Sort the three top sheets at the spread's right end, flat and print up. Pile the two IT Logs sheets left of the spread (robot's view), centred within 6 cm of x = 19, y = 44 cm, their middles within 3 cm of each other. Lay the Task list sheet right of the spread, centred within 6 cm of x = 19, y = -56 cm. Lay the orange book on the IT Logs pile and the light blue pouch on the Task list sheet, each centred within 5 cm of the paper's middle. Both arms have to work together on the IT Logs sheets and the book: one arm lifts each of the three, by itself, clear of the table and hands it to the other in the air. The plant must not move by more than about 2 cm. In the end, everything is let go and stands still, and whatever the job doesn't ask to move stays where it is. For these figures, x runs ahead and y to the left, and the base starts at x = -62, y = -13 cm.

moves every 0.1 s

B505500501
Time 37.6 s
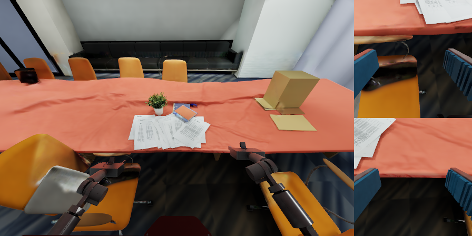C541 R596670369503566575600499496074e599630249 L403686355497567574600504500075e400633234 E500541

R496502498 B510499501
R496502498 L500498501 B515499501
R498501499 B517498500
R498500499 B518498500
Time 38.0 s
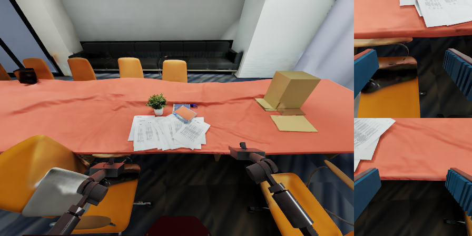C541 R597670368503566575600499497074e601630247 L403687352497567574600504500075e402633232 E500541

R497501499 B518498500
B518498501
B518498501
B518498501
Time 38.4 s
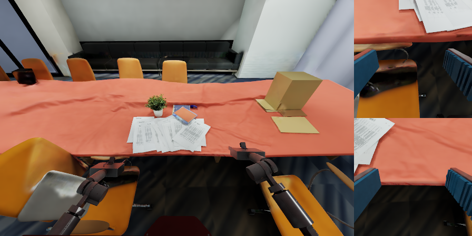C541 R595669368503566575600499496074e599629247 L402685354497567574600504500075e400631233 E500541

B518497500
B518497500
B518497501
B518498501
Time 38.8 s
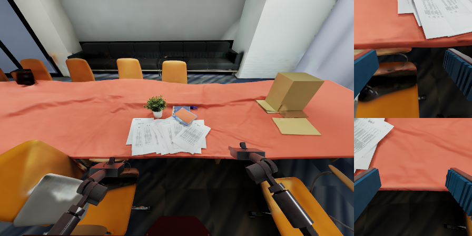C541 R596669370503566575600499497074e599629249 L402685355497567574600504500075e400631235 E500541

B518498501
B518498501
B518498500
B518498500
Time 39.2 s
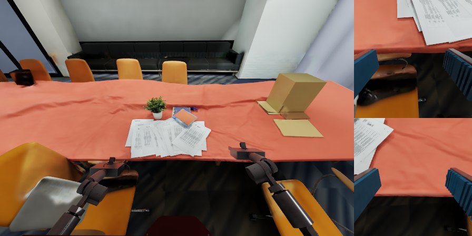C541 R594667369503566575600499497074e598626248 L401683354497567574600504500075e399629234 E500541

B518498501
B518498501
B518498501
B518498501
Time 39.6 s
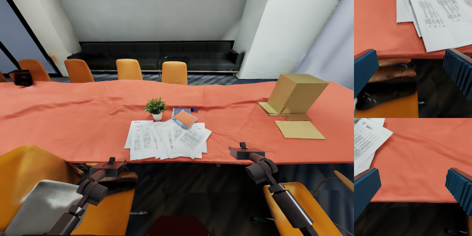C541 R595669368503566575600499497074e600629247 L402685352497567574600504501075e402632231 E500541

B518498501
B517497501
B517497500
B518497500
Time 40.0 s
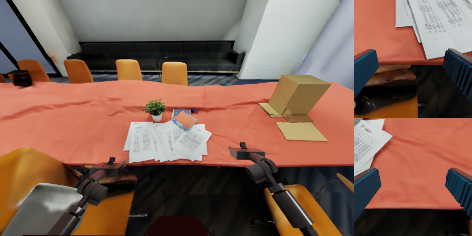C540 R598668370504566575600499496074e601628250 L404684357498567574600504499075e402631236 E500541

B518498501
B518498501
B518498501
B518498501
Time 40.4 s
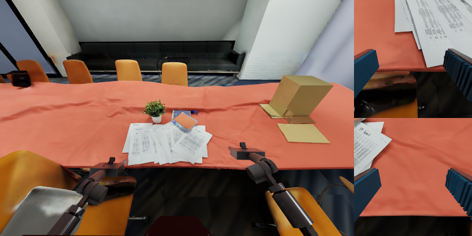C541 R595670367504566575600499496074e598630246 L402686354498567574600504499075e399632233 E500541

B518498500
B518498500
B518498501
B518498501
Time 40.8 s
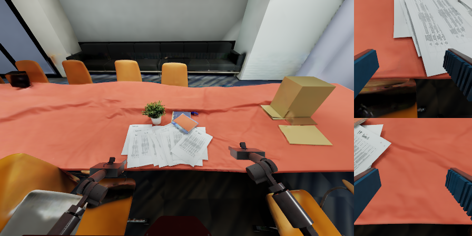C542 R596670366503566575600499497074e600630245 L403686352497567574600504500075e401632231 E500541

B518498501
B518498501
B518497500
B518497500
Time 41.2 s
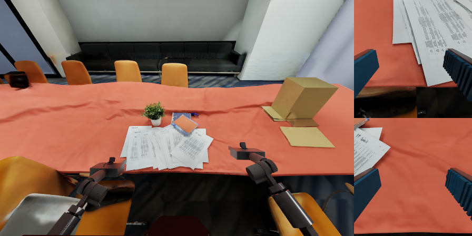C541 R595669368504566575600499496074e597629247 L401685355498567574600504499075e398632234 E500541

B518497501
B518498501
B518498501
B517498501
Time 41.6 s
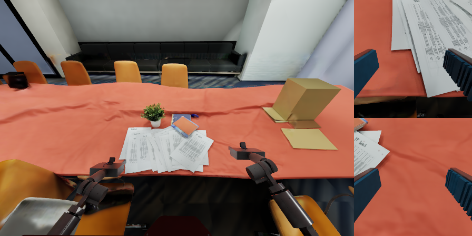C541 R592671366503566575600499497074e596630245 L399687351497567574600504500075e397633230 E500541

B517498500
B517498500
B518498501
B518498501
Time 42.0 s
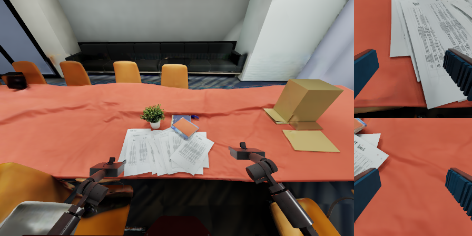C541 R595671368504566575600499496074e598630247 L402687355498567574600504499075e399633234 E500541

B518498501
B518498501
B518498501
B518497500
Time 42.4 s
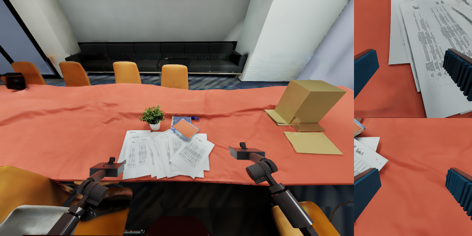C542 R597668369503566575600499497074e600628248 L403685355497567574600504500075e401631234 E500541

B518497500
B518497501
B518498501
B518498501
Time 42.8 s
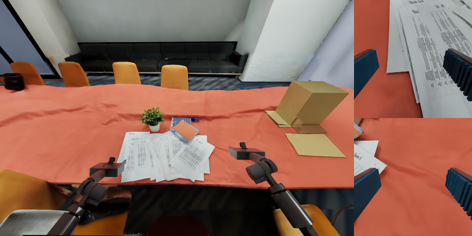C541 R596669370503566575600499497074e601629249 L403685354497567574600504501075e402632233 E500541

B518498501
B518498501
B518498501
B518498500
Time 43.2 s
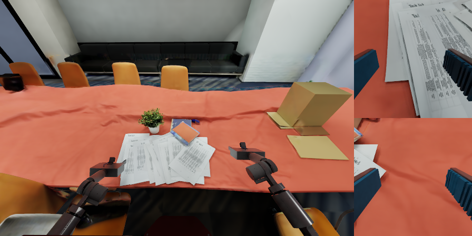C541 R596667367503566575600499497074e600626246 L403683352497567574600504500075e401629231 E500541

B518498500
B518498501
B518498501
B518497501
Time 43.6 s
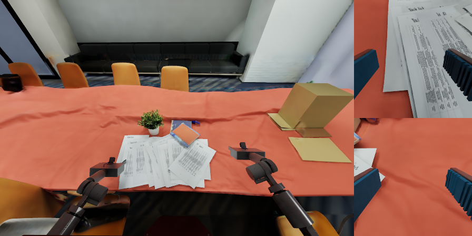C541 R597669369503566575600499497074e601628249 L403685354497567574600504501075e402631233 E500541

B518497501
B518497500
B518498500
B518498501
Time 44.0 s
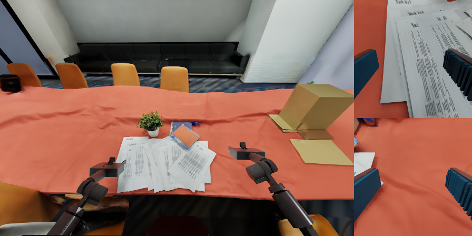C541 R597669367504566575600499496074e600628246 L404685354498567574600504499075e401631234 E500541

B517498501
B517498501
B518498501
B518498500
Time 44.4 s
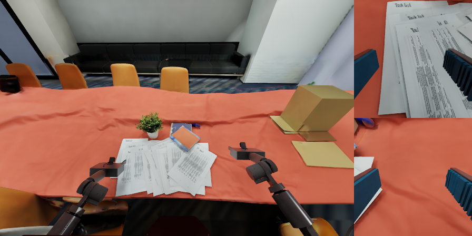C541 R598675370503566575600499497074e602634249 L405691355497567574600504500075e403637234 E500541

B518498500
B518498501
B518498501
B518498501
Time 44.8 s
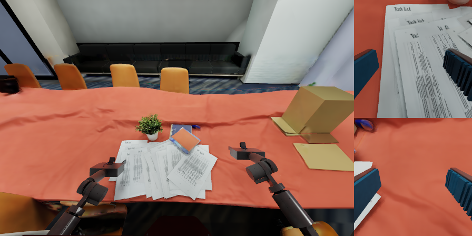C541 R597668368503566575600499497074e601628248 L404684353497567574600504500075e402631232 E500541

B518497501
B518497501
B518497500
B518498500
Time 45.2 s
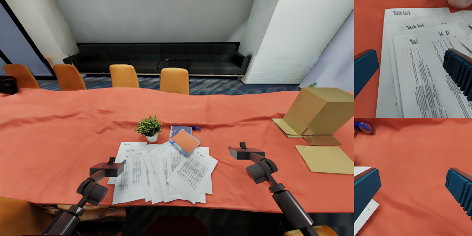C541 R595669368503566575600499496074e599629247 L402686354497567574600504500075e400632233 E500541

B518498501
B518498501
B513498501
B508499500
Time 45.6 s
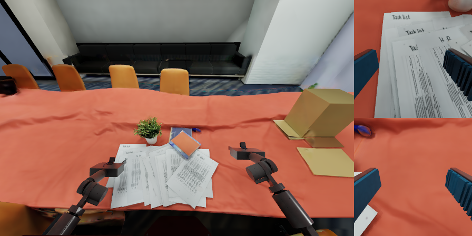C541 R595669367503566575600499497074e598629246 L402686353497567574600504500075e400632232 E500541

hold
hold
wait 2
L498498501e499500500
L493494505503499501500e496499500
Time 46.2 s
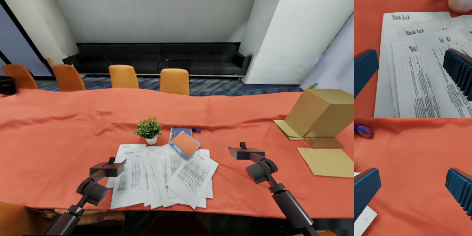C541 R595669367503566575600499497074e598629246 L401685353497566575600504500075e399632232 E500541

L487487511507499502500e491499499
L482479516510500503500e486498499
L479472519512500503500e481496499
L478466520514502503500e478495499
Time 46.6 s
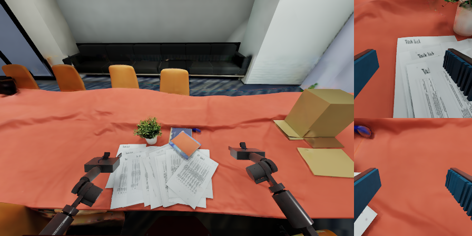C541 R595669367503566575600499497074e598629246 L393674361495553585600507501075e392631232 E500541

L481460521516504503500e475494499
L487457520516506503500e473492500
L494455517516510503500e471490500
L502454512515513502500e469488500
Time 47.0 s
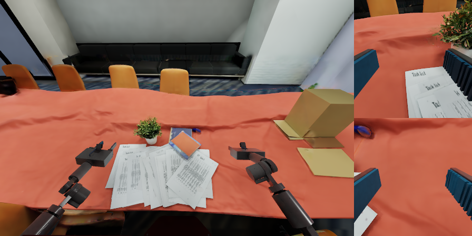C541 R595669367503566575600499497074e598629246 L389655369505530595599511492075e380627232 E500541

L511458506513516502500e469486501
L519464500510519503500e469484502
L524472493506521503500e469482502
L527481486503523503500e469480503
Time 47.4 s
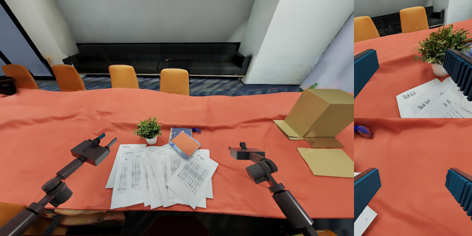C541 R595669367503566575600499497074e598629246 L398641368532518593592515465075e367620232 E500541

L528491478499523502500e472480503
L526501471494523503500e474479503
L522508466491522504500e475478504
L516514464489520505500e478478504
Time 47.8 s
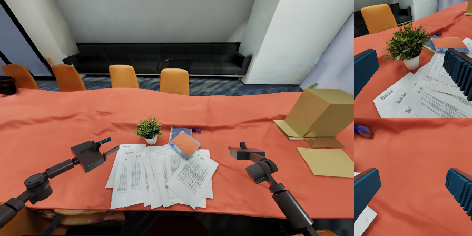C541 R595669367503566575600499497074e598629246 L409642355560529574575513435075e356611234 E500541

L510518461487518506500e480479505
L504519462487515506500e483480504
L498519464487513506500e486482504
L495517468487510506500e488484504
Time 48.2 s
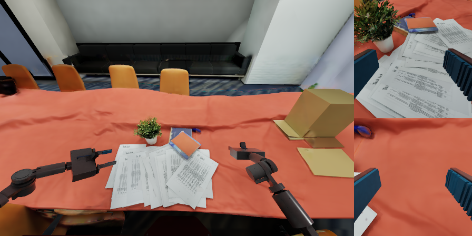C541 R595669367503566575600499497074e598629246 L410650338571547552558503418075e349603236 E500541

L494513474489507505500e491487503
L494510480492505504500e494491502
L496506489496503503500e497495502
L499502496e499498501
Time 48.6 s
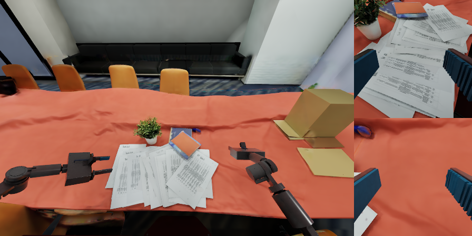C541 R595669367503566575600499497074e598629246 L408654331571556542552498415075e346599236 E500541

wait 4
Re500500500
R497501499499501502500e500500500
R494503497498503505500e500500501
R491504495498504507500e499500501
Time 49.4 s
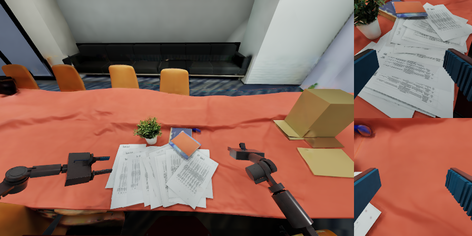C541 R593671366502568573600504493074e598629246 L408654331571556542552498415075e346599236 E500541

R489505494497505508500e499500501
R486506493496507510500e499499503
R484508491495508511500e499499503
R482509490494508512500e498499503
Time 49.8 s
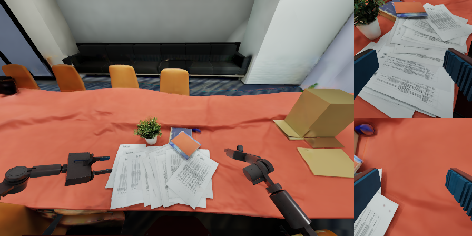C541 R587674362499573568596519481074e598629247 L408654331571556542552498415075e346599236 E500541

R480509488493509514500e498499503
R478509486492511514500e498499503
R478510485491512514500e498499503
R477510483491512514500e498499503
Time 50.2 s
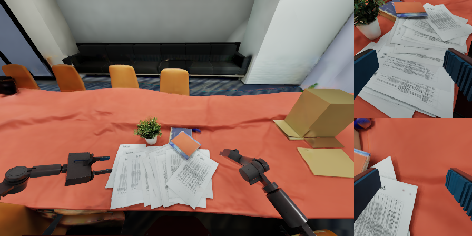C541 R577679355493580560585536461074e597629248 L408654331571556542552498415075e346599236 E500541

R477510481490513514500e498499502
R476510479489514514500e497499503
R476510478489514513500e498499503
R476510477488514512500e498499503
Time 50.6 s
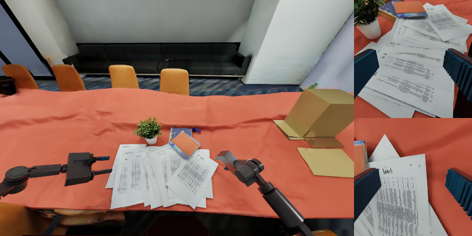C541 R566684346487587548565544438074e596628249 L408654331571556542552498415075e346599236 E500541

R477509475487515511500e497499504
R478508474487516510500e497499503
R480508474487516509500e498499502
R481507473488515508500e498499502
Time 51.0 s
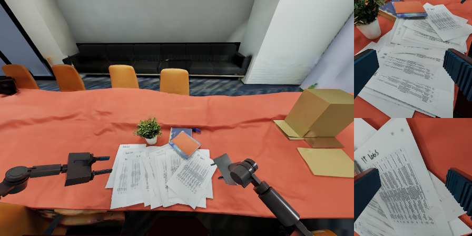C541 R558687336484592535542539418074e595628250 L408654331571556542552498415075e346599236 E500541

R482506473488515507500e498499502
R484505473487515505500e497499503
R486504474488514504500e497499504
R488504475489513503500e498499502
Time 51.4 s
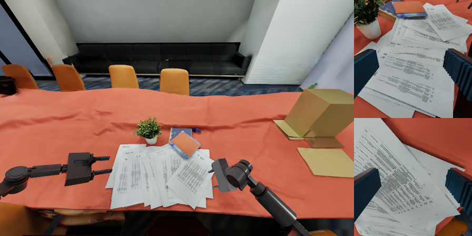C541 R550690322482596520515523404074e594628252 L408654331571556542552498415075e346599236 E500541

R490504475489512502500e498499502
R491502477490512502500e498499502
R492502479491511501500e498499502
R493501481492509500500e498499502
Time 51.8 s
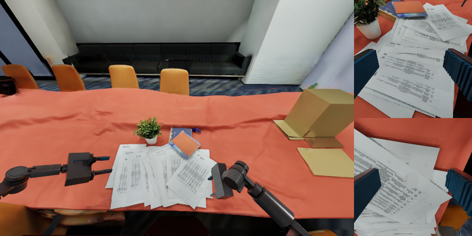C541 R546691312483598509497509400074e593627252 L408654331571556542552498415075e346599236 E500541

R495501484493508500500e499499502
R496501487494507500500e499499502
R497500489496506499500e499500501
R498500492497504499500e499500500
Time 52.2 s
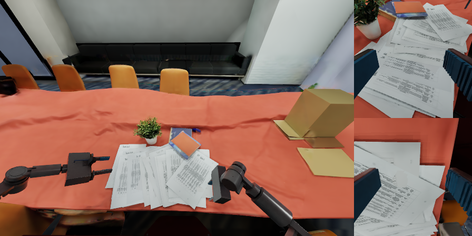C541 R544691307484599503487501401074e593627253 L408654331571556542552498415075e346599236 E500541

R499500495e499500500
Re500500500
hold
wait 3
R499500500e500499501
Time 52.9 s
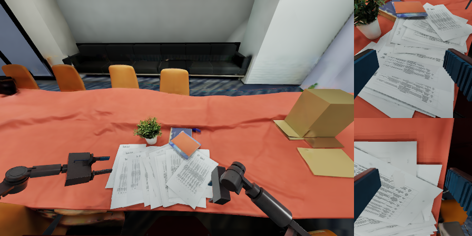C541 R544691306484599502486500401074e592627253 L408654331571556542552498415075e346599236 E500541

R494499501500502500500e499499503
R487497502500504501500e498498506
R482496502501506501500e498497509
R478496501501507500500e497496510
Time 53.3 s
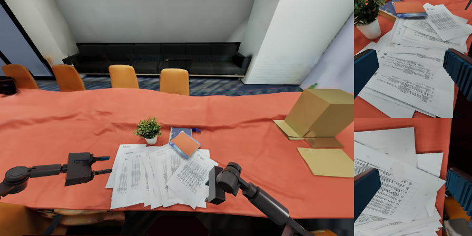C541 R538690307484599504478500402074e592626256 L408654331571556542552498415075e346599236 E500541

R475497500501507500500e495495512
R473497499501508501500e495494513
R473498496500509501500e495493514
R474499494500510501500e494493514
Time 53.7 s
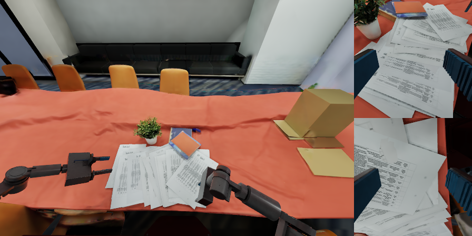C541 R526689306483598507464500407074e589623262 L408654331571556542552498415075e346599236 E500541

R476500494500510500500e494492514
R479502492500510500500e493492515
R482503491500510500500e494492513
R485505491499509499500e494492512
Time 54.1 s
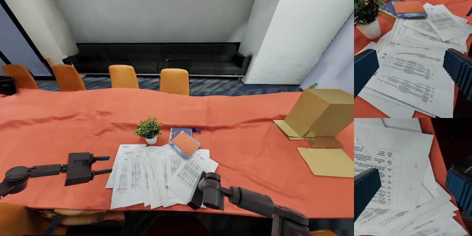C541 R517690302485598509450500414074e587620267 L408654331571556542552498415075e346599236 E500541

R488505492499509499500e493493511
R491505493500508499500e496494509
R494505494500506499500e497495507
R497503496500504500500e498496505
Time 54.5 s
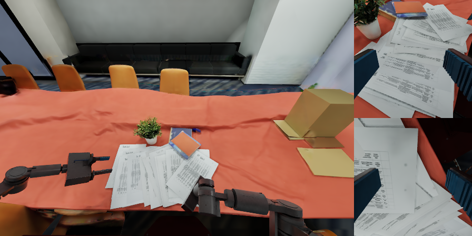C541 R513692299487599510440500420074e585618271 L408654331571556542552498415075e346599236 E500541

R498502498500503500500e499498503
Re499499502
hold
hold
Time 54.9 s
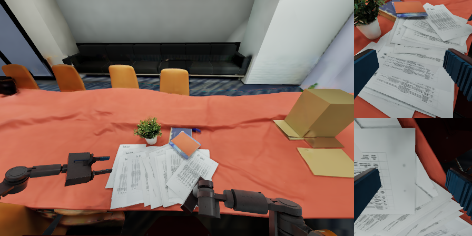C541 R513692299487599510439500421074e585617272 L408654331571556542552498415075e346599236 E500541

hold
hold
R500503500500500500460
R499506500500500500460
R499507500500499500466
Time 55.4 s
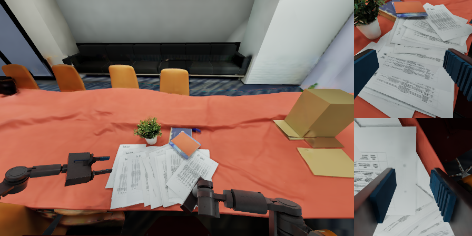C541 R513694299487599510439500421031e584617272 L408654331571556542552498415075e346599236 E500541

R499507500500499500479
R499506500500500500493
R499505500
R499504500
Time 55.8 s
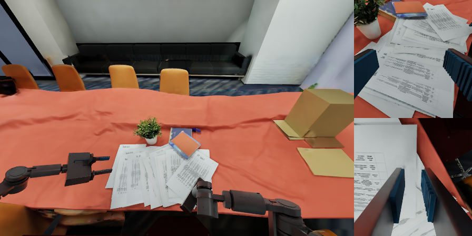C541 R512696300487599510439500421018e584618271 L408654331571556542552498415075e346599236 E500541

R499504500
R499504500
R499504500
R499503500
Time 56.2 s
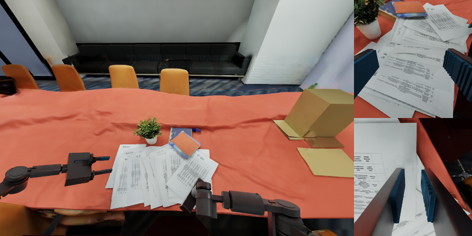C541 R512698300487599510439500421018e583618271 L408654331571556542552498415075e346599236 E500541

R500503500
R500504500
R500504500
R499503500
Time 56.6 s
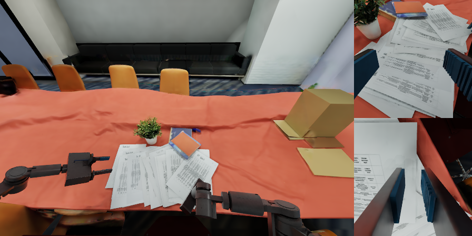C541 R512700300487599510439500421018e583618270 L408654331571556542552498415075e346599236 E500541

R499503500
R499503500
R499503500
R500502500
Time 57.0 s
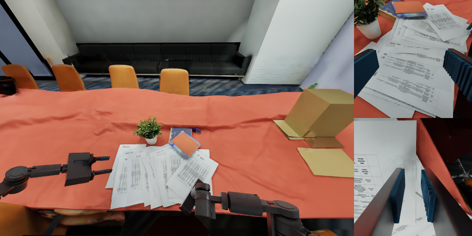C541 R512701300487599510439500421018e582618270 L408654331571556542552498415075e346599236 E500541

hold
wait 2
R499506501
R498511501
R498512500
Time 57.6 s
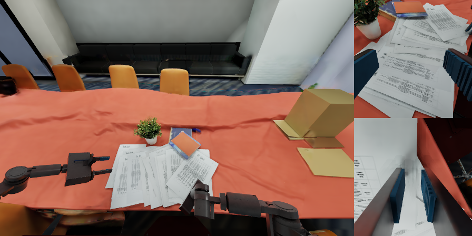C541 R511704300487599510439500421018e582618270 L408654331571556542552498415075e346599236 E500541

R498508500
R499502500500499500482
R500500500500499500482
R500500500500500500492
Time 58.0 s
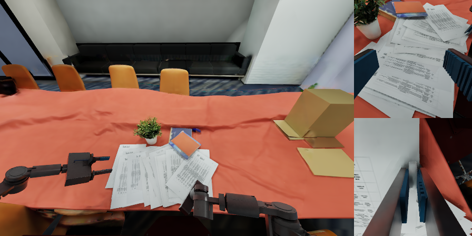C541 R511705300487599510439500421008e581619269 L408654331571556542552498415075e346599236 E500541

R500500500500500500492
R500500500500500500492
R498493498
R497486497
R494479492
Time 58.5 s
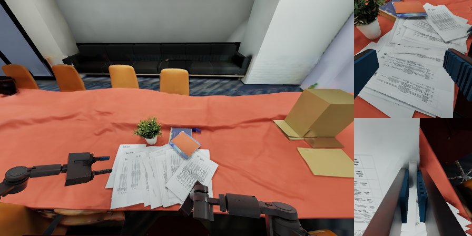C541 R510703298487599510440500420008e581619269 L408654331571556542552498415075e346599236 E500541

R491474488
R495485493
R499497499
hold
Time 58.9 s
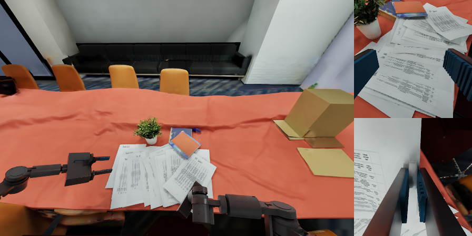C541 R508696295487599510440500420008e580618270 L408654331571556542552498415075e346599236 E500541

hold
hold
hold
R495477500503495505492 L509482496500506499500
R489455500506489511492 L517464492501511498500
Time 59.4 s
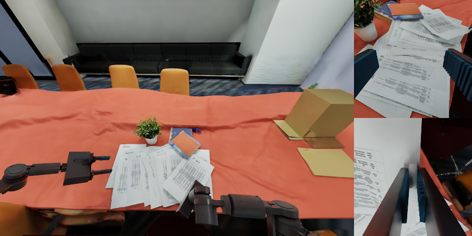C541 R506692295483598511442499418008e582618270 L410652330573556539549497413075e346598237 E500541

R486451504507488513492 L519458492502512498500
R486452507506488512492 L520459491501512499500
R484454511505488512492 L520459492501512499500
R482456515505489514492 L519459491501512499500
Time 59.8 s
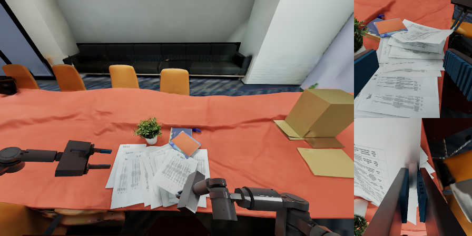C541 R499669299460590515461498408008e591615275 L419631326581553525530498405075e342589245 E500541

R481458518504489514492 L519458491501512499500
R480460520503489514492 L519458492502512498500
R479459520503490515492 L520458492502512498500
R479459520503490515492 L520458491501512499500
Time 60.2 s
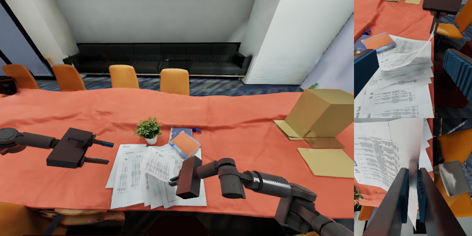C541 R489650307438578511478496402008e596609281 L428613322585551510512499401075e342583255 E500541

R480459520503489514492 L519457492502512499500
R480458520503489514492 L520458491502512498500
R486472514502493510492 L511475496501507499500
R492485507501497506492 L502493500
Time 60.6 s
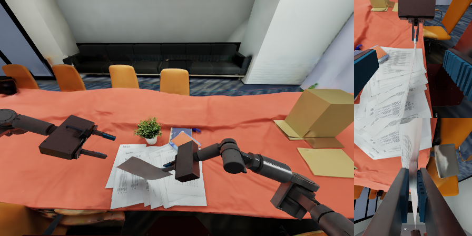C541 R482635315424565505492499400008e597604286 L434599319587549500500501400075e343579263 E500541

R494488505501497504492
R494488505501497504492
R494488506501497504492e493503499
R494489505500497504492e491504498
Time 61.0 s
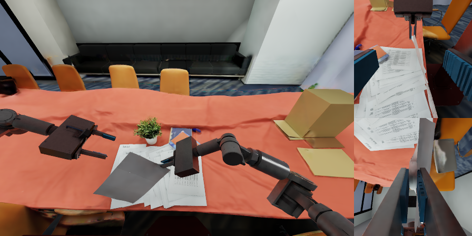C541 R480630318420561503496500400008e596604286 L434599319587549500499501400075e344579263 E500541

R493488504500497504492
R496492503501498503492
R494493501
R491491500
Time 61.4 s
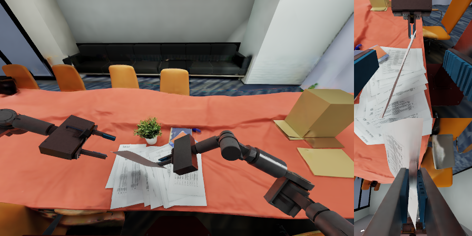C541 R478628318419558501499500400008e594603287 L434599319587549500499501400075e344579263 E500541

R490490500
R491491500e485501500
R492491500e485503498
R492492499
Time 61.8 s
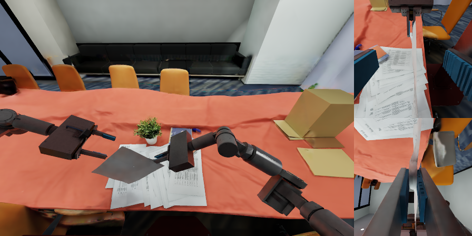C541 R473623318418558501499500400008e588603288 L434599319587549500499501400075e344579263 E500541

R493494499
R495496500
R496496500
R496495500
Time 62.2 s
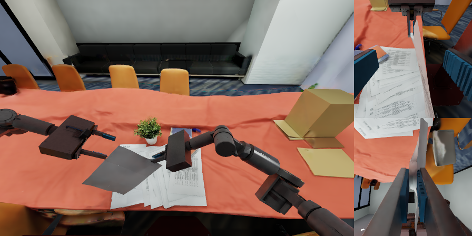C541 R471621318418558501499500400008e586602288 L434599319587549500499501400075e344579263 E500541

R495495500e490501499
R495495500e490502498
R496495500
R497497500
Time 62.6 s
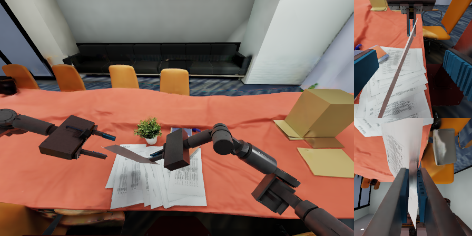C541 R469619318418558501499500400008e583602288 L434599319587549500499501400075e344579263 E500541

R497497500
R497497499
R497497500
R497498500
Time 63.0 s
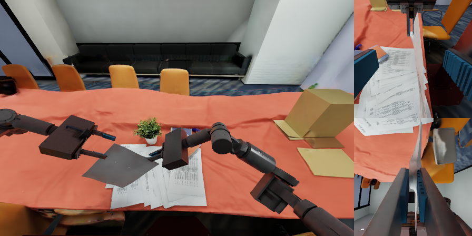C541 R468618318418558501499500400008e582601289 L434599319587549500499501400075e344579263 E500541

R497498500
R498497500
R498497500
R497497499
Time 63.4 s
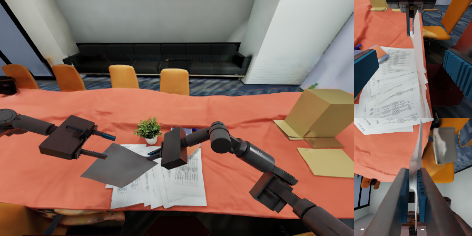C541 R467617318418558501499500400008e581600289 L434599319587549500499501400075e344579263 E500541

R497497499e493501499
R497498500e493501498
R497498500
R499498500
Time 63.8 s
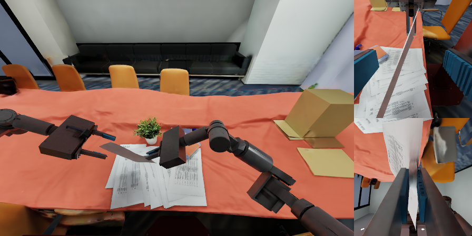C541 R466616318418558501499500400008e579600289 L434599319587549500499501400075e344579263 E500541

L500500500500500500460
L500500500500500500460
L500500500500500500460
L501500500500500500461
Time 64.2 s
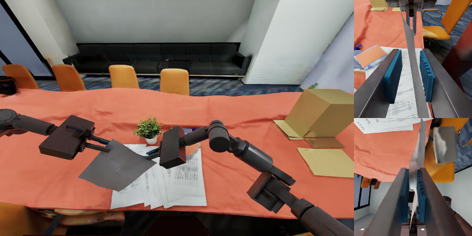C541 R466616318418558501499500400008e579600289 L434599319587549500499501400020e344579263 E500541

L500500500500500500480
L500500500500500500492
L500500500500500500492
L500500500500500500492
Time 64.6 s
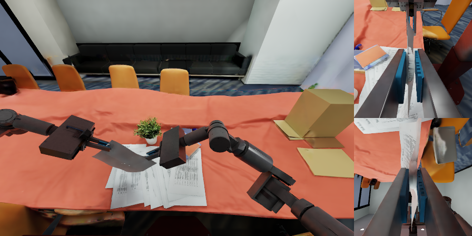C541 R466616318418558501499500400008e579600289 L434599319587549500499501400009e344579263 E500541

hold
hold
hold
hold
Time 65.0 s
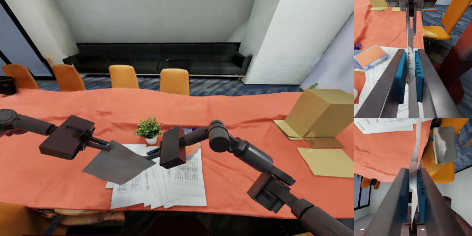C541 R466616318418558501499500400008e579600289 L434599319587549500499501400009e344579263 E500541

hold
R499500500500500500519
R499500500500500500519
R500500500500500500507
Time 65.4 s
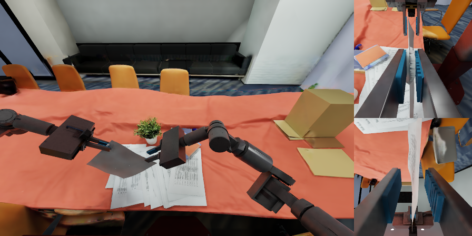C541 R466616318418558501499500400026e579600289 L434599319587549500499501400009e344579264 E500541

hold
hold
hold
hold
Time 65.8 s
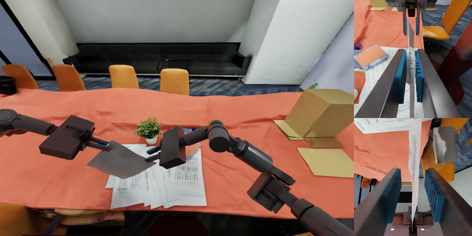C541 R466616318418558501499500400026e579600289 L434599319587549500499501400009e344579263 E500541

hold
hold
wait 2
L500499501501500499492e500502499
L499498504505500499492e501505498
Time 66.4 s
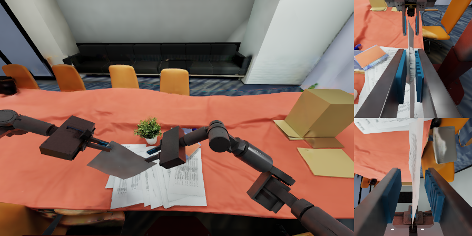C541 R466616318418558501499500400026e579600289 L434600319587549500499502400009e344580263 E500541

L498497507509501498492e503509498
L495494511513502497492e505514498
L493493514516502497492e507518497
L490492516519501497492e508521495
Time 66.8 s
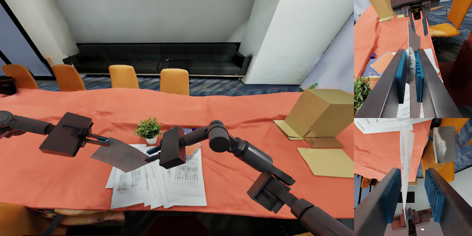C541 R466616318418558501499500400026e579600289 L432597325589545508497524403009e346586262 E500541

L485492518522500497492e510524493
L481494519524498497492e512527491
L476496519524497498492e514529488
L470499518524495499492e516530487
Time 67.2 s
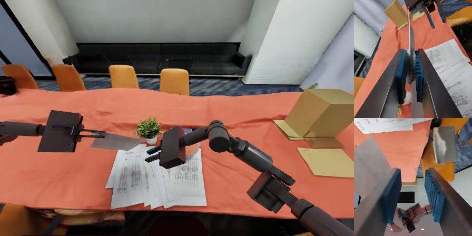C541 R466616318418558501499500400026e579600289 L423594333590536525500558418009e352598258 E500541

L465502515524493500492e518531484
L459507512523491501492e520530481
L455512508522489503492e522529479
L452518503520488505492e524528478
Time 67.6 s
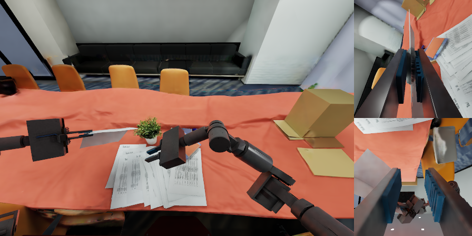C541 R466616318418558501499500400026e579600289 L405598338584526548506583444009e360610250 E500541

L449523497517487506492e524526477
L449526490514485507492e525523475
L451529484512485508492e526521475
L453532479510486509492e525517476
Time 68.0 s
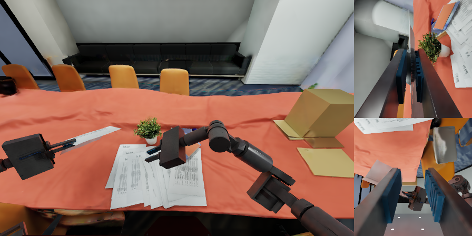C541 R466616318418558501499500400026e579600289 L383609333569522569505594465009e371620240 E500541

L457533475507487509492e524514477
L462532472504487509492e522512479
L467528471503488509492e520509481
L473525473502491507492e517507484
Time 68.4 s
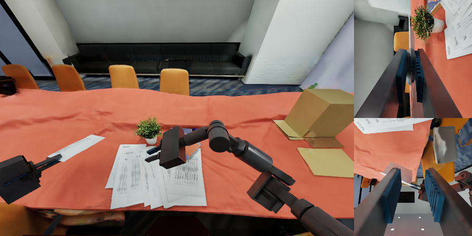C541 R466616318418558501499500400026e579600289 L367622322552525581497596472009e380625231 E500541

L479520476501493506492e513505488
L486515482500494504492e510503491
L492509489500496502492e506502494
L497503495e502500498
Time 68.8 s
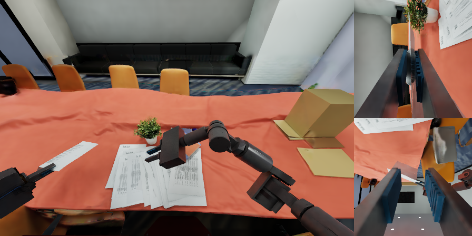C541 R466616318418558501499500400026e579600289 L362628315545527585494596472009e384626228 E500541

L498500499
hold
hold
hold
L498503501e500500500
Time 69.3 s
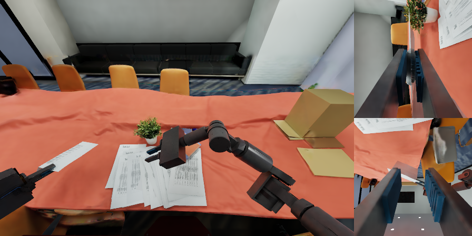C541 R466616318418558501499500400026e579600289 L362628315545527585494596472009e385627228 E500541

L494513507501498499492e502501501
L489527514502495498492e507502503
L487542518502493498492e510503505
L489558519501492497492e512504506
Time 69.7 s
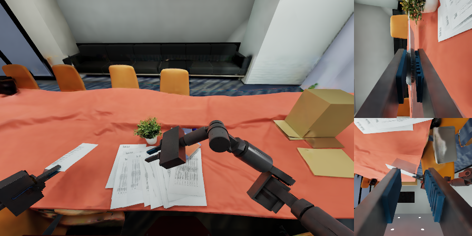C541 R466616318418558501499500400026e579600289 L357643321538524589498597475009e387628229 E500541

L496572518498491498492e514504506
L506582513494492499492e515504506
L516585506492494500492e514503507
L524582501490496501492e513503507
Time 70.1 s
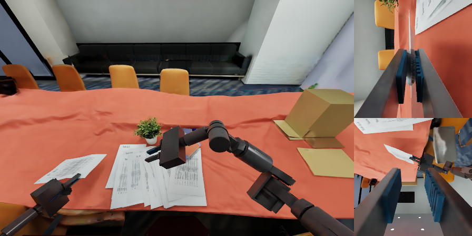C541 R466616318418558501499500400026e579600289 L359674326529531591501595468009e392629232 E500541

L528571496490499502492e511502506
L526554494492500502492e508501504
L517531495495500501492e505501502
L506511498e501500501
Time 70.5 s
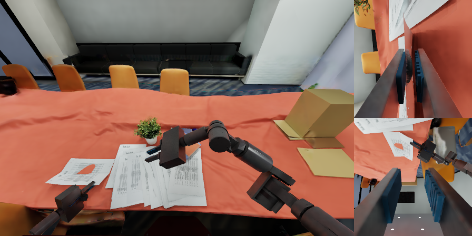C541 R466616318418558501499500400026e579600289 L369698324527542587499590457009e397630233 E500541

L501502500
L499500499
L500500499
L500501500
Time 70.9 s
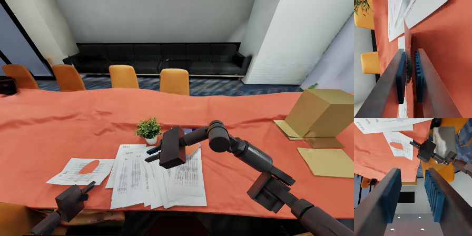C541 R466616318418558501499500400026e579600289 L370698324527542587499590457009e397630234 E500541

hold
hold
hold
L500503499498500500514
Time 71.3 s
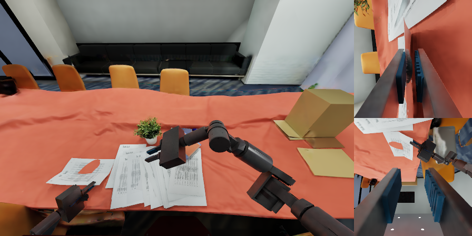C541 R466616318418558501499500400026e579600289 L370699324527542587499590457009e397630234 E500541

L500507500497500500500
L500508500496500500505
L500508500495500500500
L500504494
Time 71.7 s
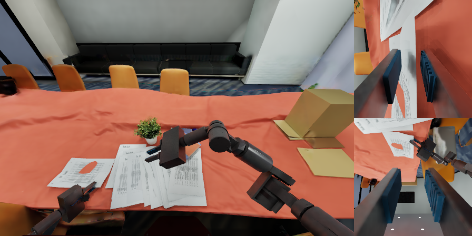C541 R466616318418558501499500400026e579600289 L370702323527547584500587451022e396630234 E500541

L499499488
L498498486
L499498486
L500499490
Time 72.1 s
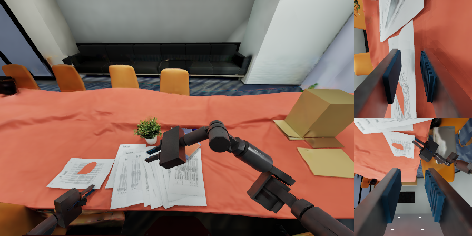C541 R466616318418558501499500400026e579600289 L369701318528548583499587450022e397630230 E500541

L499499490
L498498487
L499498486
L499499486
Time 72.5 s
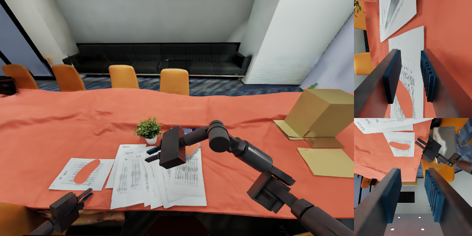C541 R466616318418558501499500400026e579600289 L369701314528548583499587450022e398630227 E500541

L499499490
L499486495
L500472497
L501470496
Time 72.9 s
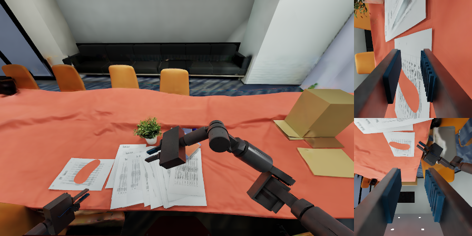C541 R466616318418558501499500400026e579600289 L368693311528548583499587451022e400630222 E500541

L501470496
L500483497
L500497499
hold
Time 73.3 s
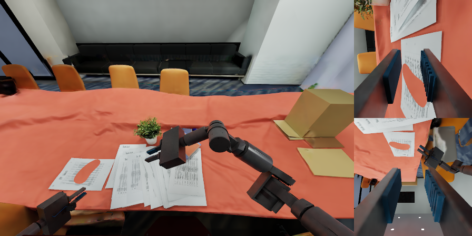C541 R466616318418558501499500400026e580601288 L368687310528548583499587450022e402630219 E500541

hold
R511521500500501495500e505504498
R542574498500503481500e519516489
R582627488500504467500e533529478
R613648469499503459500e544535467
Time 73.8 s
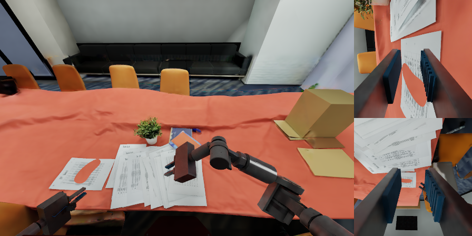C541 R484646317437578504495502400026e587607284 L368687310528548583499587450022e402630219 E500541

R571585476499502476500e526520479
R571570468499500478500e525516477
R595584452498498471500e531519469
R574559459497498478500e524513475
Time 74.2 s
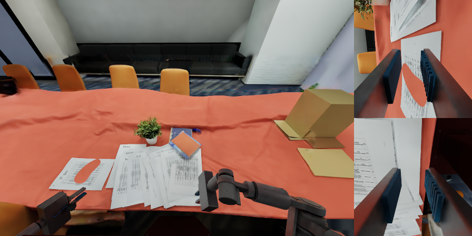C541 R527690297480598501496500400026e601616271 L369687310528548583499587450022e402630219 E500541

R527520483499499492500e509504491
R505503497
hold
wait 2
R499503505500501500494
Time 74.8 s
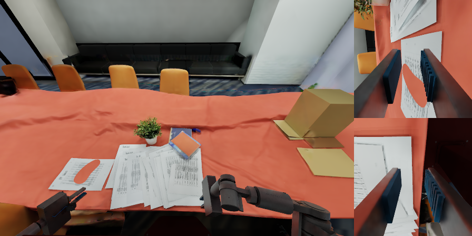C541 R531693295484599500496500400025e603617270 L369687310528548583499587450022e402630219 E500541

R500506510500502500494
R501506511
R500505510
R500505509500501500500
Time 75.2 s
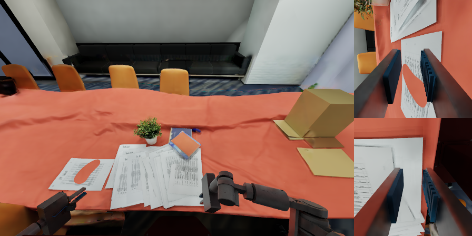C541 R531695300484599501495500400021e602617271 L369687310528548583499587450022e402630219 E500541

R500505508
R500504507500501500500
R500502505
R500503504
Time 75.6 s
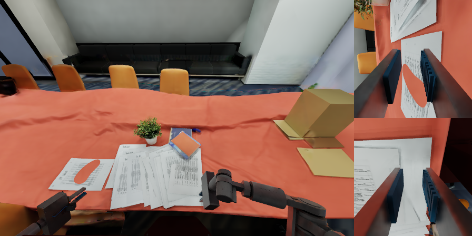C541 R531697302484599501493500400021e601616272 L369687310528548583499587450022e402630219 E500541

R500504505500501500500
R500503505
R500503504
R500503503
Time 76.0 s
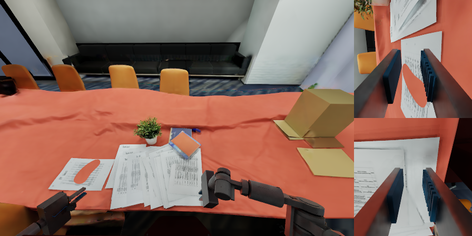C541 R531698304484599501492500400021e600616272 L369687310528548583499587450022e402630219 E500541

R500502503
R500502503
R500502503
R500502503500501500500
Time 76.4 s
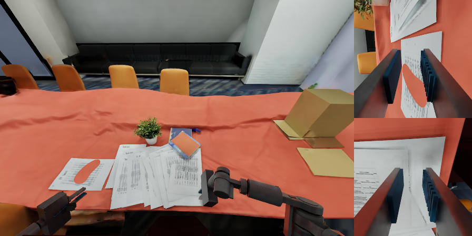C541 R531699306483599501492500400021e599616272 L369687310528548583499587450022e402630219 E500541

R500502503
R500502503
R500502503
R500502502
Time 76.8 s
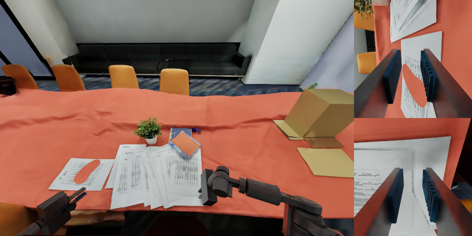C541 R531700307483599501491500400021e599616273 L369687310528548583499587450022e402630219 E500541

R500502502
R500503503
R500502503
hold
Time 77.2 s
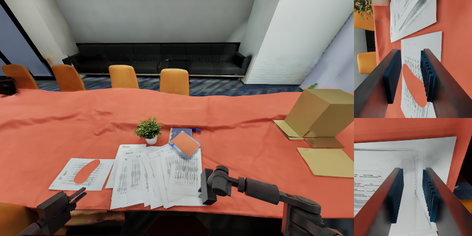C541 R531701308483599501491500400021e598616273 L369687310528548583499587450022e402630219 E500541

hold
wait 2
R499506499
R498511498
R498511497
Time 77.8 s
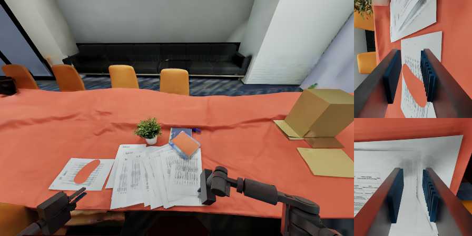C541 R531704308483599502491500400021e597616273 L369687310528548583499587450022e402630219 E500541

R498509498
R499505499500501500478
R500501500500501500478
R500500500500500500492
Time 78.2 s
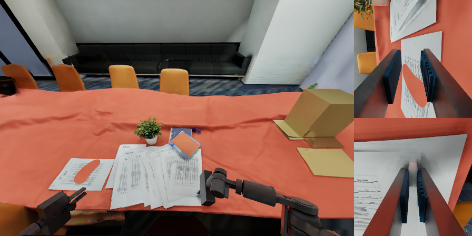C541 R530706308483599502491500400008e596617272 L369687310528548583499587450022e402630219 E500541

R500500500500500500492
R500500500500500500492
R500493498
R500486496
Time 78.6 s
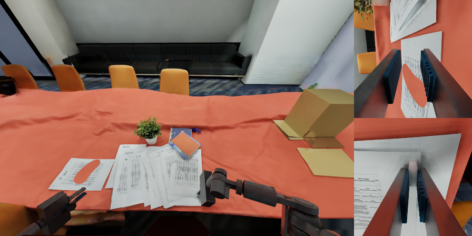C541 R530704307484599501491500400008e597617272 L369687310528548583499587450022e402630219 E500541

R500480491
R500475487
R500485492
R500497499
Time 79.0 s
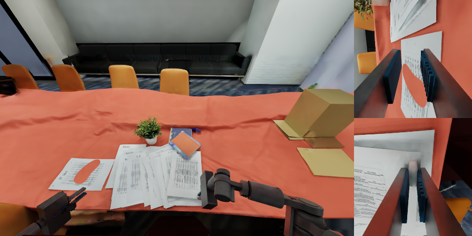C541 R529697303483599501491500400008e599616272 L369687310528548583499587450022e402630219 E500541

hold
hold
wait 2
R503500501e502500499
R510500502e507502495
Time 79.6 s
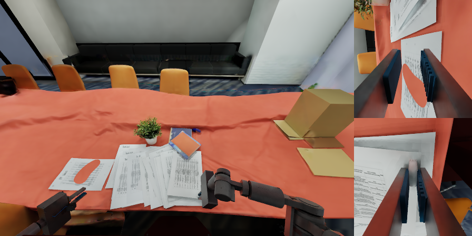C541 R531696304483599502491500400008e601617271 L369687310528548583499587450022e402630219 E500541

R521501505499499501492e513504490
R532503507498499502492e519505485
R542505507498500502492e523506481
R552505507498500502492e526506477
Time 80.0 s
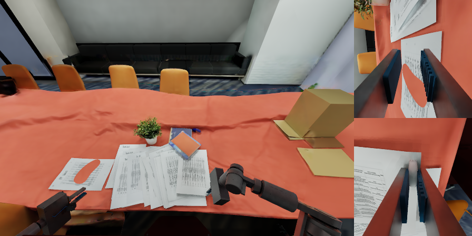C541 R546697307480598500493498400008e609619264 L369687310528548583499587450022e402630219 E500541

R562505505e528504474
R570505502499500500492e529502471
R574504499499499500492e528500470
R576502495500499500492e528498470
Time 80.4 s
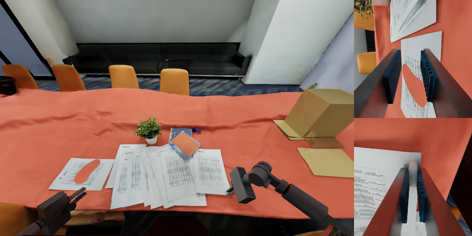C541 R577699308480598498496498400008e621619252 L368687310528548583499587450022e402630219 E500541

R576500492501499499492e526496470
R573497490501499498492e523494472
R565495488501499498492e520494475
R553495489501499498492e516494480
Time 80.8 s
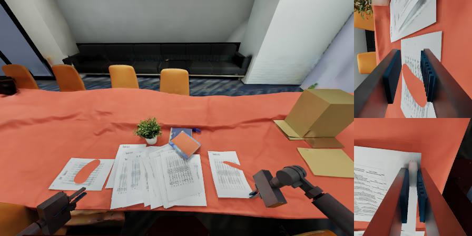C541 R606698303482598500498500400008e630617241 L368687310528548583499587450022e402630219 E500541

R539495491501499499492e512495485
R523496494e507496491
R508499498e503499496
hold
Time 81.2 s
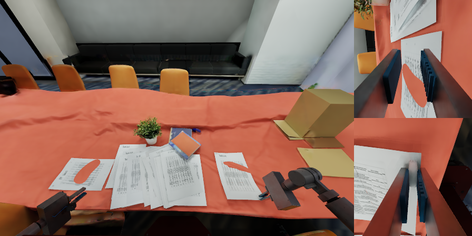C541 R615696301483599501498500400008e633616237 L368687310528548583499587450022e402630219 E500541

hold
hold
hold
R500506500
R500512500
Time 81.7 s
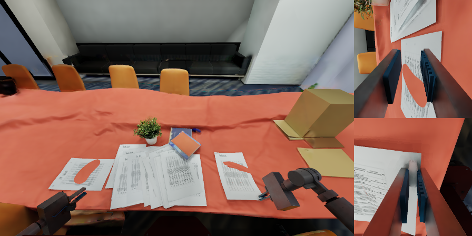C541 R615698301483599501498500400008e633616237 L368687310528548583499587450022e402630219 E500541

R499513500
R499510500
R499511500
R500513500
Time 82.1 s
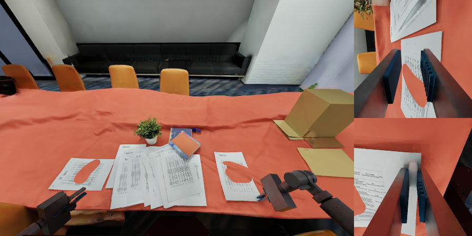C541 R615703301483599501498500400008e631617238 L368687310528548583499587450022e402630219 E500541

R500513500
R500510500
R499504500500500499517
R500501500500500499517
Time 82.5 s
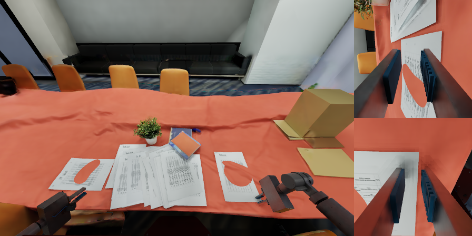C541 R615707301484599500498500400021e630618238 L368687310528548583499587450022e402630219 E500541

R500500500500500500506
hold
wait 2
R500485500
R500469500
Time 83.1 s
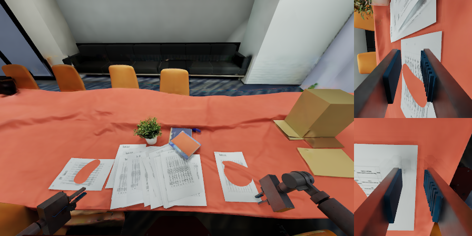C541 R614703301483599500499500400024e631617238 L368687310528548583499587450022e402630219 E500541

R501465500
R501465500
R501480500
R501496500
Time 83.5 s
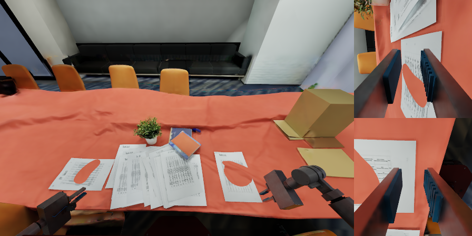C541 R615692301484599500499500400024e634615237 L368687310528548583499587450022e402630219 E500541

hold
hold
R492502501e497502502
R470507505499499502500e489506511
R443512510497497505500e478510523
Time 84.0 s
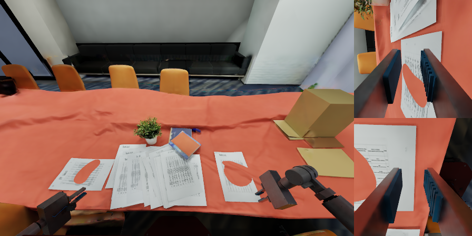C541 R606694302482598498499498400024e630617241 L368687310528548583499587450022e402630219 E500541

R419513513496496505500e467513533
R404510514497494504500e459511539
R398505513498492503500e453507542
R399499512500492500500e449502542
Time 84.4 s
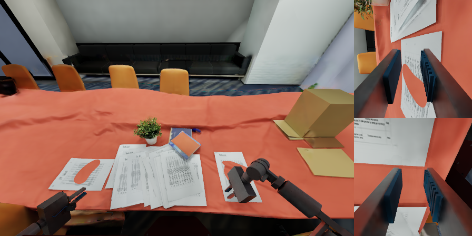C541 R565698307477597492508493401024e613621257 L368687310528548583499587450022e402630219 E500541

R405492510502491498500e447496540
R417488508504491497500e450491535
R433488506505492497500e457489528
R452489505505494497500e467490519
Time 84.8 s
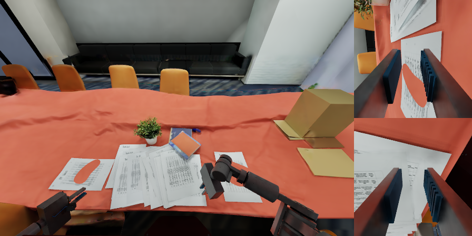C541 R532694310482598494520498402024e594618271 L369687310528548583499587450022e402630219 E500541

R472493503503497498500e480493511
R490497501e493497504
hold
hold
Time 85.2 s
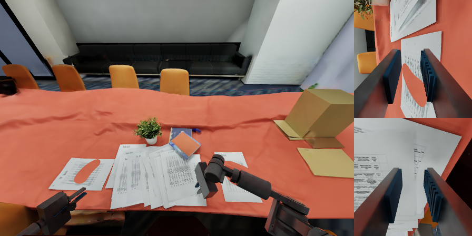C541 R527693311484599496521500402024e589616273 L369687310528548583499587450022e402630219 E500541

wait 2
R500506500
R500512500500499500500
R499513500
R499508500
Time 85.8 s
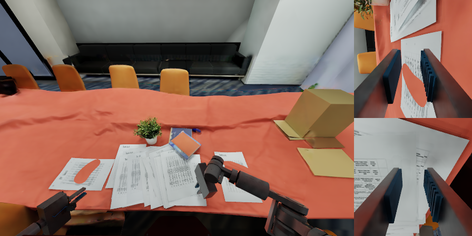C541 R528697312484599496522500402024e589617273 L369687310528548583499587450022e402630219 E500541

R500508500500499500500
R500512500
R500514499500499500500
R500508500
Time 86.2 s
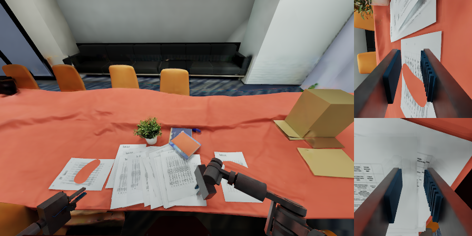C541 R528702312484599496523500403024e587617272 L369687310528548583499587450022e402630219 E500541

R500508500
R499512500500499501500
R499513499
R499508500500499500500
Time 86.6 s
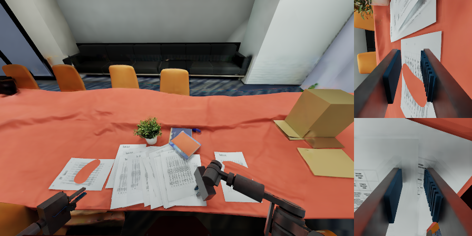C541 R528706312484599496524500403024e586618271 L369687310528548583499587450022e402630219 E500541

R500503500500499500475
R500500500501500500475
R500500500500500500492
R500500500500500500492
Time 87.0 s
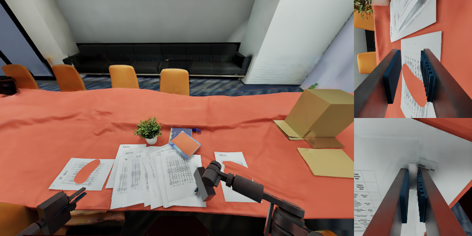C541 R528707312484599496524500403008e586618271 L369687310528548583499587450022e402630219 E500541

R500500500500500500492
R501493497
R501485495
R503479490
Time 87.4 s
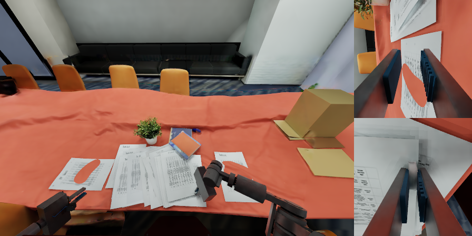C541 R528702310484599496525500403008e588618271 L369687310528548583499587450022e402630219 E500541

R505474485
R504485491
R502498498
hold
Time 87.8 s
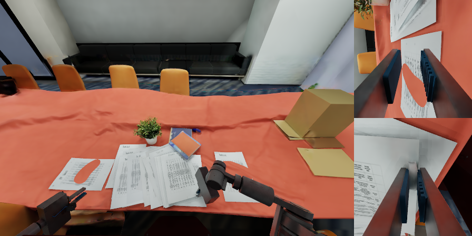C541 R528697307484599496525500403008e592619270 L369687310528548583499587450022e402629219 E500541

hold
hold
R496484502500502502492 L513480502495503496505
R491467503500503504492 L526461504489505492505
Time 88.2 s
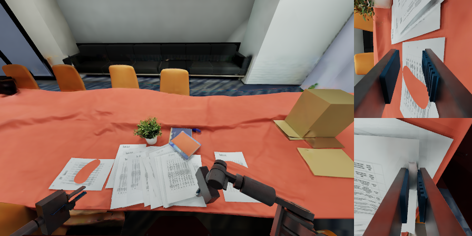C541 R527693306482598496523500403008e592618270 L372680310532551580503584446026e402629218 E500541

R490463503499503504492 L530456503488506492507
R490463504499504504492 L530457503487506492506
R490463504499504505492 L529456504487506492507
R490463503499503505492 L529456504488506492506
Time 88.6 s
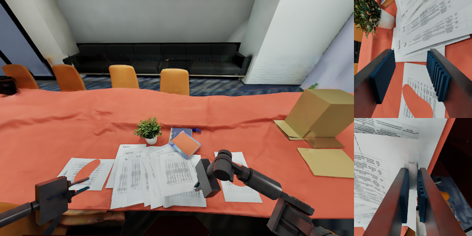C541 R523677308475597496517500401008e592616274 L385661312546560565509570429037e395628219 E500541

R490463504500504504492 L529455504488506492507
R490463504500504504492 L529455505488506492506
R489463503499503505492 L529455505488506492506
R489463504499503505492 L529454505488506492505
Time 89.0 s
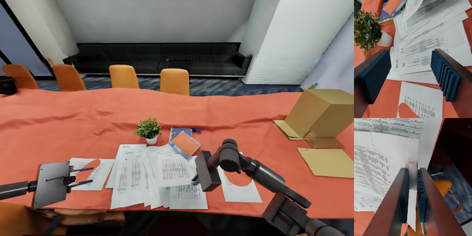C541 R519662309469595496512500401008e591613277 L397644313557564551511555418046e384627230 E500541

R485464505499504507492 L529454505488506491507
R480464505499504509492 L529453506489506491506
R473464505500503512492 L529454505489506492507
R468465506500502515492 L529454505488506492506
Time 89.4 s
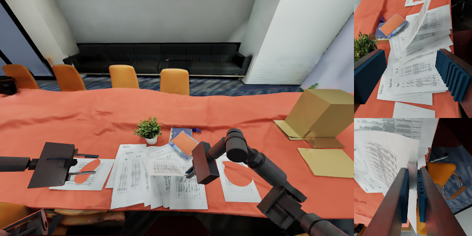C541 R510646312456590498506500400008e588610281 L410624315570563534511537408057e375620251 E500541

R465466507499502517492 L529453505488506491507
R463465508499502517492 L530453505488507491505
R463465508499502517492 L530453505489506491507
R463465507500503518492 L529453505489506491506
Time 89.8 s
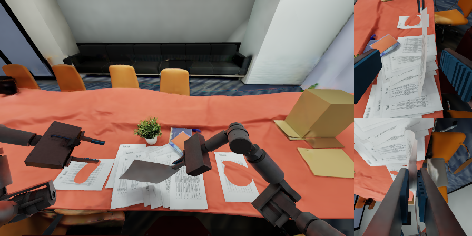C541 R492629316431573499502501400008e584610281 L425602318582556513506514401068e375609273 E500541

R463466507500503518492e496499500 L529452505488506491507
R463466507499502517492e496497502 L530453504488506491505
R475476504499501509492 L517473502494504495500
R487487501 L504493500
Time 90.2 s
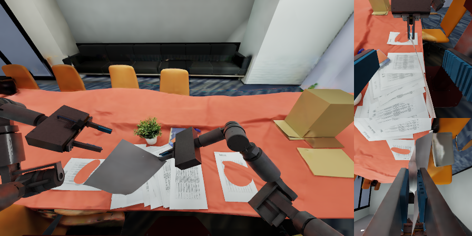C541 R479617318419559501499500400008e581609282 L435587319587549500500501400073e378600284 E500541

R490490500 L500500500
R491491499e501491509
R492492500e503490509
R493492501
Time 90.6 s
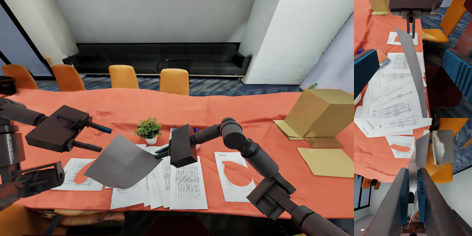C541 R476613318419559501499500400008e580605285 L435587319587549500500501400073e378600284 E500541

R493493500
R495495500
R496496500
R496495500e503494505
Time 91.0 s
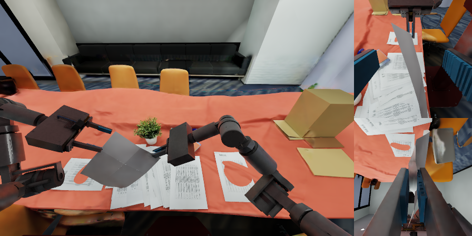C541 R473611318419558501499500400008e578603287 L435587319587549500499501400073e378600284 E500541

R495495500e504493506
R496496500
R496496500
R496496500
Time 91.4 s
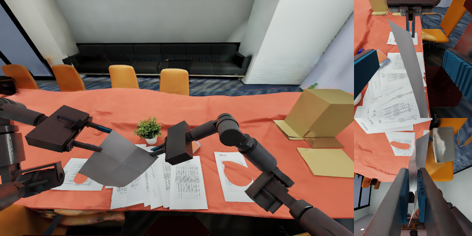C541 R472609318419558501499500400008e578601288 L435587319587549500499501400073e378600284 E500541

R497497500
R497497500
R497497500
R498497500
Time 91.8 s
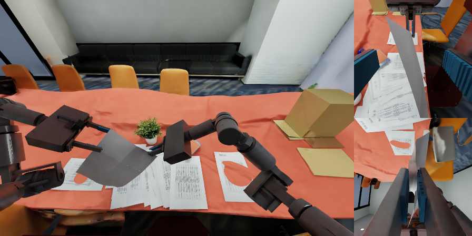C541 R470608318419558501499500400008e577600289 L435587319587549500499501400073e378600284 E500541

R498497500e503496503
R497498500e503495504
R497498500
R498497500
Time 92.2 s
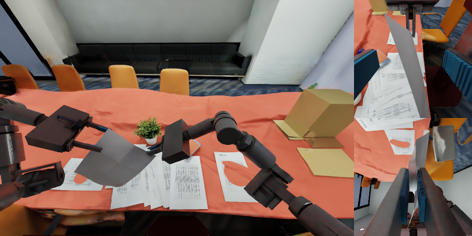C541 R469607318419558501499500400008e577598290 L435587319587549500499501400073e378600284 E500541

R498497500
R497497500
R497498500
R498498500
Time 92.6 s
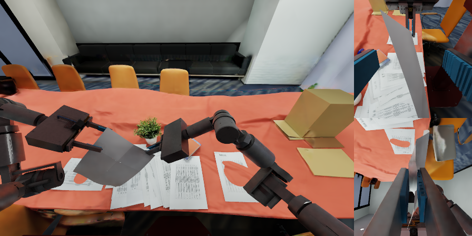C541 R468606318419558501499500400008e577597291 L435587319587549500499501400073e378600284 E500541

L500500500500500500460
L500500500500500500460
L500500500500500500460
L500500500500500500462
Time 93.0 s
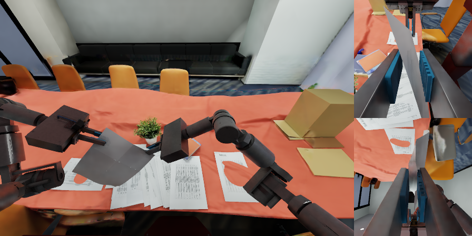C541 R468605318419558501499500400008e576597291 L435587319587549500499501400014e378600284 E500541

L500500500500500500481
L500500500500500500492
L500500500500500500492
L500500500500500500492
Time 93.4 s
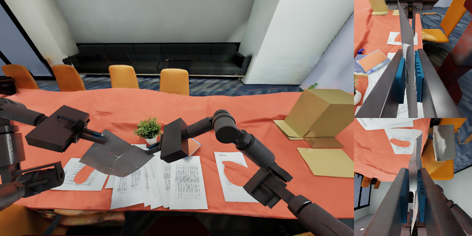C541 R468605318419558501499500400008e576597291 L435587319587549500499501400009e378600284 E500541

hold
hold
hold
hold
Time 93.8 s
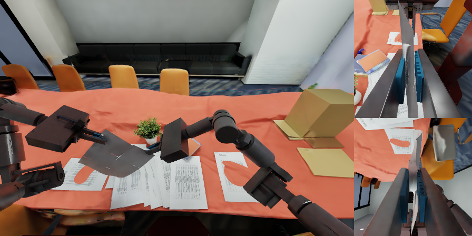C541 R468605318419558501499500400008e576597291 L435587319587549500499501400009e378600284 E500541

R500500500500500500519
R500500500500500500519
R500500500500500500507
hold
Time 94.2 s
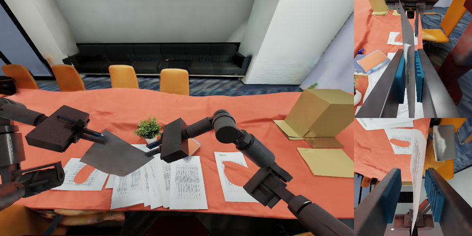C541 R468605318419558501499500400026e576597291 L435587319587549500499501400009e378600284 E500541

hold
hold
hold
hold
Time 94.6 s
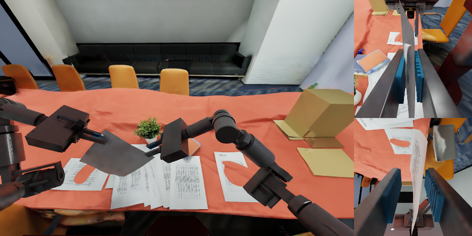C541 R468605318419558501499500400026e576597291 L435587319587549500499501400009e378600284 E500541

hold
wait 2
Le500500499
L499500502502500499492e500502498
L498501503504500497492e500505496
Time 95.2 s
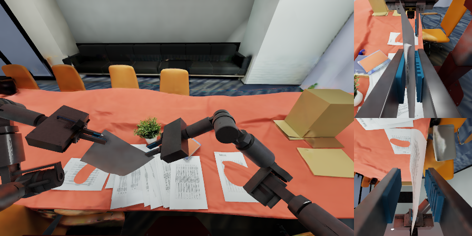C541 R468605318419558501499500400026e576597291 L434587319587548500499502400009e378600284 E500541

L496503504505499496492e500508493
L495504506507499496492e500509492
L493504508509499495492e501510490
L491506509510498494492e501512488
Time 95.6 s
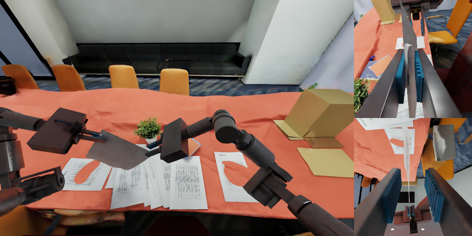C541 R468605318419558501499500400026e576597291 L432589322591541508501515401009e378605280 E500541

L489508509511498494492e501514486
L487509510512497495492e500514484
L484510510513495495492e501515482
L481512510514494496492e502515480
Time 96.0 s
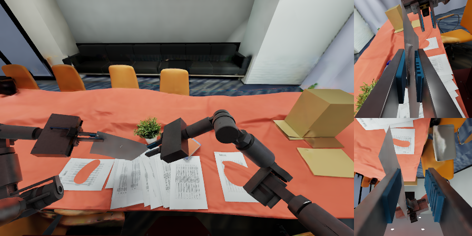C541 R468605318419558501499500400026e576597291 L426593326593532518507532406009e379610274 E500541

L478514510515493497492e501515479
L475516509516493498492e501515477
L472518508516492500492e502514476
L470519506516490502492e502514475
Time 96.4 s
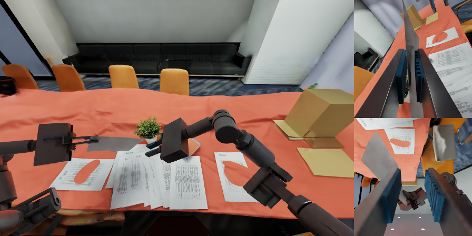C541 R468605318419558501499500400026e576597291 L414600331590522537519557420009e379617263 E500541

L468520504516489504492e503513474
L465521501515489505492e502511474
L463522499514489507492e502510474
L463523497514489509492e502509474
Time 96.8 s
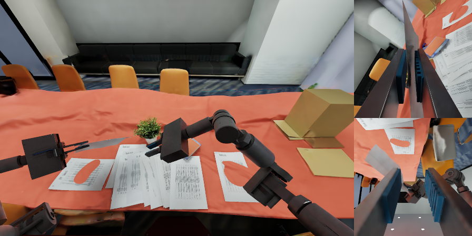C541 R468605318419558501499500400026e576597291 L398609331581519556523577440009e380622252 E500541

L462523494513489510492e503508474
L462522491511489511492e502506475
L462521489510489512492e502505476
L463519488509490513492e502504478
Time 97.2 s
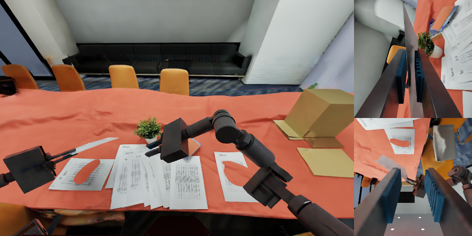C541 R468605318419558501499500400026e576597291 L382618328566521572516590459009e381625241 E500541

L466517487507491513492e501503479
L468516486506492513492e502502480
L471514485505493512492e502501482
L474512486504494511492e502501485
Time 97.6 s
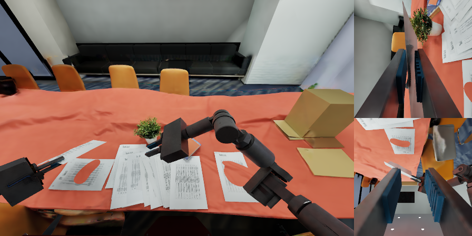C541 R468605318419558501499500400026e576597291 L368625322553525581502595469009e382626233 E500541

L478510488503495509492e501500487
L483507490502496507492e501500490
L488504492502497506492e501500493
L493502496501498503492e501500496
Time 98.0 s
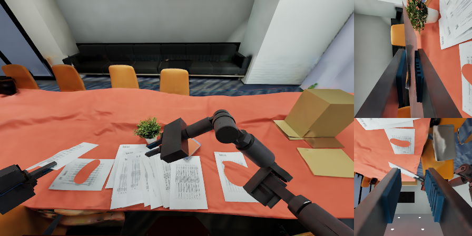C541 R468605318419558501499500400026e576597291 L362628318546528584494596472009e382626229 E500541

L498501499e500500499
hold
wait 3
L498503502e500500500
L494513508502498499492e502501502
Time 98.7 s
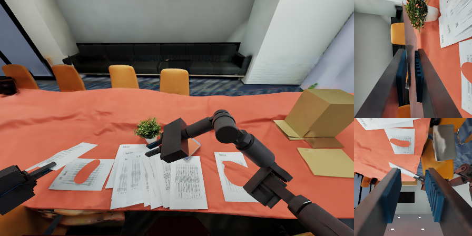C541 R468605318419558501499500400026e576597291 L361628318545527585494596472009e382626229 E500541

L490527514503495498492e507503504
L489543518502493497492e510504505
L491558520500492497492e511504506
L497572518497492498492e512504508
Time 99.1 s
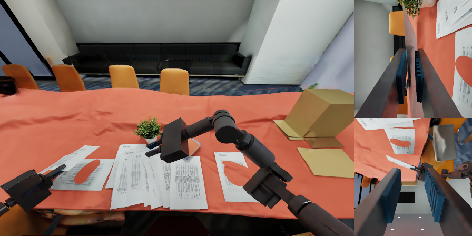C541 R468605318419558501499500400026e576597291 L355651326536525590500597474009e387627231 E500541

L506581513494492500492e514504508
L516584507492494501492e514504508
L524581501491497501492e512503508
L528570497491499501492e510502507
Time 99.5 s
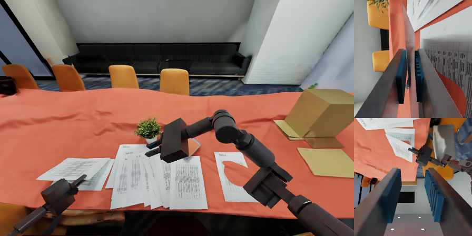C541 R468605318419558501499500400026e576597291 L361683328529535589500593464009e392629234 E500541

L526554494492500501492e509502505
L516531495495500501492e506501502
L506510499e503500500
hold
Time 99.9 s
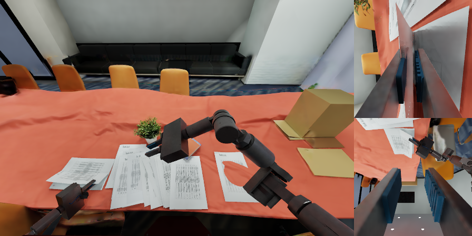C541 R468605318419558501499500400026e576597291 L369698326528542586499590457009e394629235 E500541

hold
hold
hold
L501504500498500500514
L501508500496500500500
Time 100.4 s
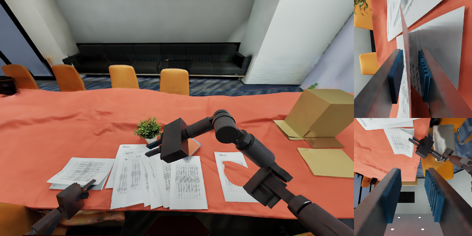C541 R468605318419558501499500400026e576597291 L369699326528543586499590456017e394629235 E500541

L501508500495500500505
L500508500495500500500
L500504493
L499499488
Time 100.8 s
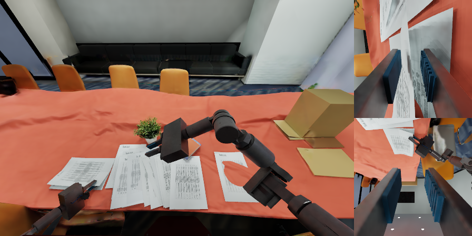C541 R468605318419558501499500400026e576597291 L369702325529548583498587450022e394629234 E500541

L498498486
L499498486
L499499490
L499498490
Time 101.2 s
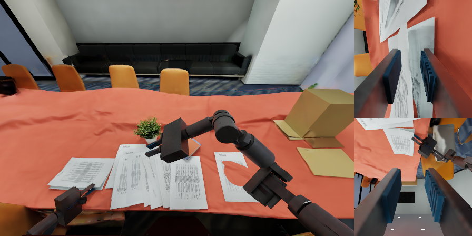C541 R468605318419558501499500400026e576597291 L369701320529548583498587450022e395630230 E500541

L499497488
L499498486
L498499486
L499499490
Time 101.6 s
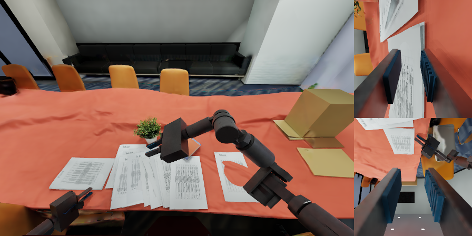C541 R468605318419558501499500400026e576597291 L368701314529548583498587450022e396630226 E500541

L500485495
L500472497
L500470496
L501470496
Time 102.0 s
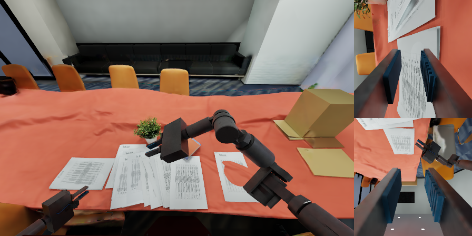C541 R468605318419558501499500400026e576597291 L368691313529548583499587450022e399630222 E500541

L501483498
L500497499
hold
hold
R502509506501502499500e502502499
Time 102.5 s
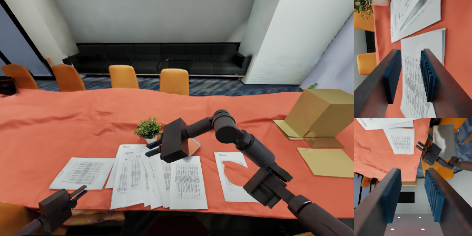C541 R468606319419558502499501400026e577598290 L368687313529548583498587450022e400630220 E500541

R507533524504506495500e505506497
R517563545508510489500e508509495
R531590557512512482500e511512492
R548607561517511477500e513515490
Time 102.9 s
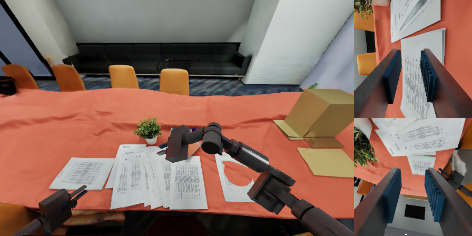C541 R478637339434572523485518403026e580601288 L368687313529548583498587450022e400630220 E500541

R565612557520507474500e515518487
R577610546521501471500e516518485
R580599533521494470500e515517485
R576584519518490471500e514516485
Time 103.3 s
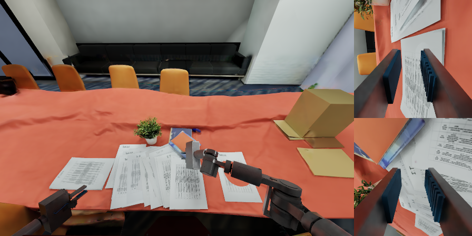C541 R511682358468582547502551414026e586609282 L368687313529548583498587450022e400630220 E500541

R565566508514488475500e512513486
R548547501510488481500e510510489
R527528498506492489500e506506493
R510510499502497496500e502502498
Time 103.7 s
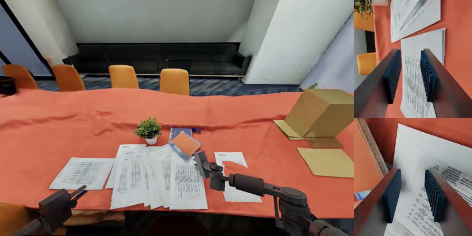C541 R530700359482582555527558423026e590613278 L368687313529548583498587450022e400630220 E500541

hold
hold
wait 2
R500501500
R500503500
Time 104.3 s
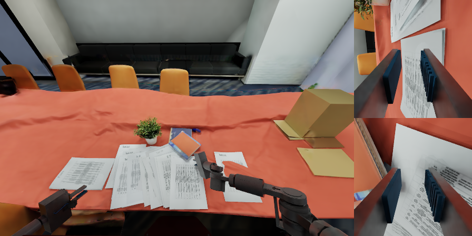C541 R530701359482582555528558423026e590613278 L368687313529548583498587450022e400630220 E500541

R500503500
R500503500
R500504500
R500504500
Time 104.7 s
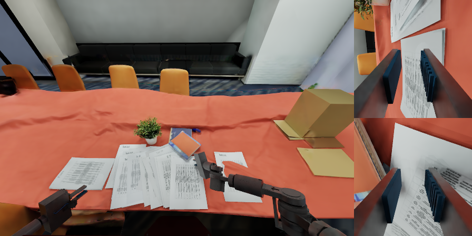C541 R530702359482582555528558423026e589613277 L368687313529548583498587450022e400630220 E500541

R500504500
R500504500
R500503500
R500503500
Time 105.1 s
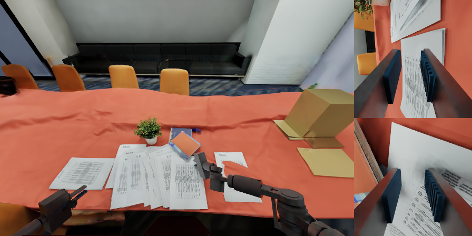C541 R530703359482582555528558423026e588613277 L368687313529548583498587450022e400630220 E500541

R500504500
R500504500
R500503500
R500503500
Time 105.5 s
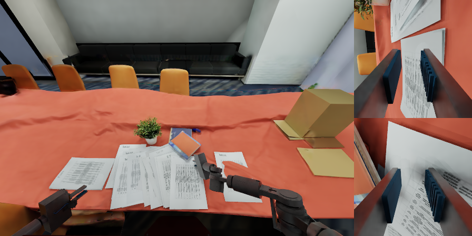C541 R530705359482582555528558423026e587614277 L368687313529548583498587450022e400630220 E500541

R500504500
R500504499
R500504499
R500500500
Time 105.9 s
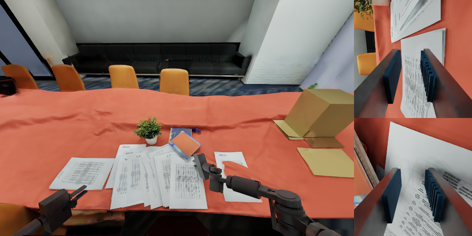C541 R530706359481581555528558423026e586614276 L368687313529548583498587450022e400630220 E500541

R500500500
R501501500
R500499500
R501498499
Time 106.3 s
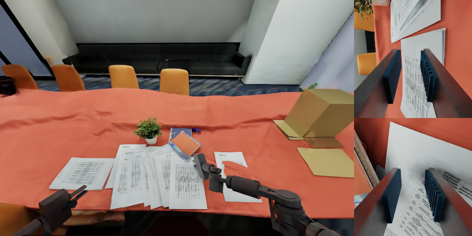C541 R529706359481582555527558423026e586614276 L368687313529548583498587450022e400630220 E500541

hold
hold
hold
hold
R503501501500501500500
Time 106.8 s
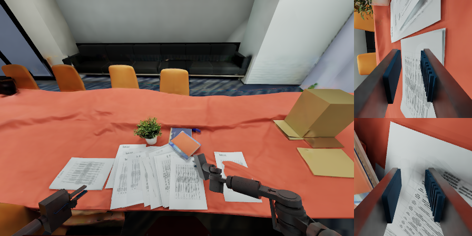C541 R529706359481582555528558423026e586614276 L368687313529548583498587450022e400630220 E500541

R506502503500503500500
R504501503
R504500502500502500500
R505500502
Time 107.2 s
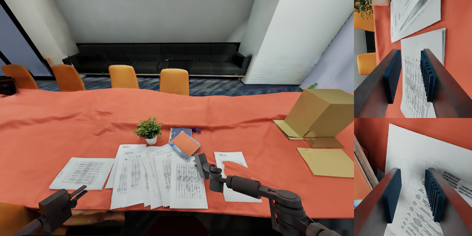C541 R531706360483582555525558422026e586614276 L368687313529548583498587450022e400630220 E500541

R504501503500502500500
R504502502500503500500
R504501501
R504500501500502499500
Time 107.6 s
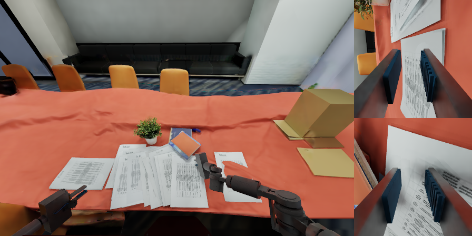C541 R532706361484581556522558422026e586614276 L368687313529548583498587450022e400630220 E500541

R504500501
R504499501500501500500
R505500501500502500500
R504500501
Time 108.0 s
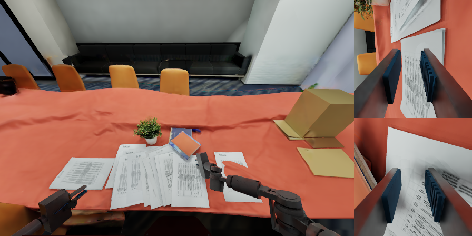C541 R534706361486581556520558421026e586614276 L368687313529548583498587450022e400630220 E500541

R504500501500502500500
R503500501
R503501501
R503501501500502500500
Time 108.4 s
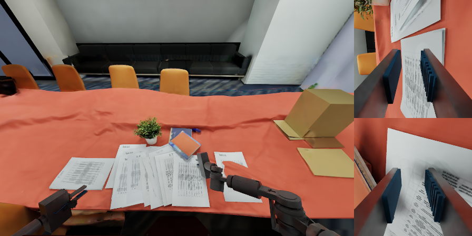C541 R536706362487581557518558421026e586614276 L368687313529548583498587450022e400630220 E500541

R504500501
R504500501500501500500
R503500501
hold
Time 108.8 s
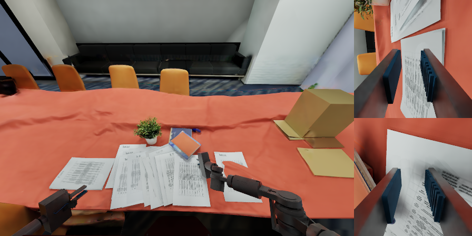C541 R537706362488581557517558420026e586614276 L368687313529548583498587450022e400630220 E500541

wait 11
R498500499
R497500499
R496500499
R496500499
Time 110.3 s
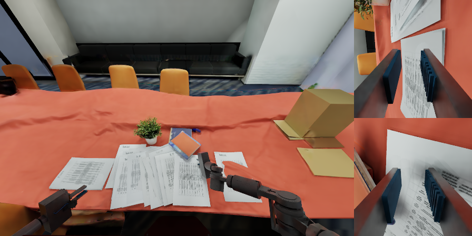C541 R537706362489581557517558420026e586614276 L368687313529548583498587450022e400630220 E500541

R496499499
R497499499
R497500498
R496500498
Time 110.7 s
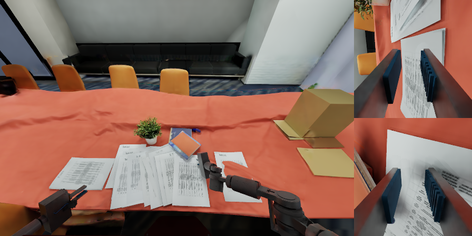C541 R536706362489581557517558420026e585614276 L368687313529548583498587450022e400630220 E500541

R496500499
R496500499
R496500499
R496500499
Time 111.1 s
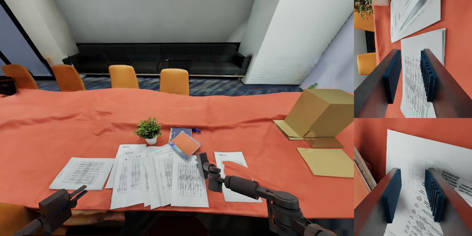C541 R534706361489581557517558420026e584614276 L368687313529548583498587450022e400630220 E500541

R498499499
hold
hold
hold
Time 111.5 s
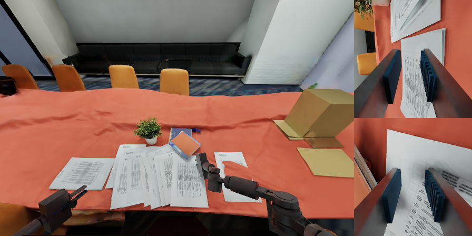C541 R534706361489581557517558420026e585614276 L368687313529548583498587450022e400630220 E500541

hold
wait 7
R500486495501496500500
R500473489502492501500
R502474486503489502500
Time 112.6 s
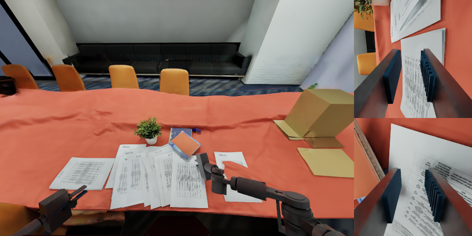C541 R532699357482580557523560423026e594614275 L368687313529548583498587450022e400630220 E500541

R503480485504487502500
R503483484504486502500
R502484484504485502500
R502485483505484502500
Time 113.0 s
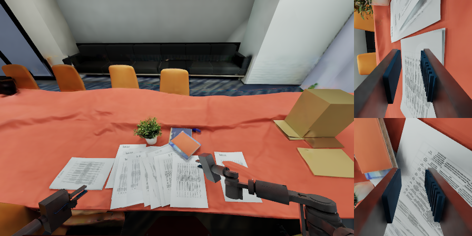C541 R532690350467575557537566434026e610612273 L368687313529548583498587450022e400630220 E500541

R501486483505484502500
R501486483504484502500
R502484484504484502500
R502491491503492501500
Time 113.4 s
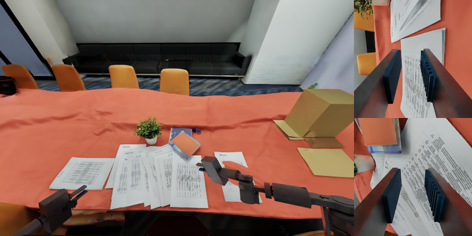C541 R532685343453571552549570448026e621609271 L368687313529548583498587450022e400630220 E500541

R502499499
hold
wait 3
B505501502
B509502504
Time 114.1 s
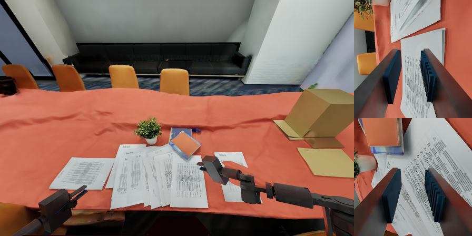C541 R533684344452570552549571450026e622608271 L368687313529548583499587450022e400630220 E500541

B514504506
B516505506
B517505506
B517505507
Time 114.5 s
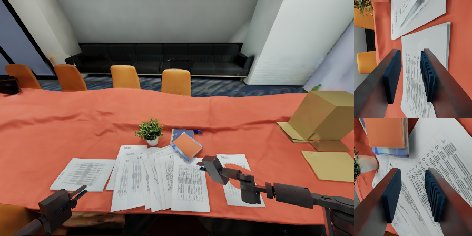C541 R532688341452570552550571450026e622612269 L368690308528548583499587450022e401633216 E500541

B517505507
B517505507
B517506507
B518506506
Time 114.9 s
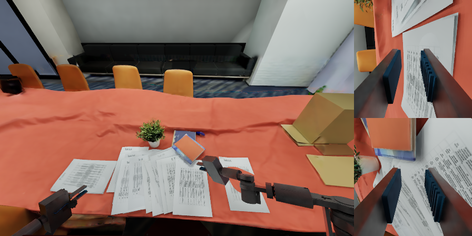C541 R535683347451570552550571450026e625608275 L371686314528548583499587450022e404629222 E500541

B518506506
B518505507
B517505507
B517505506
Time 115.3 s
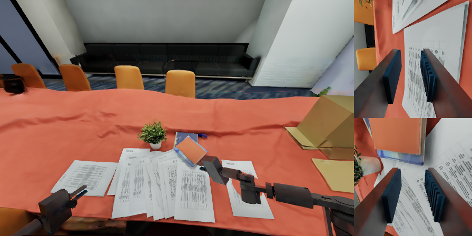C541 R535685345452570552550571450026e625609273 L371687313528548583499587450022e404630220 E500541

B517505506
B517505507
B517505507
B517505507
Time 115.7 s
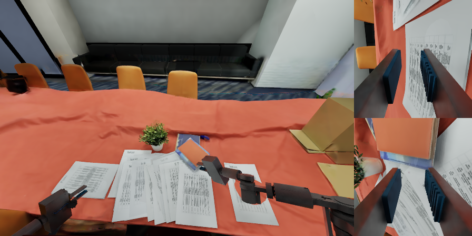C541 R528682345452570552549571450026e618606272 L364685313528548583499587450022e397627220 E500541

B517506507
B517506506
B517506506
B517505506
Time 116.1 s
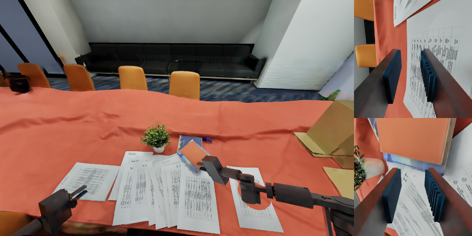C541 R533682343452570552549571450026e622606270 L368684311528548583499587450022e401627218 E500541

B517505507
B517505507
B518505507
B518505507
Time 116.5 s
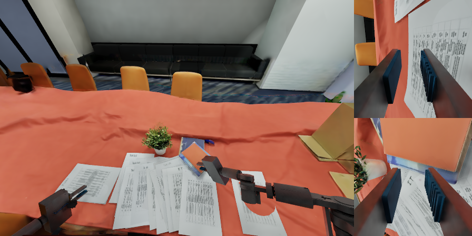C541 R534686344452570552549571450026e623610271 L369688313529548583499587450022e402631220 E500541

B518505507
B517505506
B517506506
B512504505
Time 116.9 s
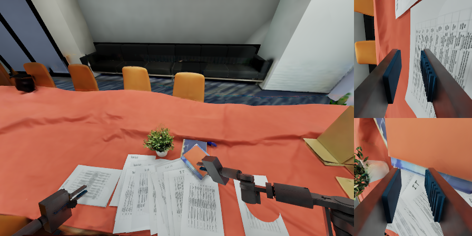C541 R534679346452570552549571450026e624603273 L370681315528548583499587450022e402624222 E500541

B508503503
hold
hold
hold
hold
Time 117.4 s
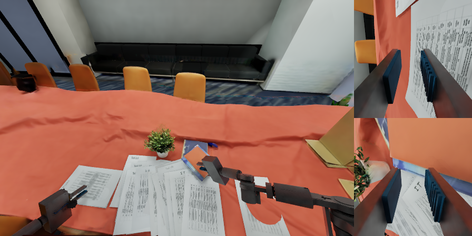C541 R532684345452570552549571450026e621608272 L368686314529548583499587450022e400629221 E500541

R496504500500499500491
R492508500500499500491
R490510499
R494506499
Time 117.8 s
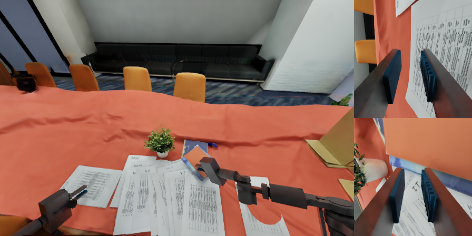C541 R529687345452571552550571450019e618610272 L368686314529548583499587450022e400629221 E500541

R494505499499499500491
R491508500499499500491
R490510500
R494506500
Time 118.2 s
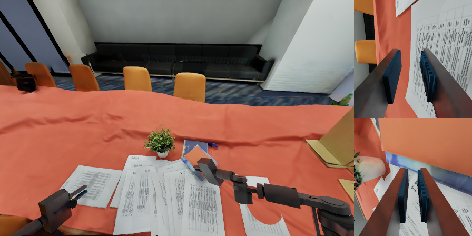C541 R526690345451571551550570450010e615611273 L368686314529548583499587450022e400629221 E500541

R494506499500499500490
R492509500500499500490
R490509500
R494505499
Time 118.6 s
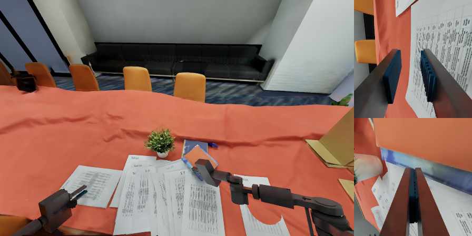C541 R524693345451571550551570450000e611613273 L368686314529548583499587450022e400629221 E500541

R498505499
R500508500
R499509500
R499509499
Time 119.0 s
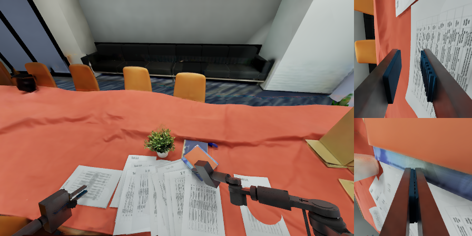C541 R523697345451571550551570451000e609614272 L368686314529548583499587450022e400629221 E500541

R504505503
R509501507
R511499509
R511499510
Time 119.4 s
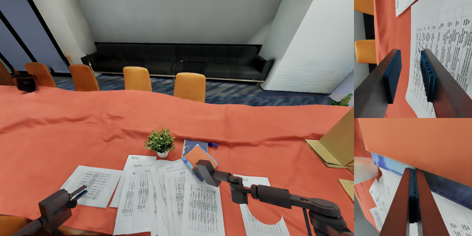C541 R526698347450571550550571450000e610613273 L368686314529548583499587450022e400629221 E500541

R506500506
R506500505
R510500508
R512499510
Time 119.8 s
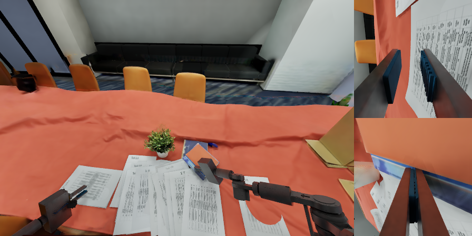C541 R529698350450571550550571450000e611612275 L368686314529548583499587450022e400629221 E500541

R511499510
R506500506
R506500506
R509500508
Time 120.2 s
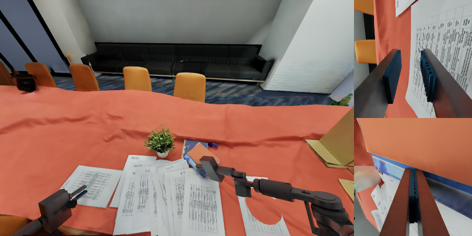C541 R531697352449571550550571450000e612610276 L368686314529548583499587450022e400629221 E500541

R511500510
R511500510
R507500506
R503498502
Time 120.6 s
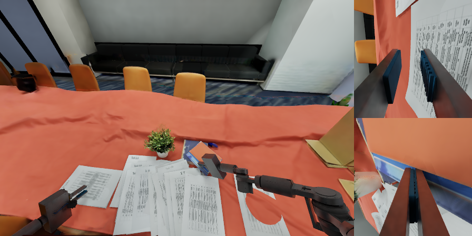C541 R536697356450571550551571451000e614607279 L368686314529548583499587450022e400629221 E500541

R501496500
R509484498500500500518
R517472496500499500518
R521469497500500500525
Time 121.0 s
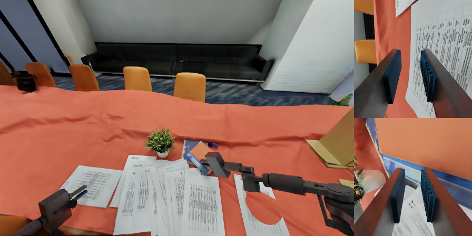C541 R540689355450571549551571451025e621602279 L368686314529548583499587450022e400629221 E500541

R521469498500501500518
R513483498
R505496501
hold
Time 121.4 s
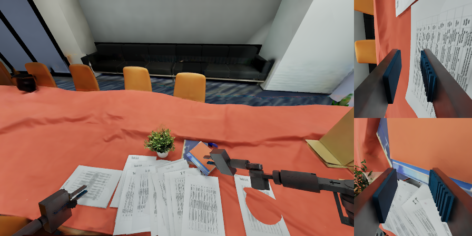C541 R545683355450571550551571451036e627597279 L368686314529548583499587450022e400629221 E500541

hold
hold
R498505496500499500488
R497509493500499500488
R497510491
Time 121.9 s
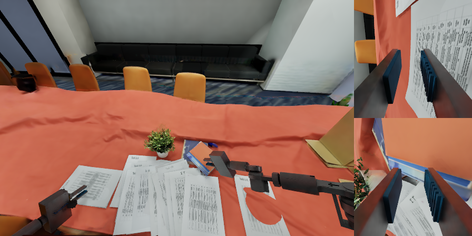C541 R544685352450571549551570451025e627599278 L368686314529548583499587450022e400629221 E500541

R498507494
R498507495501499500487
R498507494501499500487
R498508493500499500495
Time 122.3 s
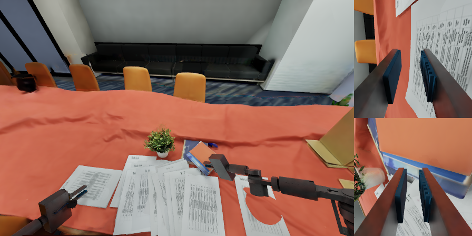C541 R543689350449571549552571452013e626602275 L368686314529548583499587450022e400629221 E500541

R498507494
R498505495
R498505496500500500488
R499505497500500500488
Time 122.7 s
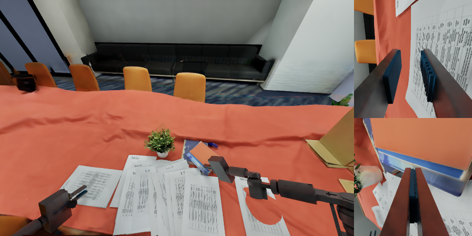C541 R543691348449571549552571452000e625605273 L368686314529548583499587450022e400629221 E500541

R499505497
R499505497
R499505497
R499504498
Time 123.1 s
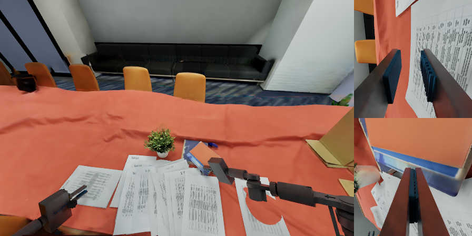C541 R542693347449571549552571452000e625606272 L368686314529548583499587450022e400629221 E500541

R499503498
R499502498500499500500
R499503499
R499503499
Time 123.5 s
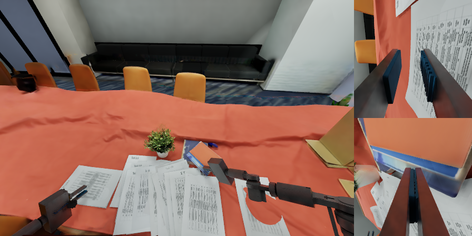C541 R542694347449570549552571452000e624607272 L368686314529548583499587450022e400629221 E500541

R500503499
R500503499
R499503499
R499504499
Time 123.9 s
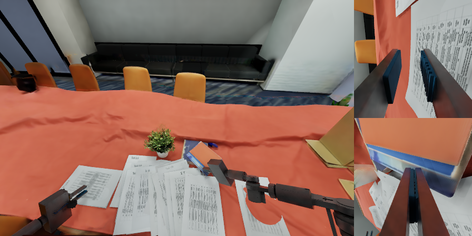C541 R542696346449571549552571452000e623608271 L368686314529548583499587450022e400629221 E500541

R500504500
R500503499
R500503499
R499502499
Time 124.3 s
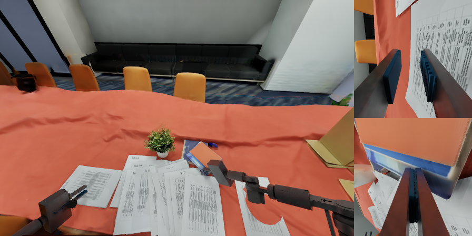C541 R542697346449571549552571452000e622609270 L368686314529548583499587450022e400629221 E500541

hold
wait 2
R505500505
R509499509
R510499509
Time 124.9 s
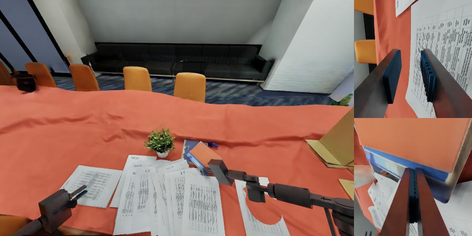C541 R543698347448571548552571452000e622608271 L368686314529548583499587450022e400629221 E500541

R508499508
R507499508
R509499509
R510499510
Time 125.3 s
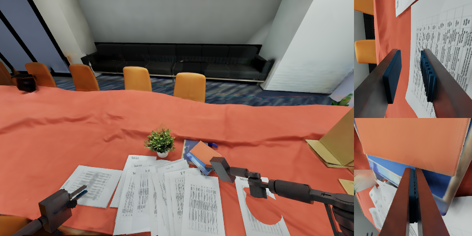C541 R547697351448570549552571453000e623606274 L368686314529548583499587450022e400629221 E500541

R508499508
R507499508
R508499510
R509498511
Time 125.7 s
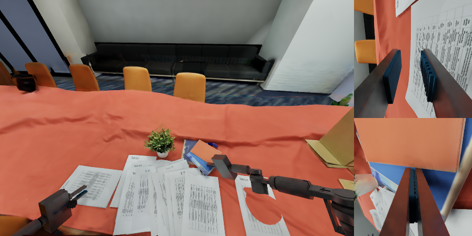C541 R551697355448571549552571453000e623604276 L368686314529548583499587450022e400629221 E500541

R507499508
R503497504
R500496501
R508484498500500500518
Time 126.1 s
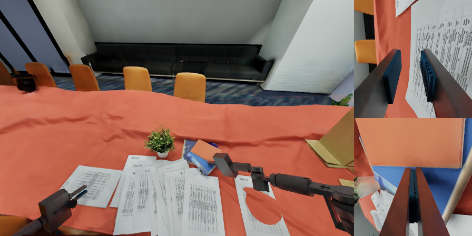C541 R552695356448571548552571453006e625601278 L368686314529548583499587450022e400629221 E500541

R517472496500500500518
R522469498500500500524
R521469498500500500518
R513482499501500499505
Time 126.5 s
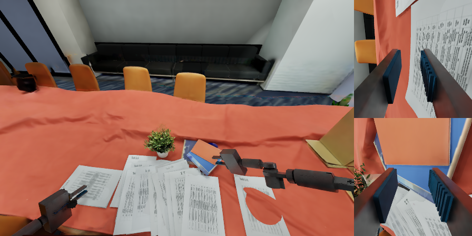C541 R560682355448570549552571453035e635591277 L368686314529548583499587450022e400629221 E500541

R505496501
hold
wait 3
B500496505
B500493510
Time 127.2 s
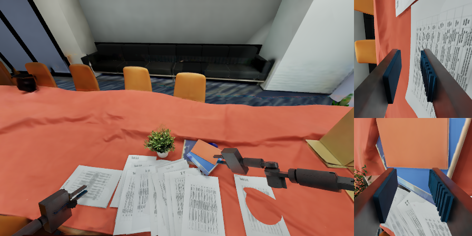C541 R561681355449570549552571453035e636590277 L368686314529548583499587450022e400629221 E500541

B499490515
B499488517
B499488518
B499487518
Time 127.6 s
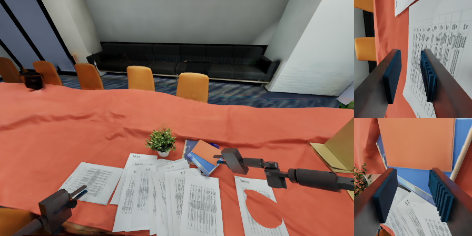C541 R563676356448570549553571453035e638585278 L370681314528548583499587450022e403624221 E500541

B500487519
B500487519
B500487519
B499488519
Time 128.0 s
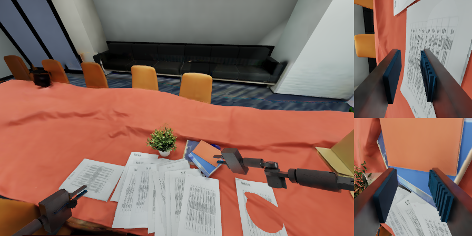C541 R561678354449570550552571453035e635587275 L368683314529548583498587450022e400626221 E500541

B499488518
B499488518
B500487518
B500487518
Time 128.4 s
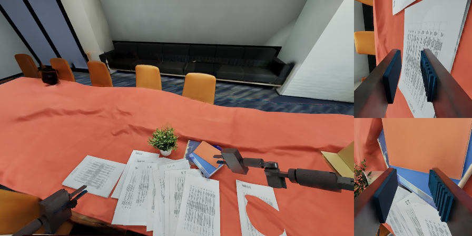C541 R559681354449570549552571453035e634589276 L366685313529548583498587450022e398628221 E500541

B500487519
B500488519
B499488519
B500491513
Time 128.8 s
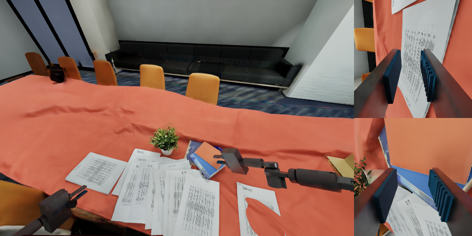C542 R565686356449570550552571453035e639594277 L372690317530548583498587450022e403633224 E500541

B500494508
hold
hold
hold
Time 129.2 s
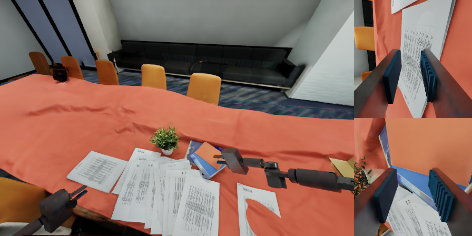C540 R560682355449570550552571452035e634591275 L367687316530548583498587450022e398629223 E500541

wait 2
R499499501e500501500
R496497503501501502500e499505497
R494495506503501504500e499512492
R494493508504502505500e498516488
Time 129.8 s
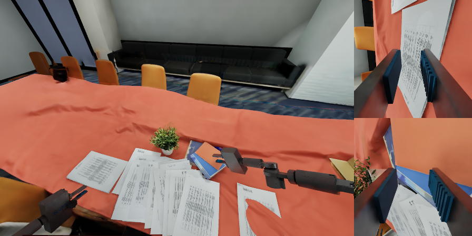C540 R559681356448568552550573454035e634593274 L367687316530548583498587450022e398629223 E500541

R497493510505504506500e498519484
R503494511506505506500e497522480
R510497510505507505500e497521478
R519501509504509505500e497521476
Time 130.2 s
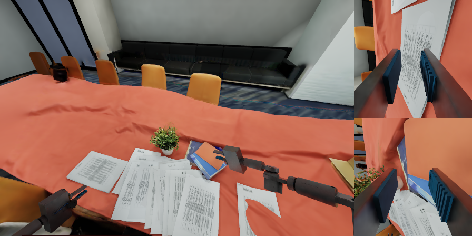C540 R560678361447558561540581457035e632602265 L367687316530548583498587450022e398629223 E500541

R528505506504510504500e498520473
R535509503502511503500e498518472
R540512500501512503500e499514474
R540515495501511501500e499513474
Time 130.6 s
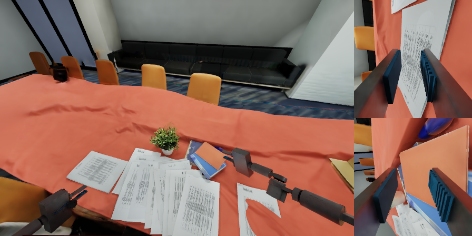C540 R578681363457553573529585456035e631611252 L367687316530548583498587450022e398629223 E500541

R537514493500510501500e499509478
R529512493499507501500e500506484
R517508495499504500500e500503491
R506503498e500501496
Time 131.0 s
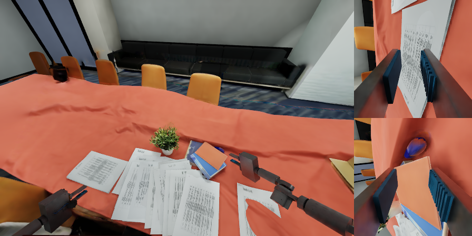C540 R588686360463553576524585453035e630614246 L367687316530548583498587450022e398629223 E500541

hold
hold
hold
hold
R499505502
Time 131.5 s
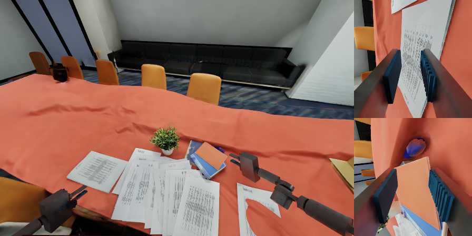C540 R588686360464553576524585453035e630614246 L367687316530548583498587450022e398629223 E500541

R496510505
R495511506
R494511506
R496508504
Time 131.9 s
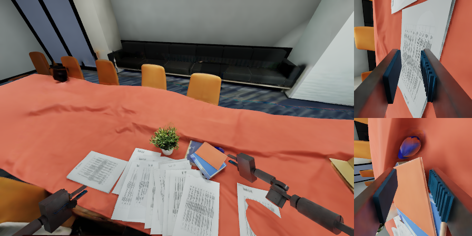C540 R587692362464553576524585452035e625616249 L367687316530548583498587450022e398629223 E500541

R496507505500501501500
R495509507
R494509508
R495508507
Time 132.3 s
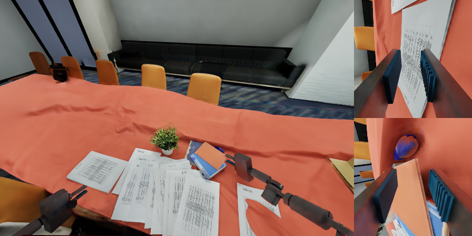C540 R585696365464553577523585452035e621618253 L367687316530548583498587450022e398629223 E500541

R495507508
R494507509
R493507510
R495504507
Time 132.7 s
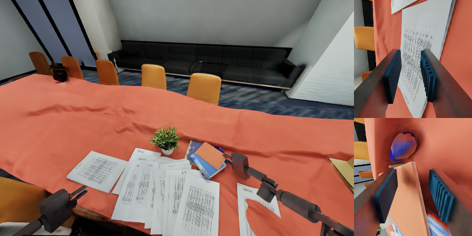C540 R583699369464553577523585452035e616619258 L367687316530548583498587450022e398629223 E500541

R498500503500500500464
R500500501500500500464
R500500500500500500481
R500499500500500500482
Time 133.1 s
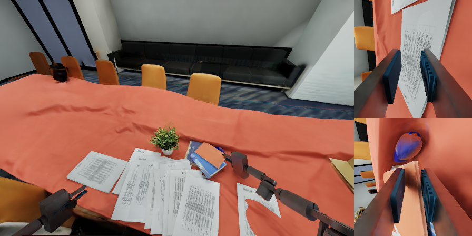C540 R582698370464552577523585453018e615619259 L367687316530548583498587450022e398629223 E500541

R501501500500500500483
R501501500500500500483
R500494498506500503490
R501488497512500506490
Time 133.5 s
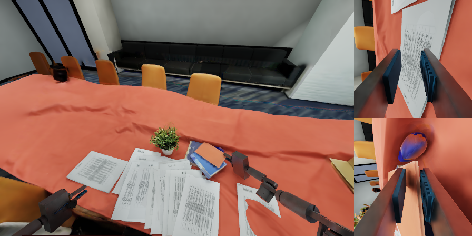C540 R583696370462546580520589459014e614620257 L367687316530548583498587450022e398629223 E500541

R503484493513500507485
R505480490513500507487
R507475486513500507490
R508471483513500507492
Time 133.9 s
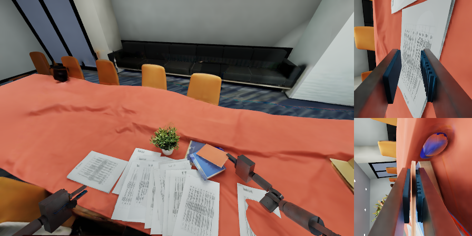C540 R585686365458525587511597478005e613623251 L367687316530548583498587450022e398629223 E500541

R510469482514500507495
R511468481514500508500
R506482489507500505500
R501496497
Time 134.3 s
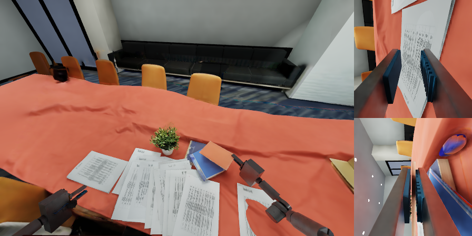C540 R587677359457509590505600492005e615624245 L367687316530548583498587450022e398629223 E500541

hold
hold
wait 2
R487488494503500500496 L519487501505503499500
R475477488505500501496 L538475503509505499500
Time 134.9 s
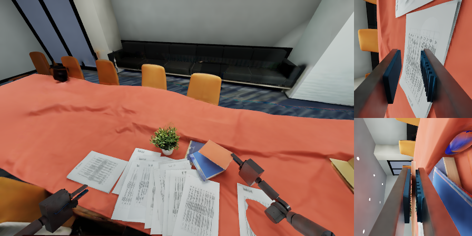C540 R583673357457506590505600496005e616624241 L372683316532544584497589455022e401630222 E500541

R473475485504500501496 L543473503510505499507
R471475485504500501496 L544473503510505499507
R472475485504500501496 L544472503510505499506
R472475485505500501496 L544472503510506499500
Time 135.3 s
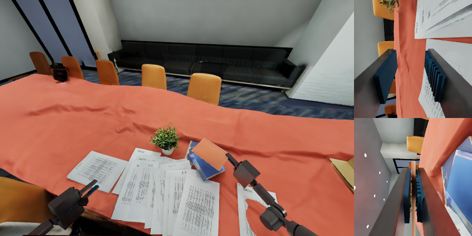C540 R571661351457499590504600503005e615625230 L391670317539530587495595469032e415629219 E500541

R472475486505500501496 L543473503510506499500
R471475486505500501496 L543472503510505500500
R470474486505500501496 L543472503510505500507
R470474486504500501496 L544472503510506499507e519493490
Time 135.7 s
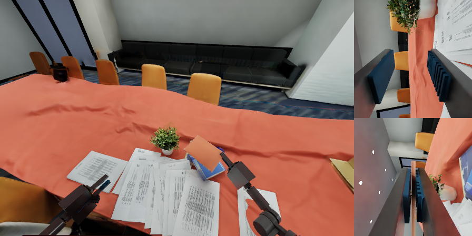C540 R558650346456492590503599511005e610627222 L410658318547516587493599485038e426627218 E500541

R470474488504500501496 L543472503510506499505e516493487
R469475489505499500496 L543473503510505499500
R468474491505499501496 L544472503510505499505
R467474492505500501496 L543472503510506499500e502494479
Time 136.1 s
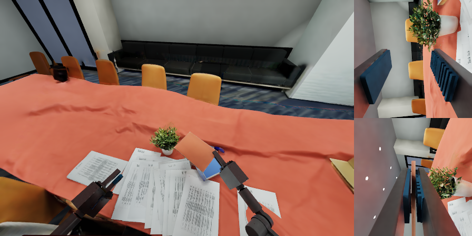C540 R544639341456485588503598518005e601628217 L430645319555502584494600501045e432623214 E500541

R466474493505500501496 L543472502509506499505
R466474494505500501496 L544472502509506499500
R466474494505500501496 L544472503510506499500e495498485
R466474493505500501496 L543472502510505499500e494499488
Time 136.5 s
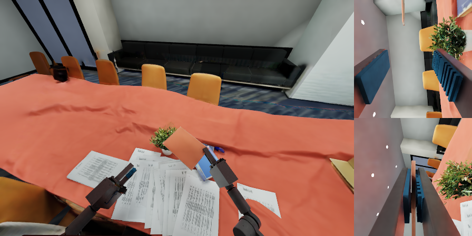C540 R529627339456478587502597526005e590629215 L449633320562489578496598517049e431622207 E500541

R466473493505500501496 L543472502510505499507
R466473493505500501496 L543472502510506499507
R469475493504500501496 L539473503509505499505e496503501
R472476493503499501496 L536473505507504499500e495504503
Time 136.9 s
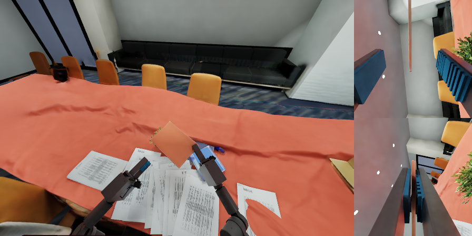C540 R517618337456472585502595532005e579629213 L465622321567479571499595530058e430622206 E500541

R478479492502499500496 L527475506505503499500
R483482491502500500496 L520477507504502500500
R487485490 L515478509e490506504
R489485490 L511478510e484507504
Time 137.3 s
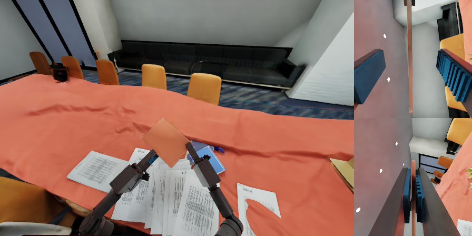C540 R508609332456470584502594535005e572627210 L475611325569475568500594535059e429624208 E500541

R494492495 L506488505500500500460
R499499499 L502497501500500500460
L500500500500500500464
L500500500500500500477
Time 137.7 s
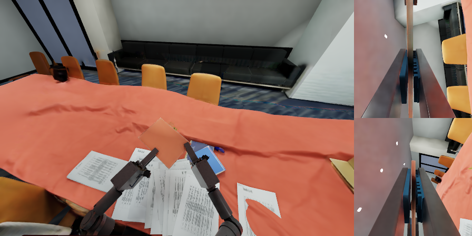C540 R506607331455469584501594535005e571626209 L476609325569474568501594535005e427625209 E500541

hold
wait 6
R500499500500500500531
R500500500500500500531
R500500500500500500514
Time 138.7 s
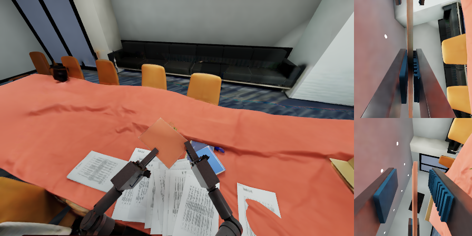C540 R506607331455469584501594535035e571626208 L476609325569474568501594535005e427625209 E500541

hold
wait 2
R502490495 L493489496
R505480490 L487479492
R504488493e499496490 L492488494e481503494
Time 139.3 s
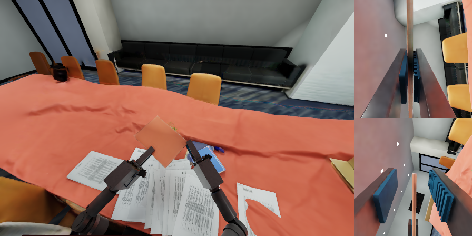C540 R508602329456469584501594535035e571625206 L473604324569474568500594535005e424625207 E500541

R501499498e498498496 L499498498e486503498
R502490495 L494489496
R502490495e498496493 L494489496e488501497
R501497498e498498497 L499498498e493501499
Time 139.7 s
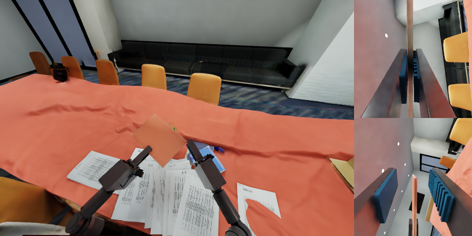C540 R509599327456469584501594535035e570624203 L471601323569474568500594535005e419626206 E500541

Re498499498 Le498500501
Re497498498 Le500500501
Re497498498 Le500500501
Re497498498 Le500500501
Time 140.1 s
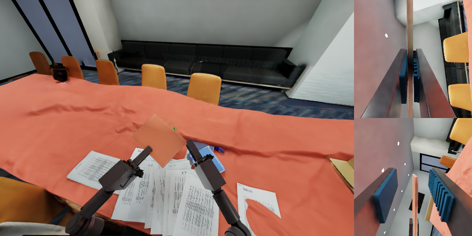C540 R508599327455469584501594535035e569623203 L471601323569474568500594535005e418626205 E500541

R503490495 L494489496
R503491495 L494489496
R501498498 L498498499e492501500
Le494501501
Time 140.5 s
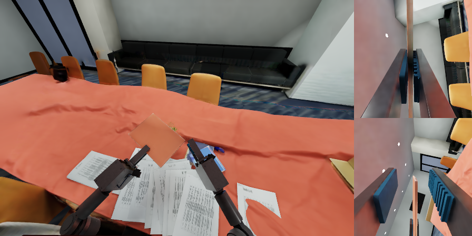C540 R509597326456469584501594535035e568623201 L469598322569474568500594535005e416626205 E500541

hold
hold
hold
hold
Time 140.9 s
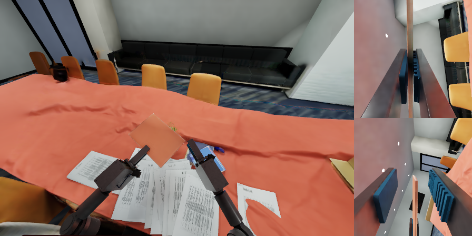C540 R509597326455469584501594535035e568623201 L469599322569474568500594535005e415626205 E500541

hold
hold
L496509501498500500496e494500500
L481533503491500501496e483500496
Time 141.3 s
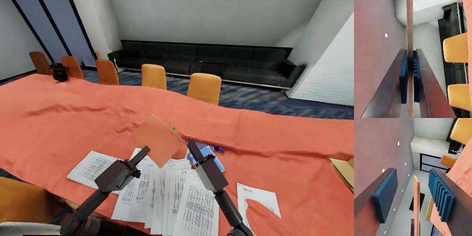C540 R509597326455469584501594535035e568623201 L469600322569475568501594534005e414626205 E500541

L458560505484498502496e469498492
L431577506480495502496e458494489
L406577506479491502496e452491490
L387564506481486503496e450487491
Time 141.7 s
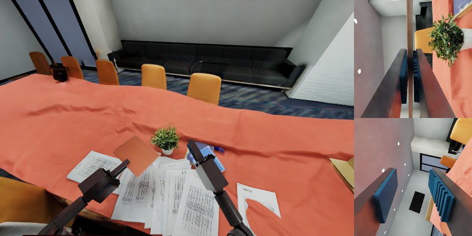C540 R509597326455469584501594535035e568623201 L440630325564498577496600506005e398624201 E500541

L377544505485484503496e452484493
L383521504490484502496e458484497
L406504503495487501496e468486499
L442497501498492501496e481492500
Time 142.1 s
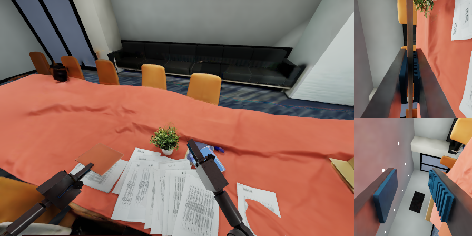C540 R509597326455469584501594535035e568623201 L389642328543513589494599488005e380617200 E500541

L479497500e493497500
L497499500
hold
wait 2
L500503502e500501502
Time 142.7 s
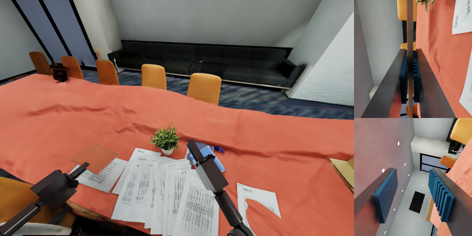C540 R509597326455469584501594535035e568623201 L386642328541514590494599488005e378617200 E500541

L497510506500500498496e498503507
L494519510499499497496e494505514
L491528514497498497496e492506519
L488535518496498497496e489507525
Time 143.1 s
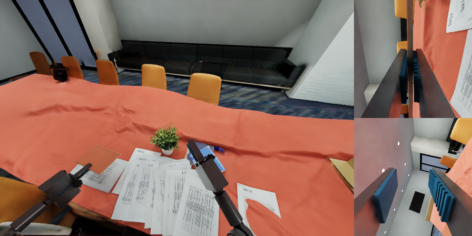C540 R509597326455469584501594535035e568623201 L383652333540515590498599484005e375619206 E500541

L485540520496498497496e487506529
L482545519495497498496e487505532
L478547517494496500496e487503532
L475545516494496502496e487501533
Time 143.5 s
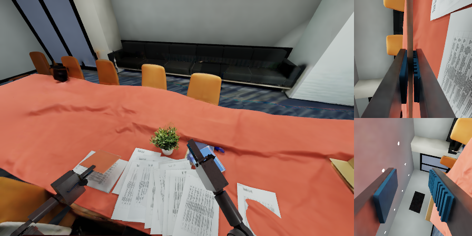C540 R509597326455469584501594535035e568623201 L375670339536521591500597477005e371621218 E500541

L471542513494496504496e487499532
L469537510494495506496e489498529
L468531507494495506496e490497525
L470524504495496506496e492496522
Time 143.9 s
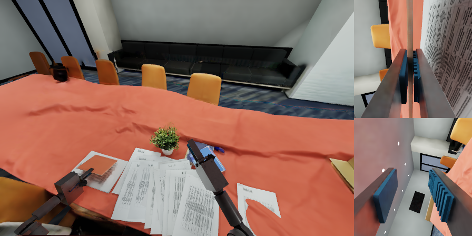C540 R509597326455469584501594535035e568623201 L360689344527534590493594467005e366620232 E500541

L477516503496498505496e494497517
L486509501498499503496e497498510
L495502501e499499503
hold
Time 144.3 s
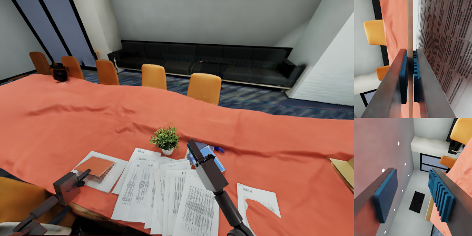C540 R509597326455469584501594535035e568623201 L355692344524537590490593464005e364619236 E500541

hold
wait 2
L500506500498500500508
L500512500495500501500
L500514500495500501500
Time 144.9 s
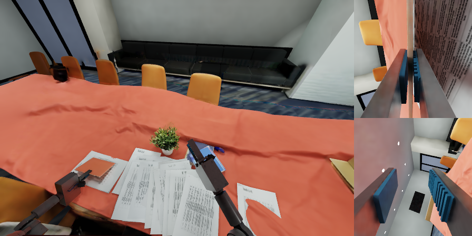C540 R509597326455469584501594535035e568623201 L355695344523541588489591461005e364619237 E500541

L499508500
L500508499493500502514
L499513497487500503507
L499510497491500503500
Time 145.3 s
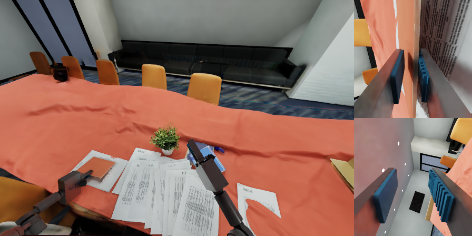C540 R509597326455469584501594535035e568623201 L355699345522551583487586450014e360616237 E500541

L499509497490500503507
L499513496484500503509
L498506491488501504500
L497496488495501503500
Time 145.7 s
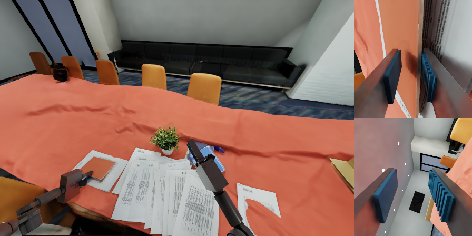C540 R509597326455469584501594535035e568623201 L354702342520565573483576437022e353610237 E500541

L497495487496500501500
L497496487495500501500
L497496488496500501500
L496484484497500501517
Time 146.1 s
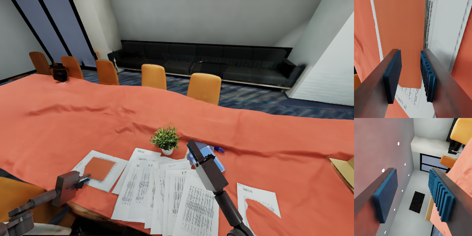C540 R509597326455469584501594535035e568623201 L354699336519570569482572433028e347603233 E500541

L495471480496500501517
L495460480498500501520
L495455481499500501517
L497475489
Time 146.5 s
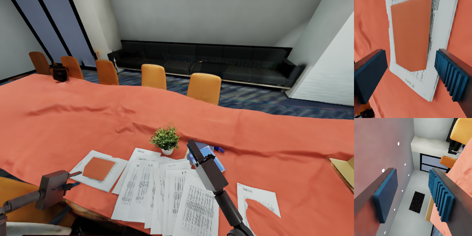C540 R509597326455469584501594535035e568623201 L352684330518571568482570431055e339589226 E500541

L499497496
L499501498
hold
hold
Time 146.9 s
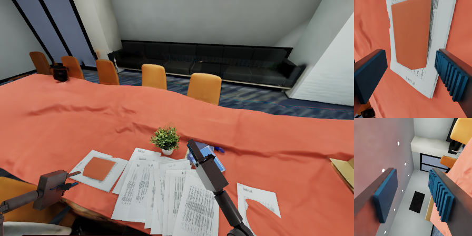C540 R509597326455469584501594535035e570623201 L351682329518572567481570431055e338587225 E500541

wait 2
R500524504494498498500e507503503
R507586513480494491500e528511511
R533652520465493485500e551516521
R529599512478497490500e533509514
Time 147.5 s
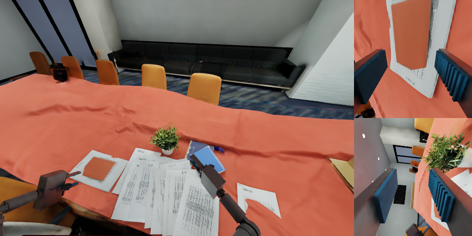C540 R516638331448504585512599503035e582627206 L351682329518572567481570431055e338587225 E500541

R556604510475501490500e538506517
R605648512461506485500e558505527
R577588507476506489500e538502517
R570555503484507492500e529498513
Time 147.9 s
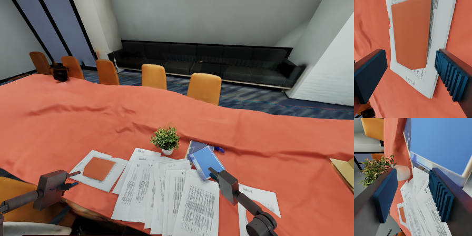C540 R549682333457545579524589462035e598628212 L351682329518572567481570431055e338587225 E500541

R570553501482508495500e528498514
R538524501492504497500e514498507
R505502501
hold
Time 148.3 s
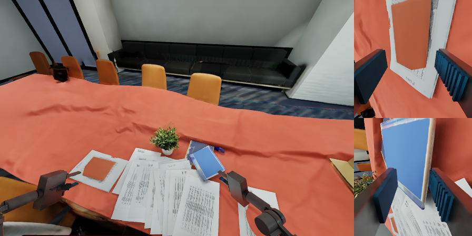C540 R563691333463554576525584452035e604628215 L351682329518572567481570431055e338587225 E500541

hold
hold
R499505503
R498510506
R498511507500499500500
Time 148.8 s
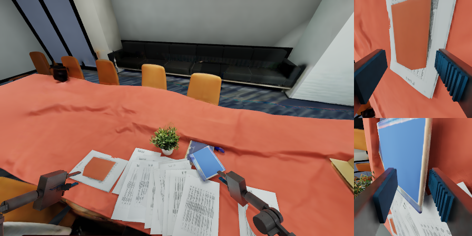C540 R562694335463555575525584451035e604628218 L351682329518572567481570431055e338587225 E500541

R499509505
R498508507
R496510508
R497510509
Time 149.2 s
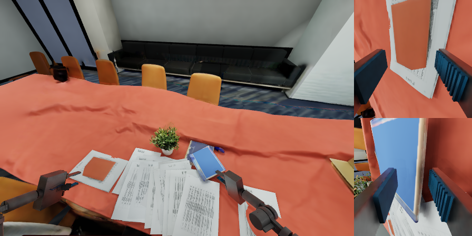C540 R562699338463555575525584451035e604629222 L351682329518572567481570431055e338587225 E500541

R498506506
R497504507
R495505510
R494505511
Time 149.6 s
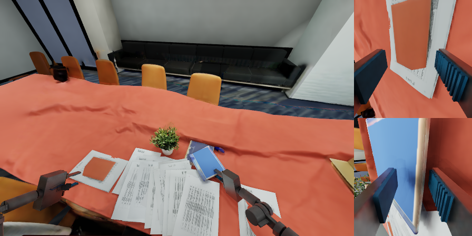C540 R560701341463555575525584451035e603629227 L351682329518572567481570431055e338587225 E500541

R496503506499500500464
R499500502500500500464
R500500500500500500478
R500500500500500500478
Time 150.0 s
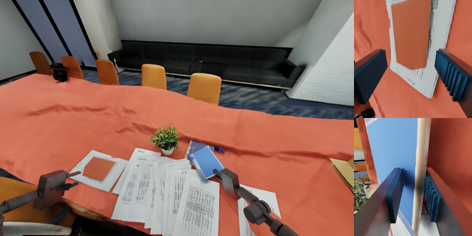C540 R559702342463555575525584451022e602629228 L351682329518572567481570431055e338587225 E500541

R500500500500500500478
R502487499505500502490
R504474497509500505490
R508466494511500506480
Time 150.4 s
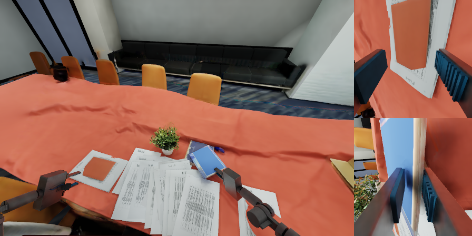C540 R560693342460546580521589460018e606628225 L351682329518572567481570431055e338587225 E500541

R511461492512500506482
R514458490512500506484
R515456490512500507484
R509476494507500504484
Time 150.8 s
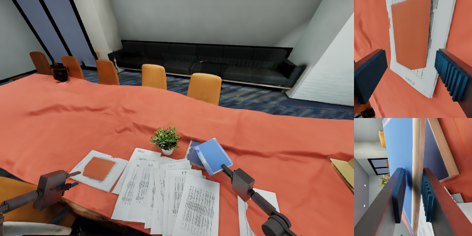C540 R566676339457527586513596476016e616624218 L351682329518572567481570431055e338587225 E500541

R503496498
hold
hold
hold
R500501494500500501490e501499497
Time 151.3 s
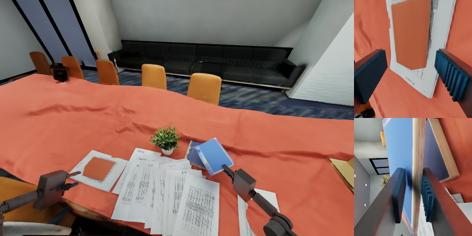C540 R566675338457526586513596477016e617623216 L351682329518572567481570431055e338587225 E500541

R501503480500502504490e501496486
R504507462499506507490e501492472
R512510446498510508490e501487460
R523512434497514507490e501481453
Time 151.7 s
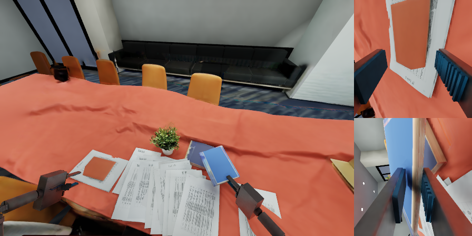C540 R568678323462523590502597476016e617620207 L351682329518572567481570431055e338587225 E500541

R536514426495519505490e501474450
R547516419492523502490e501469450
R554517415489525497490e501465454
R555515414487523493490e501464461
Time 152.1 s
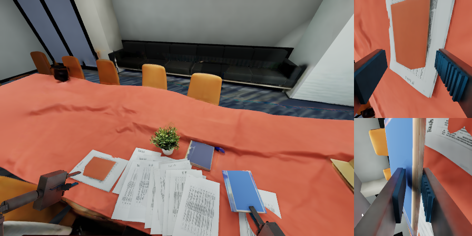C540 R590685284497535594491593465016e616606184 L351682329518572567481570431055e338587226 E500541

R550512419486520492490e501466468
R539507435488515493490e500473478
R523504459493509495490e500483487
R509501484497503498490e500494496
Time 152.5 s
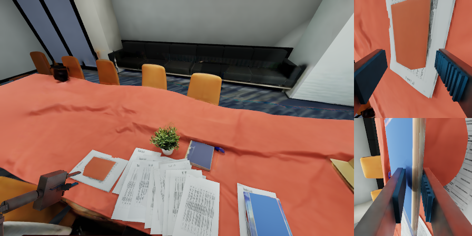C540 R603688260518547586491588454016e617596175 L351682329518572567481570431055e338587226 E500541

R501500497
hold
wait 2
R500506500
R501512500498500500490
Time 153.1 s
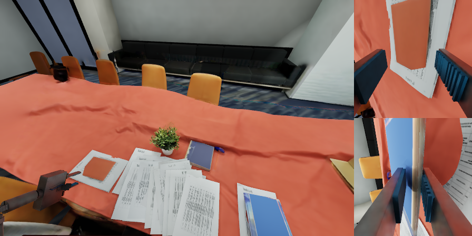C540 R604690260518548586492588452016e616596175 L351682329518572567481570431055e338587225 E500541

R500513500497501501490
R499514500497500501490
R500509500
R500508500498500500490
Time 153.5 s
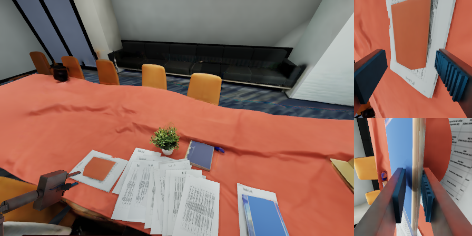C540 R603694260517552584491586449016e616598177 L351682329518572567481570431055e338587225 E500541

R500512499496501501490
R500514499496500501490
R500511499497500500490
R499510499496500501490
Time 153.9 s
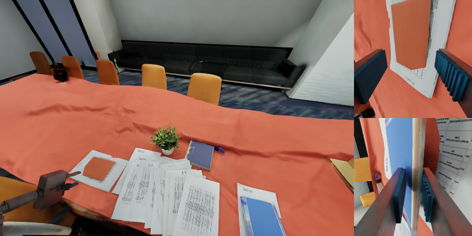C540 R603699259517555581490583446016e615600177 L351682329518572567481570431055e338587225 E500541

R499513498494500501490
R499514497493499500490
R499508497496500501511
R499502498499500501510
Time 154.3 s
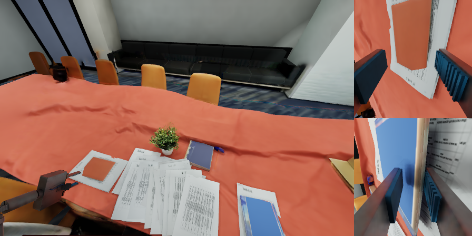C540 R604703259517561577488579440026e615600178 L351682329518572567481570431055e338587225 E500541

hold
hold
hold
hold
R499498495499500500500
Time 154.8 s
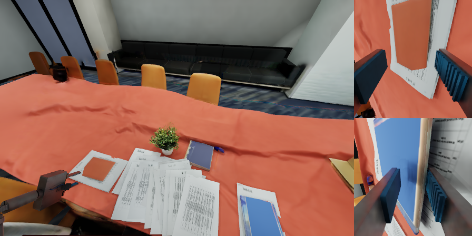C540 R604703259517561577488579440028e615600178 L351682329518572567481570431055e338587225 E500541

R498495489498500500500
R498494488497500500500
R498494488497500501500
R498495489498500501500
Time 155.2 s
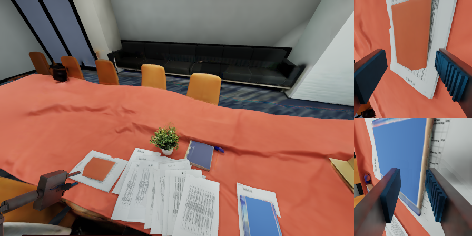C540 R602701253516565575488576437028e616595175 L351682329518572567481570431055e338587225 E500541

R498482485498500500514
R497469481497500500514
R497461480498500500517
R497455481499500500513
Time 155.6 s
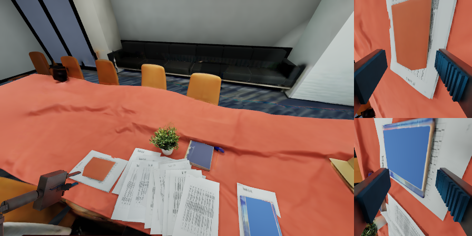C540 R600689247516567573487575435052e619585170 L351682329518572567481570431055e338587225 E500541

R499474490
R500495497
hold
hold
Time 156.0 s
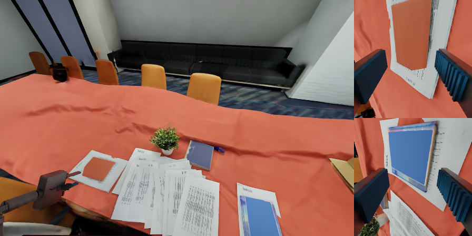C540 R600682244516567572488574434055e620578168 L351682329518572567481570431055e338587225 E500541

hold
hold
hold
hold
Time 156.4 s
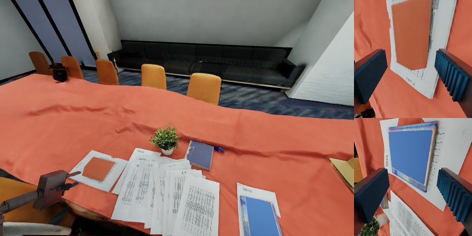C540 R600682244516567572488574434055e620578168 L351682329518572567481570431055e338587225 E500541

hold
hold
hold
hold
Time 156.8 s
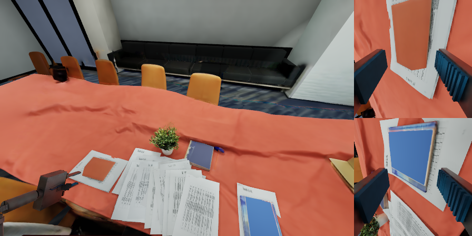C540 R600682244516567572488574434055e620578168 L351682329518572567481570431055e338587225 E500541

hold
hold
hold
hold
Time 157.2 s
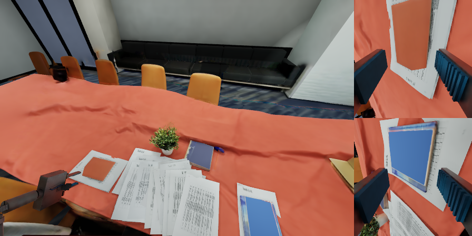C540 R600682244516567572488574434055e620578168 L351682329518572567481570431055e338587225 E500541

done
